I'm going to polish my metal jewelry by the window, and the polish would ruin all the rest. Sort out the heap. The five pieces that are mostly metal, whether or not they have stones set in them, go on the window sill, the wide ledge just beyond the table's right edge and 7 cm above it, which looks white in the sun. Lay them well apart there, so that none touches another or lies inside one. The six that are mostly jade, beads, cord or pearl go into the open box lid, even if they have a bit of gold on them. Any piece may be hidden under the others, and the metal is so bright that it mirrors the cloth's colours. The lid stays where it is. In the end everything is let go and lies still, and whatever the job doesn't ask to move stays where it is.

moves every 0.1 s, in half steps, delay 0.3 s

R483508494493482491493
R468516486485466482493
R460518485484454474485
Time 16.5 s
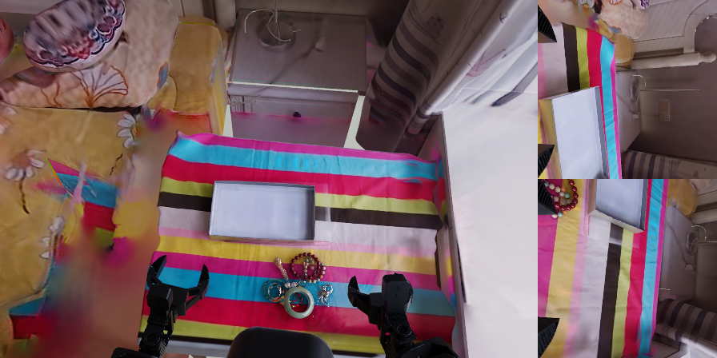C562 R566787335495559581600500506094e579776217 L451786347521526594597504477094e423765205

R453520484482448472488e620458580
R453524482480448472483e636432604
R464522487480450470488
R464524487480450470483
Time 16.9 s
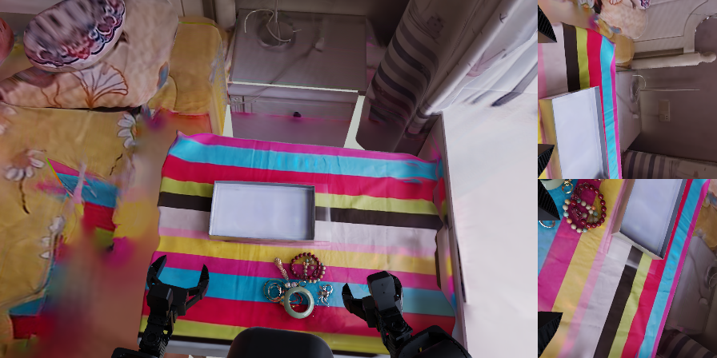C562 R558791332483568571594489533084e593772226 L451786347521526594597504477094e423765205

R460522489482448470488
R458524486482446470483e544402643
R457524484480446470488e518400645
R460524485479448469484
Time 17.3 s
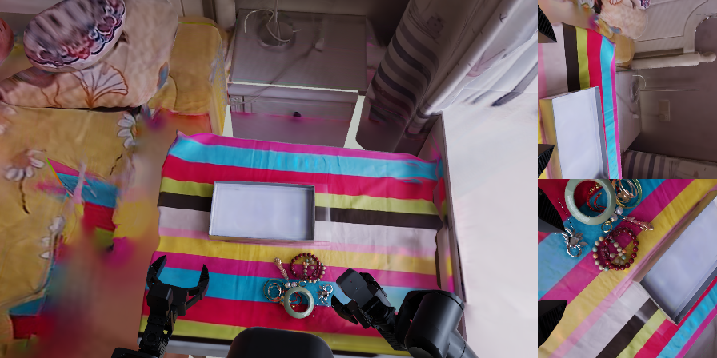C562 R548796328475582551571480567066e614757250 L451786347521526594597504477094e423765205

R460522485481448468488
R458522486482446470483
R460522487482446470488
R459528483482448470487
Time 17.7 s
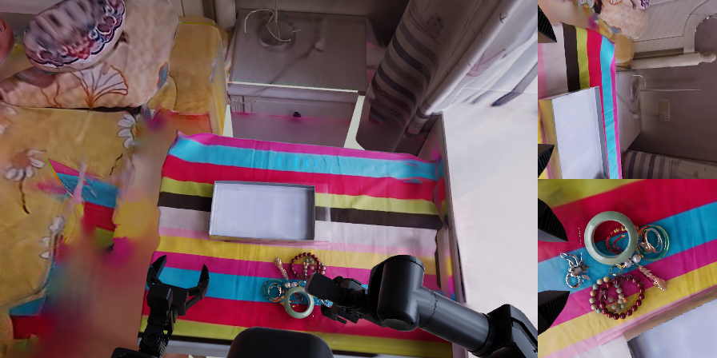C562 R539801323477593528536481591048e616739278 L451786347521526594597504477094e423765205

R459532481484452472492e410410597
R468534484487460476495e412424577
R475534491489468479500
R487522496494484489500
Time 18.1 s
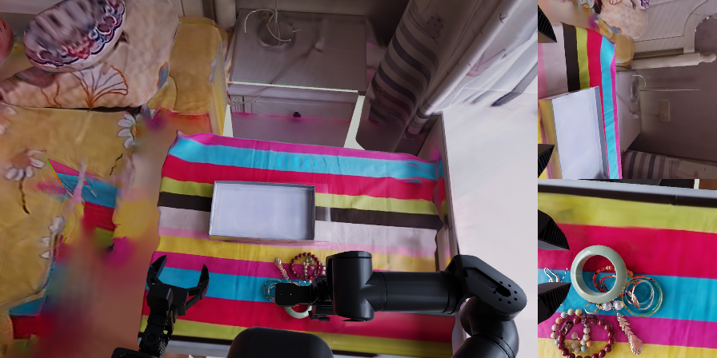C562 R528807319489599507496492600032e603725300 L451786347521526594597504477094e423765205

R498506500
hold
hold
hold
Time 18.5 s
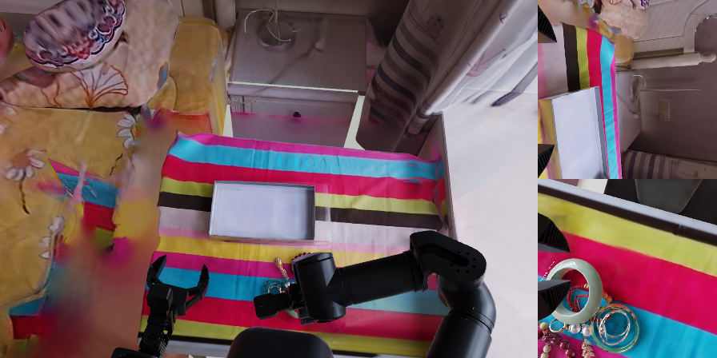C562 R524812317500600500477500597029e590716310 L451786347521526594597504477094e423765205

R500506500
R500510500
R500516498
R499516496
R499516496e491484505
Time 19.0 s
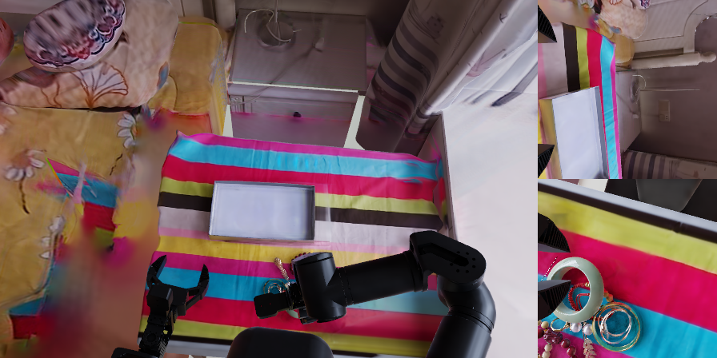C562 R524812317500600500477500597029e589716311 L451786347521526594597504477094e423765205

R499512496e489476508
R503508506
R502512502
R500514500
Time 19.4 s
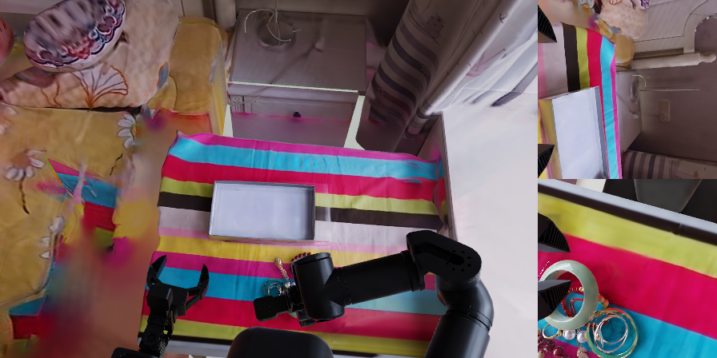C562 R523815316500600500477500597029e588716311 L451786347521526594597504477094e423765205

R500514498
R500514498e492490503
R500514498e491488505
R502514502
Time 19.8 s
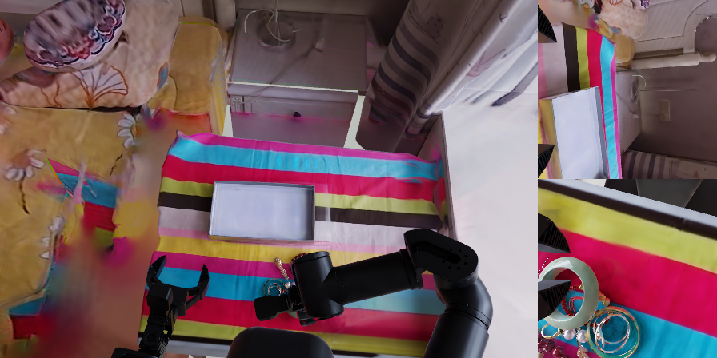C562 R524817317500600500477500597029e587714312 L451786347521526594597504477094e423765205

R502514500
R502512498
R500512498
R500514498
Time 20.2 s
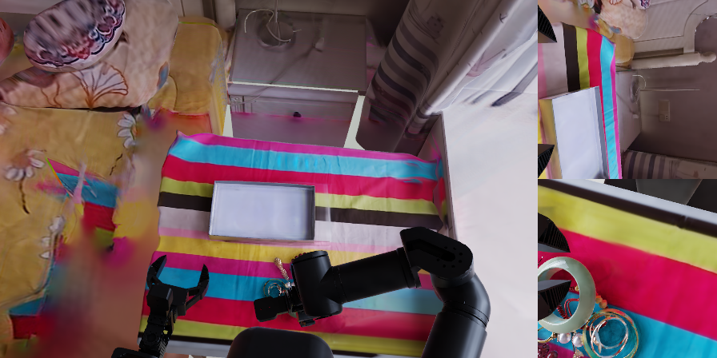C562 R524820317500600500477500597029e586714312 L451786347521526594597504477094e423765205

R500514498e492496503
R500514498e492494503
R502512502
R502512500
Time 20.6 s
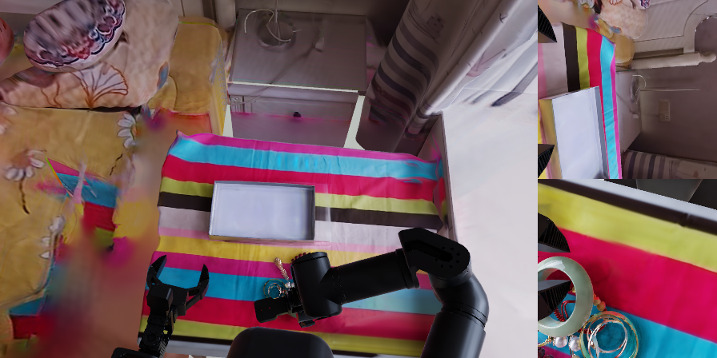C562 R524822316500600500477500597029e586715312 L451786347521526594597504477094e423765205

R500514498
R500514498
R500500500
hold
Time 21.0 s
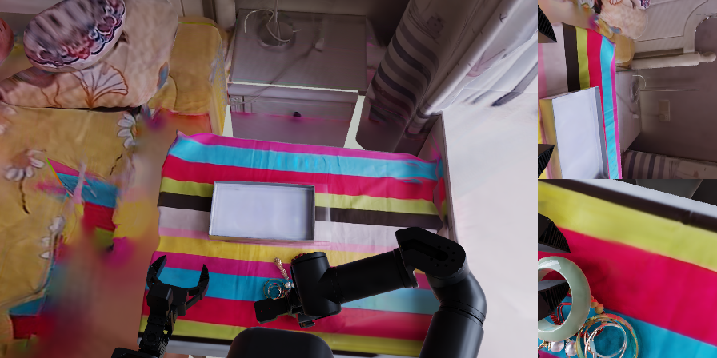C562 R524824317500600500477500597029e584715313 L451786347521526594597504477094e423765205

R500500500
hold
R502496498
R501492496
R501494496500500500471
R500498500500500500471
R500498500500500500481
R500500500500500500484
R500500500500500500484
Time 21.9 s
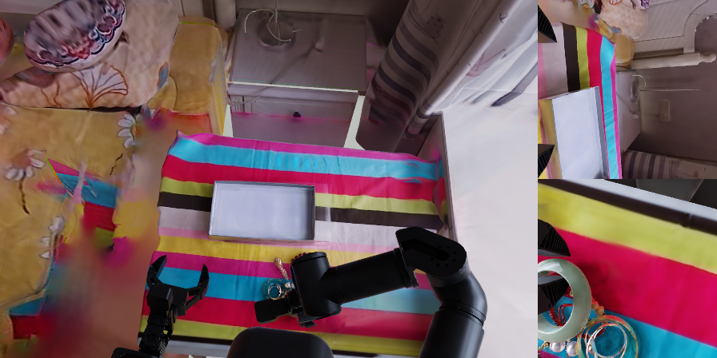C562 R524823316500600500477500597018e585714313 L451786347521526594597504477094e423765205

R500500500500500500484
R500492500
R500484500
R498464500
R498450500
R496438503
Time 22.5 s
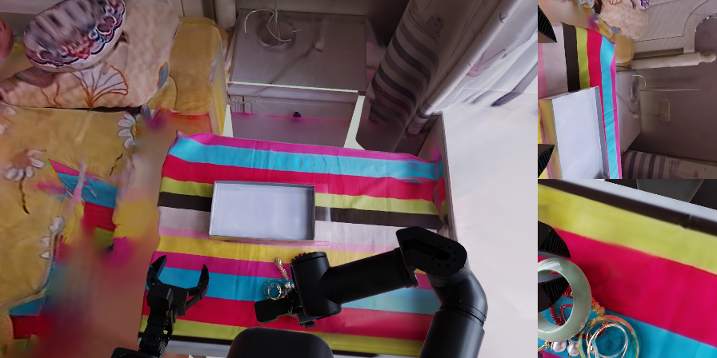C562 R524822316500600500477500597017e585713313 L451786347521526594597504477094e423765205

R498434502
R499458504
R499486504e500480500
Re498488500
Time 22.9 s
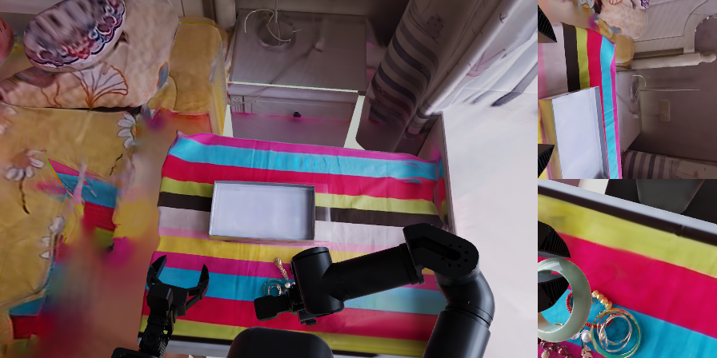C562 R524812316501600499478501597017e586708312 L451786347521526594597504477094e423765205

hold
hold
hold
hold
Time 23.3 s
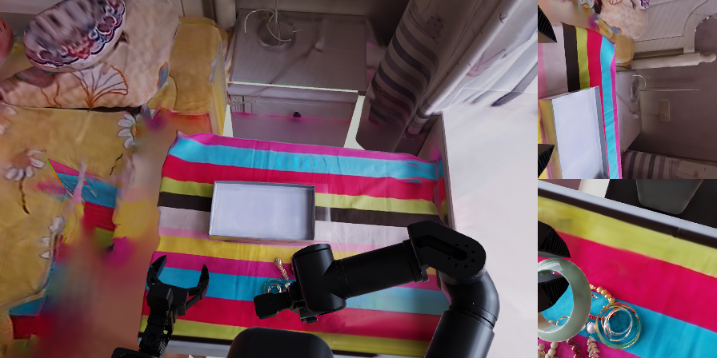C562 R524808316500600500477500597017e586704312 L451786347521526594597504477094e423765205

R498502533500504500490
R497500565502508500490
R500500601506512499490
R498500617504512499490
R499500627504514497490
R501500627506516497490
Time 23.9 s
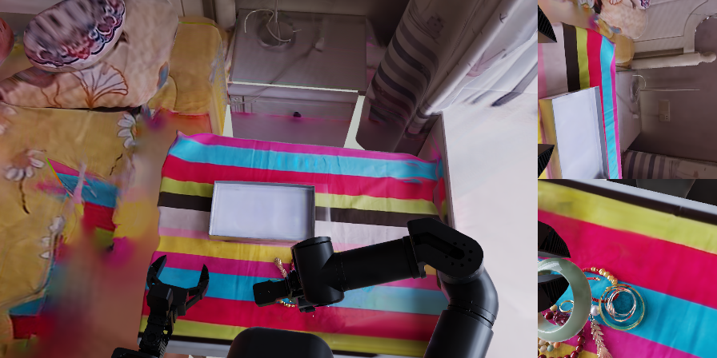C562 R523809325500600501481500598017e585703313 L451786347521526594597504477094e423765205

R499500627506516499490e467522511
R499502627504516499490e461532511
R495504622502516500490
R495500624504514499490
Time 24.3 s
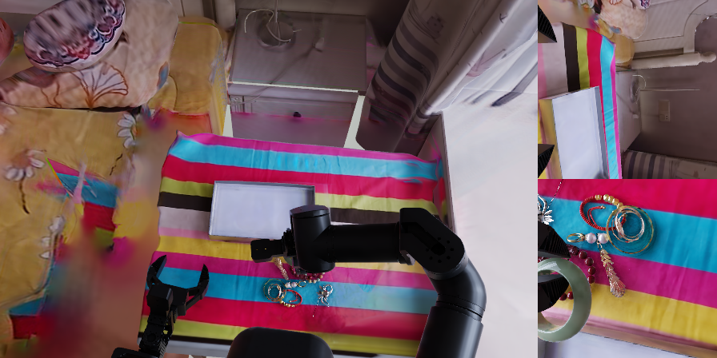C562 R523809350501600503490497599017e578702315 L451786347521526594597504477094e423765205

R501514607506512499490
R504532588504512497490e444562504
R504552546500508498490e461570497
R497564510
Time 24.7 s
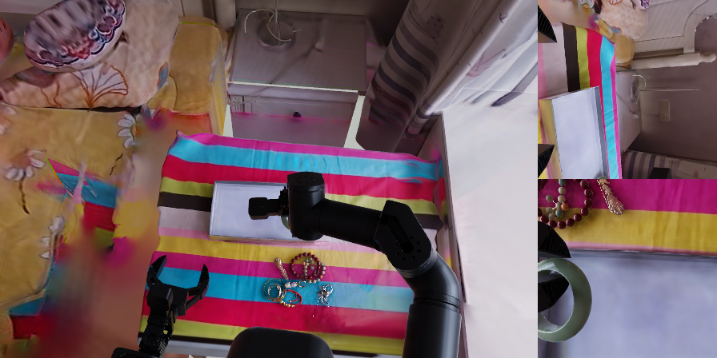C562 R521809375502600505499495600017e567708317 L451786347521526594597504477094e423765205

R497552496
R500534498
R502516502502500500516
R502506502500500500516
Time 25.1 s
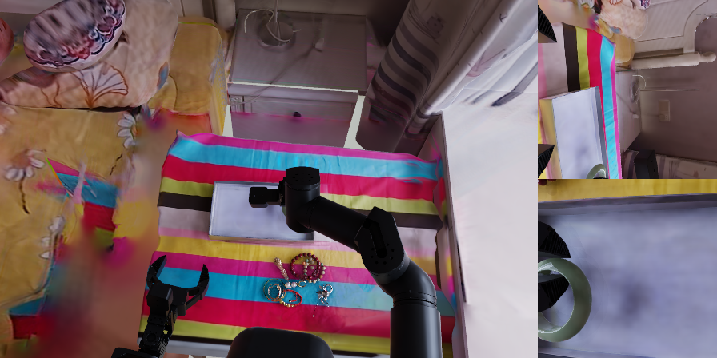C562 R522819383503600506503494600017e559719317 L451786347521526594597504477094e423765205

R500500500500500500513
R500500500500500500506
hold
hold
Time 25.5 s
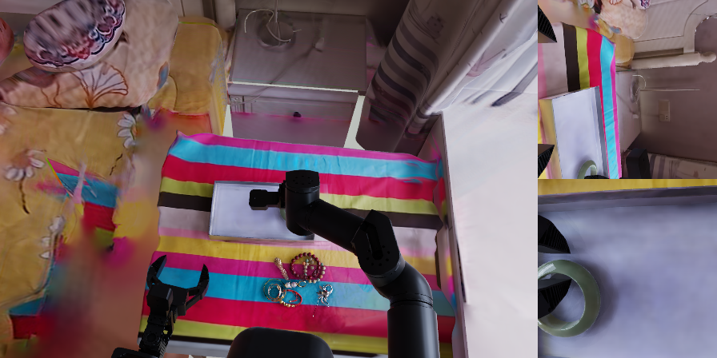C562 R522822383503600506503494600028e558722317 L451786347521526594597504477094e423765205

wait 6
R500478500 L516506502490502503494
R500454500 L535514503483502506494
R512416498 L572514510469504510482e480554590
R521396491 L603526512454508514484e512590658
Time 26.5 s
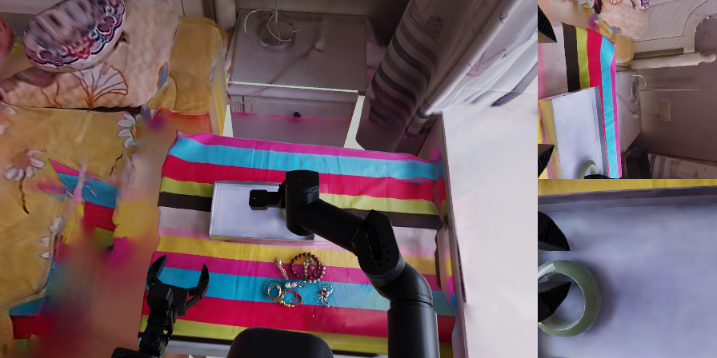C562 R522821383503600506503494600032e559720317 L451787347521528594597504477094e423766207

R557418476e595450489 L626520519448512517474e590608726
R589452457e620470475 L638526521450512515480e579580750
R558486464 L607506517459510514487e529540742
R556484466 L615518516447516524480e475490786
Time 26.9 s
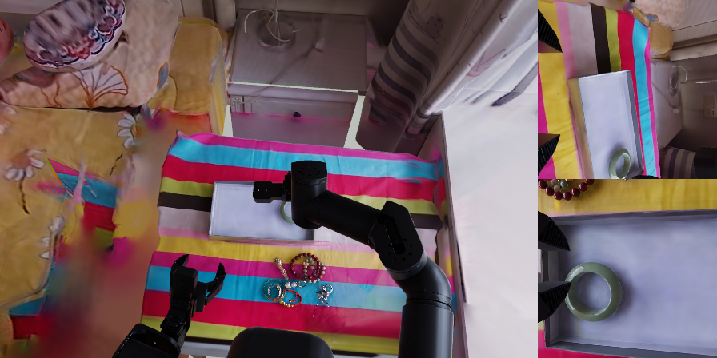C562 R526806382503600506503494600032e568711317 L463795348519553583597505475077e423775222

R583482454 L634524518431518530484e364374888
R614478450 L654534517412522536474e385302940
R607480445 L628570509390514554481e456256942
R605480445 L572622510373502578476e546248891
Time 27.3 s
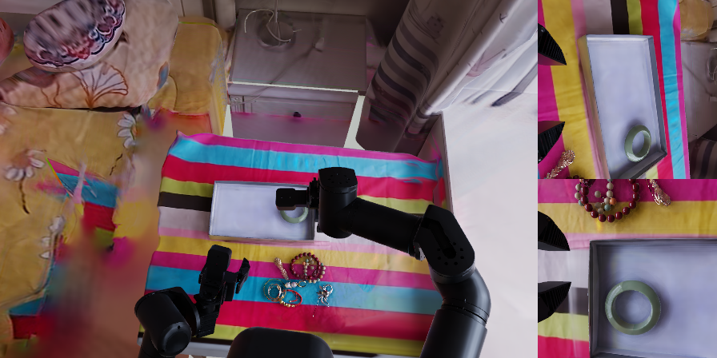C562 R541801374502600506503494600032e586706312 L483798350522567571596499471054e429782251

R607480445 L526648531370494597484e632246827
R594482453 L481634555392486598490e655268747
R579486459e561500433 L464596576421482586500e667298673
R549492473e540506454 L453548581456478563500e622344608
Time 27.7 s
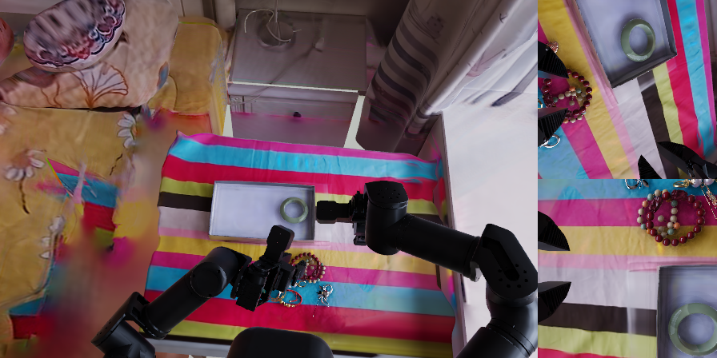C562 R564797363503600506503494600032e606701300 L521800345540583539584483448027e427769292

R526496482 L455512571483482539500e571392561
R507496493 L472496548504492516500
R504498497 L495502505
hold
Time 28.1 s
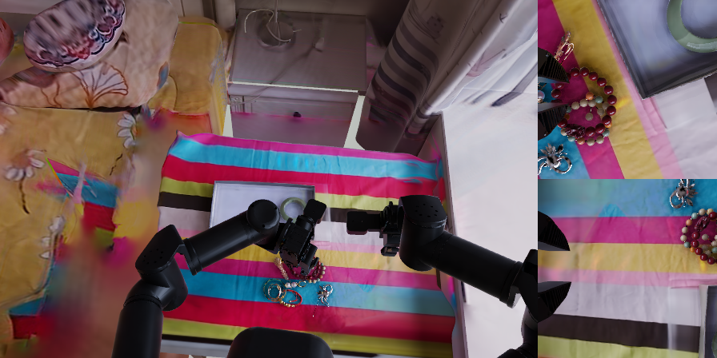C562 R578795356503600506504494600032e617700288 L521815350504600499590496457021e447744319

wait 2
L500516502
L500534500
L498540498
L497540494e508492503
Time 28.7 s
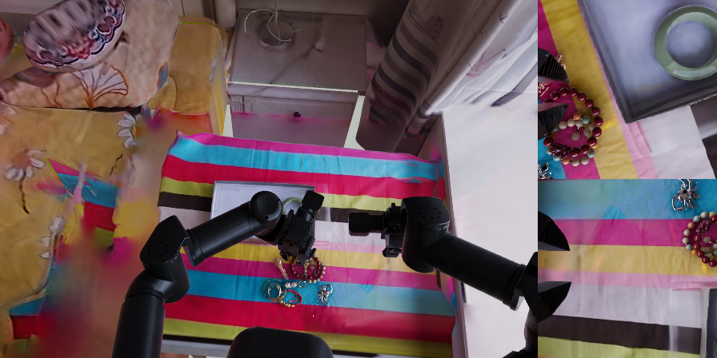C562 R579795355503600506503494600032e618700287 L519815353500600501591500458021e449740321

L497526496e505486505
L493512505
L498504502500500500478
L500500500500500500478
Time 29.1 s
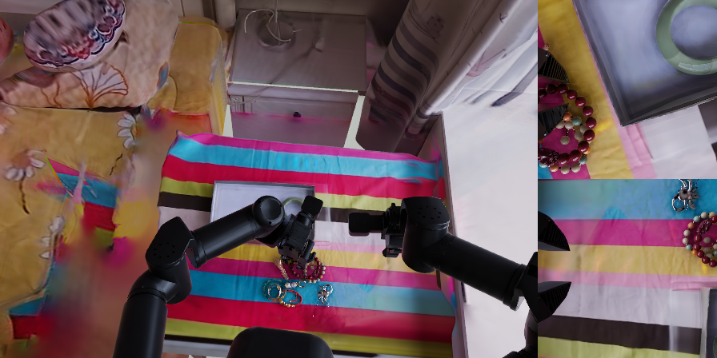C562 R579795355503600506503494600032e618700287 L519822353501600500591499458021e450740321

L500500500500500500486
L500500500500500500487
L500500500500500500487
L500500500500500500487
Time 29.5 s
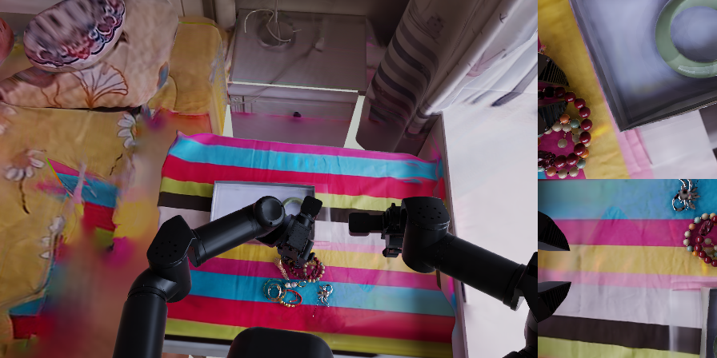C562 R579795355503600506503494600032e618700287 L519823353500600500591500458013e451739321

L500492500
L500484500
L500464502
L500450502
L501438504e484456518
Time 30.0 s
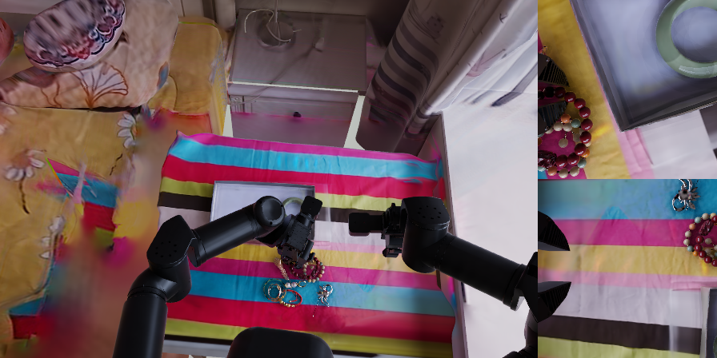C562 R579795355503600506503494600032e618700287 L519823353500600500591500458013e450739321

L500432502e483444521
L495436509
L497446505
L498472502
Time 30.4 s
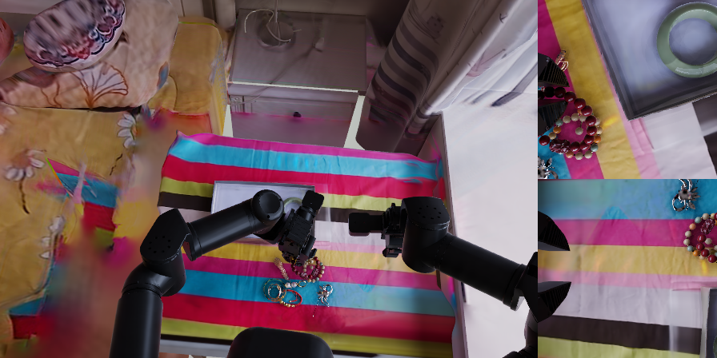C562 R579795355503600506503494600032e618700287 L519812352501600499591499459013e448734323

L500490502e499482504
Le501486504
L496498503
hold
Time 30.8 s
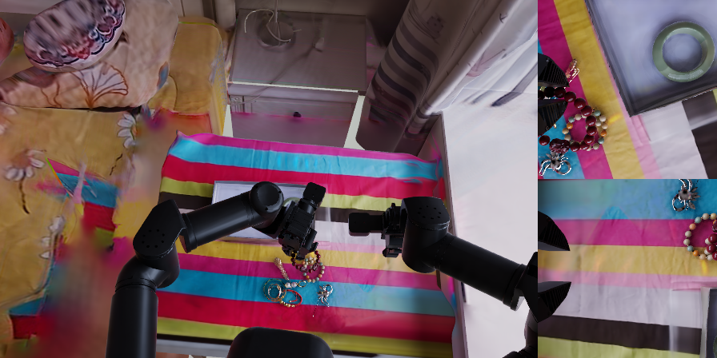C562 R579795355503600506503494600032e618700287 L519804353500600500591500458013e446728325

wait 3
L471494526500514500490
L442490550500528500490
L416486580502536502490
L407484588500542502490
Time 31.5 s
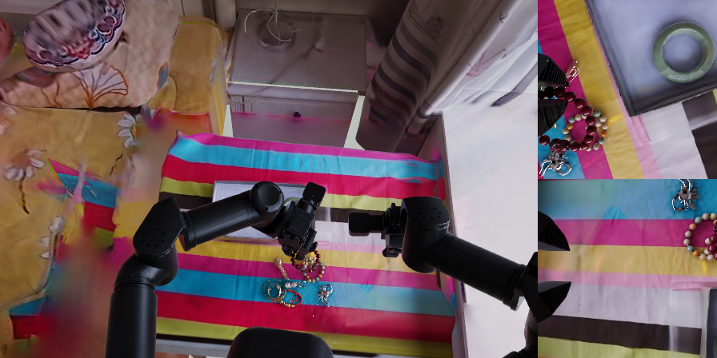C562 R579795355503600506503494600032e618700287 L518804353501600500590499456013e446726325

L405484590500542502490
L401486588498544500490e495426507
L380488599498554502490e471412508
L351484620501566504490e454412506
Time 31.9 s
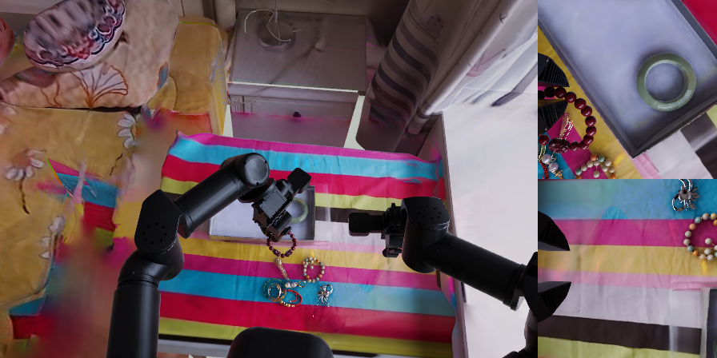C562 R579795355503600506503494600032e618700287 L503803367501600501575500434012e449720326

L336492628499574506490e444432504
L327500623497582508490e444456502
L350530585491570511490e460494500
L377560545488552516490e480528499
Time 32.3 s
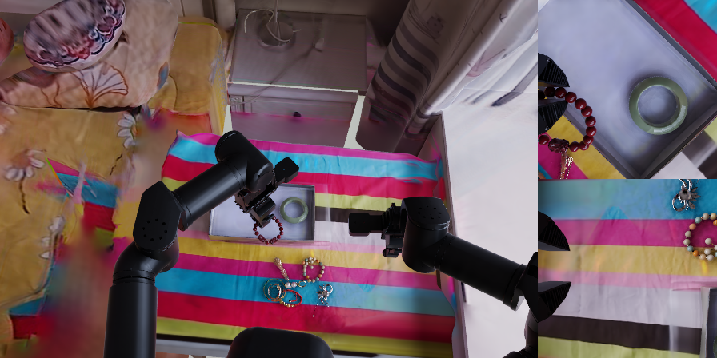C562 R579795355503600506503494600032e618700287 L494804379504600503563500422012e448714327

L419582513490530514490e499552496
L469586496497506506490
L499558496
L502540498
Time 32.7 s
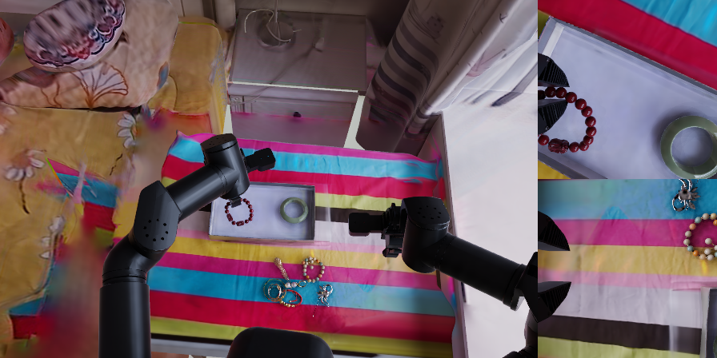C562 R579795355503600506503494600032e618700287 L475811394502600501536500407012e443713327

L498520500500498500516
L500508498500500500516
L500500500500500500514
L500500500500500500506
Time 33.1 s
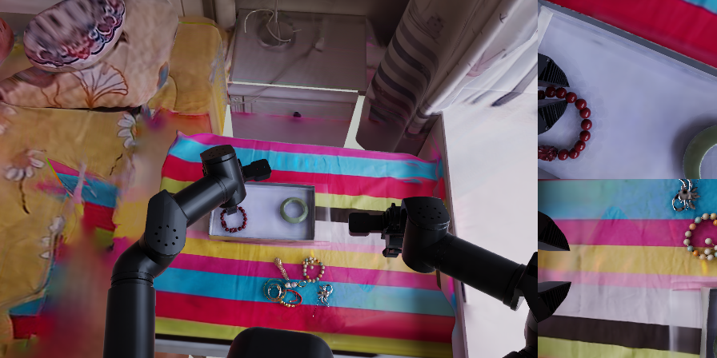C562 R579795355503600506503494600032e618700287 L473821393500600500535500406013e445721326

hold
hold
hold
hold
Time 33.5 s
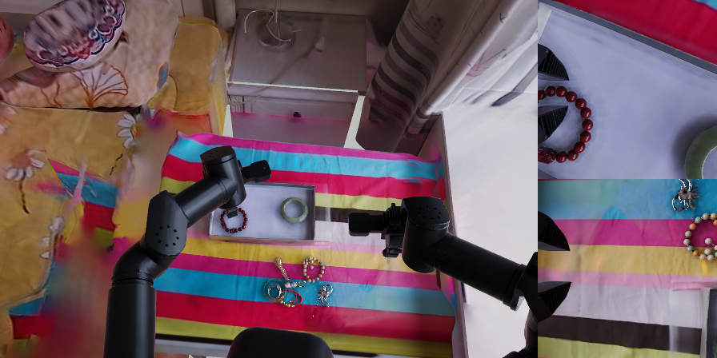C562 R579795355503600506503494600032e618700287 L473822393500600500535500406027e445721326

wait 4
R484508500500512500500 L500478500
R467516498500524502500 L500454500
R437526495498536502495 L494418497
R422532493497548505495 L486396490
R410534494497552505493 L457414464
R413536496497554505495 L435442436e378456479
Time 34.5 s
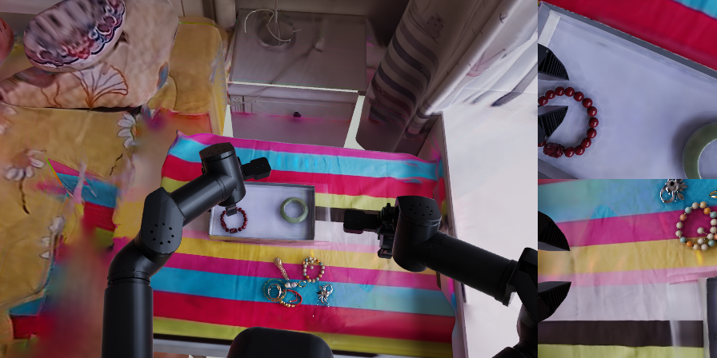C562 R575797355503600506517494598031e615703291 L472816392500600500535500406027e442717327

R408538493497554506493 L418462420e370474465
R410538492495556509495 L426464419
R413538500497560505495e432536534 L429468423
R400548494497564505500e435534529 L434470430
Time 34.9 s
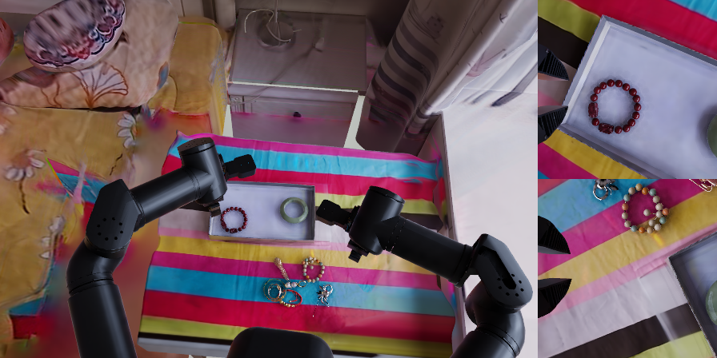C562 R559804353503600503551496586024e603717302 L461801384500600500536500407027e423706324

R413548496497556505500e447526524 L453480452
R439546494494544501500e458520518 L472488470
R477530495495522497500 L488496486
R498512498 L495500495
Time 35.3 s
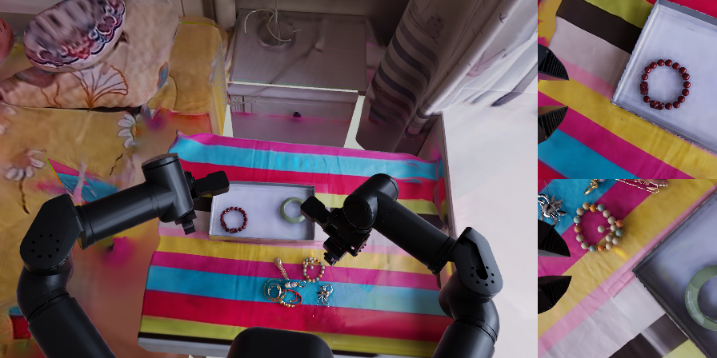C562 R544810352499600502573499568019e594722307 L447795370501600500535500406027e404701315

R498502500
hold
hold
hold
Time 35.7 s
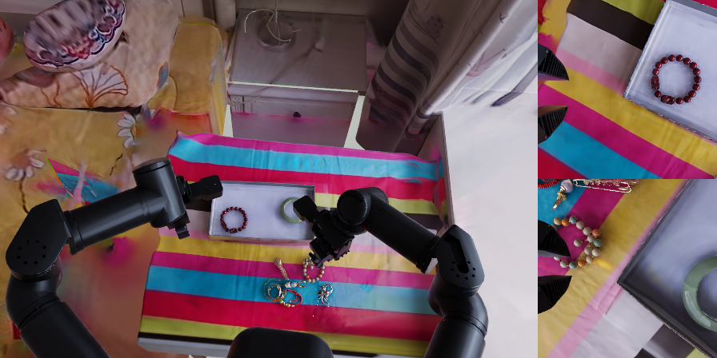C562 R539815352501600500582499557019e589725309 L444794367501600500535500406027e400700313

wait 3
R498516500
R496534501
R495538497
R496534499
R498522500
R498512498e500490502
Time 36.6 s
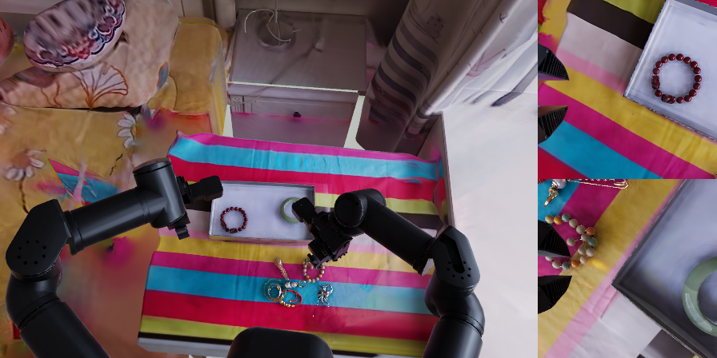C562 R538819352501600500582499557019e588726309 L444795367500600500535500406027e400700313

R500504500500500502481e503486504
R502500500500498500481
R502500500500498500488
R502500500500500500491
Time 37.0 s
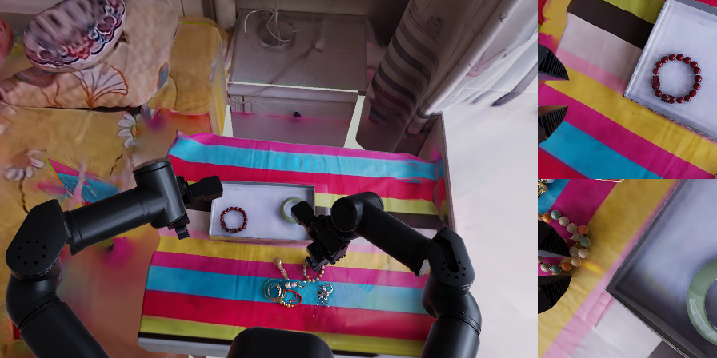C562 R538824352500600500583500556015e587728309 L444795367500600500535500406027e400700313

R502500500500500500491
R502500498500500500491
R500492500
R500484500
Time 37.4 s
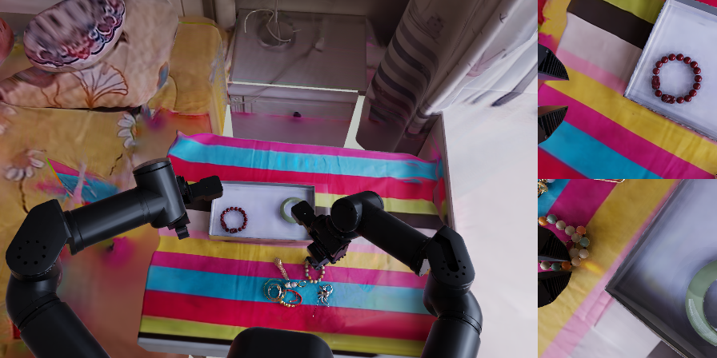C562 R538823352500600500582500557010e587727310 L444795367500600500535500406027e400700313

R500464502
R500450502
R501434504
R501424504
R501428504
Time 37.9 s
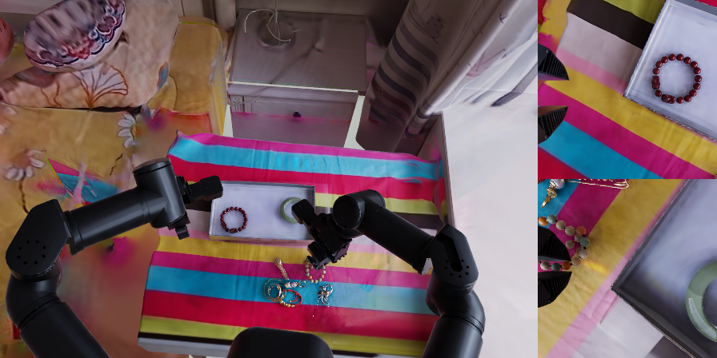C562 R538819351500600500582500557010e588724310 L444795367500600500535500406027e400700313

R501438504e506448503
R502468502e503464504
R503488504
hold
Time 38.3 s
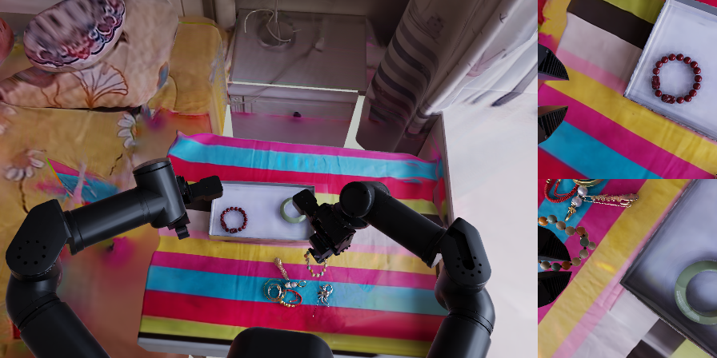C562 R538805352499600500582501557010e590717310 L444795367500600500535500406027e400700313

hold
hold
hold
R478492527508494501491
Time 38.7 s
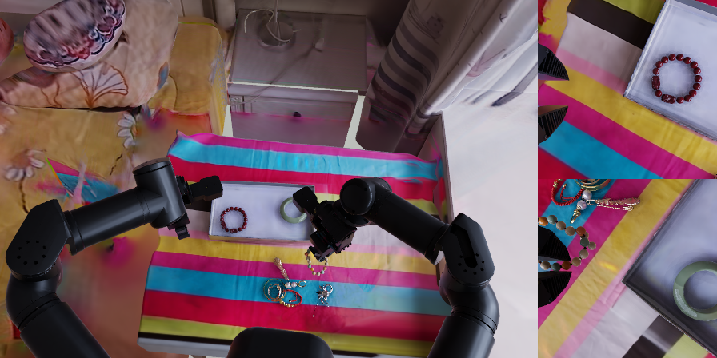C562 R538802352500600500582500557010e590713311 L444795367500600500535500406027e400700313

R455484553515490504491
R429478572521486507491
R423480583525484507491
R415486584525484509491
R415492586525484509491
R417496584525484509491
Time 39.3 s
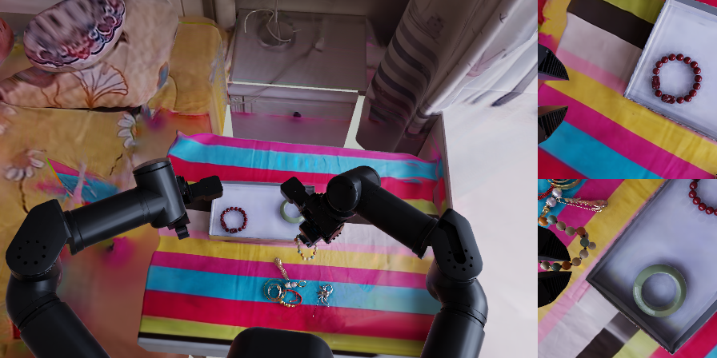C562 R529800364497599513577494563010e583713313 L444795367500600500535500406027e400700313

R417498584525484509491
R436522565519488505491
R456544546512492502491
R481566521506496501491
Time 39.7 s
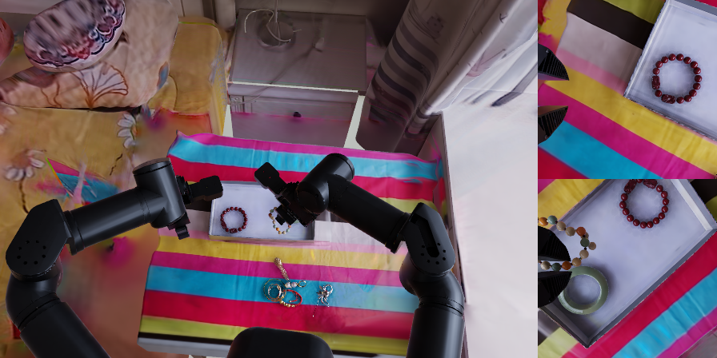C562 R511798382489594531570485570010e572714316 L444795367500600500535500406027e400700313

R495574505
R503576495
R499570496
R500552498
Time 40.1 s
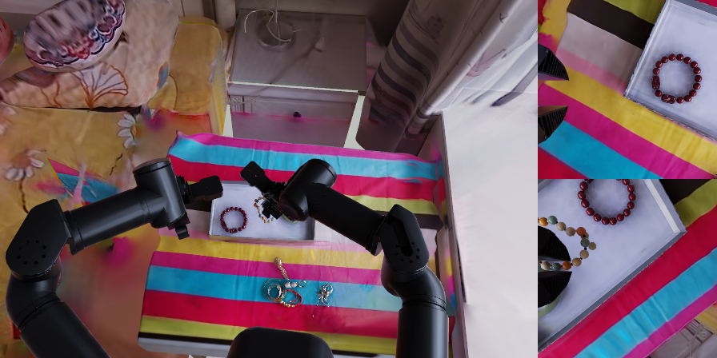C562 R503806391484591539566481572010e564718317 L444795367500600500535500406027e400700313

R502536498
R500516500500500500516e495520495
R501512494498500498516e497518496
R499506492496500501513
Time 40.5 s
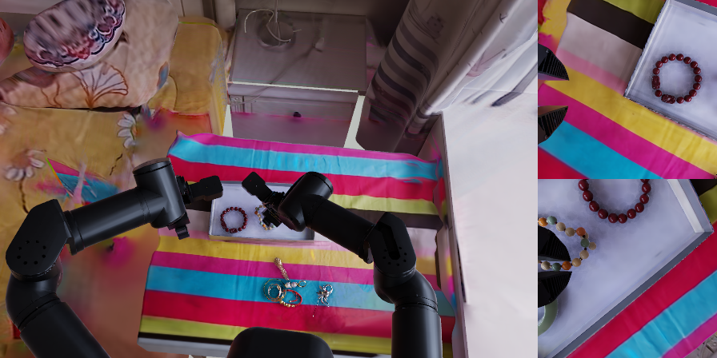C562 R503818391484591539566481572010e562725316 L444795367500600500535500406027e400700313

R498500500500500500506
hold
hold
hold
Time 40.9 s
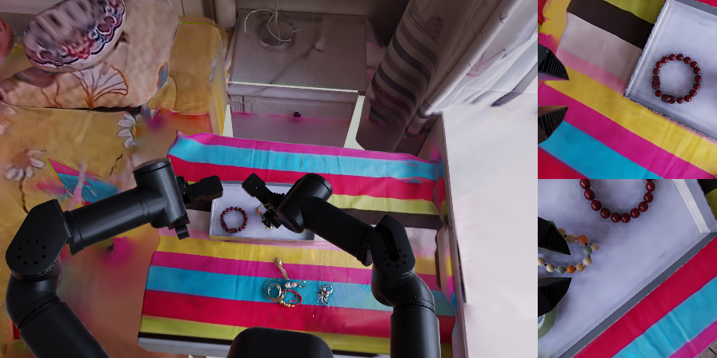C562 R504820391485591538566481573023e561727315 L444795367500600500535500406027e400700313

hold
hold
hold
hold
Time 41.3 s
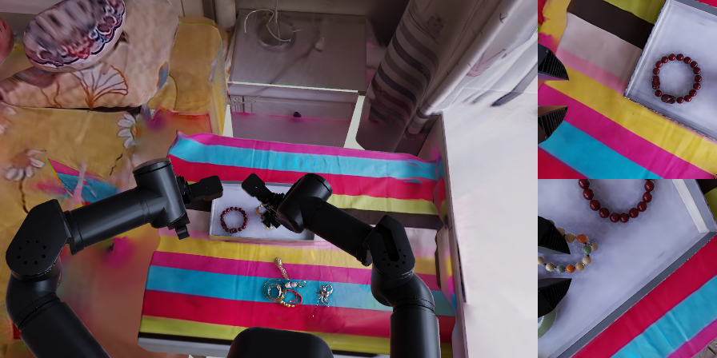C562 R504820391485591538566481572025e561727315 L444795367500600500535500406027e400700313

hold
R500478500
R500454500
R503426490496504501500
R505412477494508501500
R510446440482518499500
R515490403471528496500
R519516386465532495500e511548488
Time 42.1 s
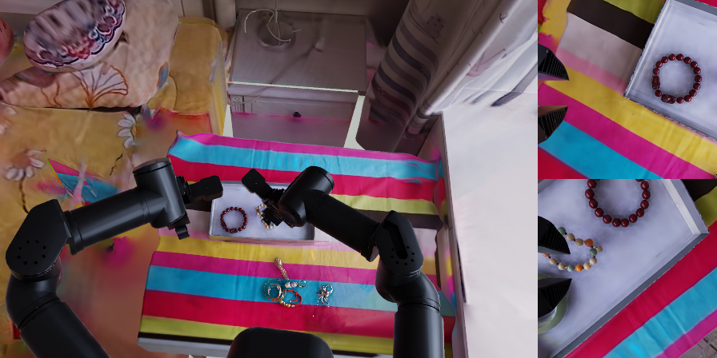C562 R504810388486592536568482571025e563724316 L444795367500600500535500406027e400700313

R521518386465534495500
R519526392467532496500
R518536399471526496500
R516538425481516497500
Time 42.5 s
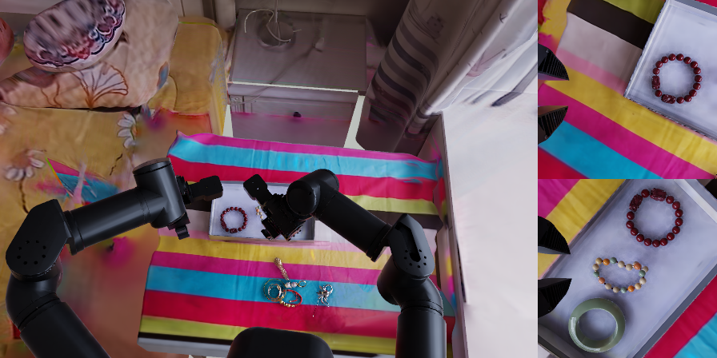C562 R508807368496598518581493559025e567726315 L444795367500600500535500406027e400700313

R511536450490508497500
R507520475
R503508490e506492501
Re505488503
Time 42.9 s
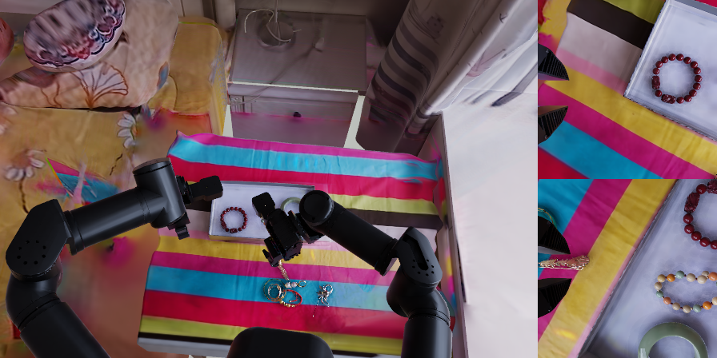C562 R510813351500600501589500545025e572734312 L444795367500600500535500406027e400700313

R505498503
hold
hold
R502518502
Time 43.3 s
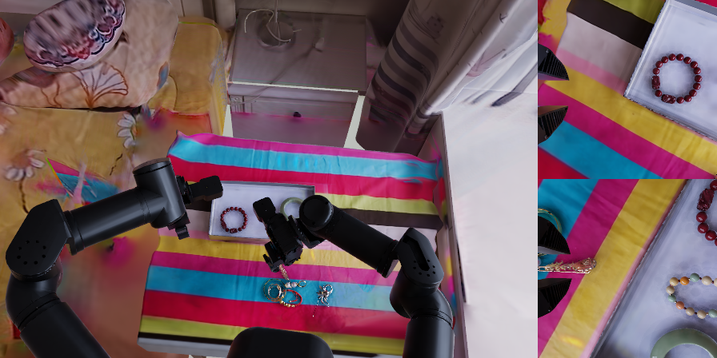C562 R511815349500600500590500545025e573734311 L444795367500600500535500406027e400700313

R502536502
R500540498
R497536496
R498524498
R499514496
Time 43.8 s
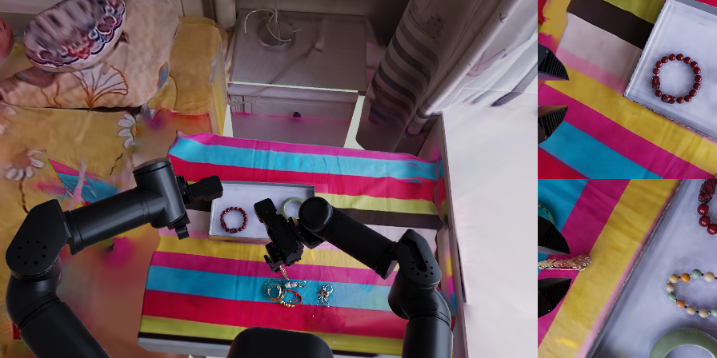C562 R511819349500600500590500544025e573736311 L444795367500600500535500406027e400700313

R500506498500500500475
R500504498500500500475
R500502500500500500483
R500502500500500500484
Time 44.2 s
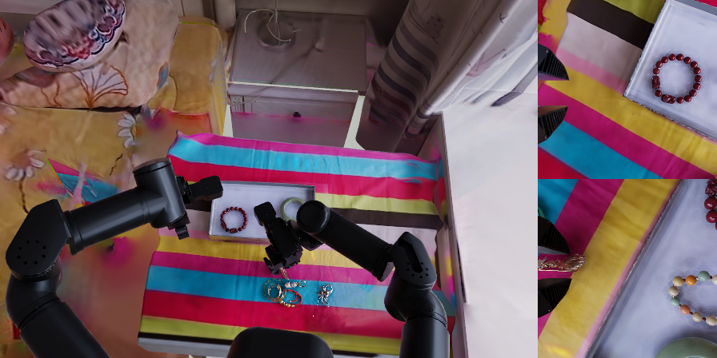C562 R511823349500600500590500544021e571737311 L444795367500600500535500406027e400700313

R500502500500500500484
R500502500
R500494498
R500486498
R498466500
R499450504
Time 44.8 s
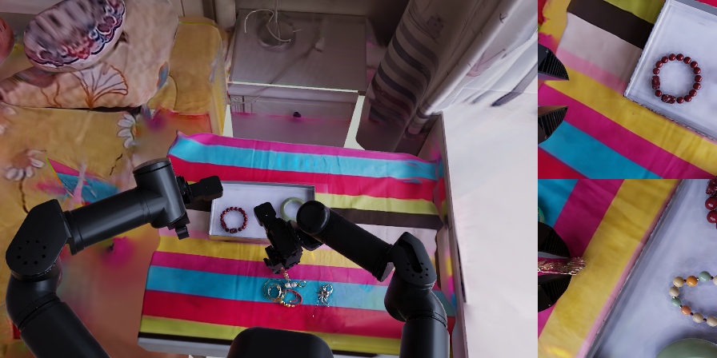C562 R511823349500600500590500544016e571737311 L444795367500600500535500406027e400700313

R499438504
R501430504
R499456504
R499484504e505480505
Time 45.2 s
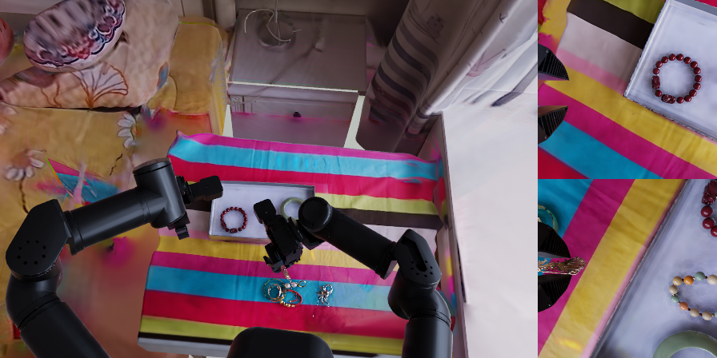C562 R511816348501600499590500544016e573735311 L444795367500600500535500406027e400700313

Re503488504
R502498502
hold
hold
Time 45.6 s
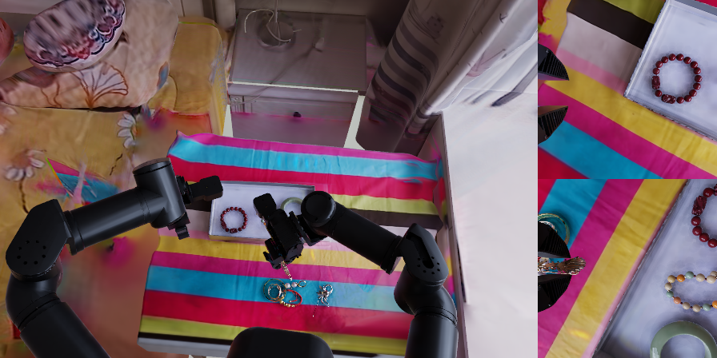C562 R511809349500600500590500544016e575731312 L444795367500600500535500406027e400700313

R528496496500504500490
R553492493500510500490
R589490490500518500490
R607486483500520502490
R621486481500522502490e608472451
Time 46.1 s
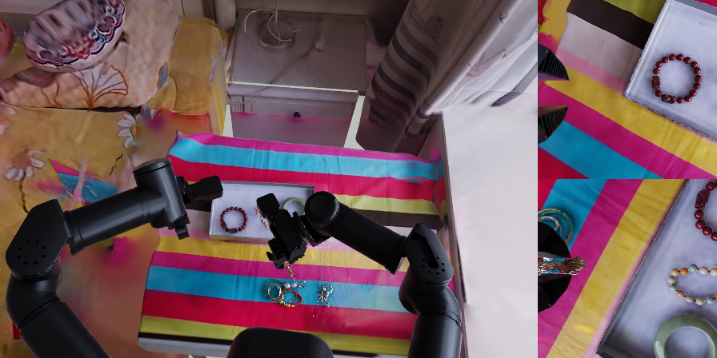C562 R515809348501600500591500542016e579730311 L444795367500600500535500406027e400700313

R618484480500522502490e600466446
R623482481500522498490
R620484479500522500490
R621486481502522500490
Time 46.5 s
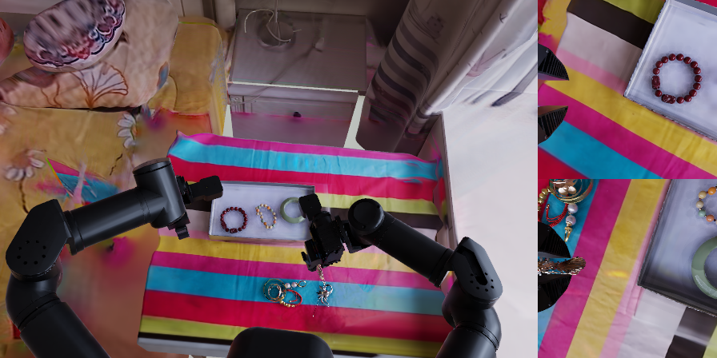C562 R538806345500600500596500528017e599727302 L444795367500600500535500406027e400700313

R621484483500524500490
R619484482500524500490
R621484483500522500490
R623484483500522500490
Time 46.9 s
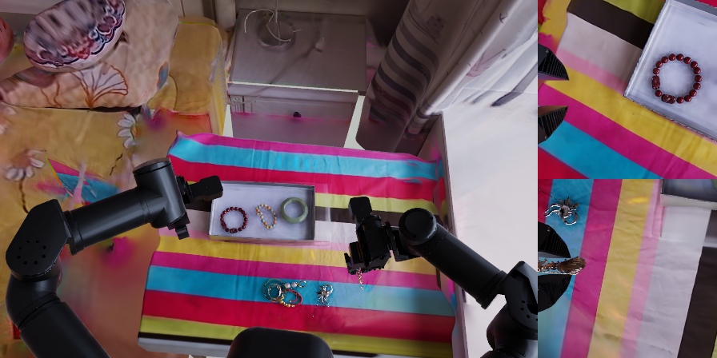C562 R563803341500600500599500511017e616722289 L444795367500600500535500406027e400700313

R625484487502524500490
R625484487502524500490
R623482485502524500490
R625482485502526500490
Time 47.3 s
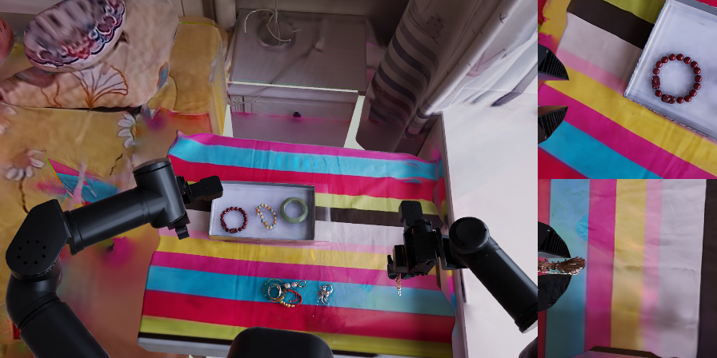C562 R589801337500600499600500495017e625718275 L444795367500600500535500406027e400700313

R627482486500526500490
R627484486500524500490
R627484486502524500490
R627482484502526500490
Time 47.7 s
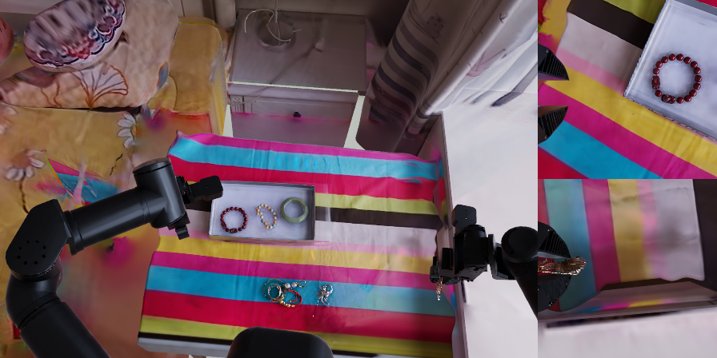C562 R614798333500600500598500478017e630714266 L444795367500600500535500406027e400700313

R625480485502526500490
R625482487500526500490
R624482489500526502490e481482555
R610494491502524502490
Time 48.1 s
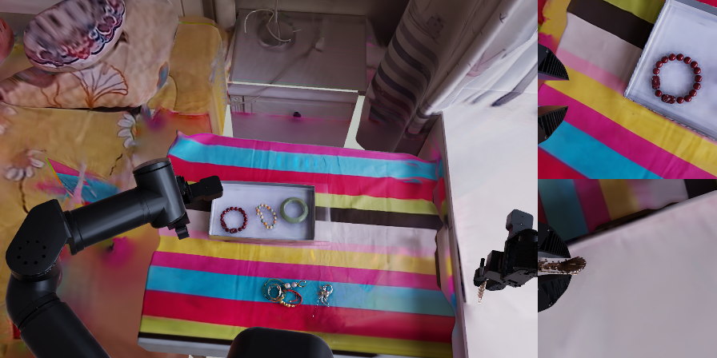C562 R640795329500600500593499462016e630712264 L444795367500600500535500406027e400700313

R605504487502522500490
R563532491500512498490
R530556498e484518528
R507552495
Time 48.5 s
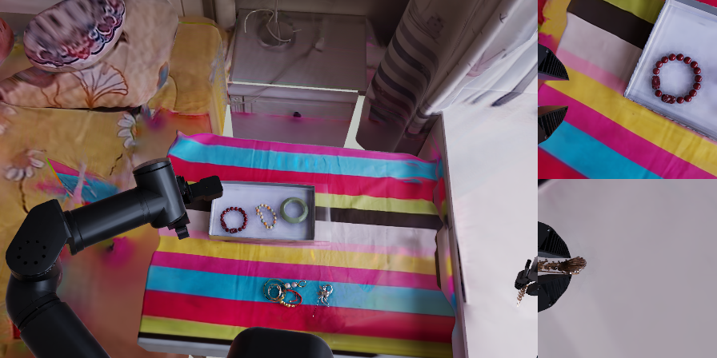C562 R664794327499600500585501448016e627710273 L444795367500600500535500406027e400700313

R501536492
R500516498500500500516
R500506500500500500516
R498500502500500500514
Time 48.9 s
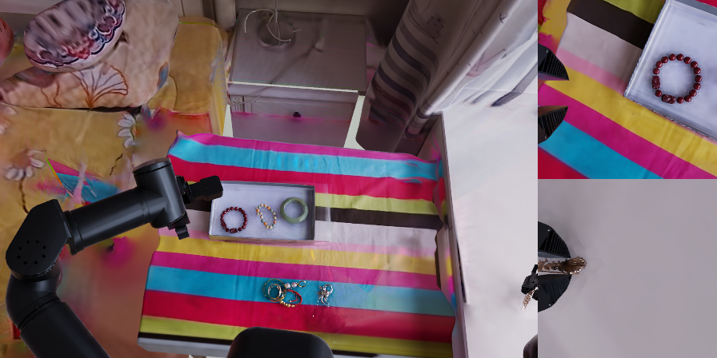C562 R669802326500600500583500445016e624712279 L444795367500600500535500406027e400700313

R500500502500500500506
hold
hold
hold
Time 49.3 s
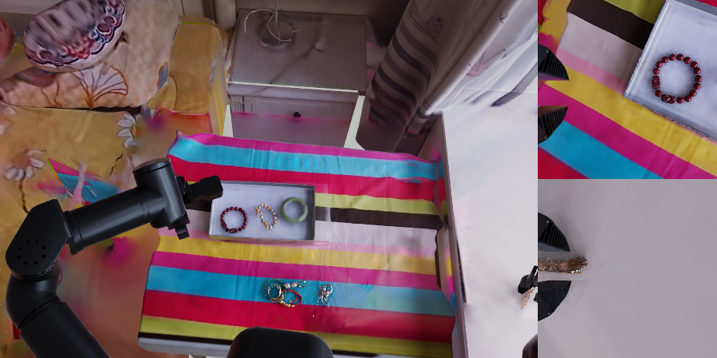C562 R669804326500600500583500445030e624713279 L444795367500600500535500406027e400700313

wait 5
R500474500
R500448500
R462442505
R424446508
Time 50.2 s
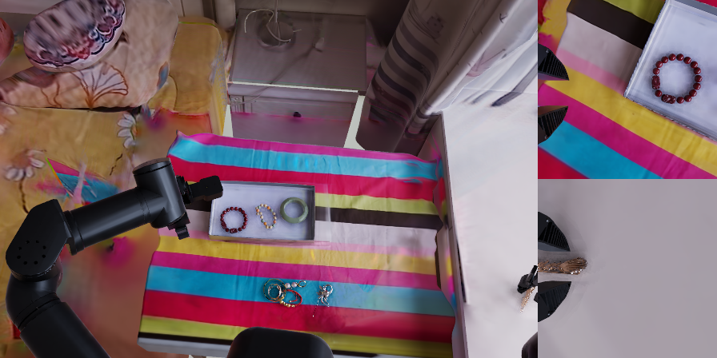C562 R669803326500600500583500445031e624713278 L444795367500600500535500406027e400700313

R386470510503502504500e539504404
R362486507e536506394
R336502498e530506399
R321512488492502503500e521506418
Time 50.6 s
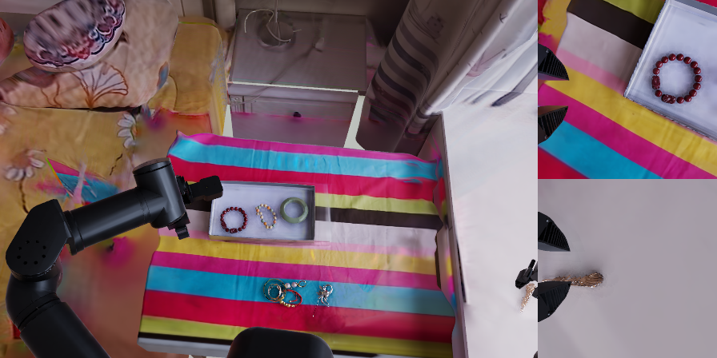C562 R663795328501600501583500444031e627710272 L444795367500600500535500406027e400700313

R329520487492498503495e511504450
R354518498498496502495
R369514502500498502494
R369514502
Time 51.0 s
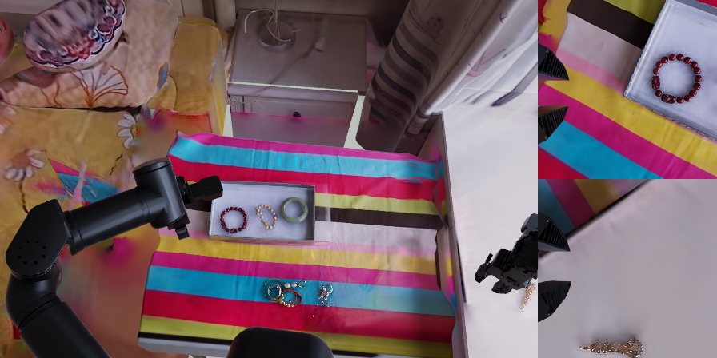C562 R635795330501600501581500441031e632711257 L444795367500600500535500406027e400700313

R367514502498498500500
R365514502
R367514502498498502500
R367514502
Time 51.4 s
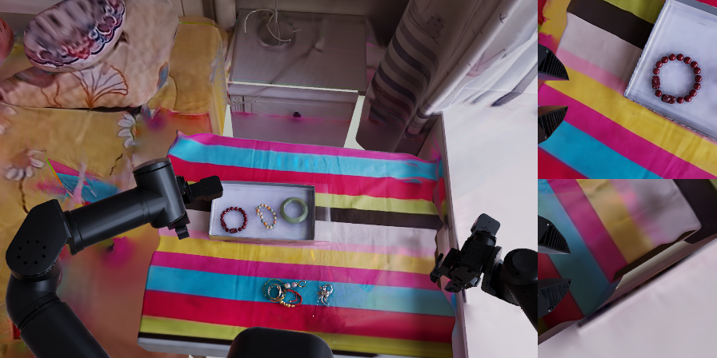C562 R608797332501600501581500441025e632712257 L444795367500600500535500406027e400700313

R369514502498500502495e476538558
R369514502498500500495e468546563
R367514504500500502495
R368510506
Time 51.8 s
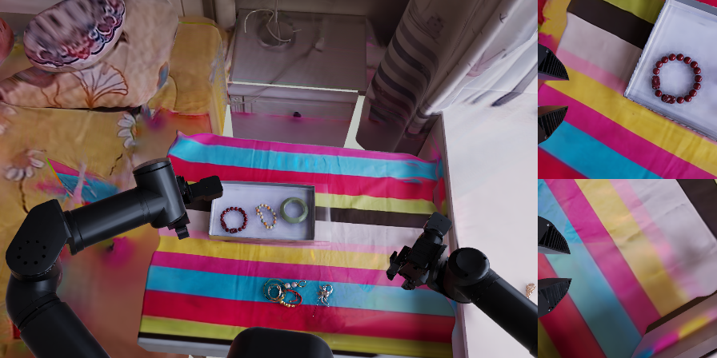C562 R582800334501600501580500440024e629716267 L444795367500600500535500406027e400700313

R371512504
R371514504498500500500
R371514502
R374514505
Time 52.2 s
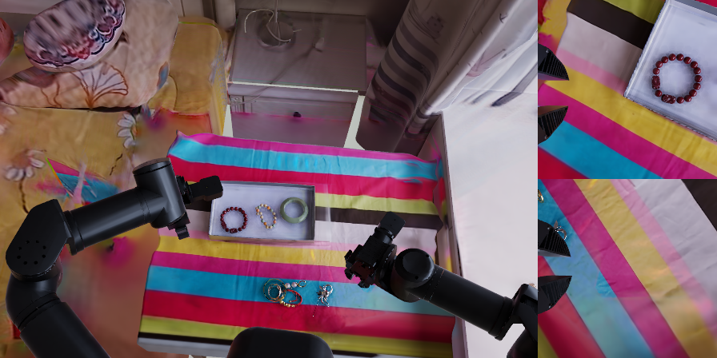C562 R555803336500600501579501439019e620725281 L444795367500600500535500406027e400700313

R376514505500500500495
R376514505498502500495
R379522505498502500495
R384530508e393510547
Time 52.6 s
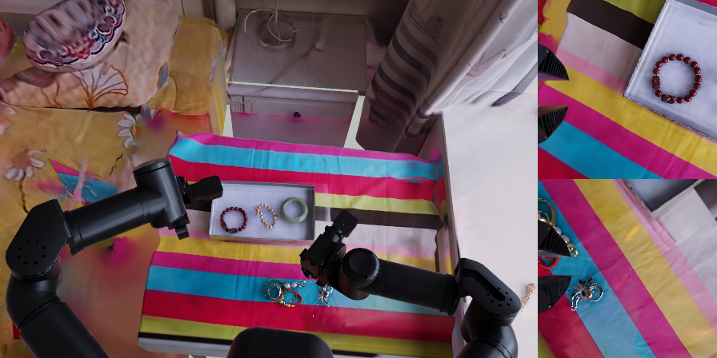C562 R529805337500600501579500439018e603732297 L444795367500600500535500406027e400700313

R418536503e418502534
R450532507500502498500
R482520502
R495508497
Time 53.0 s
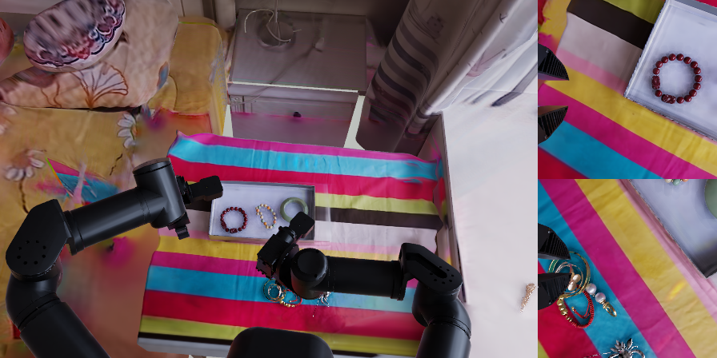C562 R504810338499600500579501438013e583737307 L444795367500600500535500406027e400700313

hold
hold
R503522495
R505542493
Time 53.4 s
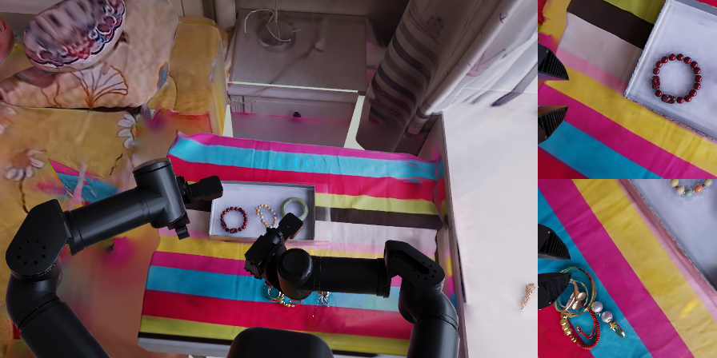C562 R500813339500600500578500438013e577738309 L444795367500600500535500406027e400700313

R505550493
R501546496
R498528498
R499516496
R501514496500500500487
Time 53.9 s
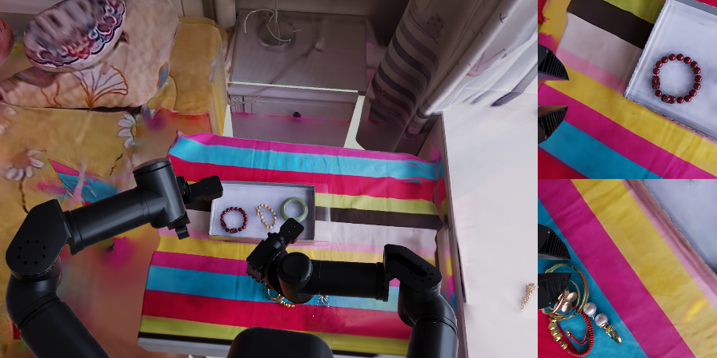C562 R501820339500600500578500437013e577740308 L444795367500600500535500406027e400700313

R501512494500500500486
R501512492498500500491
R503510492
R503510492
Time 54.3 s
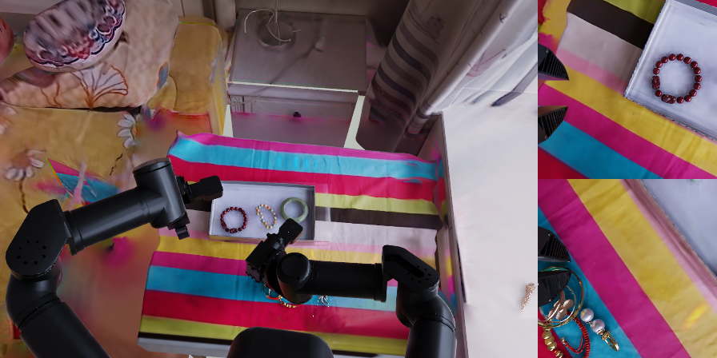C562 R500821339500600501578501437006e576741308 L444795367500600500535500406027e400700313

R503510492
R503502492
R503494492
R503472492
R502452498e508470511
R497436505e508462515
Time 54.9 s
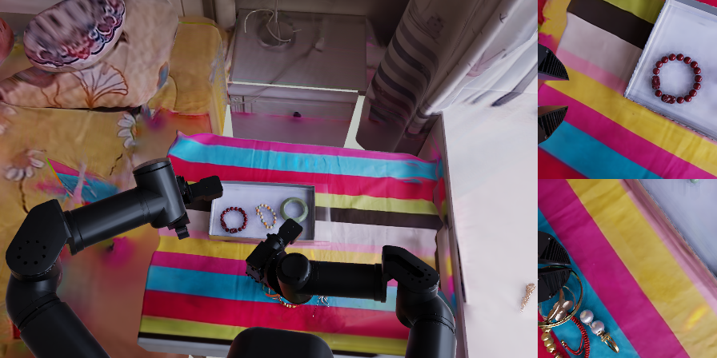C562 R500822339500600501578501437002e576740308 L444795367500600500535500406027e400700313

R499430504
R498456500
R496482503
hold
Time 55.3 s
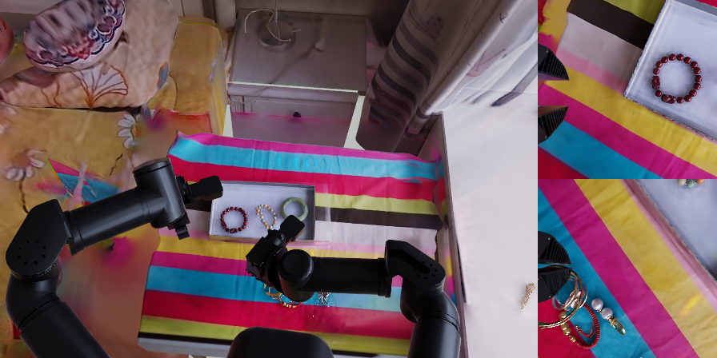C562 R501812338500600499578499437002e578736310 L444795367500600500535500406027e400700313

hold
R529494504500506500498
R556492508502512500498
R591486518502518500498
R610482519504522499498
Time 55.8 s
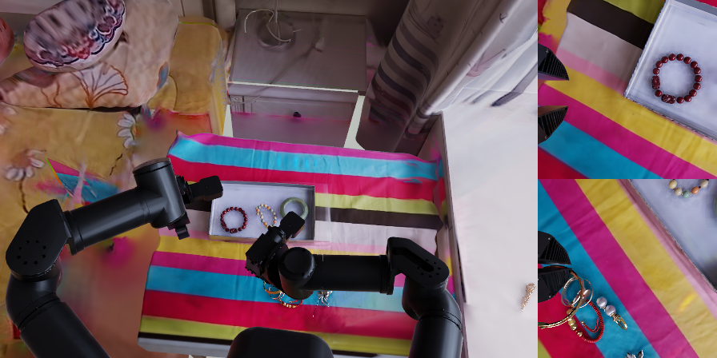C562 R502809338500600500577500437002e580734310 L444795367500600500535500406027e400700313

R622480523504526499498
R620482522504524501498
R622480523504524501498
R622480521502524500498
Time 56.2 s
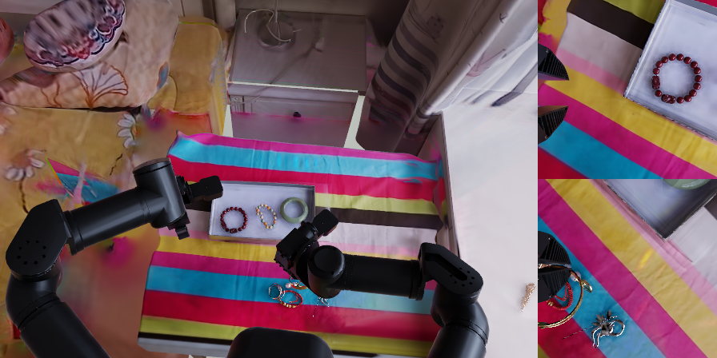C562 R521807342501600501567500426002e594731304 L444795367500600500535500406027e400700313

R620480524502524500498
R620480524504524501498
R625482525504526499498e552492436
R627482525504526499498e544496439
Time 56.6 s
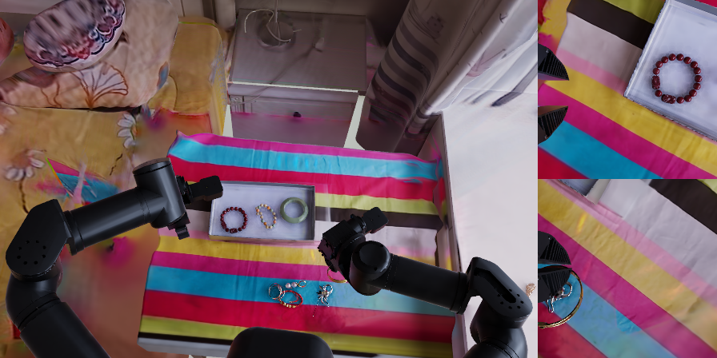C562 R547803346502600502553501415002e610727293 L444795367500600500535500406027e400700313

R624484523504526499498
R626484523504526499498
R624484523502526500498
R629482525502526500498
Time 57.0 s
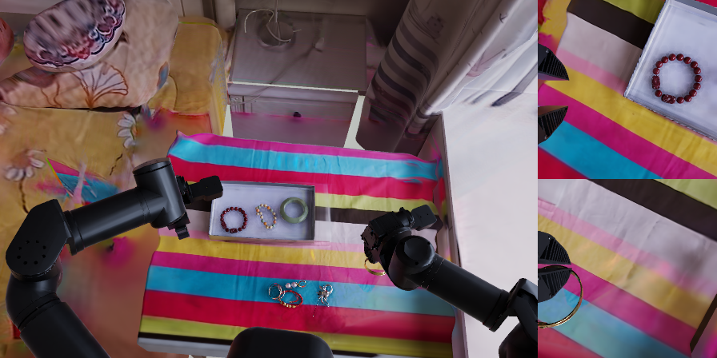C562 R573800351502600505537503407002e620725281 L444795367500600500535500406027e400700313

R627480527504526499498e516498468
R629480527506526499498e511504474
R626484521504526499498
R630484522502526500498
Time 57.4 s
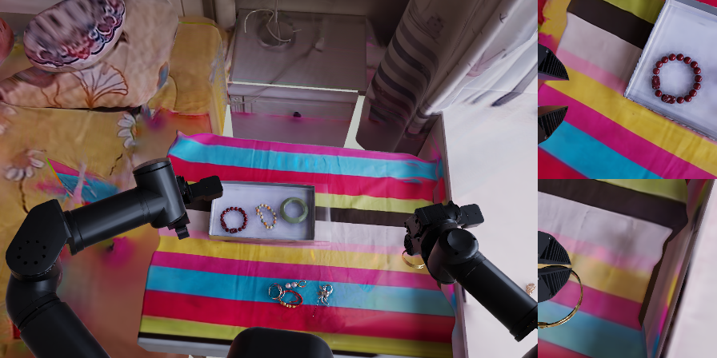C562 R599797355504600506520505402002e625721274 L444795367500600500535500406027e400700313

R628482523504526499498
R629480525504528499498
R616494522504524501498e485518524
R606506522504522501498e480524533
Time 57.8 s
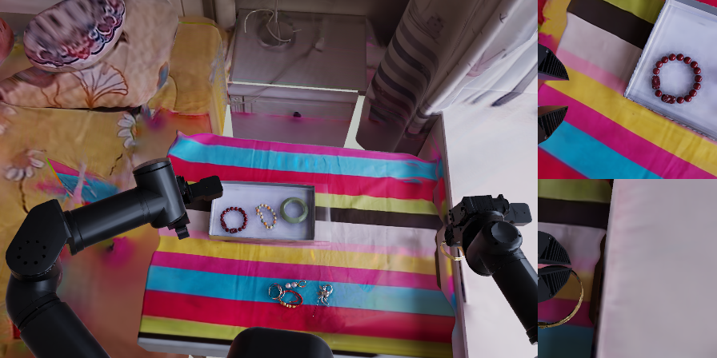C562 R625794359505600507502507400002e626721271 L444795367500600500535500406027e400700313

R560540508500514502498
R521562503500506500498
R500556500
R499540496
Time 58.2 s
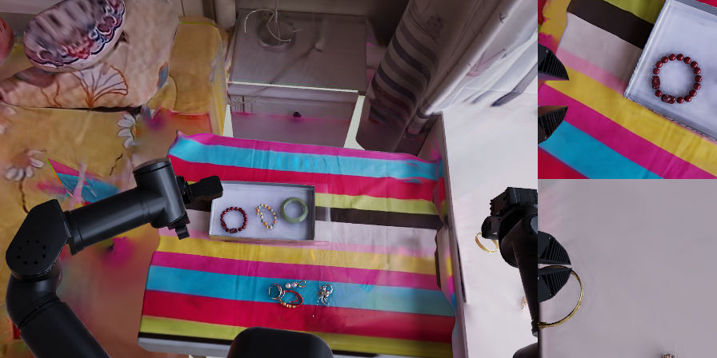C562 R647794364506599509486509401002e624723275 L444795367500600500535500406027e400700313

R500516498500500500516
R498506498498500500516
R500502500500500500513e496510501
R500502500500500500505e498510500
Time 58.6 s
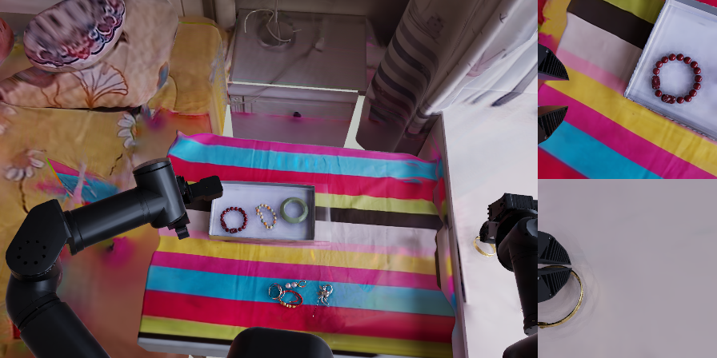C562 R648803364506599509485509402003e622727277 L444795367500600500535500406027e400700313

hold
R496500503
hold
hold
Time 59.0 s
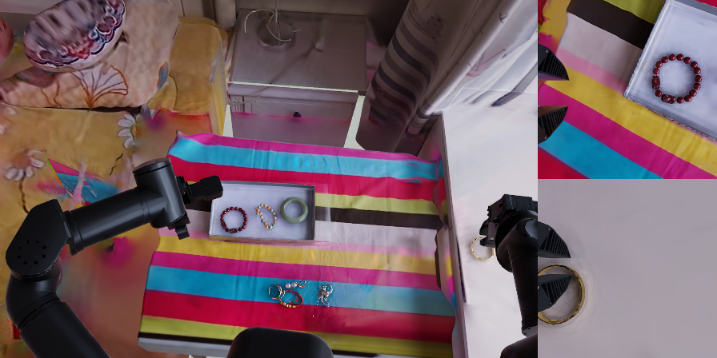C562 R649803364507599508484509402017e622728277 L444795367500600500535500406027e400700313

hold
hold
hold
hold
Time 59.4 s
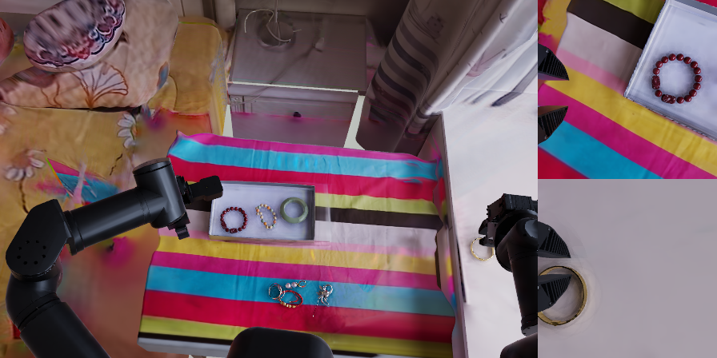C562 R648803364506599508484509402017e622728277 L444795367500600500535500406027e400700313

R500474500
R500446500
R480434499502486500500
R457442494500472500500
R425474486498452498510
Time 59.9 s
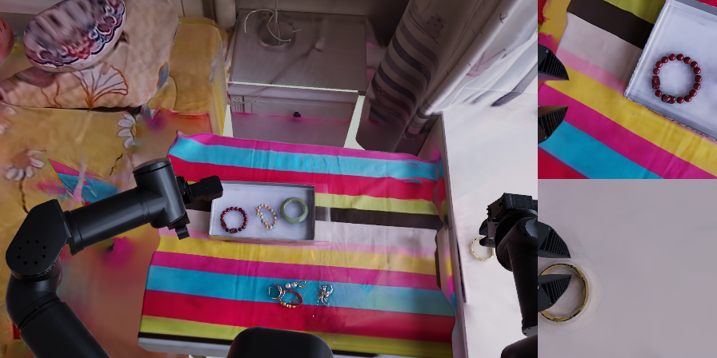C562 R648801363506600507485508402017e622727277 L444795367500600500535500406027e400700313

R405498483498440498510
R396516476494436501513
R400518476494436499509e501512492
R402516475494436499511
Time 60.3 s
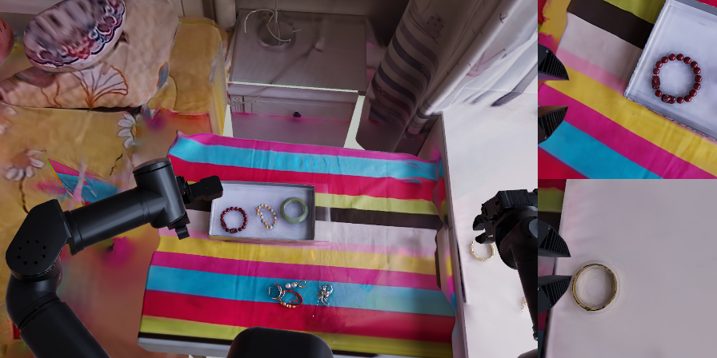C562 R637792362505600508510508401021e625724272 L444795367500600500535500406027e400700313

R396514476494436501508
R396512478496436501511
R398514478496436499508
R398512478496436499511
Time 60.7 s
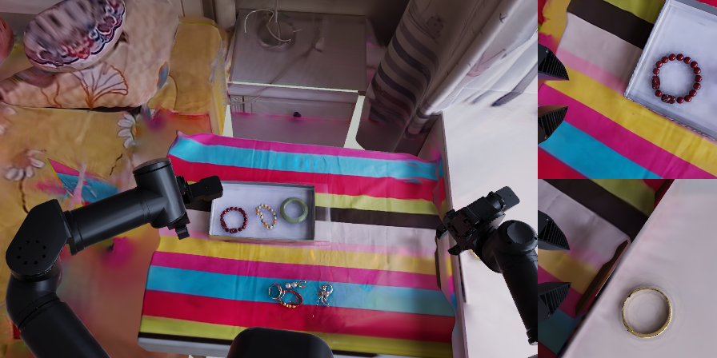C562 R616795357502600505554503416034e626725271 L444795367500600500535500406027e400700313

R396512478496436501508
R398512478496436501511
R398512478494436499508
R392514477496436499505e469494553
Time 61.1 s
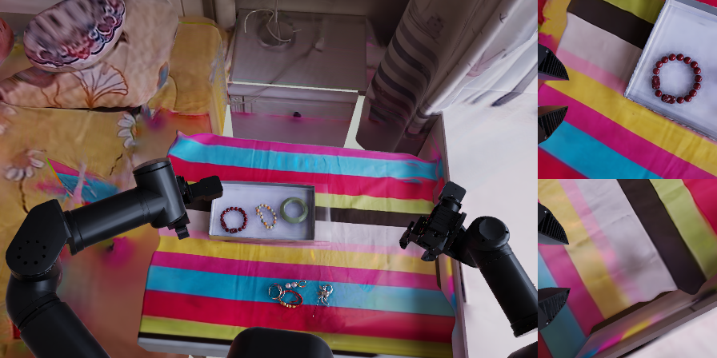C562 R595798352500600503587501450046e623728276 L444795367500600500535500406027e400700313

R388514477500436500500e467488553
R392512475500434498500
R387514473500434500500
R386514475500436500500
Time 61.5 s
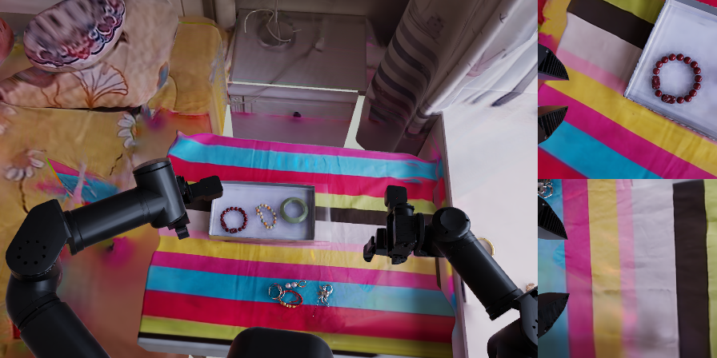C562 R573801347500600500600500495055e616730285 L444795367500600500535500406027e400700313

R386514475500436500500e434494562
R388514475500436500500e426488563
R394512476500436498500
R390514475500436500500
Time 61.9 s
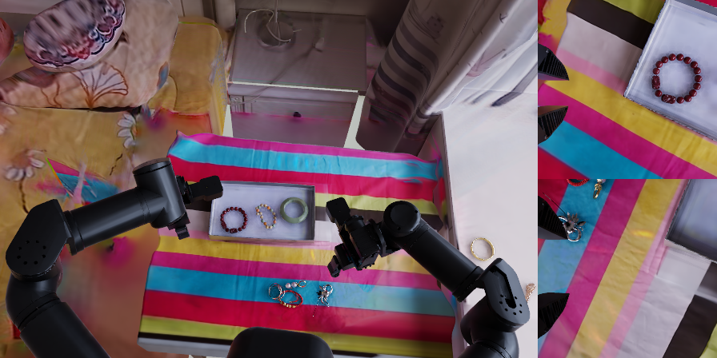C562 R549804342500600500591500541055e605731296 L444795367500600500535500406027e400700313

R388514475500436500500
R390520475498438500500e401476544
R394524476500438500500
R421528485502448498500e427460528
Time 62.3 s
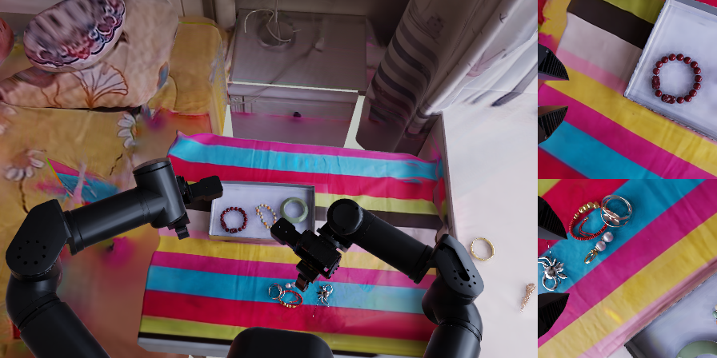C562 R526807337500600501561499579055e587731308 L444795367500600500535500406027e400700313

R437532484502456498500e442478518
R473518492502478500500
R495506495
hold
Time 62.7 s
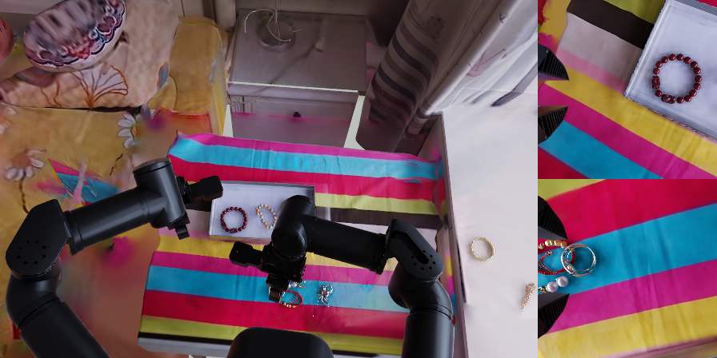C562 R508813333500600500529500596055e571727314 L444795367500600500535500406027e400700313

hold
hold
R502520498
R499538496
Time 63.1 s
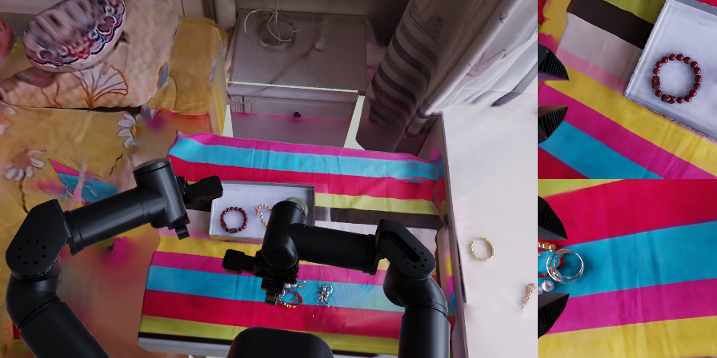C562 R505814332500600500523500597055e568726315 L444795367500600500535500406027e400700313

R501546492e492498501
R499544496e488488504
R506526503
R504514501
R500504500500500498460
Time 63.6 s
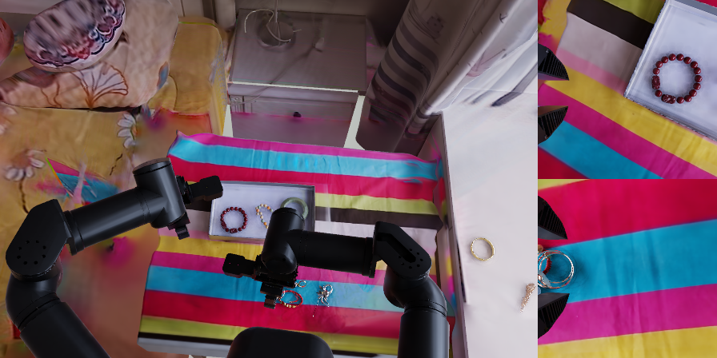C562 R505821331499600500523500597055e568727315 L444795367500600500535500406027e400700313

R500502498500500498460e495486505
R500500498500500500460e497486505
R502502502500500500460
R502502500500500500460
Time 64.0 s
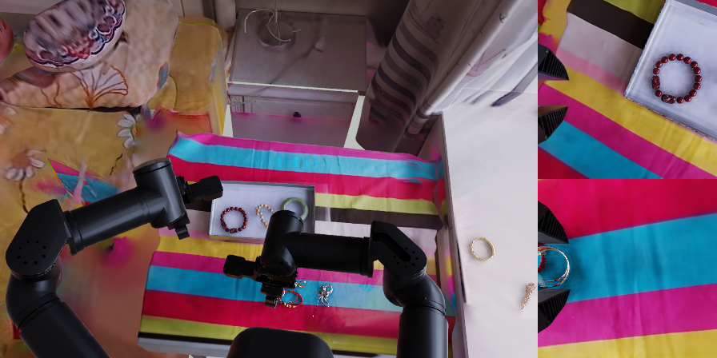C562 R505824332500600500523500597044e567726315 L444795367500600500535500406027e400700313

R502500500500500500460
R502492498
R500484498
R498464502
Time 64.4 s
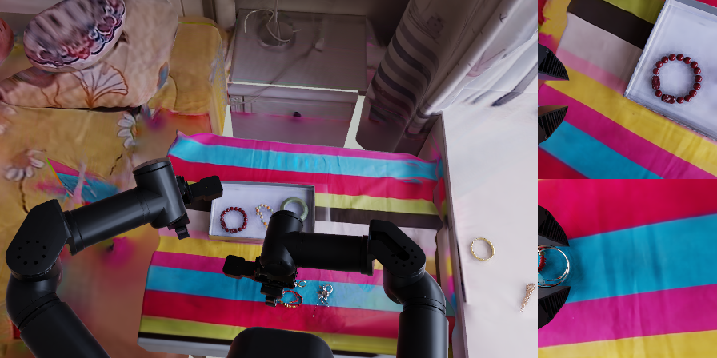C562 R505824332500600500523500597041e566725316 L444795367500600500535500406027e400700313

R499450504e499448510
R497436506e499434510
R501432510
R501458504
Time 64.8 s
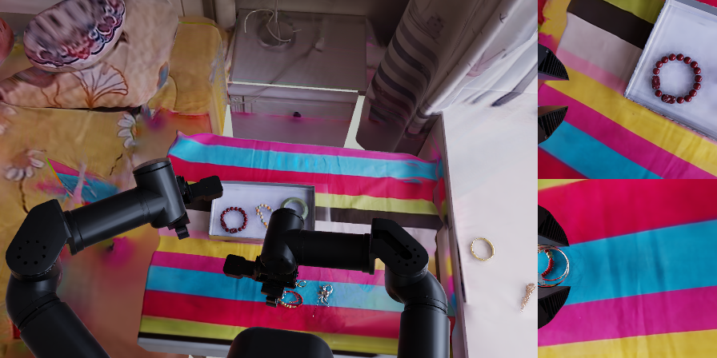C562 R505819331500600499523501597041e567722316 L444795367500600500535500406027e400700313

R499484504
hold
hold
hold
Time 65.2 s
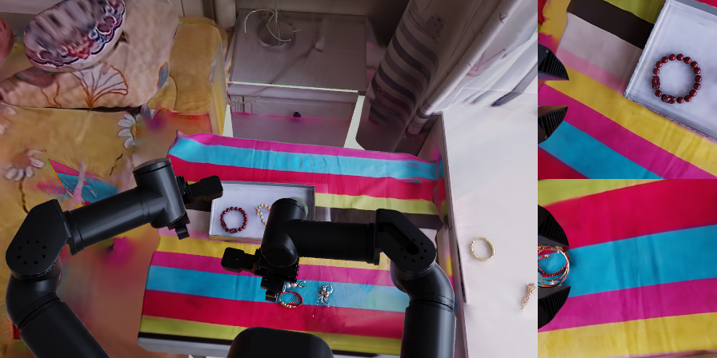C562 R505810332500600500523500597041e568713317 L444795367500600500535500406027e400700313

R528494500500508500490
R559492502500516500490
R594488507500526500490
R616484504500530500490e603468470
R628484507500534500490e609464459
R628482505500534500490
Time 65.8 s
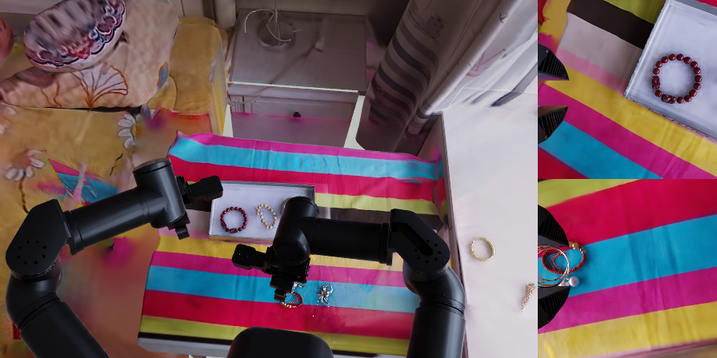C562 R514808332500600500531500595041e576712315 L444795367500600500535500406027e400700313

R628484503500534500490
R626484503502534500490
R626484505500534500490
R628482503500534500490
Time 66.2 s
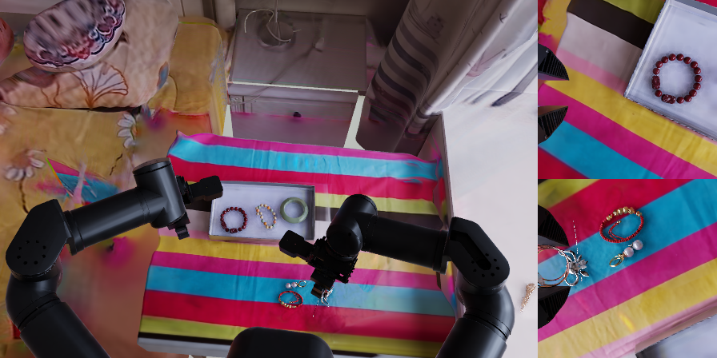C562 R540805333500600500553500585041e597707306 L444795367500600500535500406027e400700313

R628482505500534498490
R628482505500534500490
R628482507502536500490
R628482507502536500490
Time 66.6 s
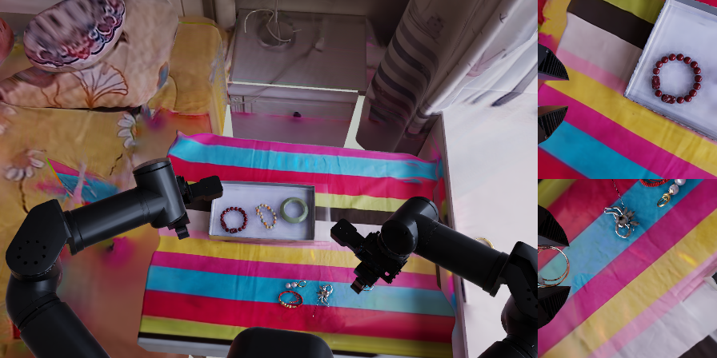C562 R566801333500600500572500569041e614705292 L444795367500600500535500406027e400700313

R626482509500536500490
R626480509500536500490
R628480509502536500490
R628480507502536500490
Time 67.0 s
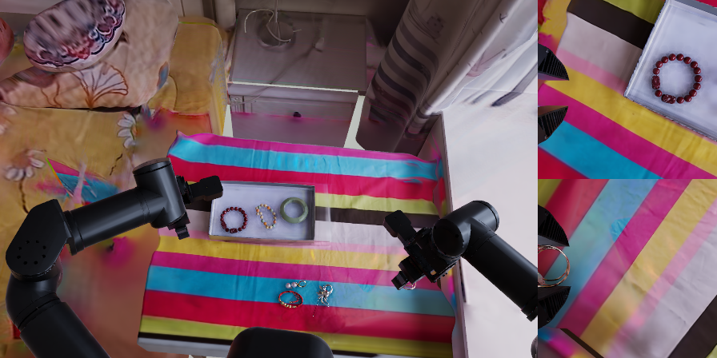C562 R592798334500600499587500549041e624705279 L444795367500600500535500406027e400700313

R628480507502536500490
R628480509502536500490
R618494506500534500490
R609508501500530500490
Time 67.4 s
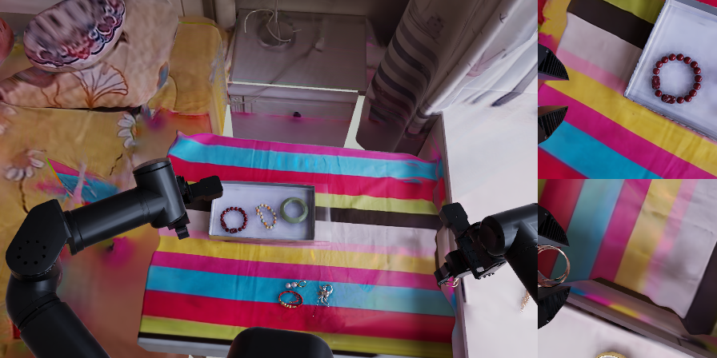C562 R619795335500600499597500526041e628704271 L444795367500600500535500406027e400700313

R563538501500516498490
R522562499500506498490
R499556496
R503538495
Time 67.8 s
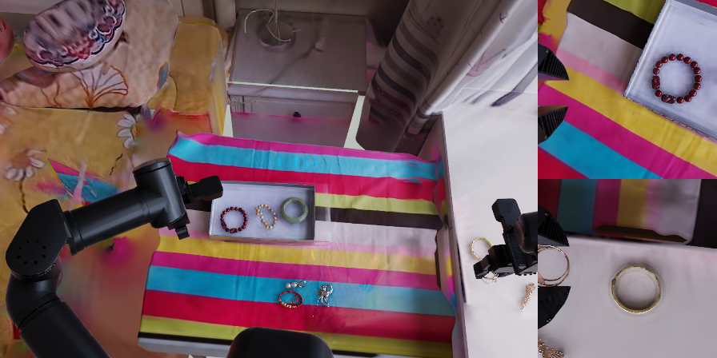C562 R641794336500600500600500505041e628704271 L444795367500600500535500406027e400700313

R500518502500500500516e497496508
R500508500500500500516e497492506
R506500501500500498514
R502500502500500500506
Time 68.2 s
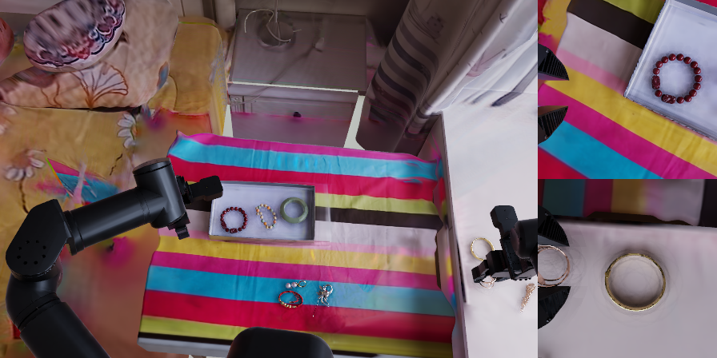C562 R642804336500600500600500503041e627707272 L444795367500600500535500406027e400700313

hold
hold
hold
hold
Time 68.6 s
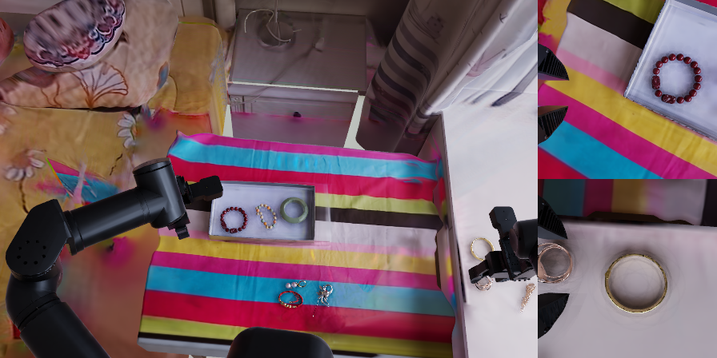C562 R642804336500600500600500503055e627706273 L444795367500600500535500406027e400700313

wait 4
R500480500 L513502494
R500460500 L527506488500502500500
R498436500 L561514473498508500500
R498420502 L584522462498510500500
R499430506 L603526454498514500500
R499452504 L606528451498514500500
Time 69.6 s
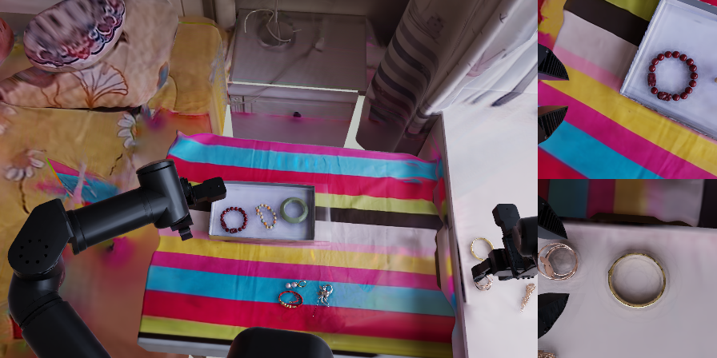C562 R643799335500600499600500503055e627704272 L448795366500600501534500406027e402702314

R498478500 L612528448498514498500
R498492500 L610528448498512498500e573520530
Re498484502 L608528451500512498495e581512529
Re496480503 L605526457500512500495
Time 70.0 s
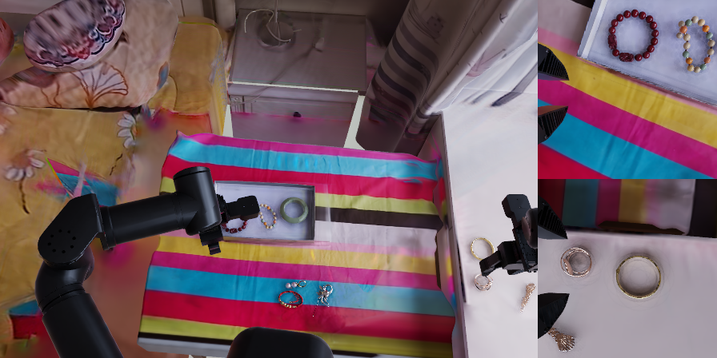C562 R643787336500600500600500503055e627700271 L468800357499600500526501403027e412707320

R504498497 L605526453498512500494
L606528451498512500500
R499498504 L601534454498510500500
L597540454498510500500e593508503
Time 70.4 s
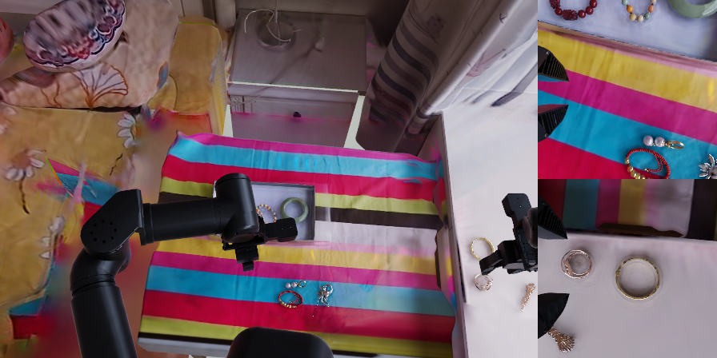C562 R643787336500600500600500503055e627698271 L490805347500600500518500402023e428711325

L568538466500508500500e571496500
Re494480503 L538532485502506502500
Re494482503 L516518498
R508498497 L508508497
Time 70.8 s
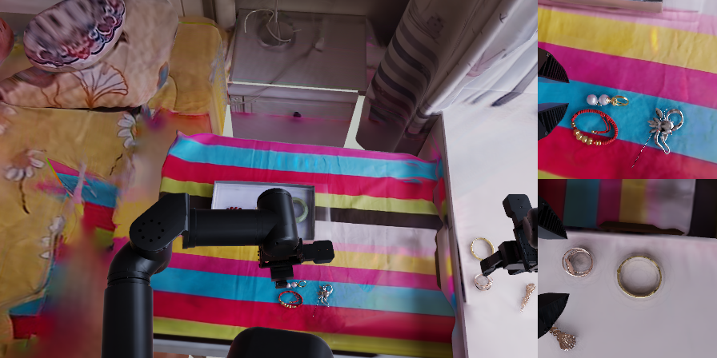C562 R643787336500600500600500503055e627698271 L510812338501600499510499401021e446716327

hold
hold
hold
hold
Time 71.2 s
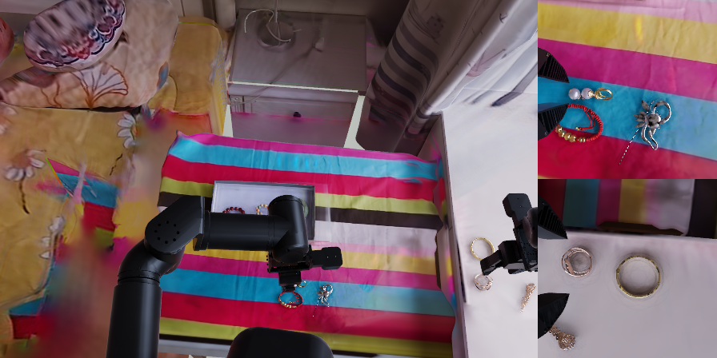C562 R643787336500600500600500503055e627696271 L513815337500600500508500400021e451716327

hold
hold
hold
L500516498
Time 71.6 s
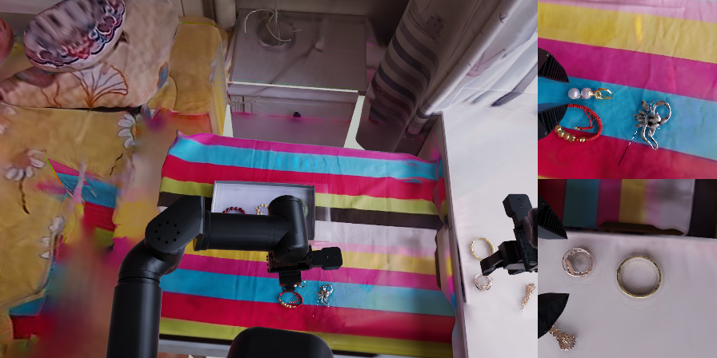C562 R643787336500600500600500503055e627696271 L514815337500600500508500400021e451716327

L502532498
L499538496
L500534498
L498522498
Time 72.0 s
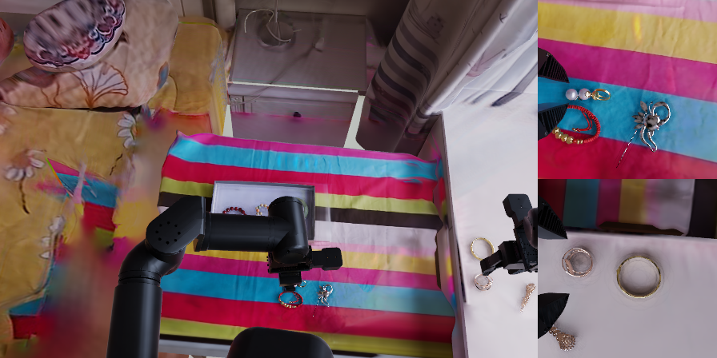C562 R643787336500600500600500503055e627696271 L514817337500600500508500400021e451717327

L500512498
L500504498500500500479
L499502496500500500479
L499502496500500500486
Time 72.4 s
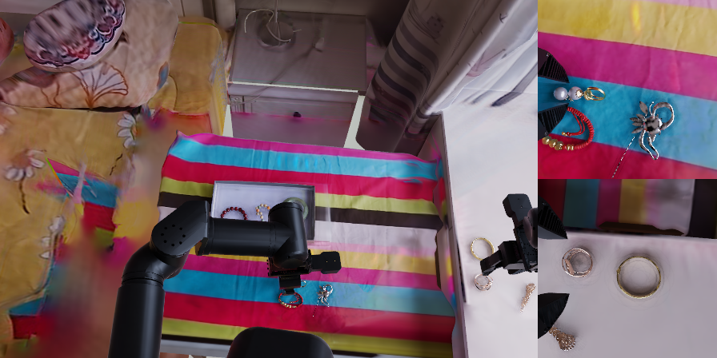C562 R643787336500600500600500503055e627696271 L514823337500600500508500400021e452720326

L500502498498500500488
L500502498498500500488e502492502
L499500496500500500488
L498492498
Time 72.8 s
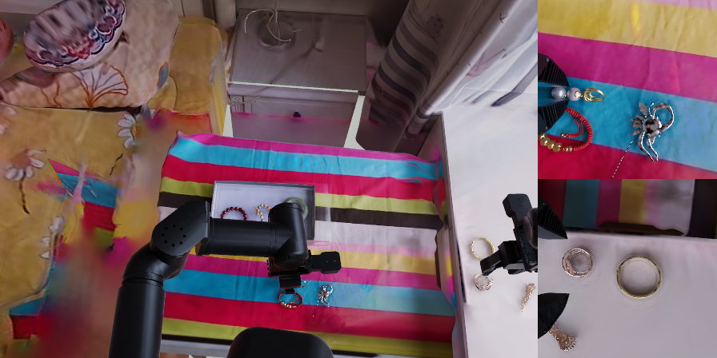C562 R643787336500600500600500503055e627696271 L514823337500600500509500400012e452720326

L498486498
L498466500
L498448502
L501434504
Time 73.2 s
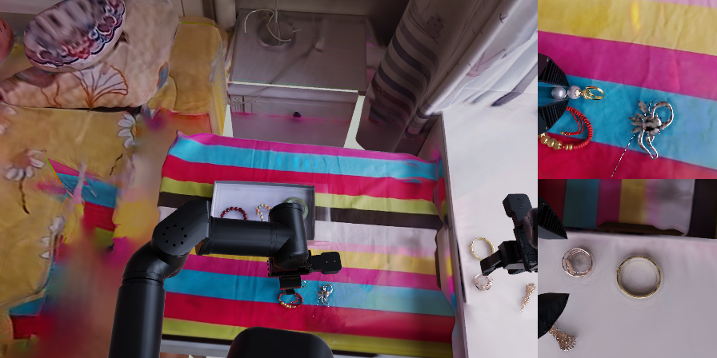C562 R643787336500600500600500503055e627696271 L514822336500600500509500400013e452719326

L501430504
L501454506
L501482506e500478500
L496498501e500486500
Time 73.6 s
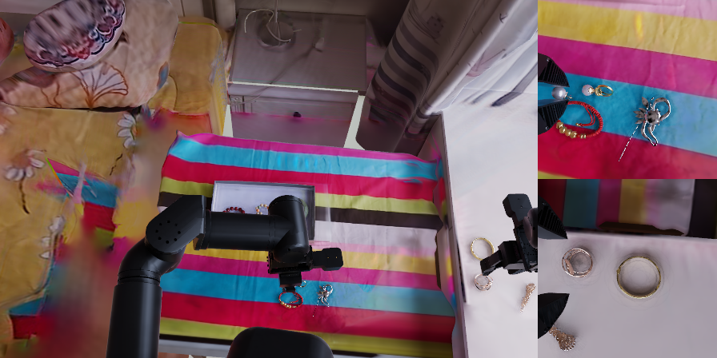C562 R643787336500600500600500503055e627696271 L514813336500600499509499400013e451714327

L498498502
hold
hold
hold
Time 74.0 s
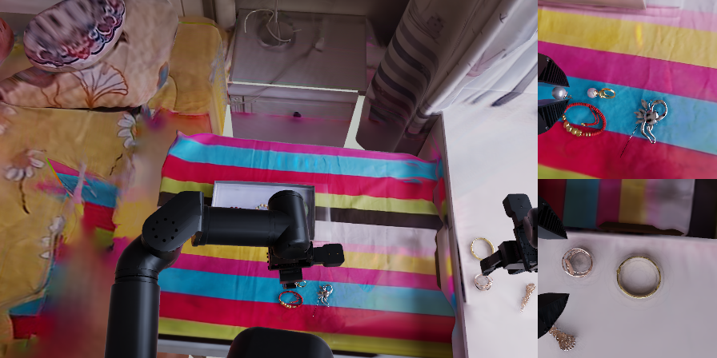C562 R643787336500600500600500503055e627696271 L514809337500600500509500400012e451710327

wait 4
L481500525502500500490
L465500551504500499490
L445498582508498499490
L438498595510500499490
L432500604510498499490
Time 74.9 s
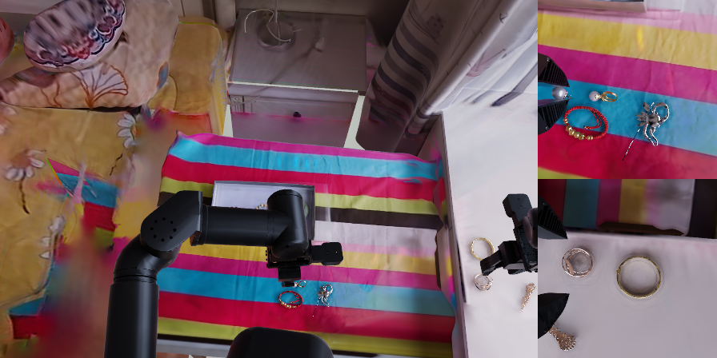C562 R643787336500600500600500503055e627696271 L512809340500600501508501400012e449709327

L429500603508498499490
L428500605510498499490
L428498607510498499490
L428500605510498499490
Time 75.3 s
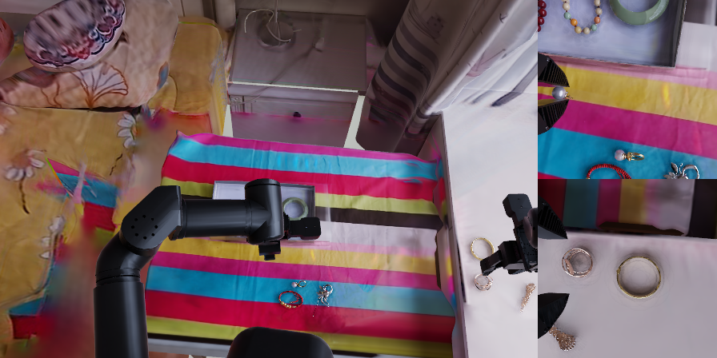C562 R643787336500600500600500503055e627696271 L500809359502600506507506400012e440706327

L426500609510496499490e469516496
L424500607510496499490e473524498
L429504601508496499490
L437520585508498499490
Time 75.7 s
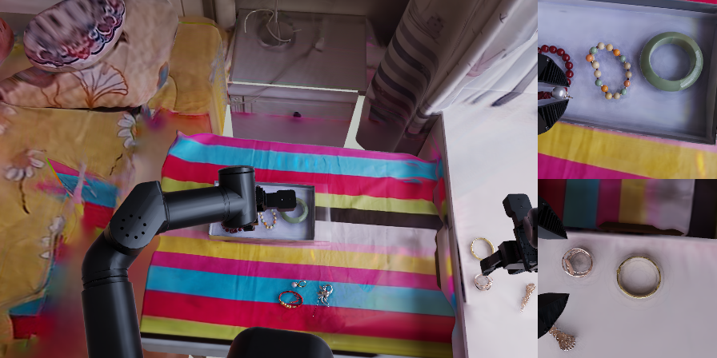C562 R643787336500600500600500503055e627696271 L487808380503599513507513401012e434704327

L447534572508498499490
L468556535
L485564510
L497554496
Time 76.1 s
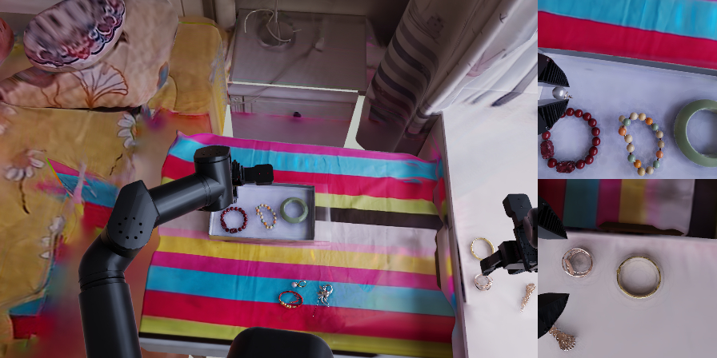C562 R643787336500600500600500503055e627696271 L474809400505598520508520402012e432709326

L496538499e506538497
L496520503500500500516e502524498
L497512496498498498516
L496502501500498500514
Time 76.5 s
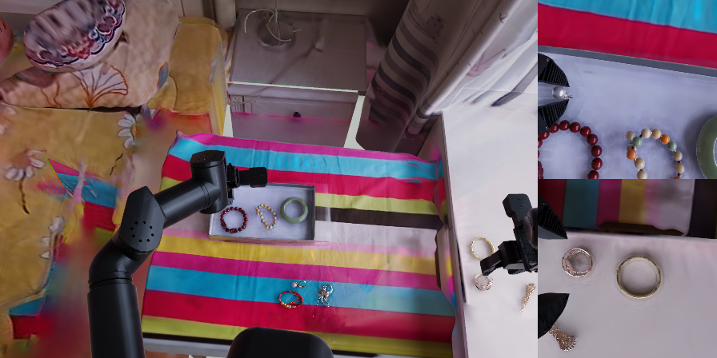C562 R643787336500600500600500503055e627696271 L472819403504598521508520402012e434716326

L496502501500498500506
hold
hold
hold
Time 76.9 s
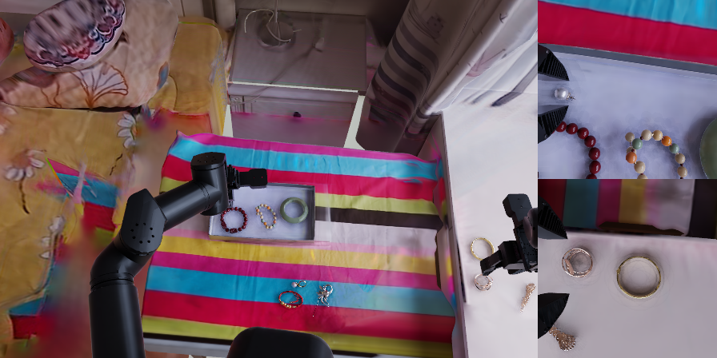C562 R643787336500600500600500503055e627696271 L472821403504598521508520402026e434718326

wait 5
R486502500 L500474500
R474506500500502500500 L500448500
R443514498500506500500 L493410491
R419522495500510500500 L483390476
R396528494498512502500 L458412443
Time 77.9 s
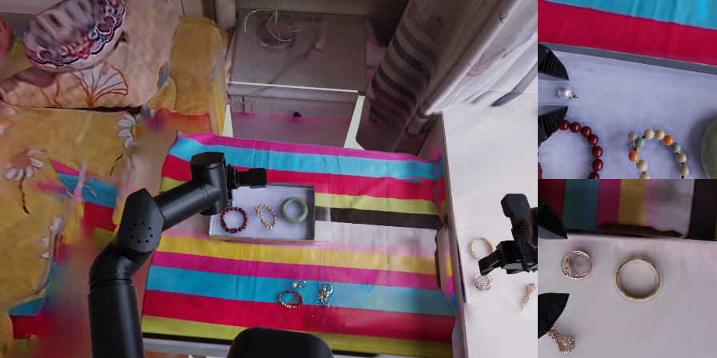C562 R641787336500600500600500503055e627696271 L471819402504598520509520402027e432716326

R388530493498512500500 L440444413
R385534488498512500500 L427466395e381476446
R381536488498510500500 L429466397e386486437
R383536488498510500495 L438468404
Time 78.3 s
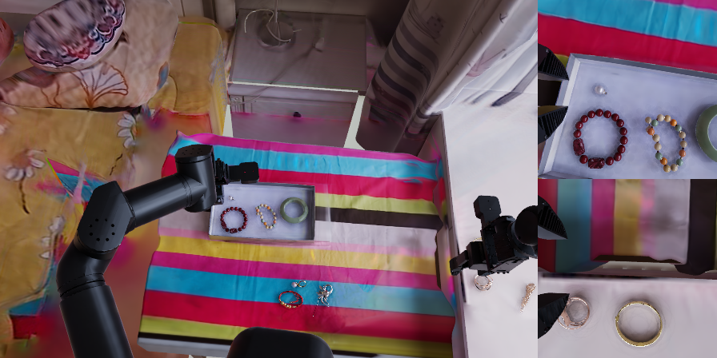C562 R622791336500600501600500495055e627698271 L464802394504598521510520403027e419704322

R379534486498510500495 L444470413
R379534486498510500495 L459480439
R377534487498510502500 L475486463
R379534486498510500500e480530543 L490492485
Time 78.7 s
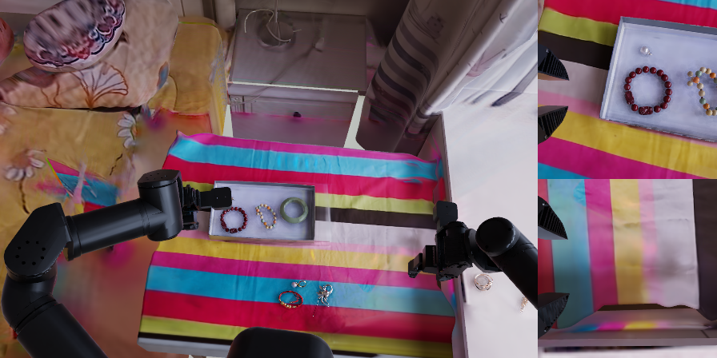C562 R598797336501600501599499485054e626699273 L449796374504598520510520402027e398700310

R377532489498510500500e474536548 L497496496
R372532491499510504500
R376532491498510502500
R384538490498512500500
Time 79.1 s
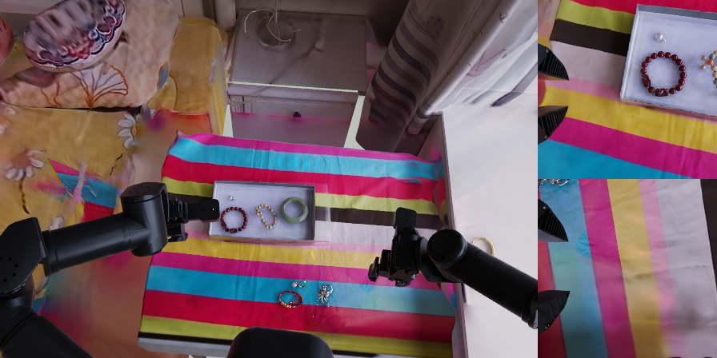C562 R574804334501600501597499476050e622702281 L445794367505598520509520402027e390699304

R386542492500510500500e449562555
R418540493500508500500e462568533
R440536490499508504500
R474520500
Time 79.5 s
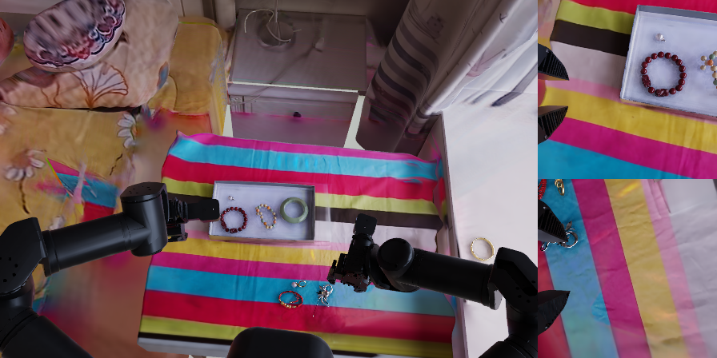C562 R550811334501600501594499467050e613708293 L445794367504598520509520402027e390699304

R492506501
R501500504
hold
hold
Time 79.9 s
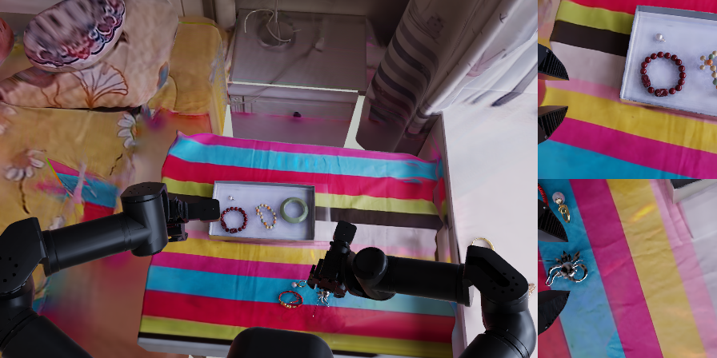C562 R540817332500600500593500463050e608716298 L445794367504598521509520402027e391698304

R501514504
R501530506
R502536502
R504534497e495534497
R502524498e501532494
R499514496
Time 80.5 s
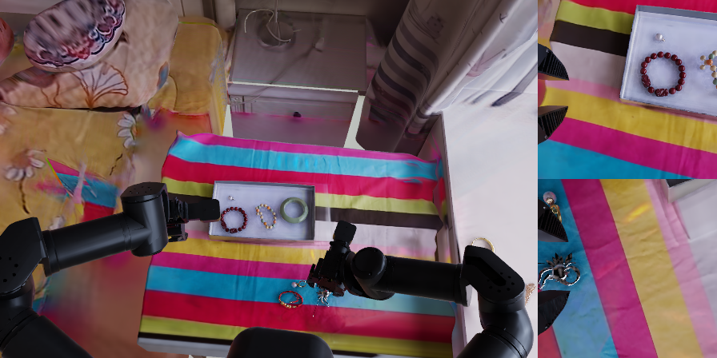C562 R540820334500600501593501462050e607718299 L445794367504598521509520402027e391698304

R500504500500500500460
R500502500500500500460
R500500500500500500460
R500500500500500500464
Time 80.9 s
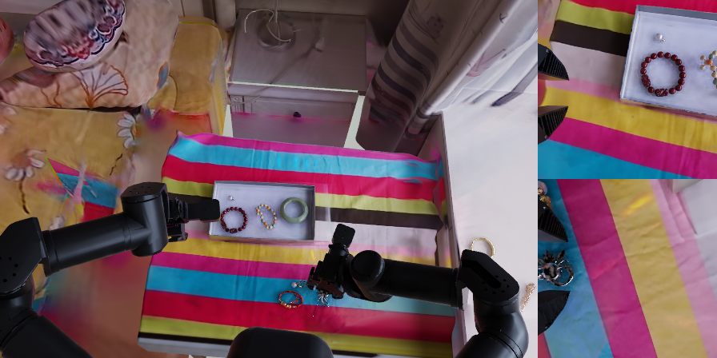C562 R540824333500600500593500463046e607722298 L445794367504598521509520402027e391698304

R500500500500500500464
R500500500500500500464
R500492500
R500484500
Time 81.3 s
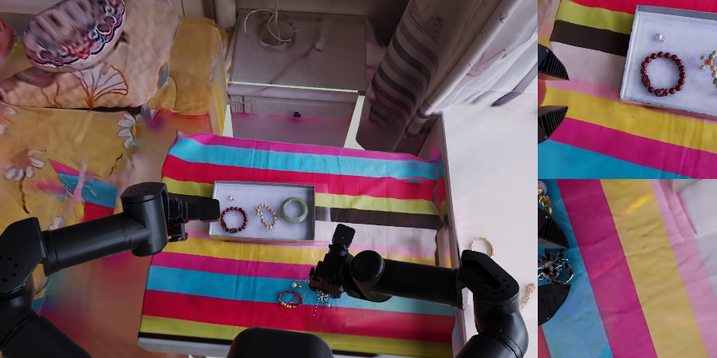C562 R540824333500600500593500463037e607722298 L445794367504598521509520402027e391698304

R500464502
R500450502
R498438502e518496483
R498432502e520498483
R496460501
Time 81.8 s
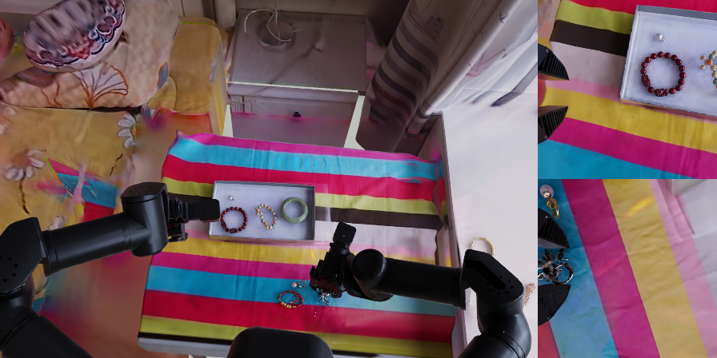C562 R540820333500600500593500462037e608721297 L445794367504598521509520402027e391698304

R496486501
hold
hold
hold
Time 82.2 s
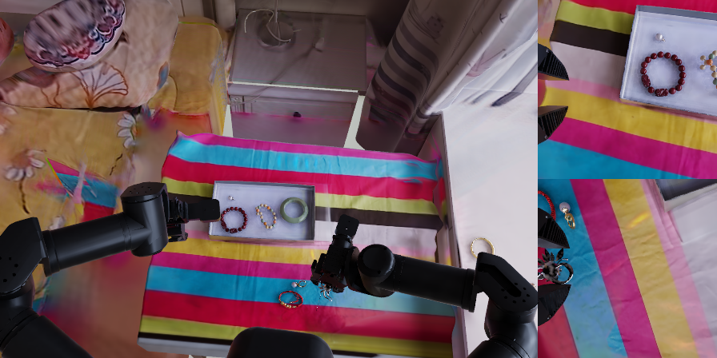C562 R540810334500600500593500462037e611719294 L445794367504598521509520402027e391698304

R529494488500508500490
R556490478500518500490
R588486466500528498490
R605482455498534500490
R613482452500538500490e567494384
R613482452500538500490e556492379
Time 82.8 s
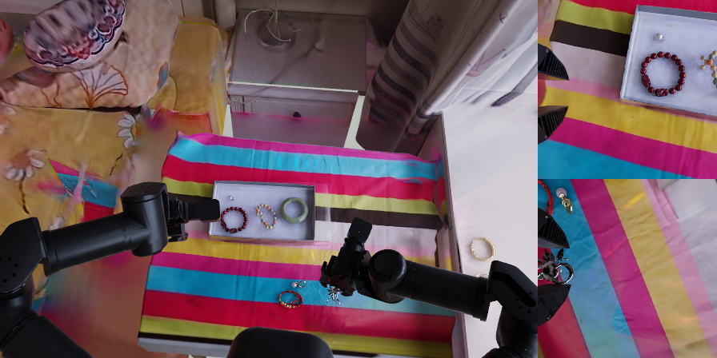C562 R548808331500600500589500454037e617718287 L445794367504598521509520402027e391698304

R610482450500538500490
R613480454500538500490
R611480452500538500490
R613478456502538500490
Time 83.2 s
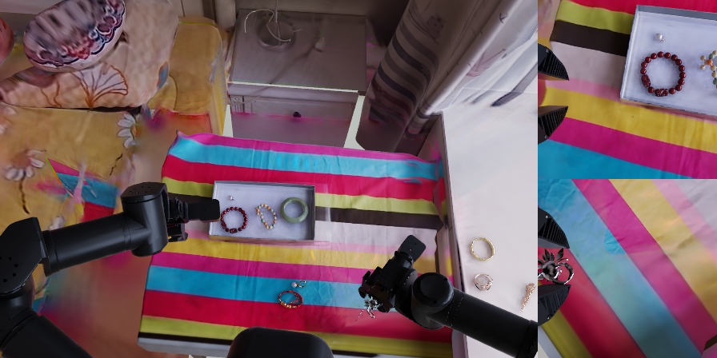C562 R572805321501600500573499432037e629716265 L445794367504598521509520402027e391698304

R611478456502538500490
R615480458500538500490
R617480458500538500490
R619480457502538500490e485468423
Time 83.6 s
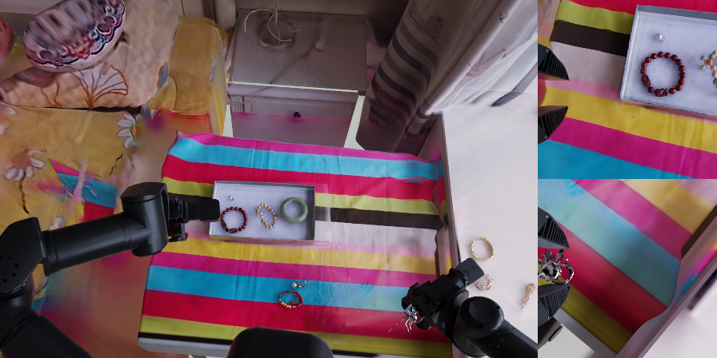C562 R595801311501600500552499414037e633711241 L445794367504598521509520402027e391698304

R617480458502538500490e483468436
R621480453500540498490
R619480455500540498490
R619480455500538500490
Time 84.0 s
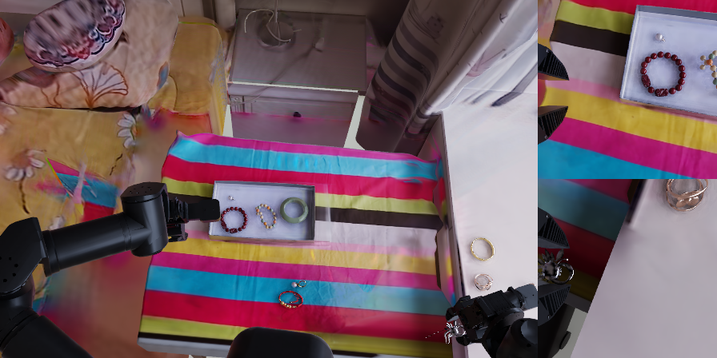C562 R618797302500600500527500404037e631706223 L445794367504598521509520402027e391698304

R608494461502536500490
R600508464502534498490
R554538478500518500490
R519560491
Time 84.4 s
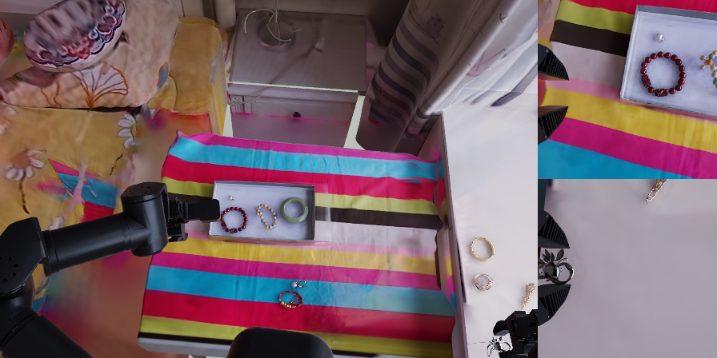C562 R642793292500600500499500400037e628703214 L445794367504598521509520402027e391698304

R499554496e506526511
R501538494e503528504
R498518500500500500516
R498506500500500500516
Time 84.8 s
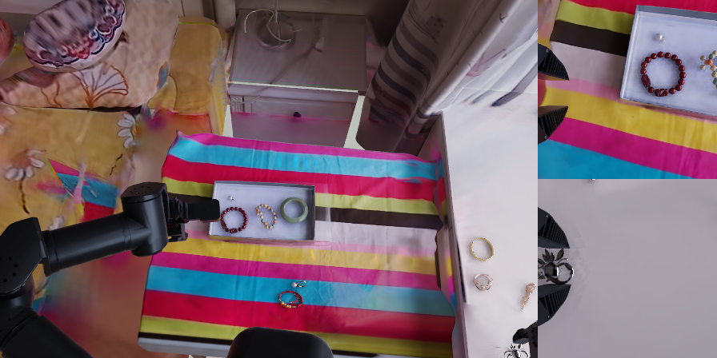C562 R652801289500600500488501401037e628704214 L445794367504598521509520402027e391698304

R500500502500500500514
R500502500500500500506
hold
hold
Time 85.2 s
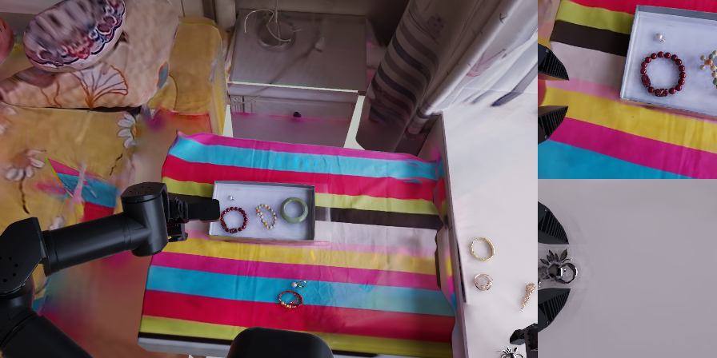C562 R652804289500600500488500401048e628707215 L445794367504598521509520402027e391698304

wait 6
R500480500 L513504494498500500500
R500460500 L527508488
R501432504 L559516474496502501500
R499418504 L586522462492504501500
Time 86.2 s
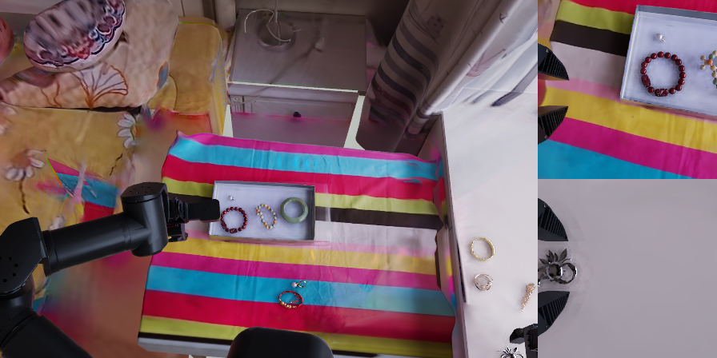C562 R652804288500600500488500401051e628707214 L445794367504598520509520402027e391699305

R499432506e491508479 L607526455490506501500
R499452506e494512487 L609528457490504501500
R499476504 L613528454490504501500
R498490502 L613528454492504501500
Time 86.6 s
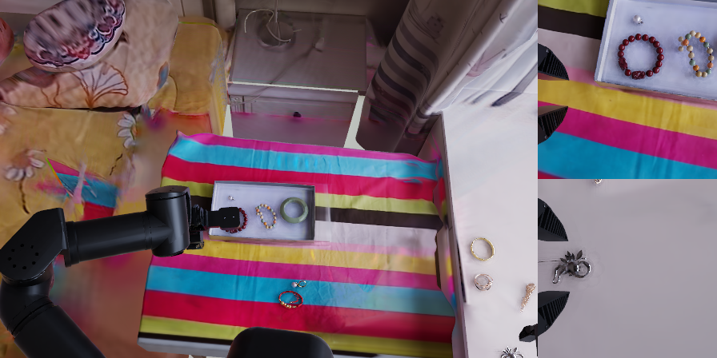C562 R652791288500600499488499401051e627706211 L458797361503599517507516402027e399700312

L613530454492504501495
L613530454490504501495
L613530454490502501494
L611528454490502501500
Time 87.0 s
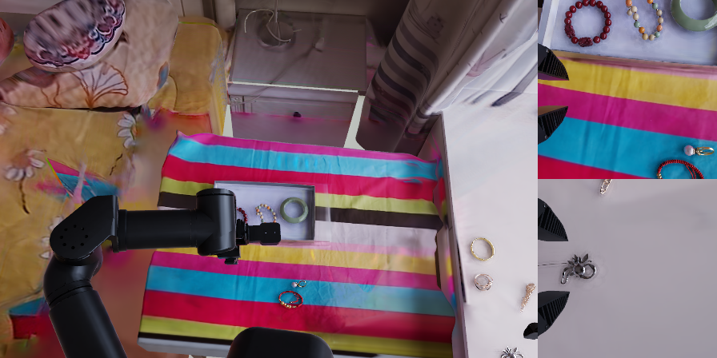C562 R652787289500600500488500401051e626707209 L481802352502599511504511401027e417707322

Re500514498 L607534455490502501500e608518509
Re500516498 L601540458490502501500e607510501
L567540475494502501500
L542536484496500501500
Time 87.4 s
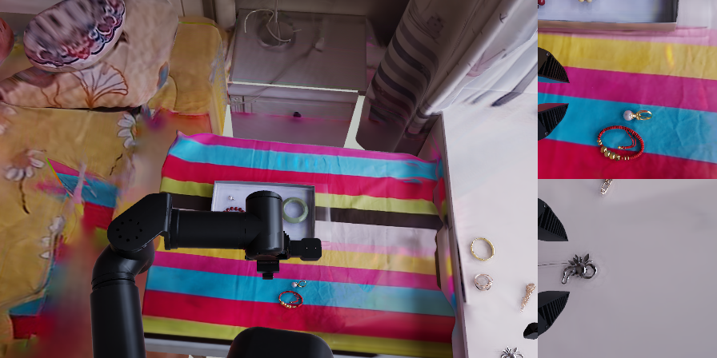C562 R652787289500600500488500401051e626707209 L504808342501600504501504400021e438715327

L517524494
L507508495e512494498
Le502490502
L499500506
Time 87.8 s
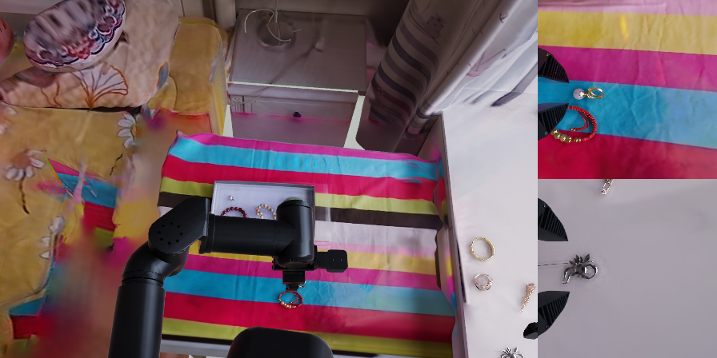C562 R652787289500600500488500401051e626709209 L517815337500600500499500400021e453717326

L501502504
hold
hold
hold
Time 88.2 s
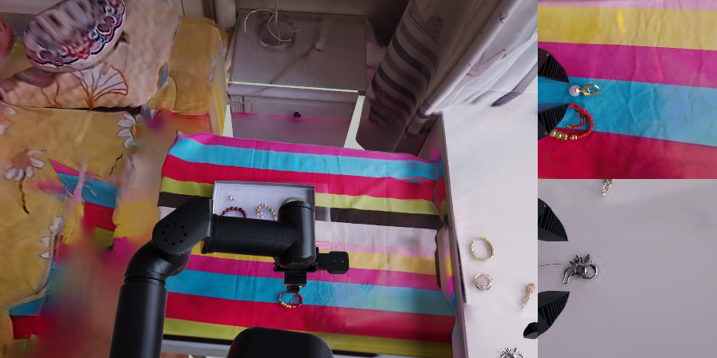C562 R652787289500600500488500401051e626709209 L517815337500600500500500400021e454717326

L502516500
L502532500
L500538498
L498534498
L498522498
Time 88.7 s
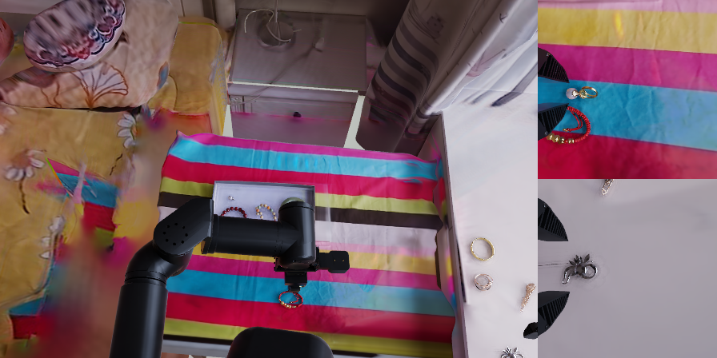C562 R652787289500600500488500401051e626709209 L518817337500600501500501400021e455717326

L498514498
L500506500498500500479
L500504498498500500479
L498502500500500500486
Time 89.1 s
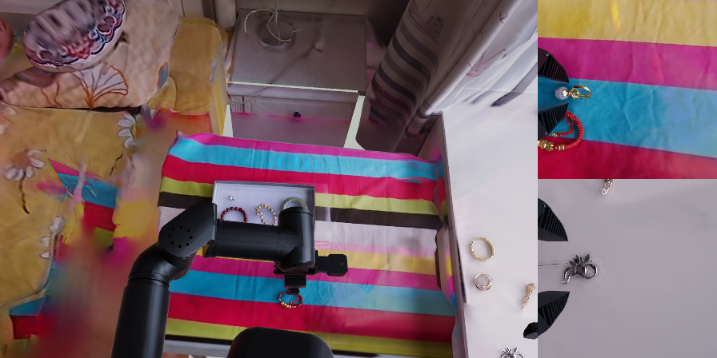C562 R652787289500600500488500401051e626709209 L518822337500600500500500400021e455720326

L498502500502500500488
L498502500500500500488
L498502498500500500488e502494500
L498494498
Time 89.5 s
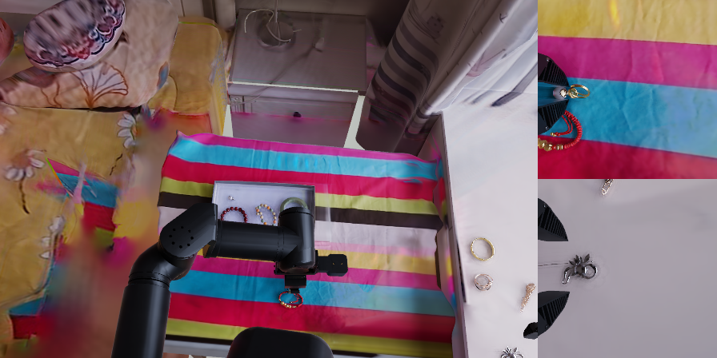C562 R652787289500600500488500401051e626709209 L518823337500600500500500400012e456720326

L498484500
L500464500
L500450502
L501438506
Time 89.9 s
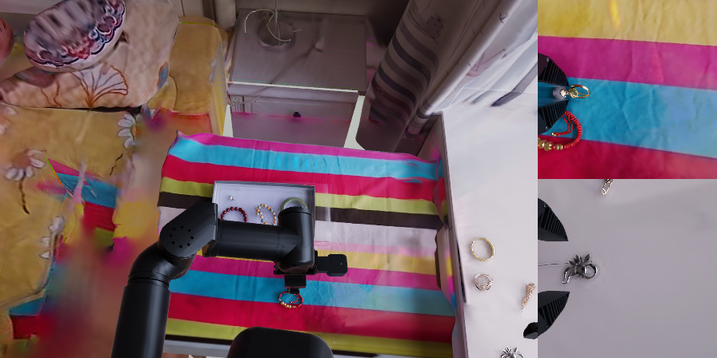C562 R652787289500600500488500401051e626709209 L518822337500600500500500400012e455719326

L499430506
L501454506
L501484504e500480500
Le502488500
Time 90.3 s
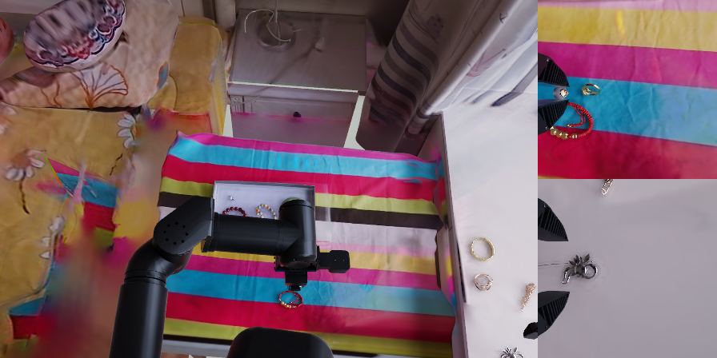C562 R652787289500600500488500401051e626709209 L518813336500600499500499400012e455714326

L498498502
hold
hold
hold
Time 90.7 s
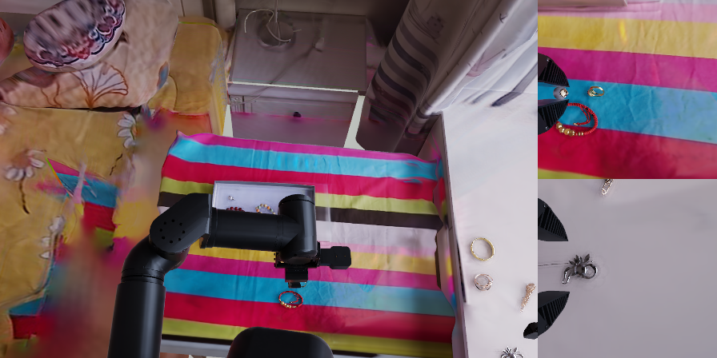C562 R652787289500600500488500401051e626709209 L518809337500600500500500400012e454711327

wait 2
L482500533502486498490
L464500563503472495490
L443500599505456495490
L436502608507448493490
L431502617507446493490
L431504615507446491490
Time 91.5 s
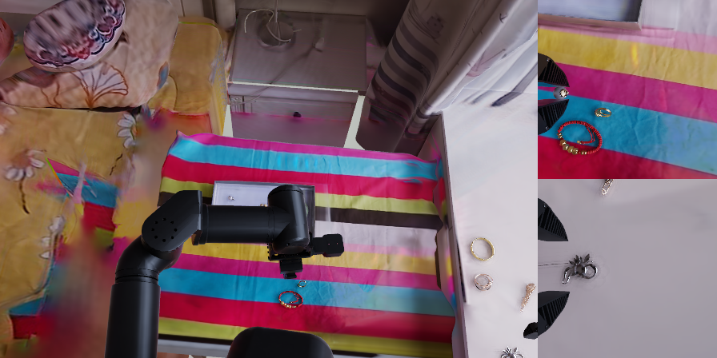C562 R652787289500600500488500401051e626709209 L513808346502600502513502401012e450711327

L431502617509446491490
L427504617507446493490
L429502617507446493490
L429502617507446493490
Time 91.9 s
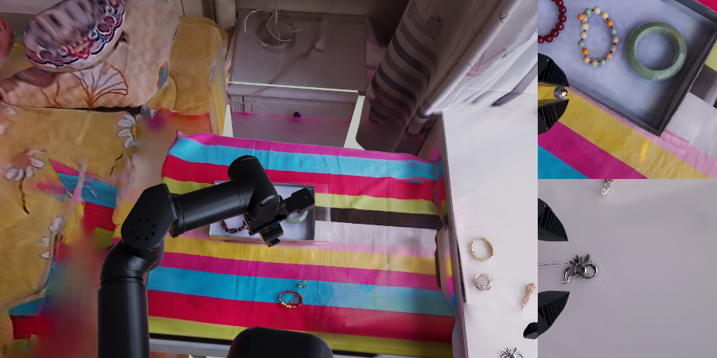C562 R652787289500600500488500401051e626709209 L500808369505599510548506413012e442713327

L438514604507450493490
L442524595507454493490
L463550554503472495490
L480568519500490500490
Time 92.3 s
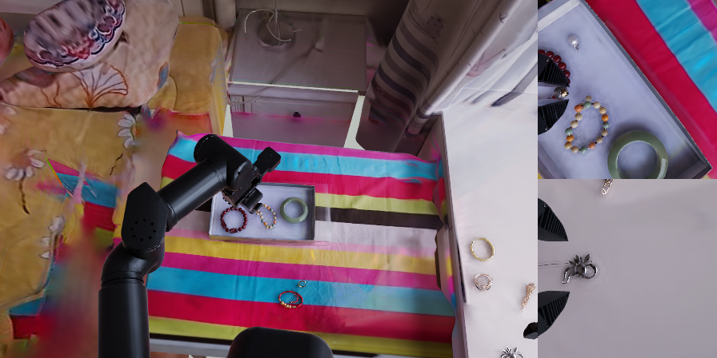C562 R652787289500600500488500401051e626709209 L486808393506598517577507437012e443716327

L492562497
L492542497
L490522501500498502516
L496510499500500502516
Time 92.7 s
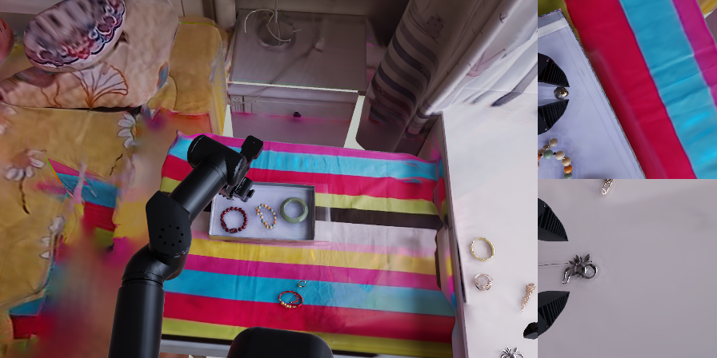C562 R652787289500600500488500401051e626709209 L481817402506598520586505450012e452722326

L496504501500500502513
L496502501500500500506
L496502501
L496502501
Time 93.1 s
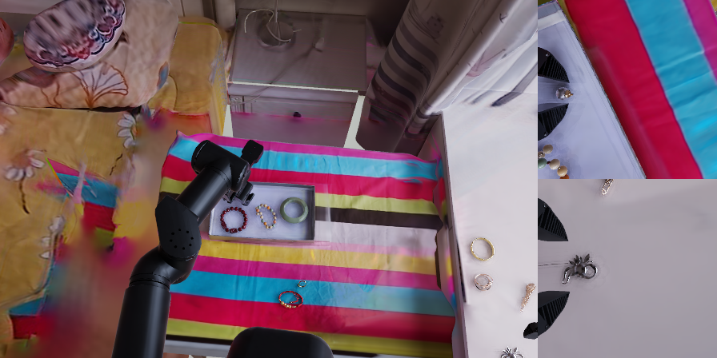C562 R652787289500600500488500401051e626709209 L481821402505598520586506450024e455724325

hold
hold
hold
hold
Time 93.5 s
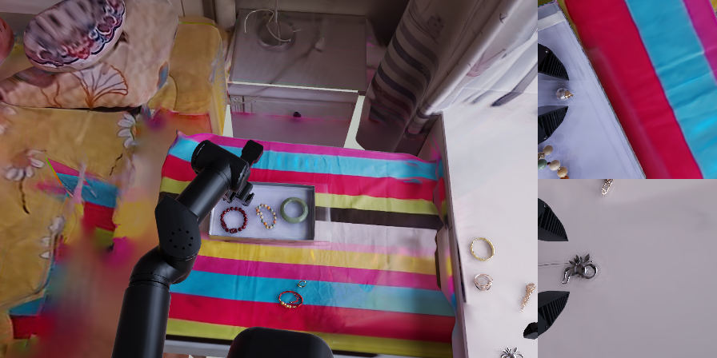C562 R652787289500600500488500401051e626709209 L481821402505598520586506450027e454724325

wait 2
R485504506500488500500 L498478500
R467506513500476500500 L498456500
R441512524500456500494 L495418497
R422516531498442500494 L494394489
R414518532498438502491 L465412463
R414516532500436502494 L441442436
R414516532500436500492e516486546 L422466418
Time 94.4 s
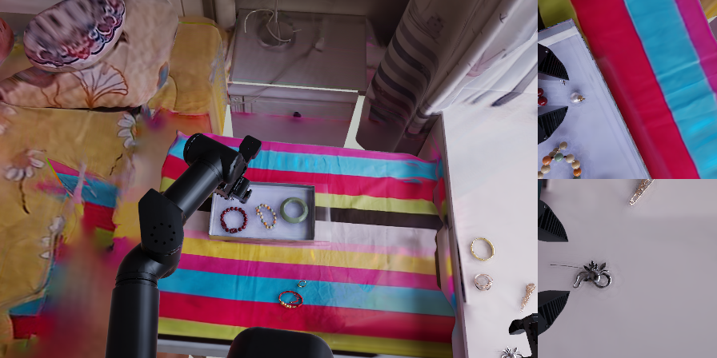C562 R644788292501600500512500401049e627709211 L478811401504598520587507451027e445719326

R412518532500438500494e518486556 L430474415
R413516530498438500492 L427476413e379510442
R416516532498436500494 L426474415e390506434
R414514536500436500492 L433478422
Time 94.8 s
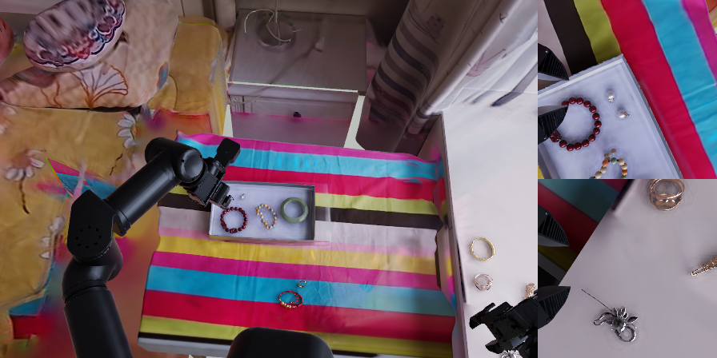C562 R626792299500600500555500416040e630708219 L464800388504598520587507451027e417715322

R414514534500438502494 L440480434
R412516532500438502492 L461486455
R414516534500436500494 L480490472
R412516534500436500494 L496494486
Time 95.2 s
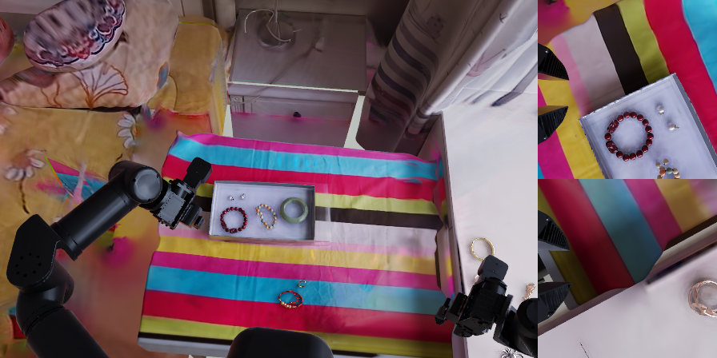C562 R608795305501600500587499450032e633709233 L449795372504598520587506451027e397715310

R412516534500438500500 L499496496
R408516537500438500500
R405516539500438502500
R405516539500438502500e457538609
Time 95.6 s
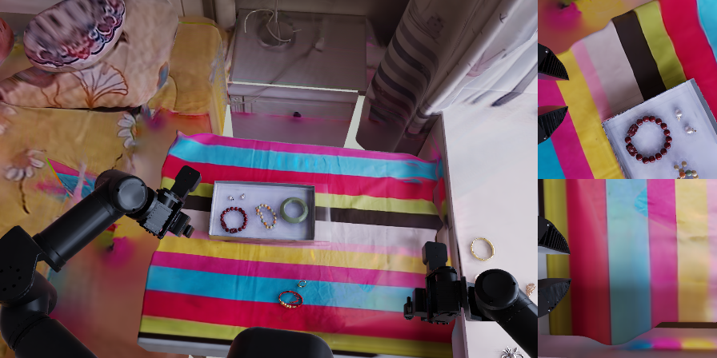C562 R590798312501600500600499495024e632711253 L444794367505598520587506451027e391715305

R406516539500438500500e446542606
R402518538498438502500 Le498486500
R402516538500438502500 Le498486500
R404516537500438500500
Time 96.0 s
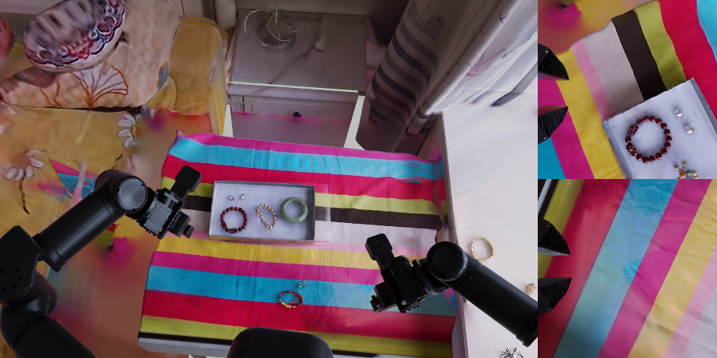C562 R571802319501600500592499540023e625716275 L444794367505598520587506450027e391715305

R402516536498438500500
R400516538500440502500
R398516536501440504500e416476566
R404518535500436500500e419456560
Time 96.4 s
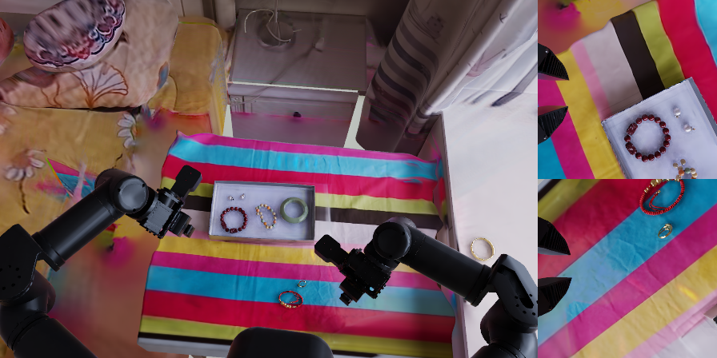C562 R552806327501600500563499578023e610722295 L445794367505598520586506450027e391713305

R400528536500430500500e413442558
R415534528500436498500e422444547
R438536519499446496500e432454536
R478522505499476496500
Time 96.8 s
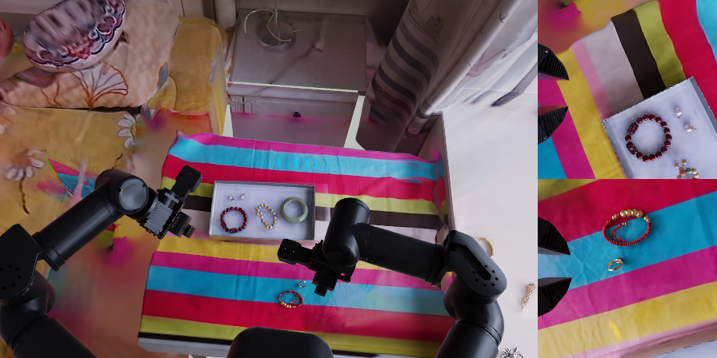C562 R534810334499600500530500595023e595720307 L445794367505598520586506450027e391713305

R502508502
hold
hold
hold
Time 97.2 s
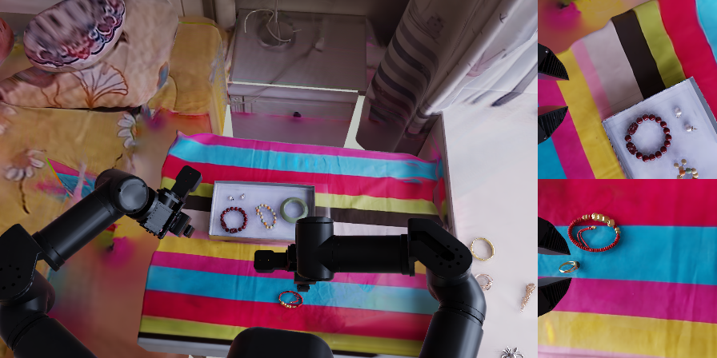C562 R524815337500600500503500600023e584713313 L445794367505598520586506450027e391713305

R498516498500490500500
R497532496500480502500
R501538492500486500500
R503538494
R498526498
R498514498
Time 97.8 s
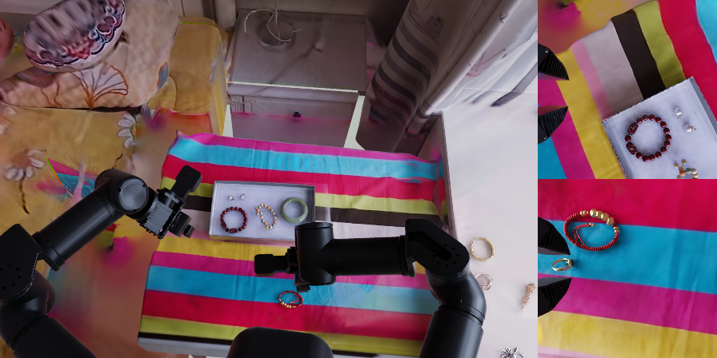C562 R524819337500600500495500600023e584714313 L445794367505598520586506450027e391713305

R498506500500500500477
R498504498500500500477
R498502498500500500485
R498500498498500500491
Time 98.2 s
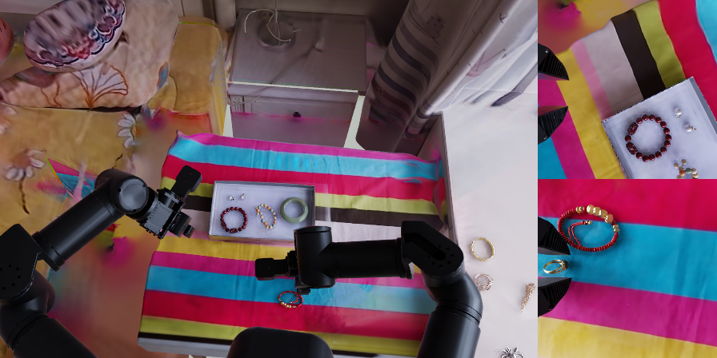C562 R524823337500600500494500600019e583716313 L445794367505598520586506450027e391713305

R498500498498500500491
R498500500500500500491
R498492500
R498484498
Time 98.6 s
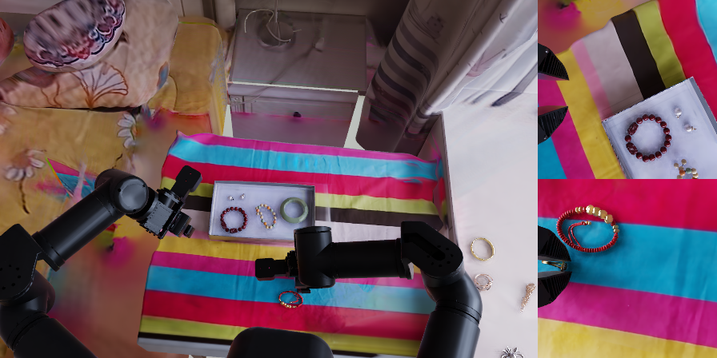C562 R524823337500600500495500600010e583716313 L445794367505598520586506450027e391713305

R496464501
R498450500
R499436504
R498432502
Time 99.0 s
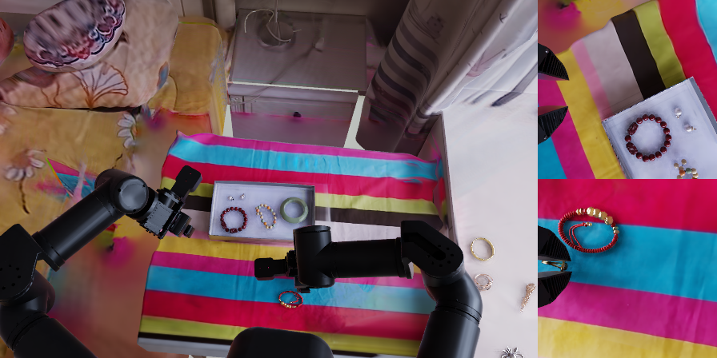C562 R524821337501600500495500600010e583714313 L445794367505598520586506450027e391713305

R499456504
R498484502
hold
hold
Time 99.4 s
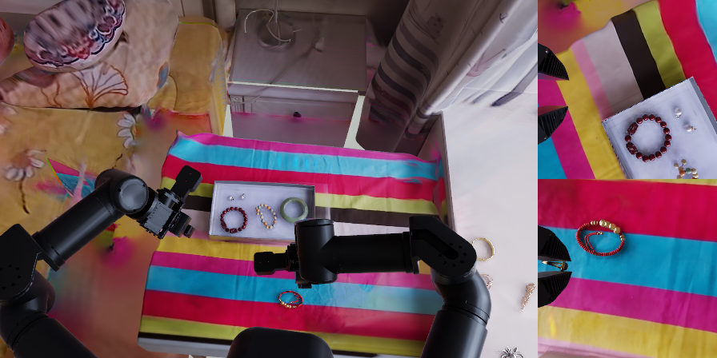C562 R524810337500600500495500600010e585708313 L445794367505598520586506450027e391713305

R529494492500506500491
R561490486500514500491
R592484481500524500491
R610480477500528502491
R618480476500530502491
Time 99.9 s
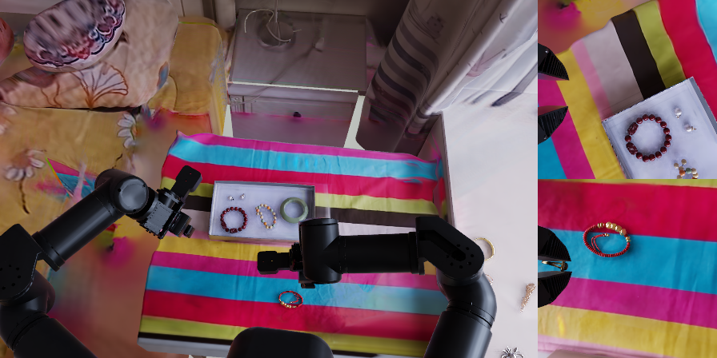C562 R528809336500600500498500600010e589707311 L445794367505598520586506450027e391713305

R620480475500530500491
R620480475500530500491
R621480473500530500491
R623480473500530500491
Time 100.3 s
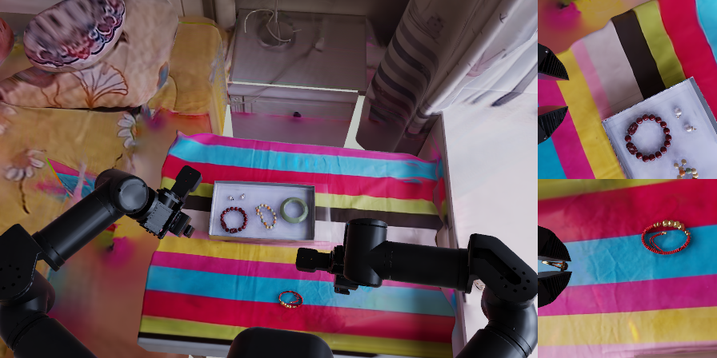C562 R551805331500600500518500598010e607706299 L445794367505598520586506450027e391713305

R621480473500530500491
R621482473500530500491
R619482473500530500491
R619482473500530500491
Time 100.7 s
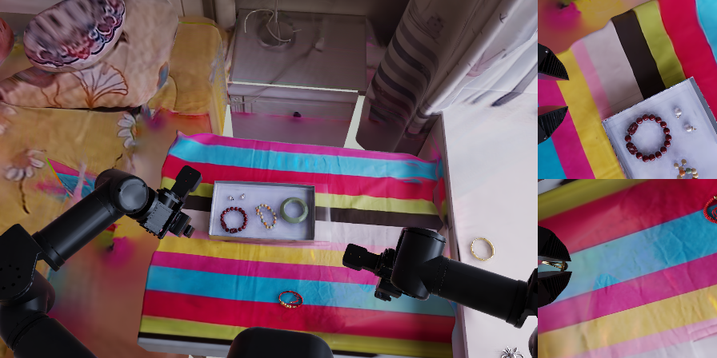C562 R576801326500600500539500592010e623704279 L445794367505598520586506450027e391713305

R619482473500530500491
R619482471500532502491
R621484473500532502491
R619484473500532500491
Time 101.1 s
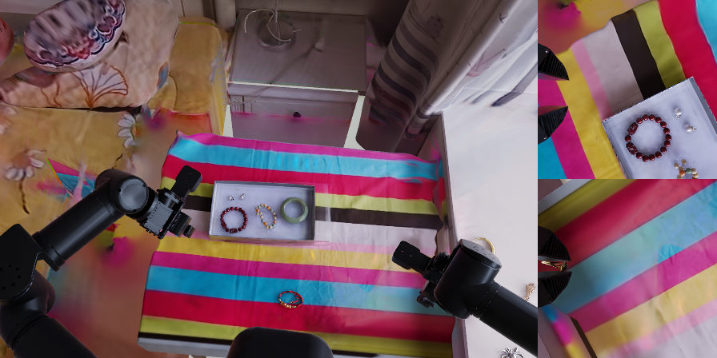C562 R602797321500600500558500582010e631705258 L445794367505598520586506450027e391713305

R621484473500532500491
R610496479500530500491
R602510480500528500491
R559536486500514500491
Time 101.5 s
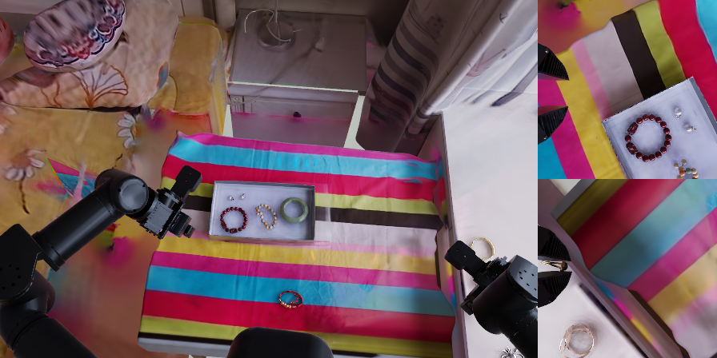C562 R627793315500600500575500567010e633711242 L445794367505598520586506450027e391713305

R523558493
R501554494
R502534498
R500516500500500500516
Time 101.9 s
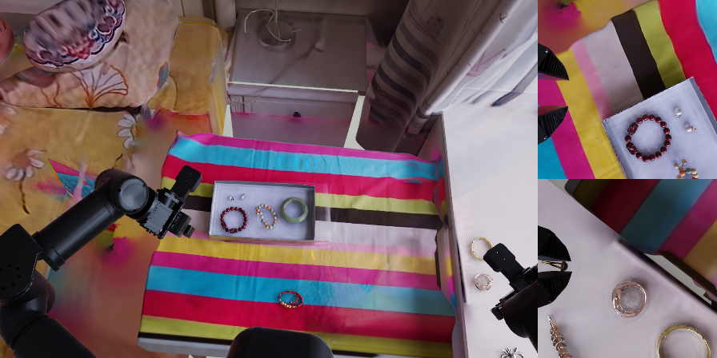C562 R643798313500600501583499555010e633713237 L445794367505598520586506450027e391713305

R500504500500500500516
R500500500500500500513
R500500500500500502506
hold
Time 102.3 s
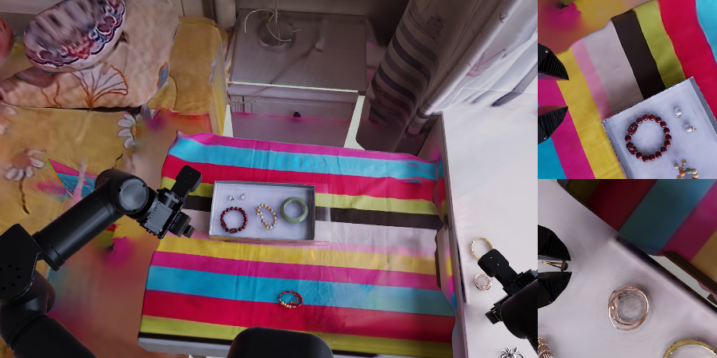C562 R643804312500600500583500555015e633713239 L445794367505598520586506450027e391713305

hold
hold
hold
hold
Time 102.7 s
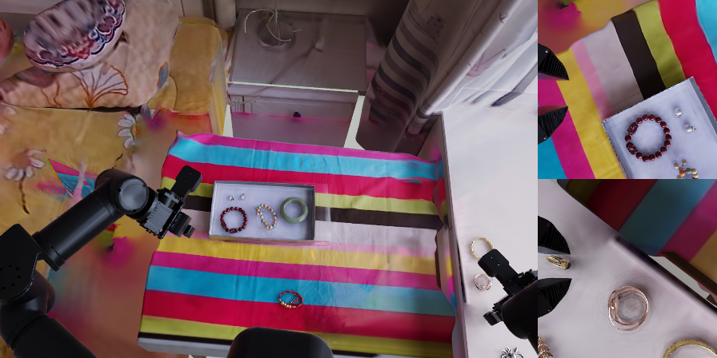C562 R643804312500600500583500555025e633713238 L445794367505598520586506450027e391713305

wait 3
R500480500 L513504492500504500500
R500460500 L526508486498508500500
R499436504 L556516470494518503500
R498422502 L581524457493526505500
R499436504 L600530446493532505500
R498456502 L605532443493534505500
R498480498 L609530441491534505494
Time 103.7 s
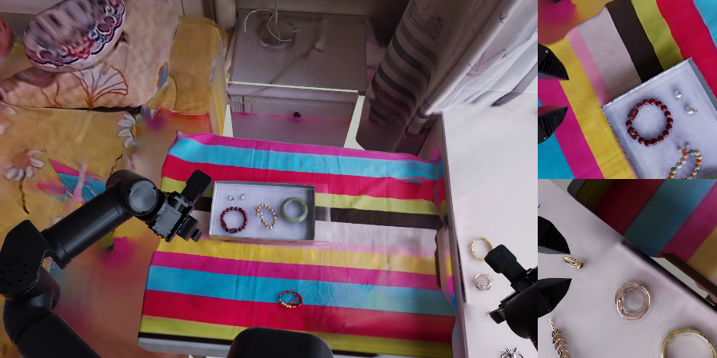C562 R643794312499600499583501555025e633713237 L452795364505598518582506443027e394714308

R498494500 L607530441491534505494
L605532443491534507493
L603532445491534507500
L603530445493534505500
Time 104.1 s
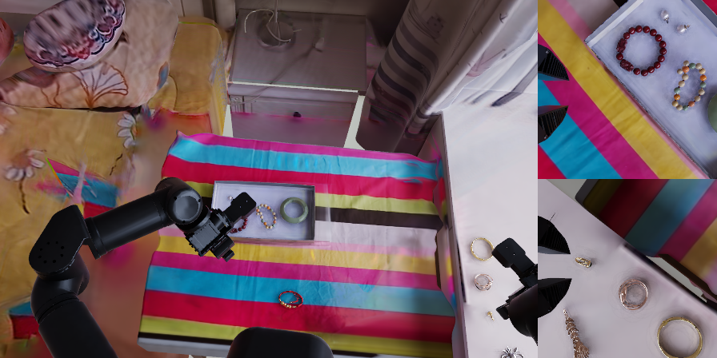C562 R643786312499600500583500555025e633713235 L474801353505599512566505425025e407716317

L603530445493534505500
L600536446491532505500
L594542451493530505500e615508510
L566540465495522505500e587502504
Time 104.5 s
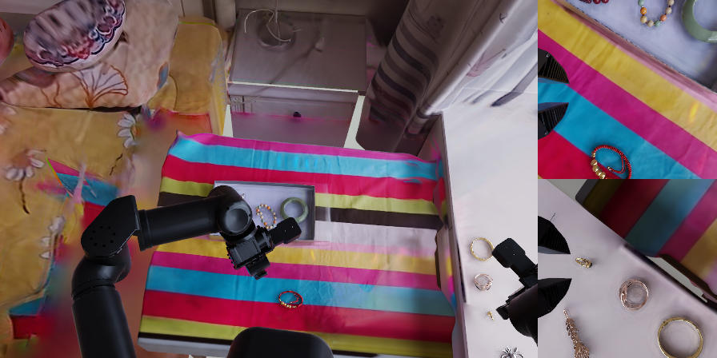C562 R643786312499600500583500555025e633713235 L496807342503600506545503411020e427719324

L542532480497516505500
L517518494498508502500
L505508493
hold
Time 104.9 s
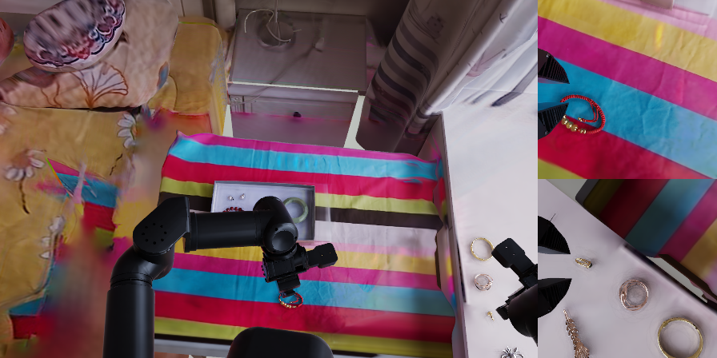C562 R643786312499600500583500555025e633713235 L512814333501600500527500404020e446721326

hold
hold
hold
hold
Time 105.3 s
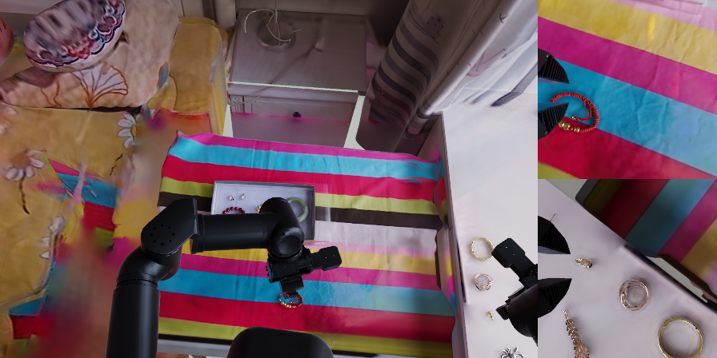C562 R643786312499600500583500555025e633713235 L514816333500600500525500403020e449722326

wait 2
L502516498
L501532496
L501536494
L501534496e510504499
L502522498e510494501
L498510502
L501502504502500502480
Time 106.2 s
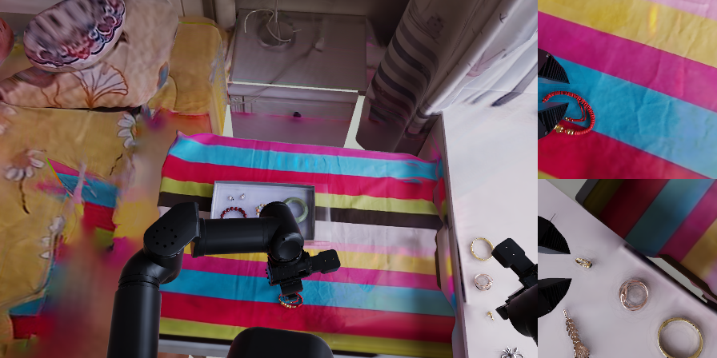C562 R643786312499600500583500555025e633713235 L514821332501600499525499403020e449725326

L502500502502500502480
L501500504502500500487
L499502504500500500495
L499502504502500500495
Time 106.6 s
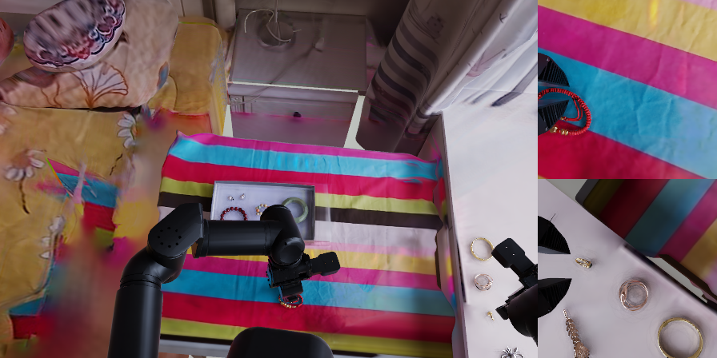C562 R643786312499600500583500555025e633713235 L514823332500600499525499403009e450724326

L499502504502500500495
L500494500
L500486500
L500464500
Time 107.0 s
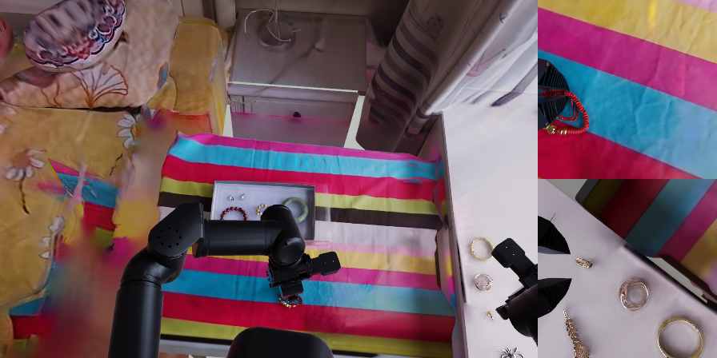C562 R643786312499600500583500555025e633713235 L514823332500600500525500403005e450724326

L500448502
L501436506
L501430504
L501436506e499442504
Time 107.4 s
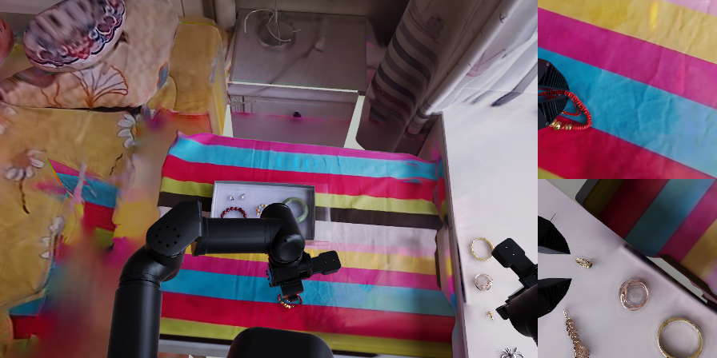C562 R643786312499600500583500555025e633713235 L514819332500600499525499403005e450722326

L501444506e501442504
L499468506
L501488504
hold
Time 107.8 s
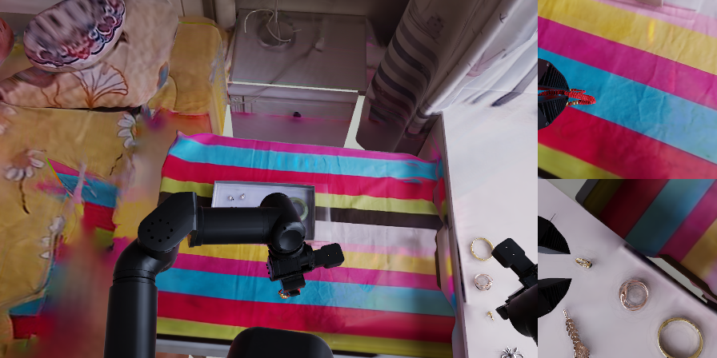C562 R643786312499600500583500555025e633713235 L514807332501600499525499403004e448713327

hold
hold
hold
hold
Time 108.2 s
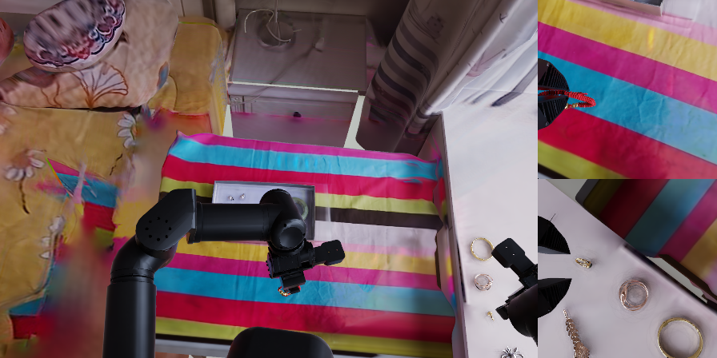C562 R643786312499600500583500555025e633713235 L514804332500600500525500403004e448710327

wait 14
L488494532506496497496
L477488566511492494496
L467480599517488492496
L463478610521488491496
L460480617523488491496
L461486614523488489496
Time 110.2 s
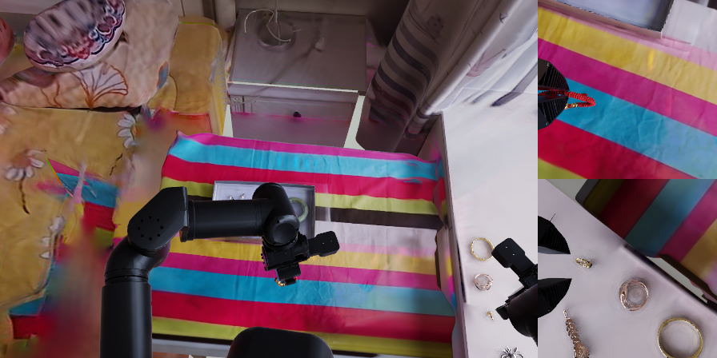C562 R643786312499600500583500555025e633713235 L511802341503600506528505404004e444709327

L461492614522486487496
L459498613521486489496e459504494
L457502613521486489496
L454502617523486489496
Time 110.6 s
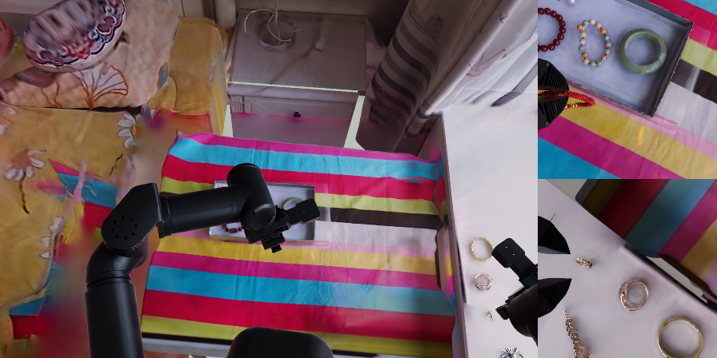C562 R643786312499600500583500555025e633713235 L503799365509597523537518409004e434709327

L453508612523484489496
L456516603521486491496
L467544565511492494496
L476568532e504552497
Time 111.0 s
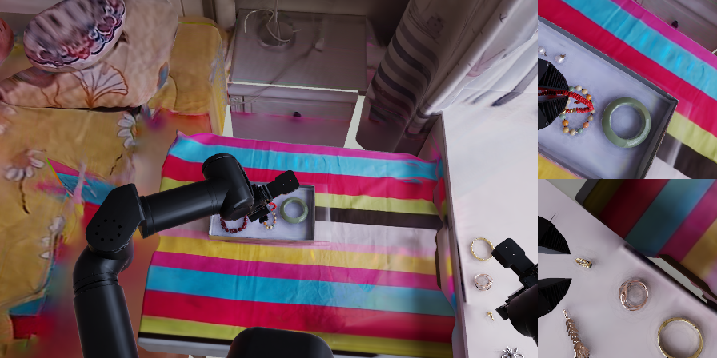C562 R643786312499600500583500555025e633713235 L496798390515590540547530417004e428711325

L486572512e510552497
L495560507
L495546511
L490544514
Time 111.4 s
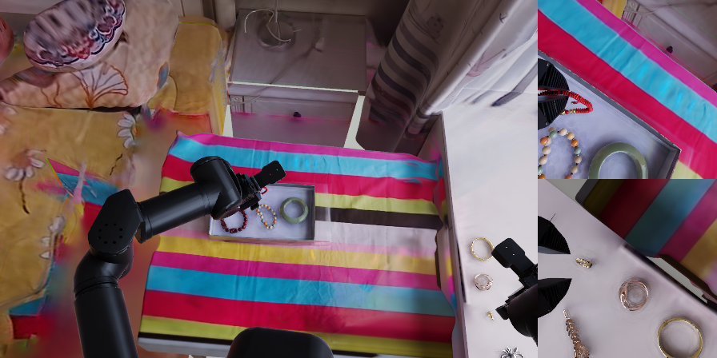C562 R643786312499600500583500555025e633713235 L491806402516586548551534421004e427717325

L488542516
L490540514
L491524507500498502516
L494512501500498502516
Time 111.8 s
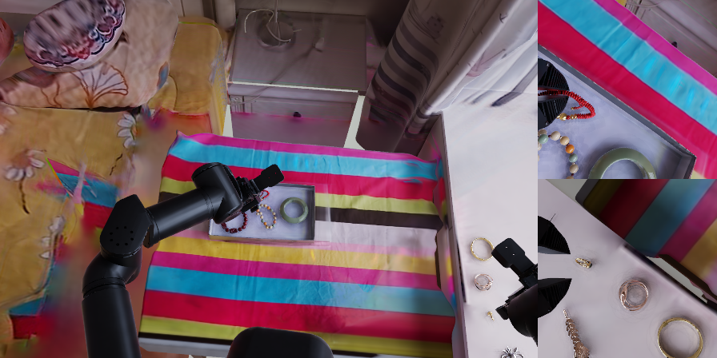C562 R643786312499600500583500555025e633713235 L490815404516586548552534421004e429723325

L496504501500498500513
L494504499498498500506
L494504499
L494504499
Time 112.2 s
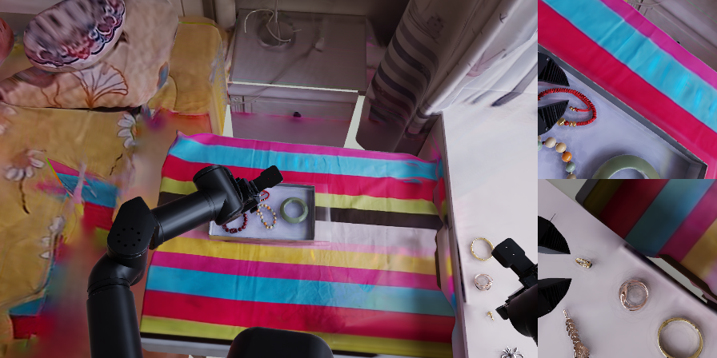C562 R643786312499600500583500555025e633713235 L490819406516586548552534422016e431725325

L498504498
hold
hold
hold
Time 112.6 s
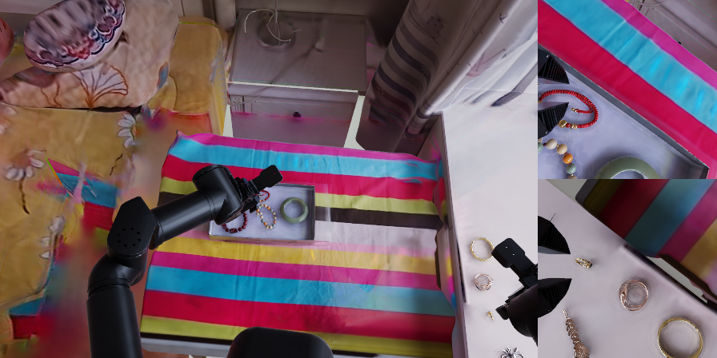C562 R643786312499600500583500555025e633713235 L489819406515586548552534422019e431724325

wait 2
L497478496
L495454493
L484420488502502500508
L473400483504502499508
L462404475504500499525
L455416468504500497521
L460438475504502497524e438482476
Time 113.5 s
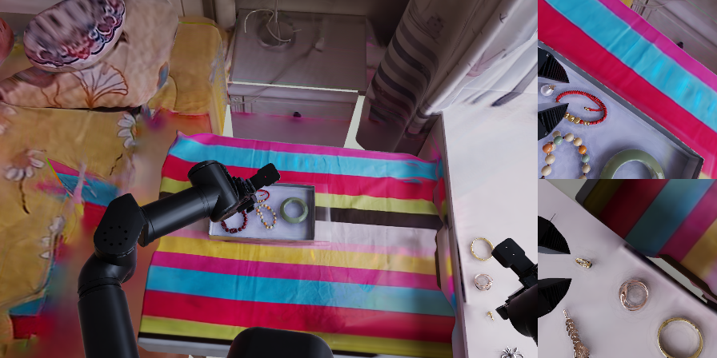C562 R643786312499600500583500555025e633713235 L486810402515587546552533421023e425720324

L472454484504502499514e457492482
L491476491502500500508
L498490498
L501492504
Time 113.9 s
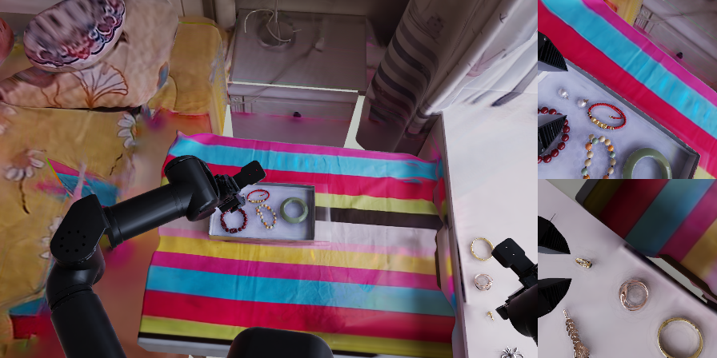C562 R643786312499600500583500555025e633713235 L478796396515587547552534422048e413713320

L501494504
L501494504
L501494504
L501494504
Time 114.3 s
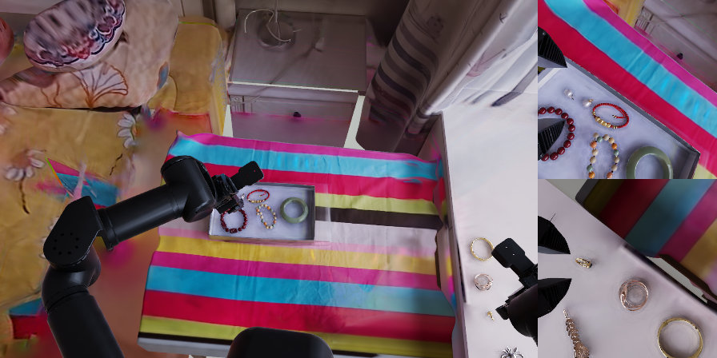C562 R643786312499600500583500555025e633713235 L477795395515587547552534422053e411713320

L500494502
L500496502
hold
hold
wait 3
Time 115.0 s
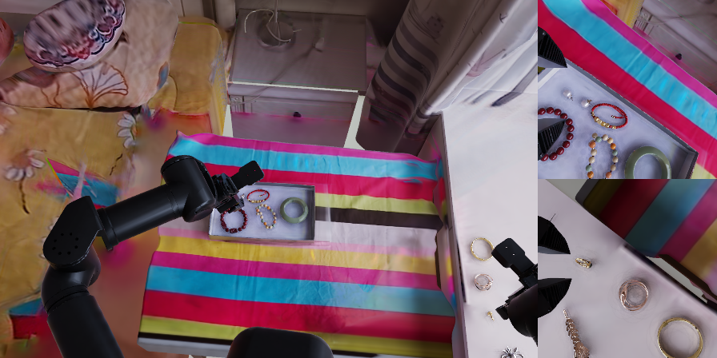C562 R643786312499600500583500555025e633713235 L477794395515587548552534422053e411713320

hold
hold
hold
hold
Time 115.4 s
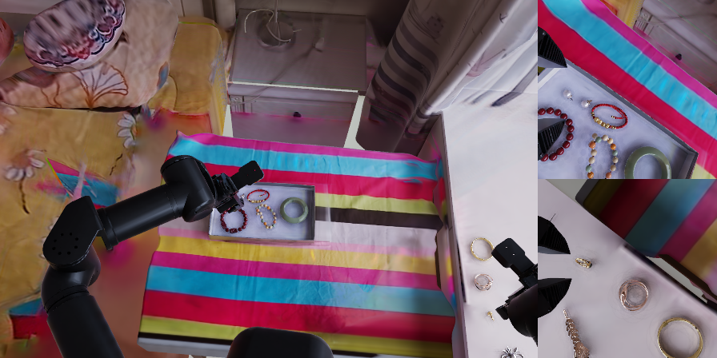C562 R643786312499600500583500555025e633713235 L477794395515587548552534422053e411713319

hold
hold
hold
hold
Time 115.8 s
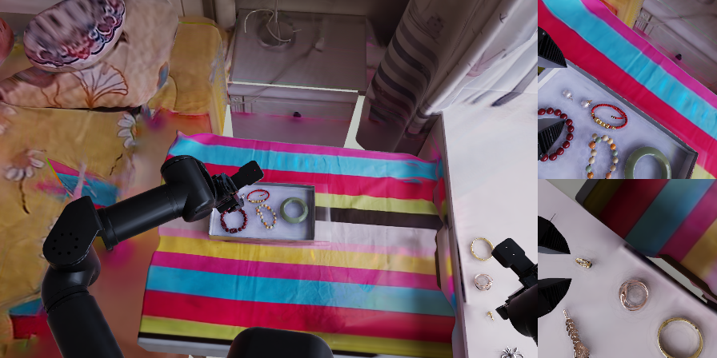C562 R643786312499600500583500555025e633713235 L477794395515587548552534422053e411713319

done
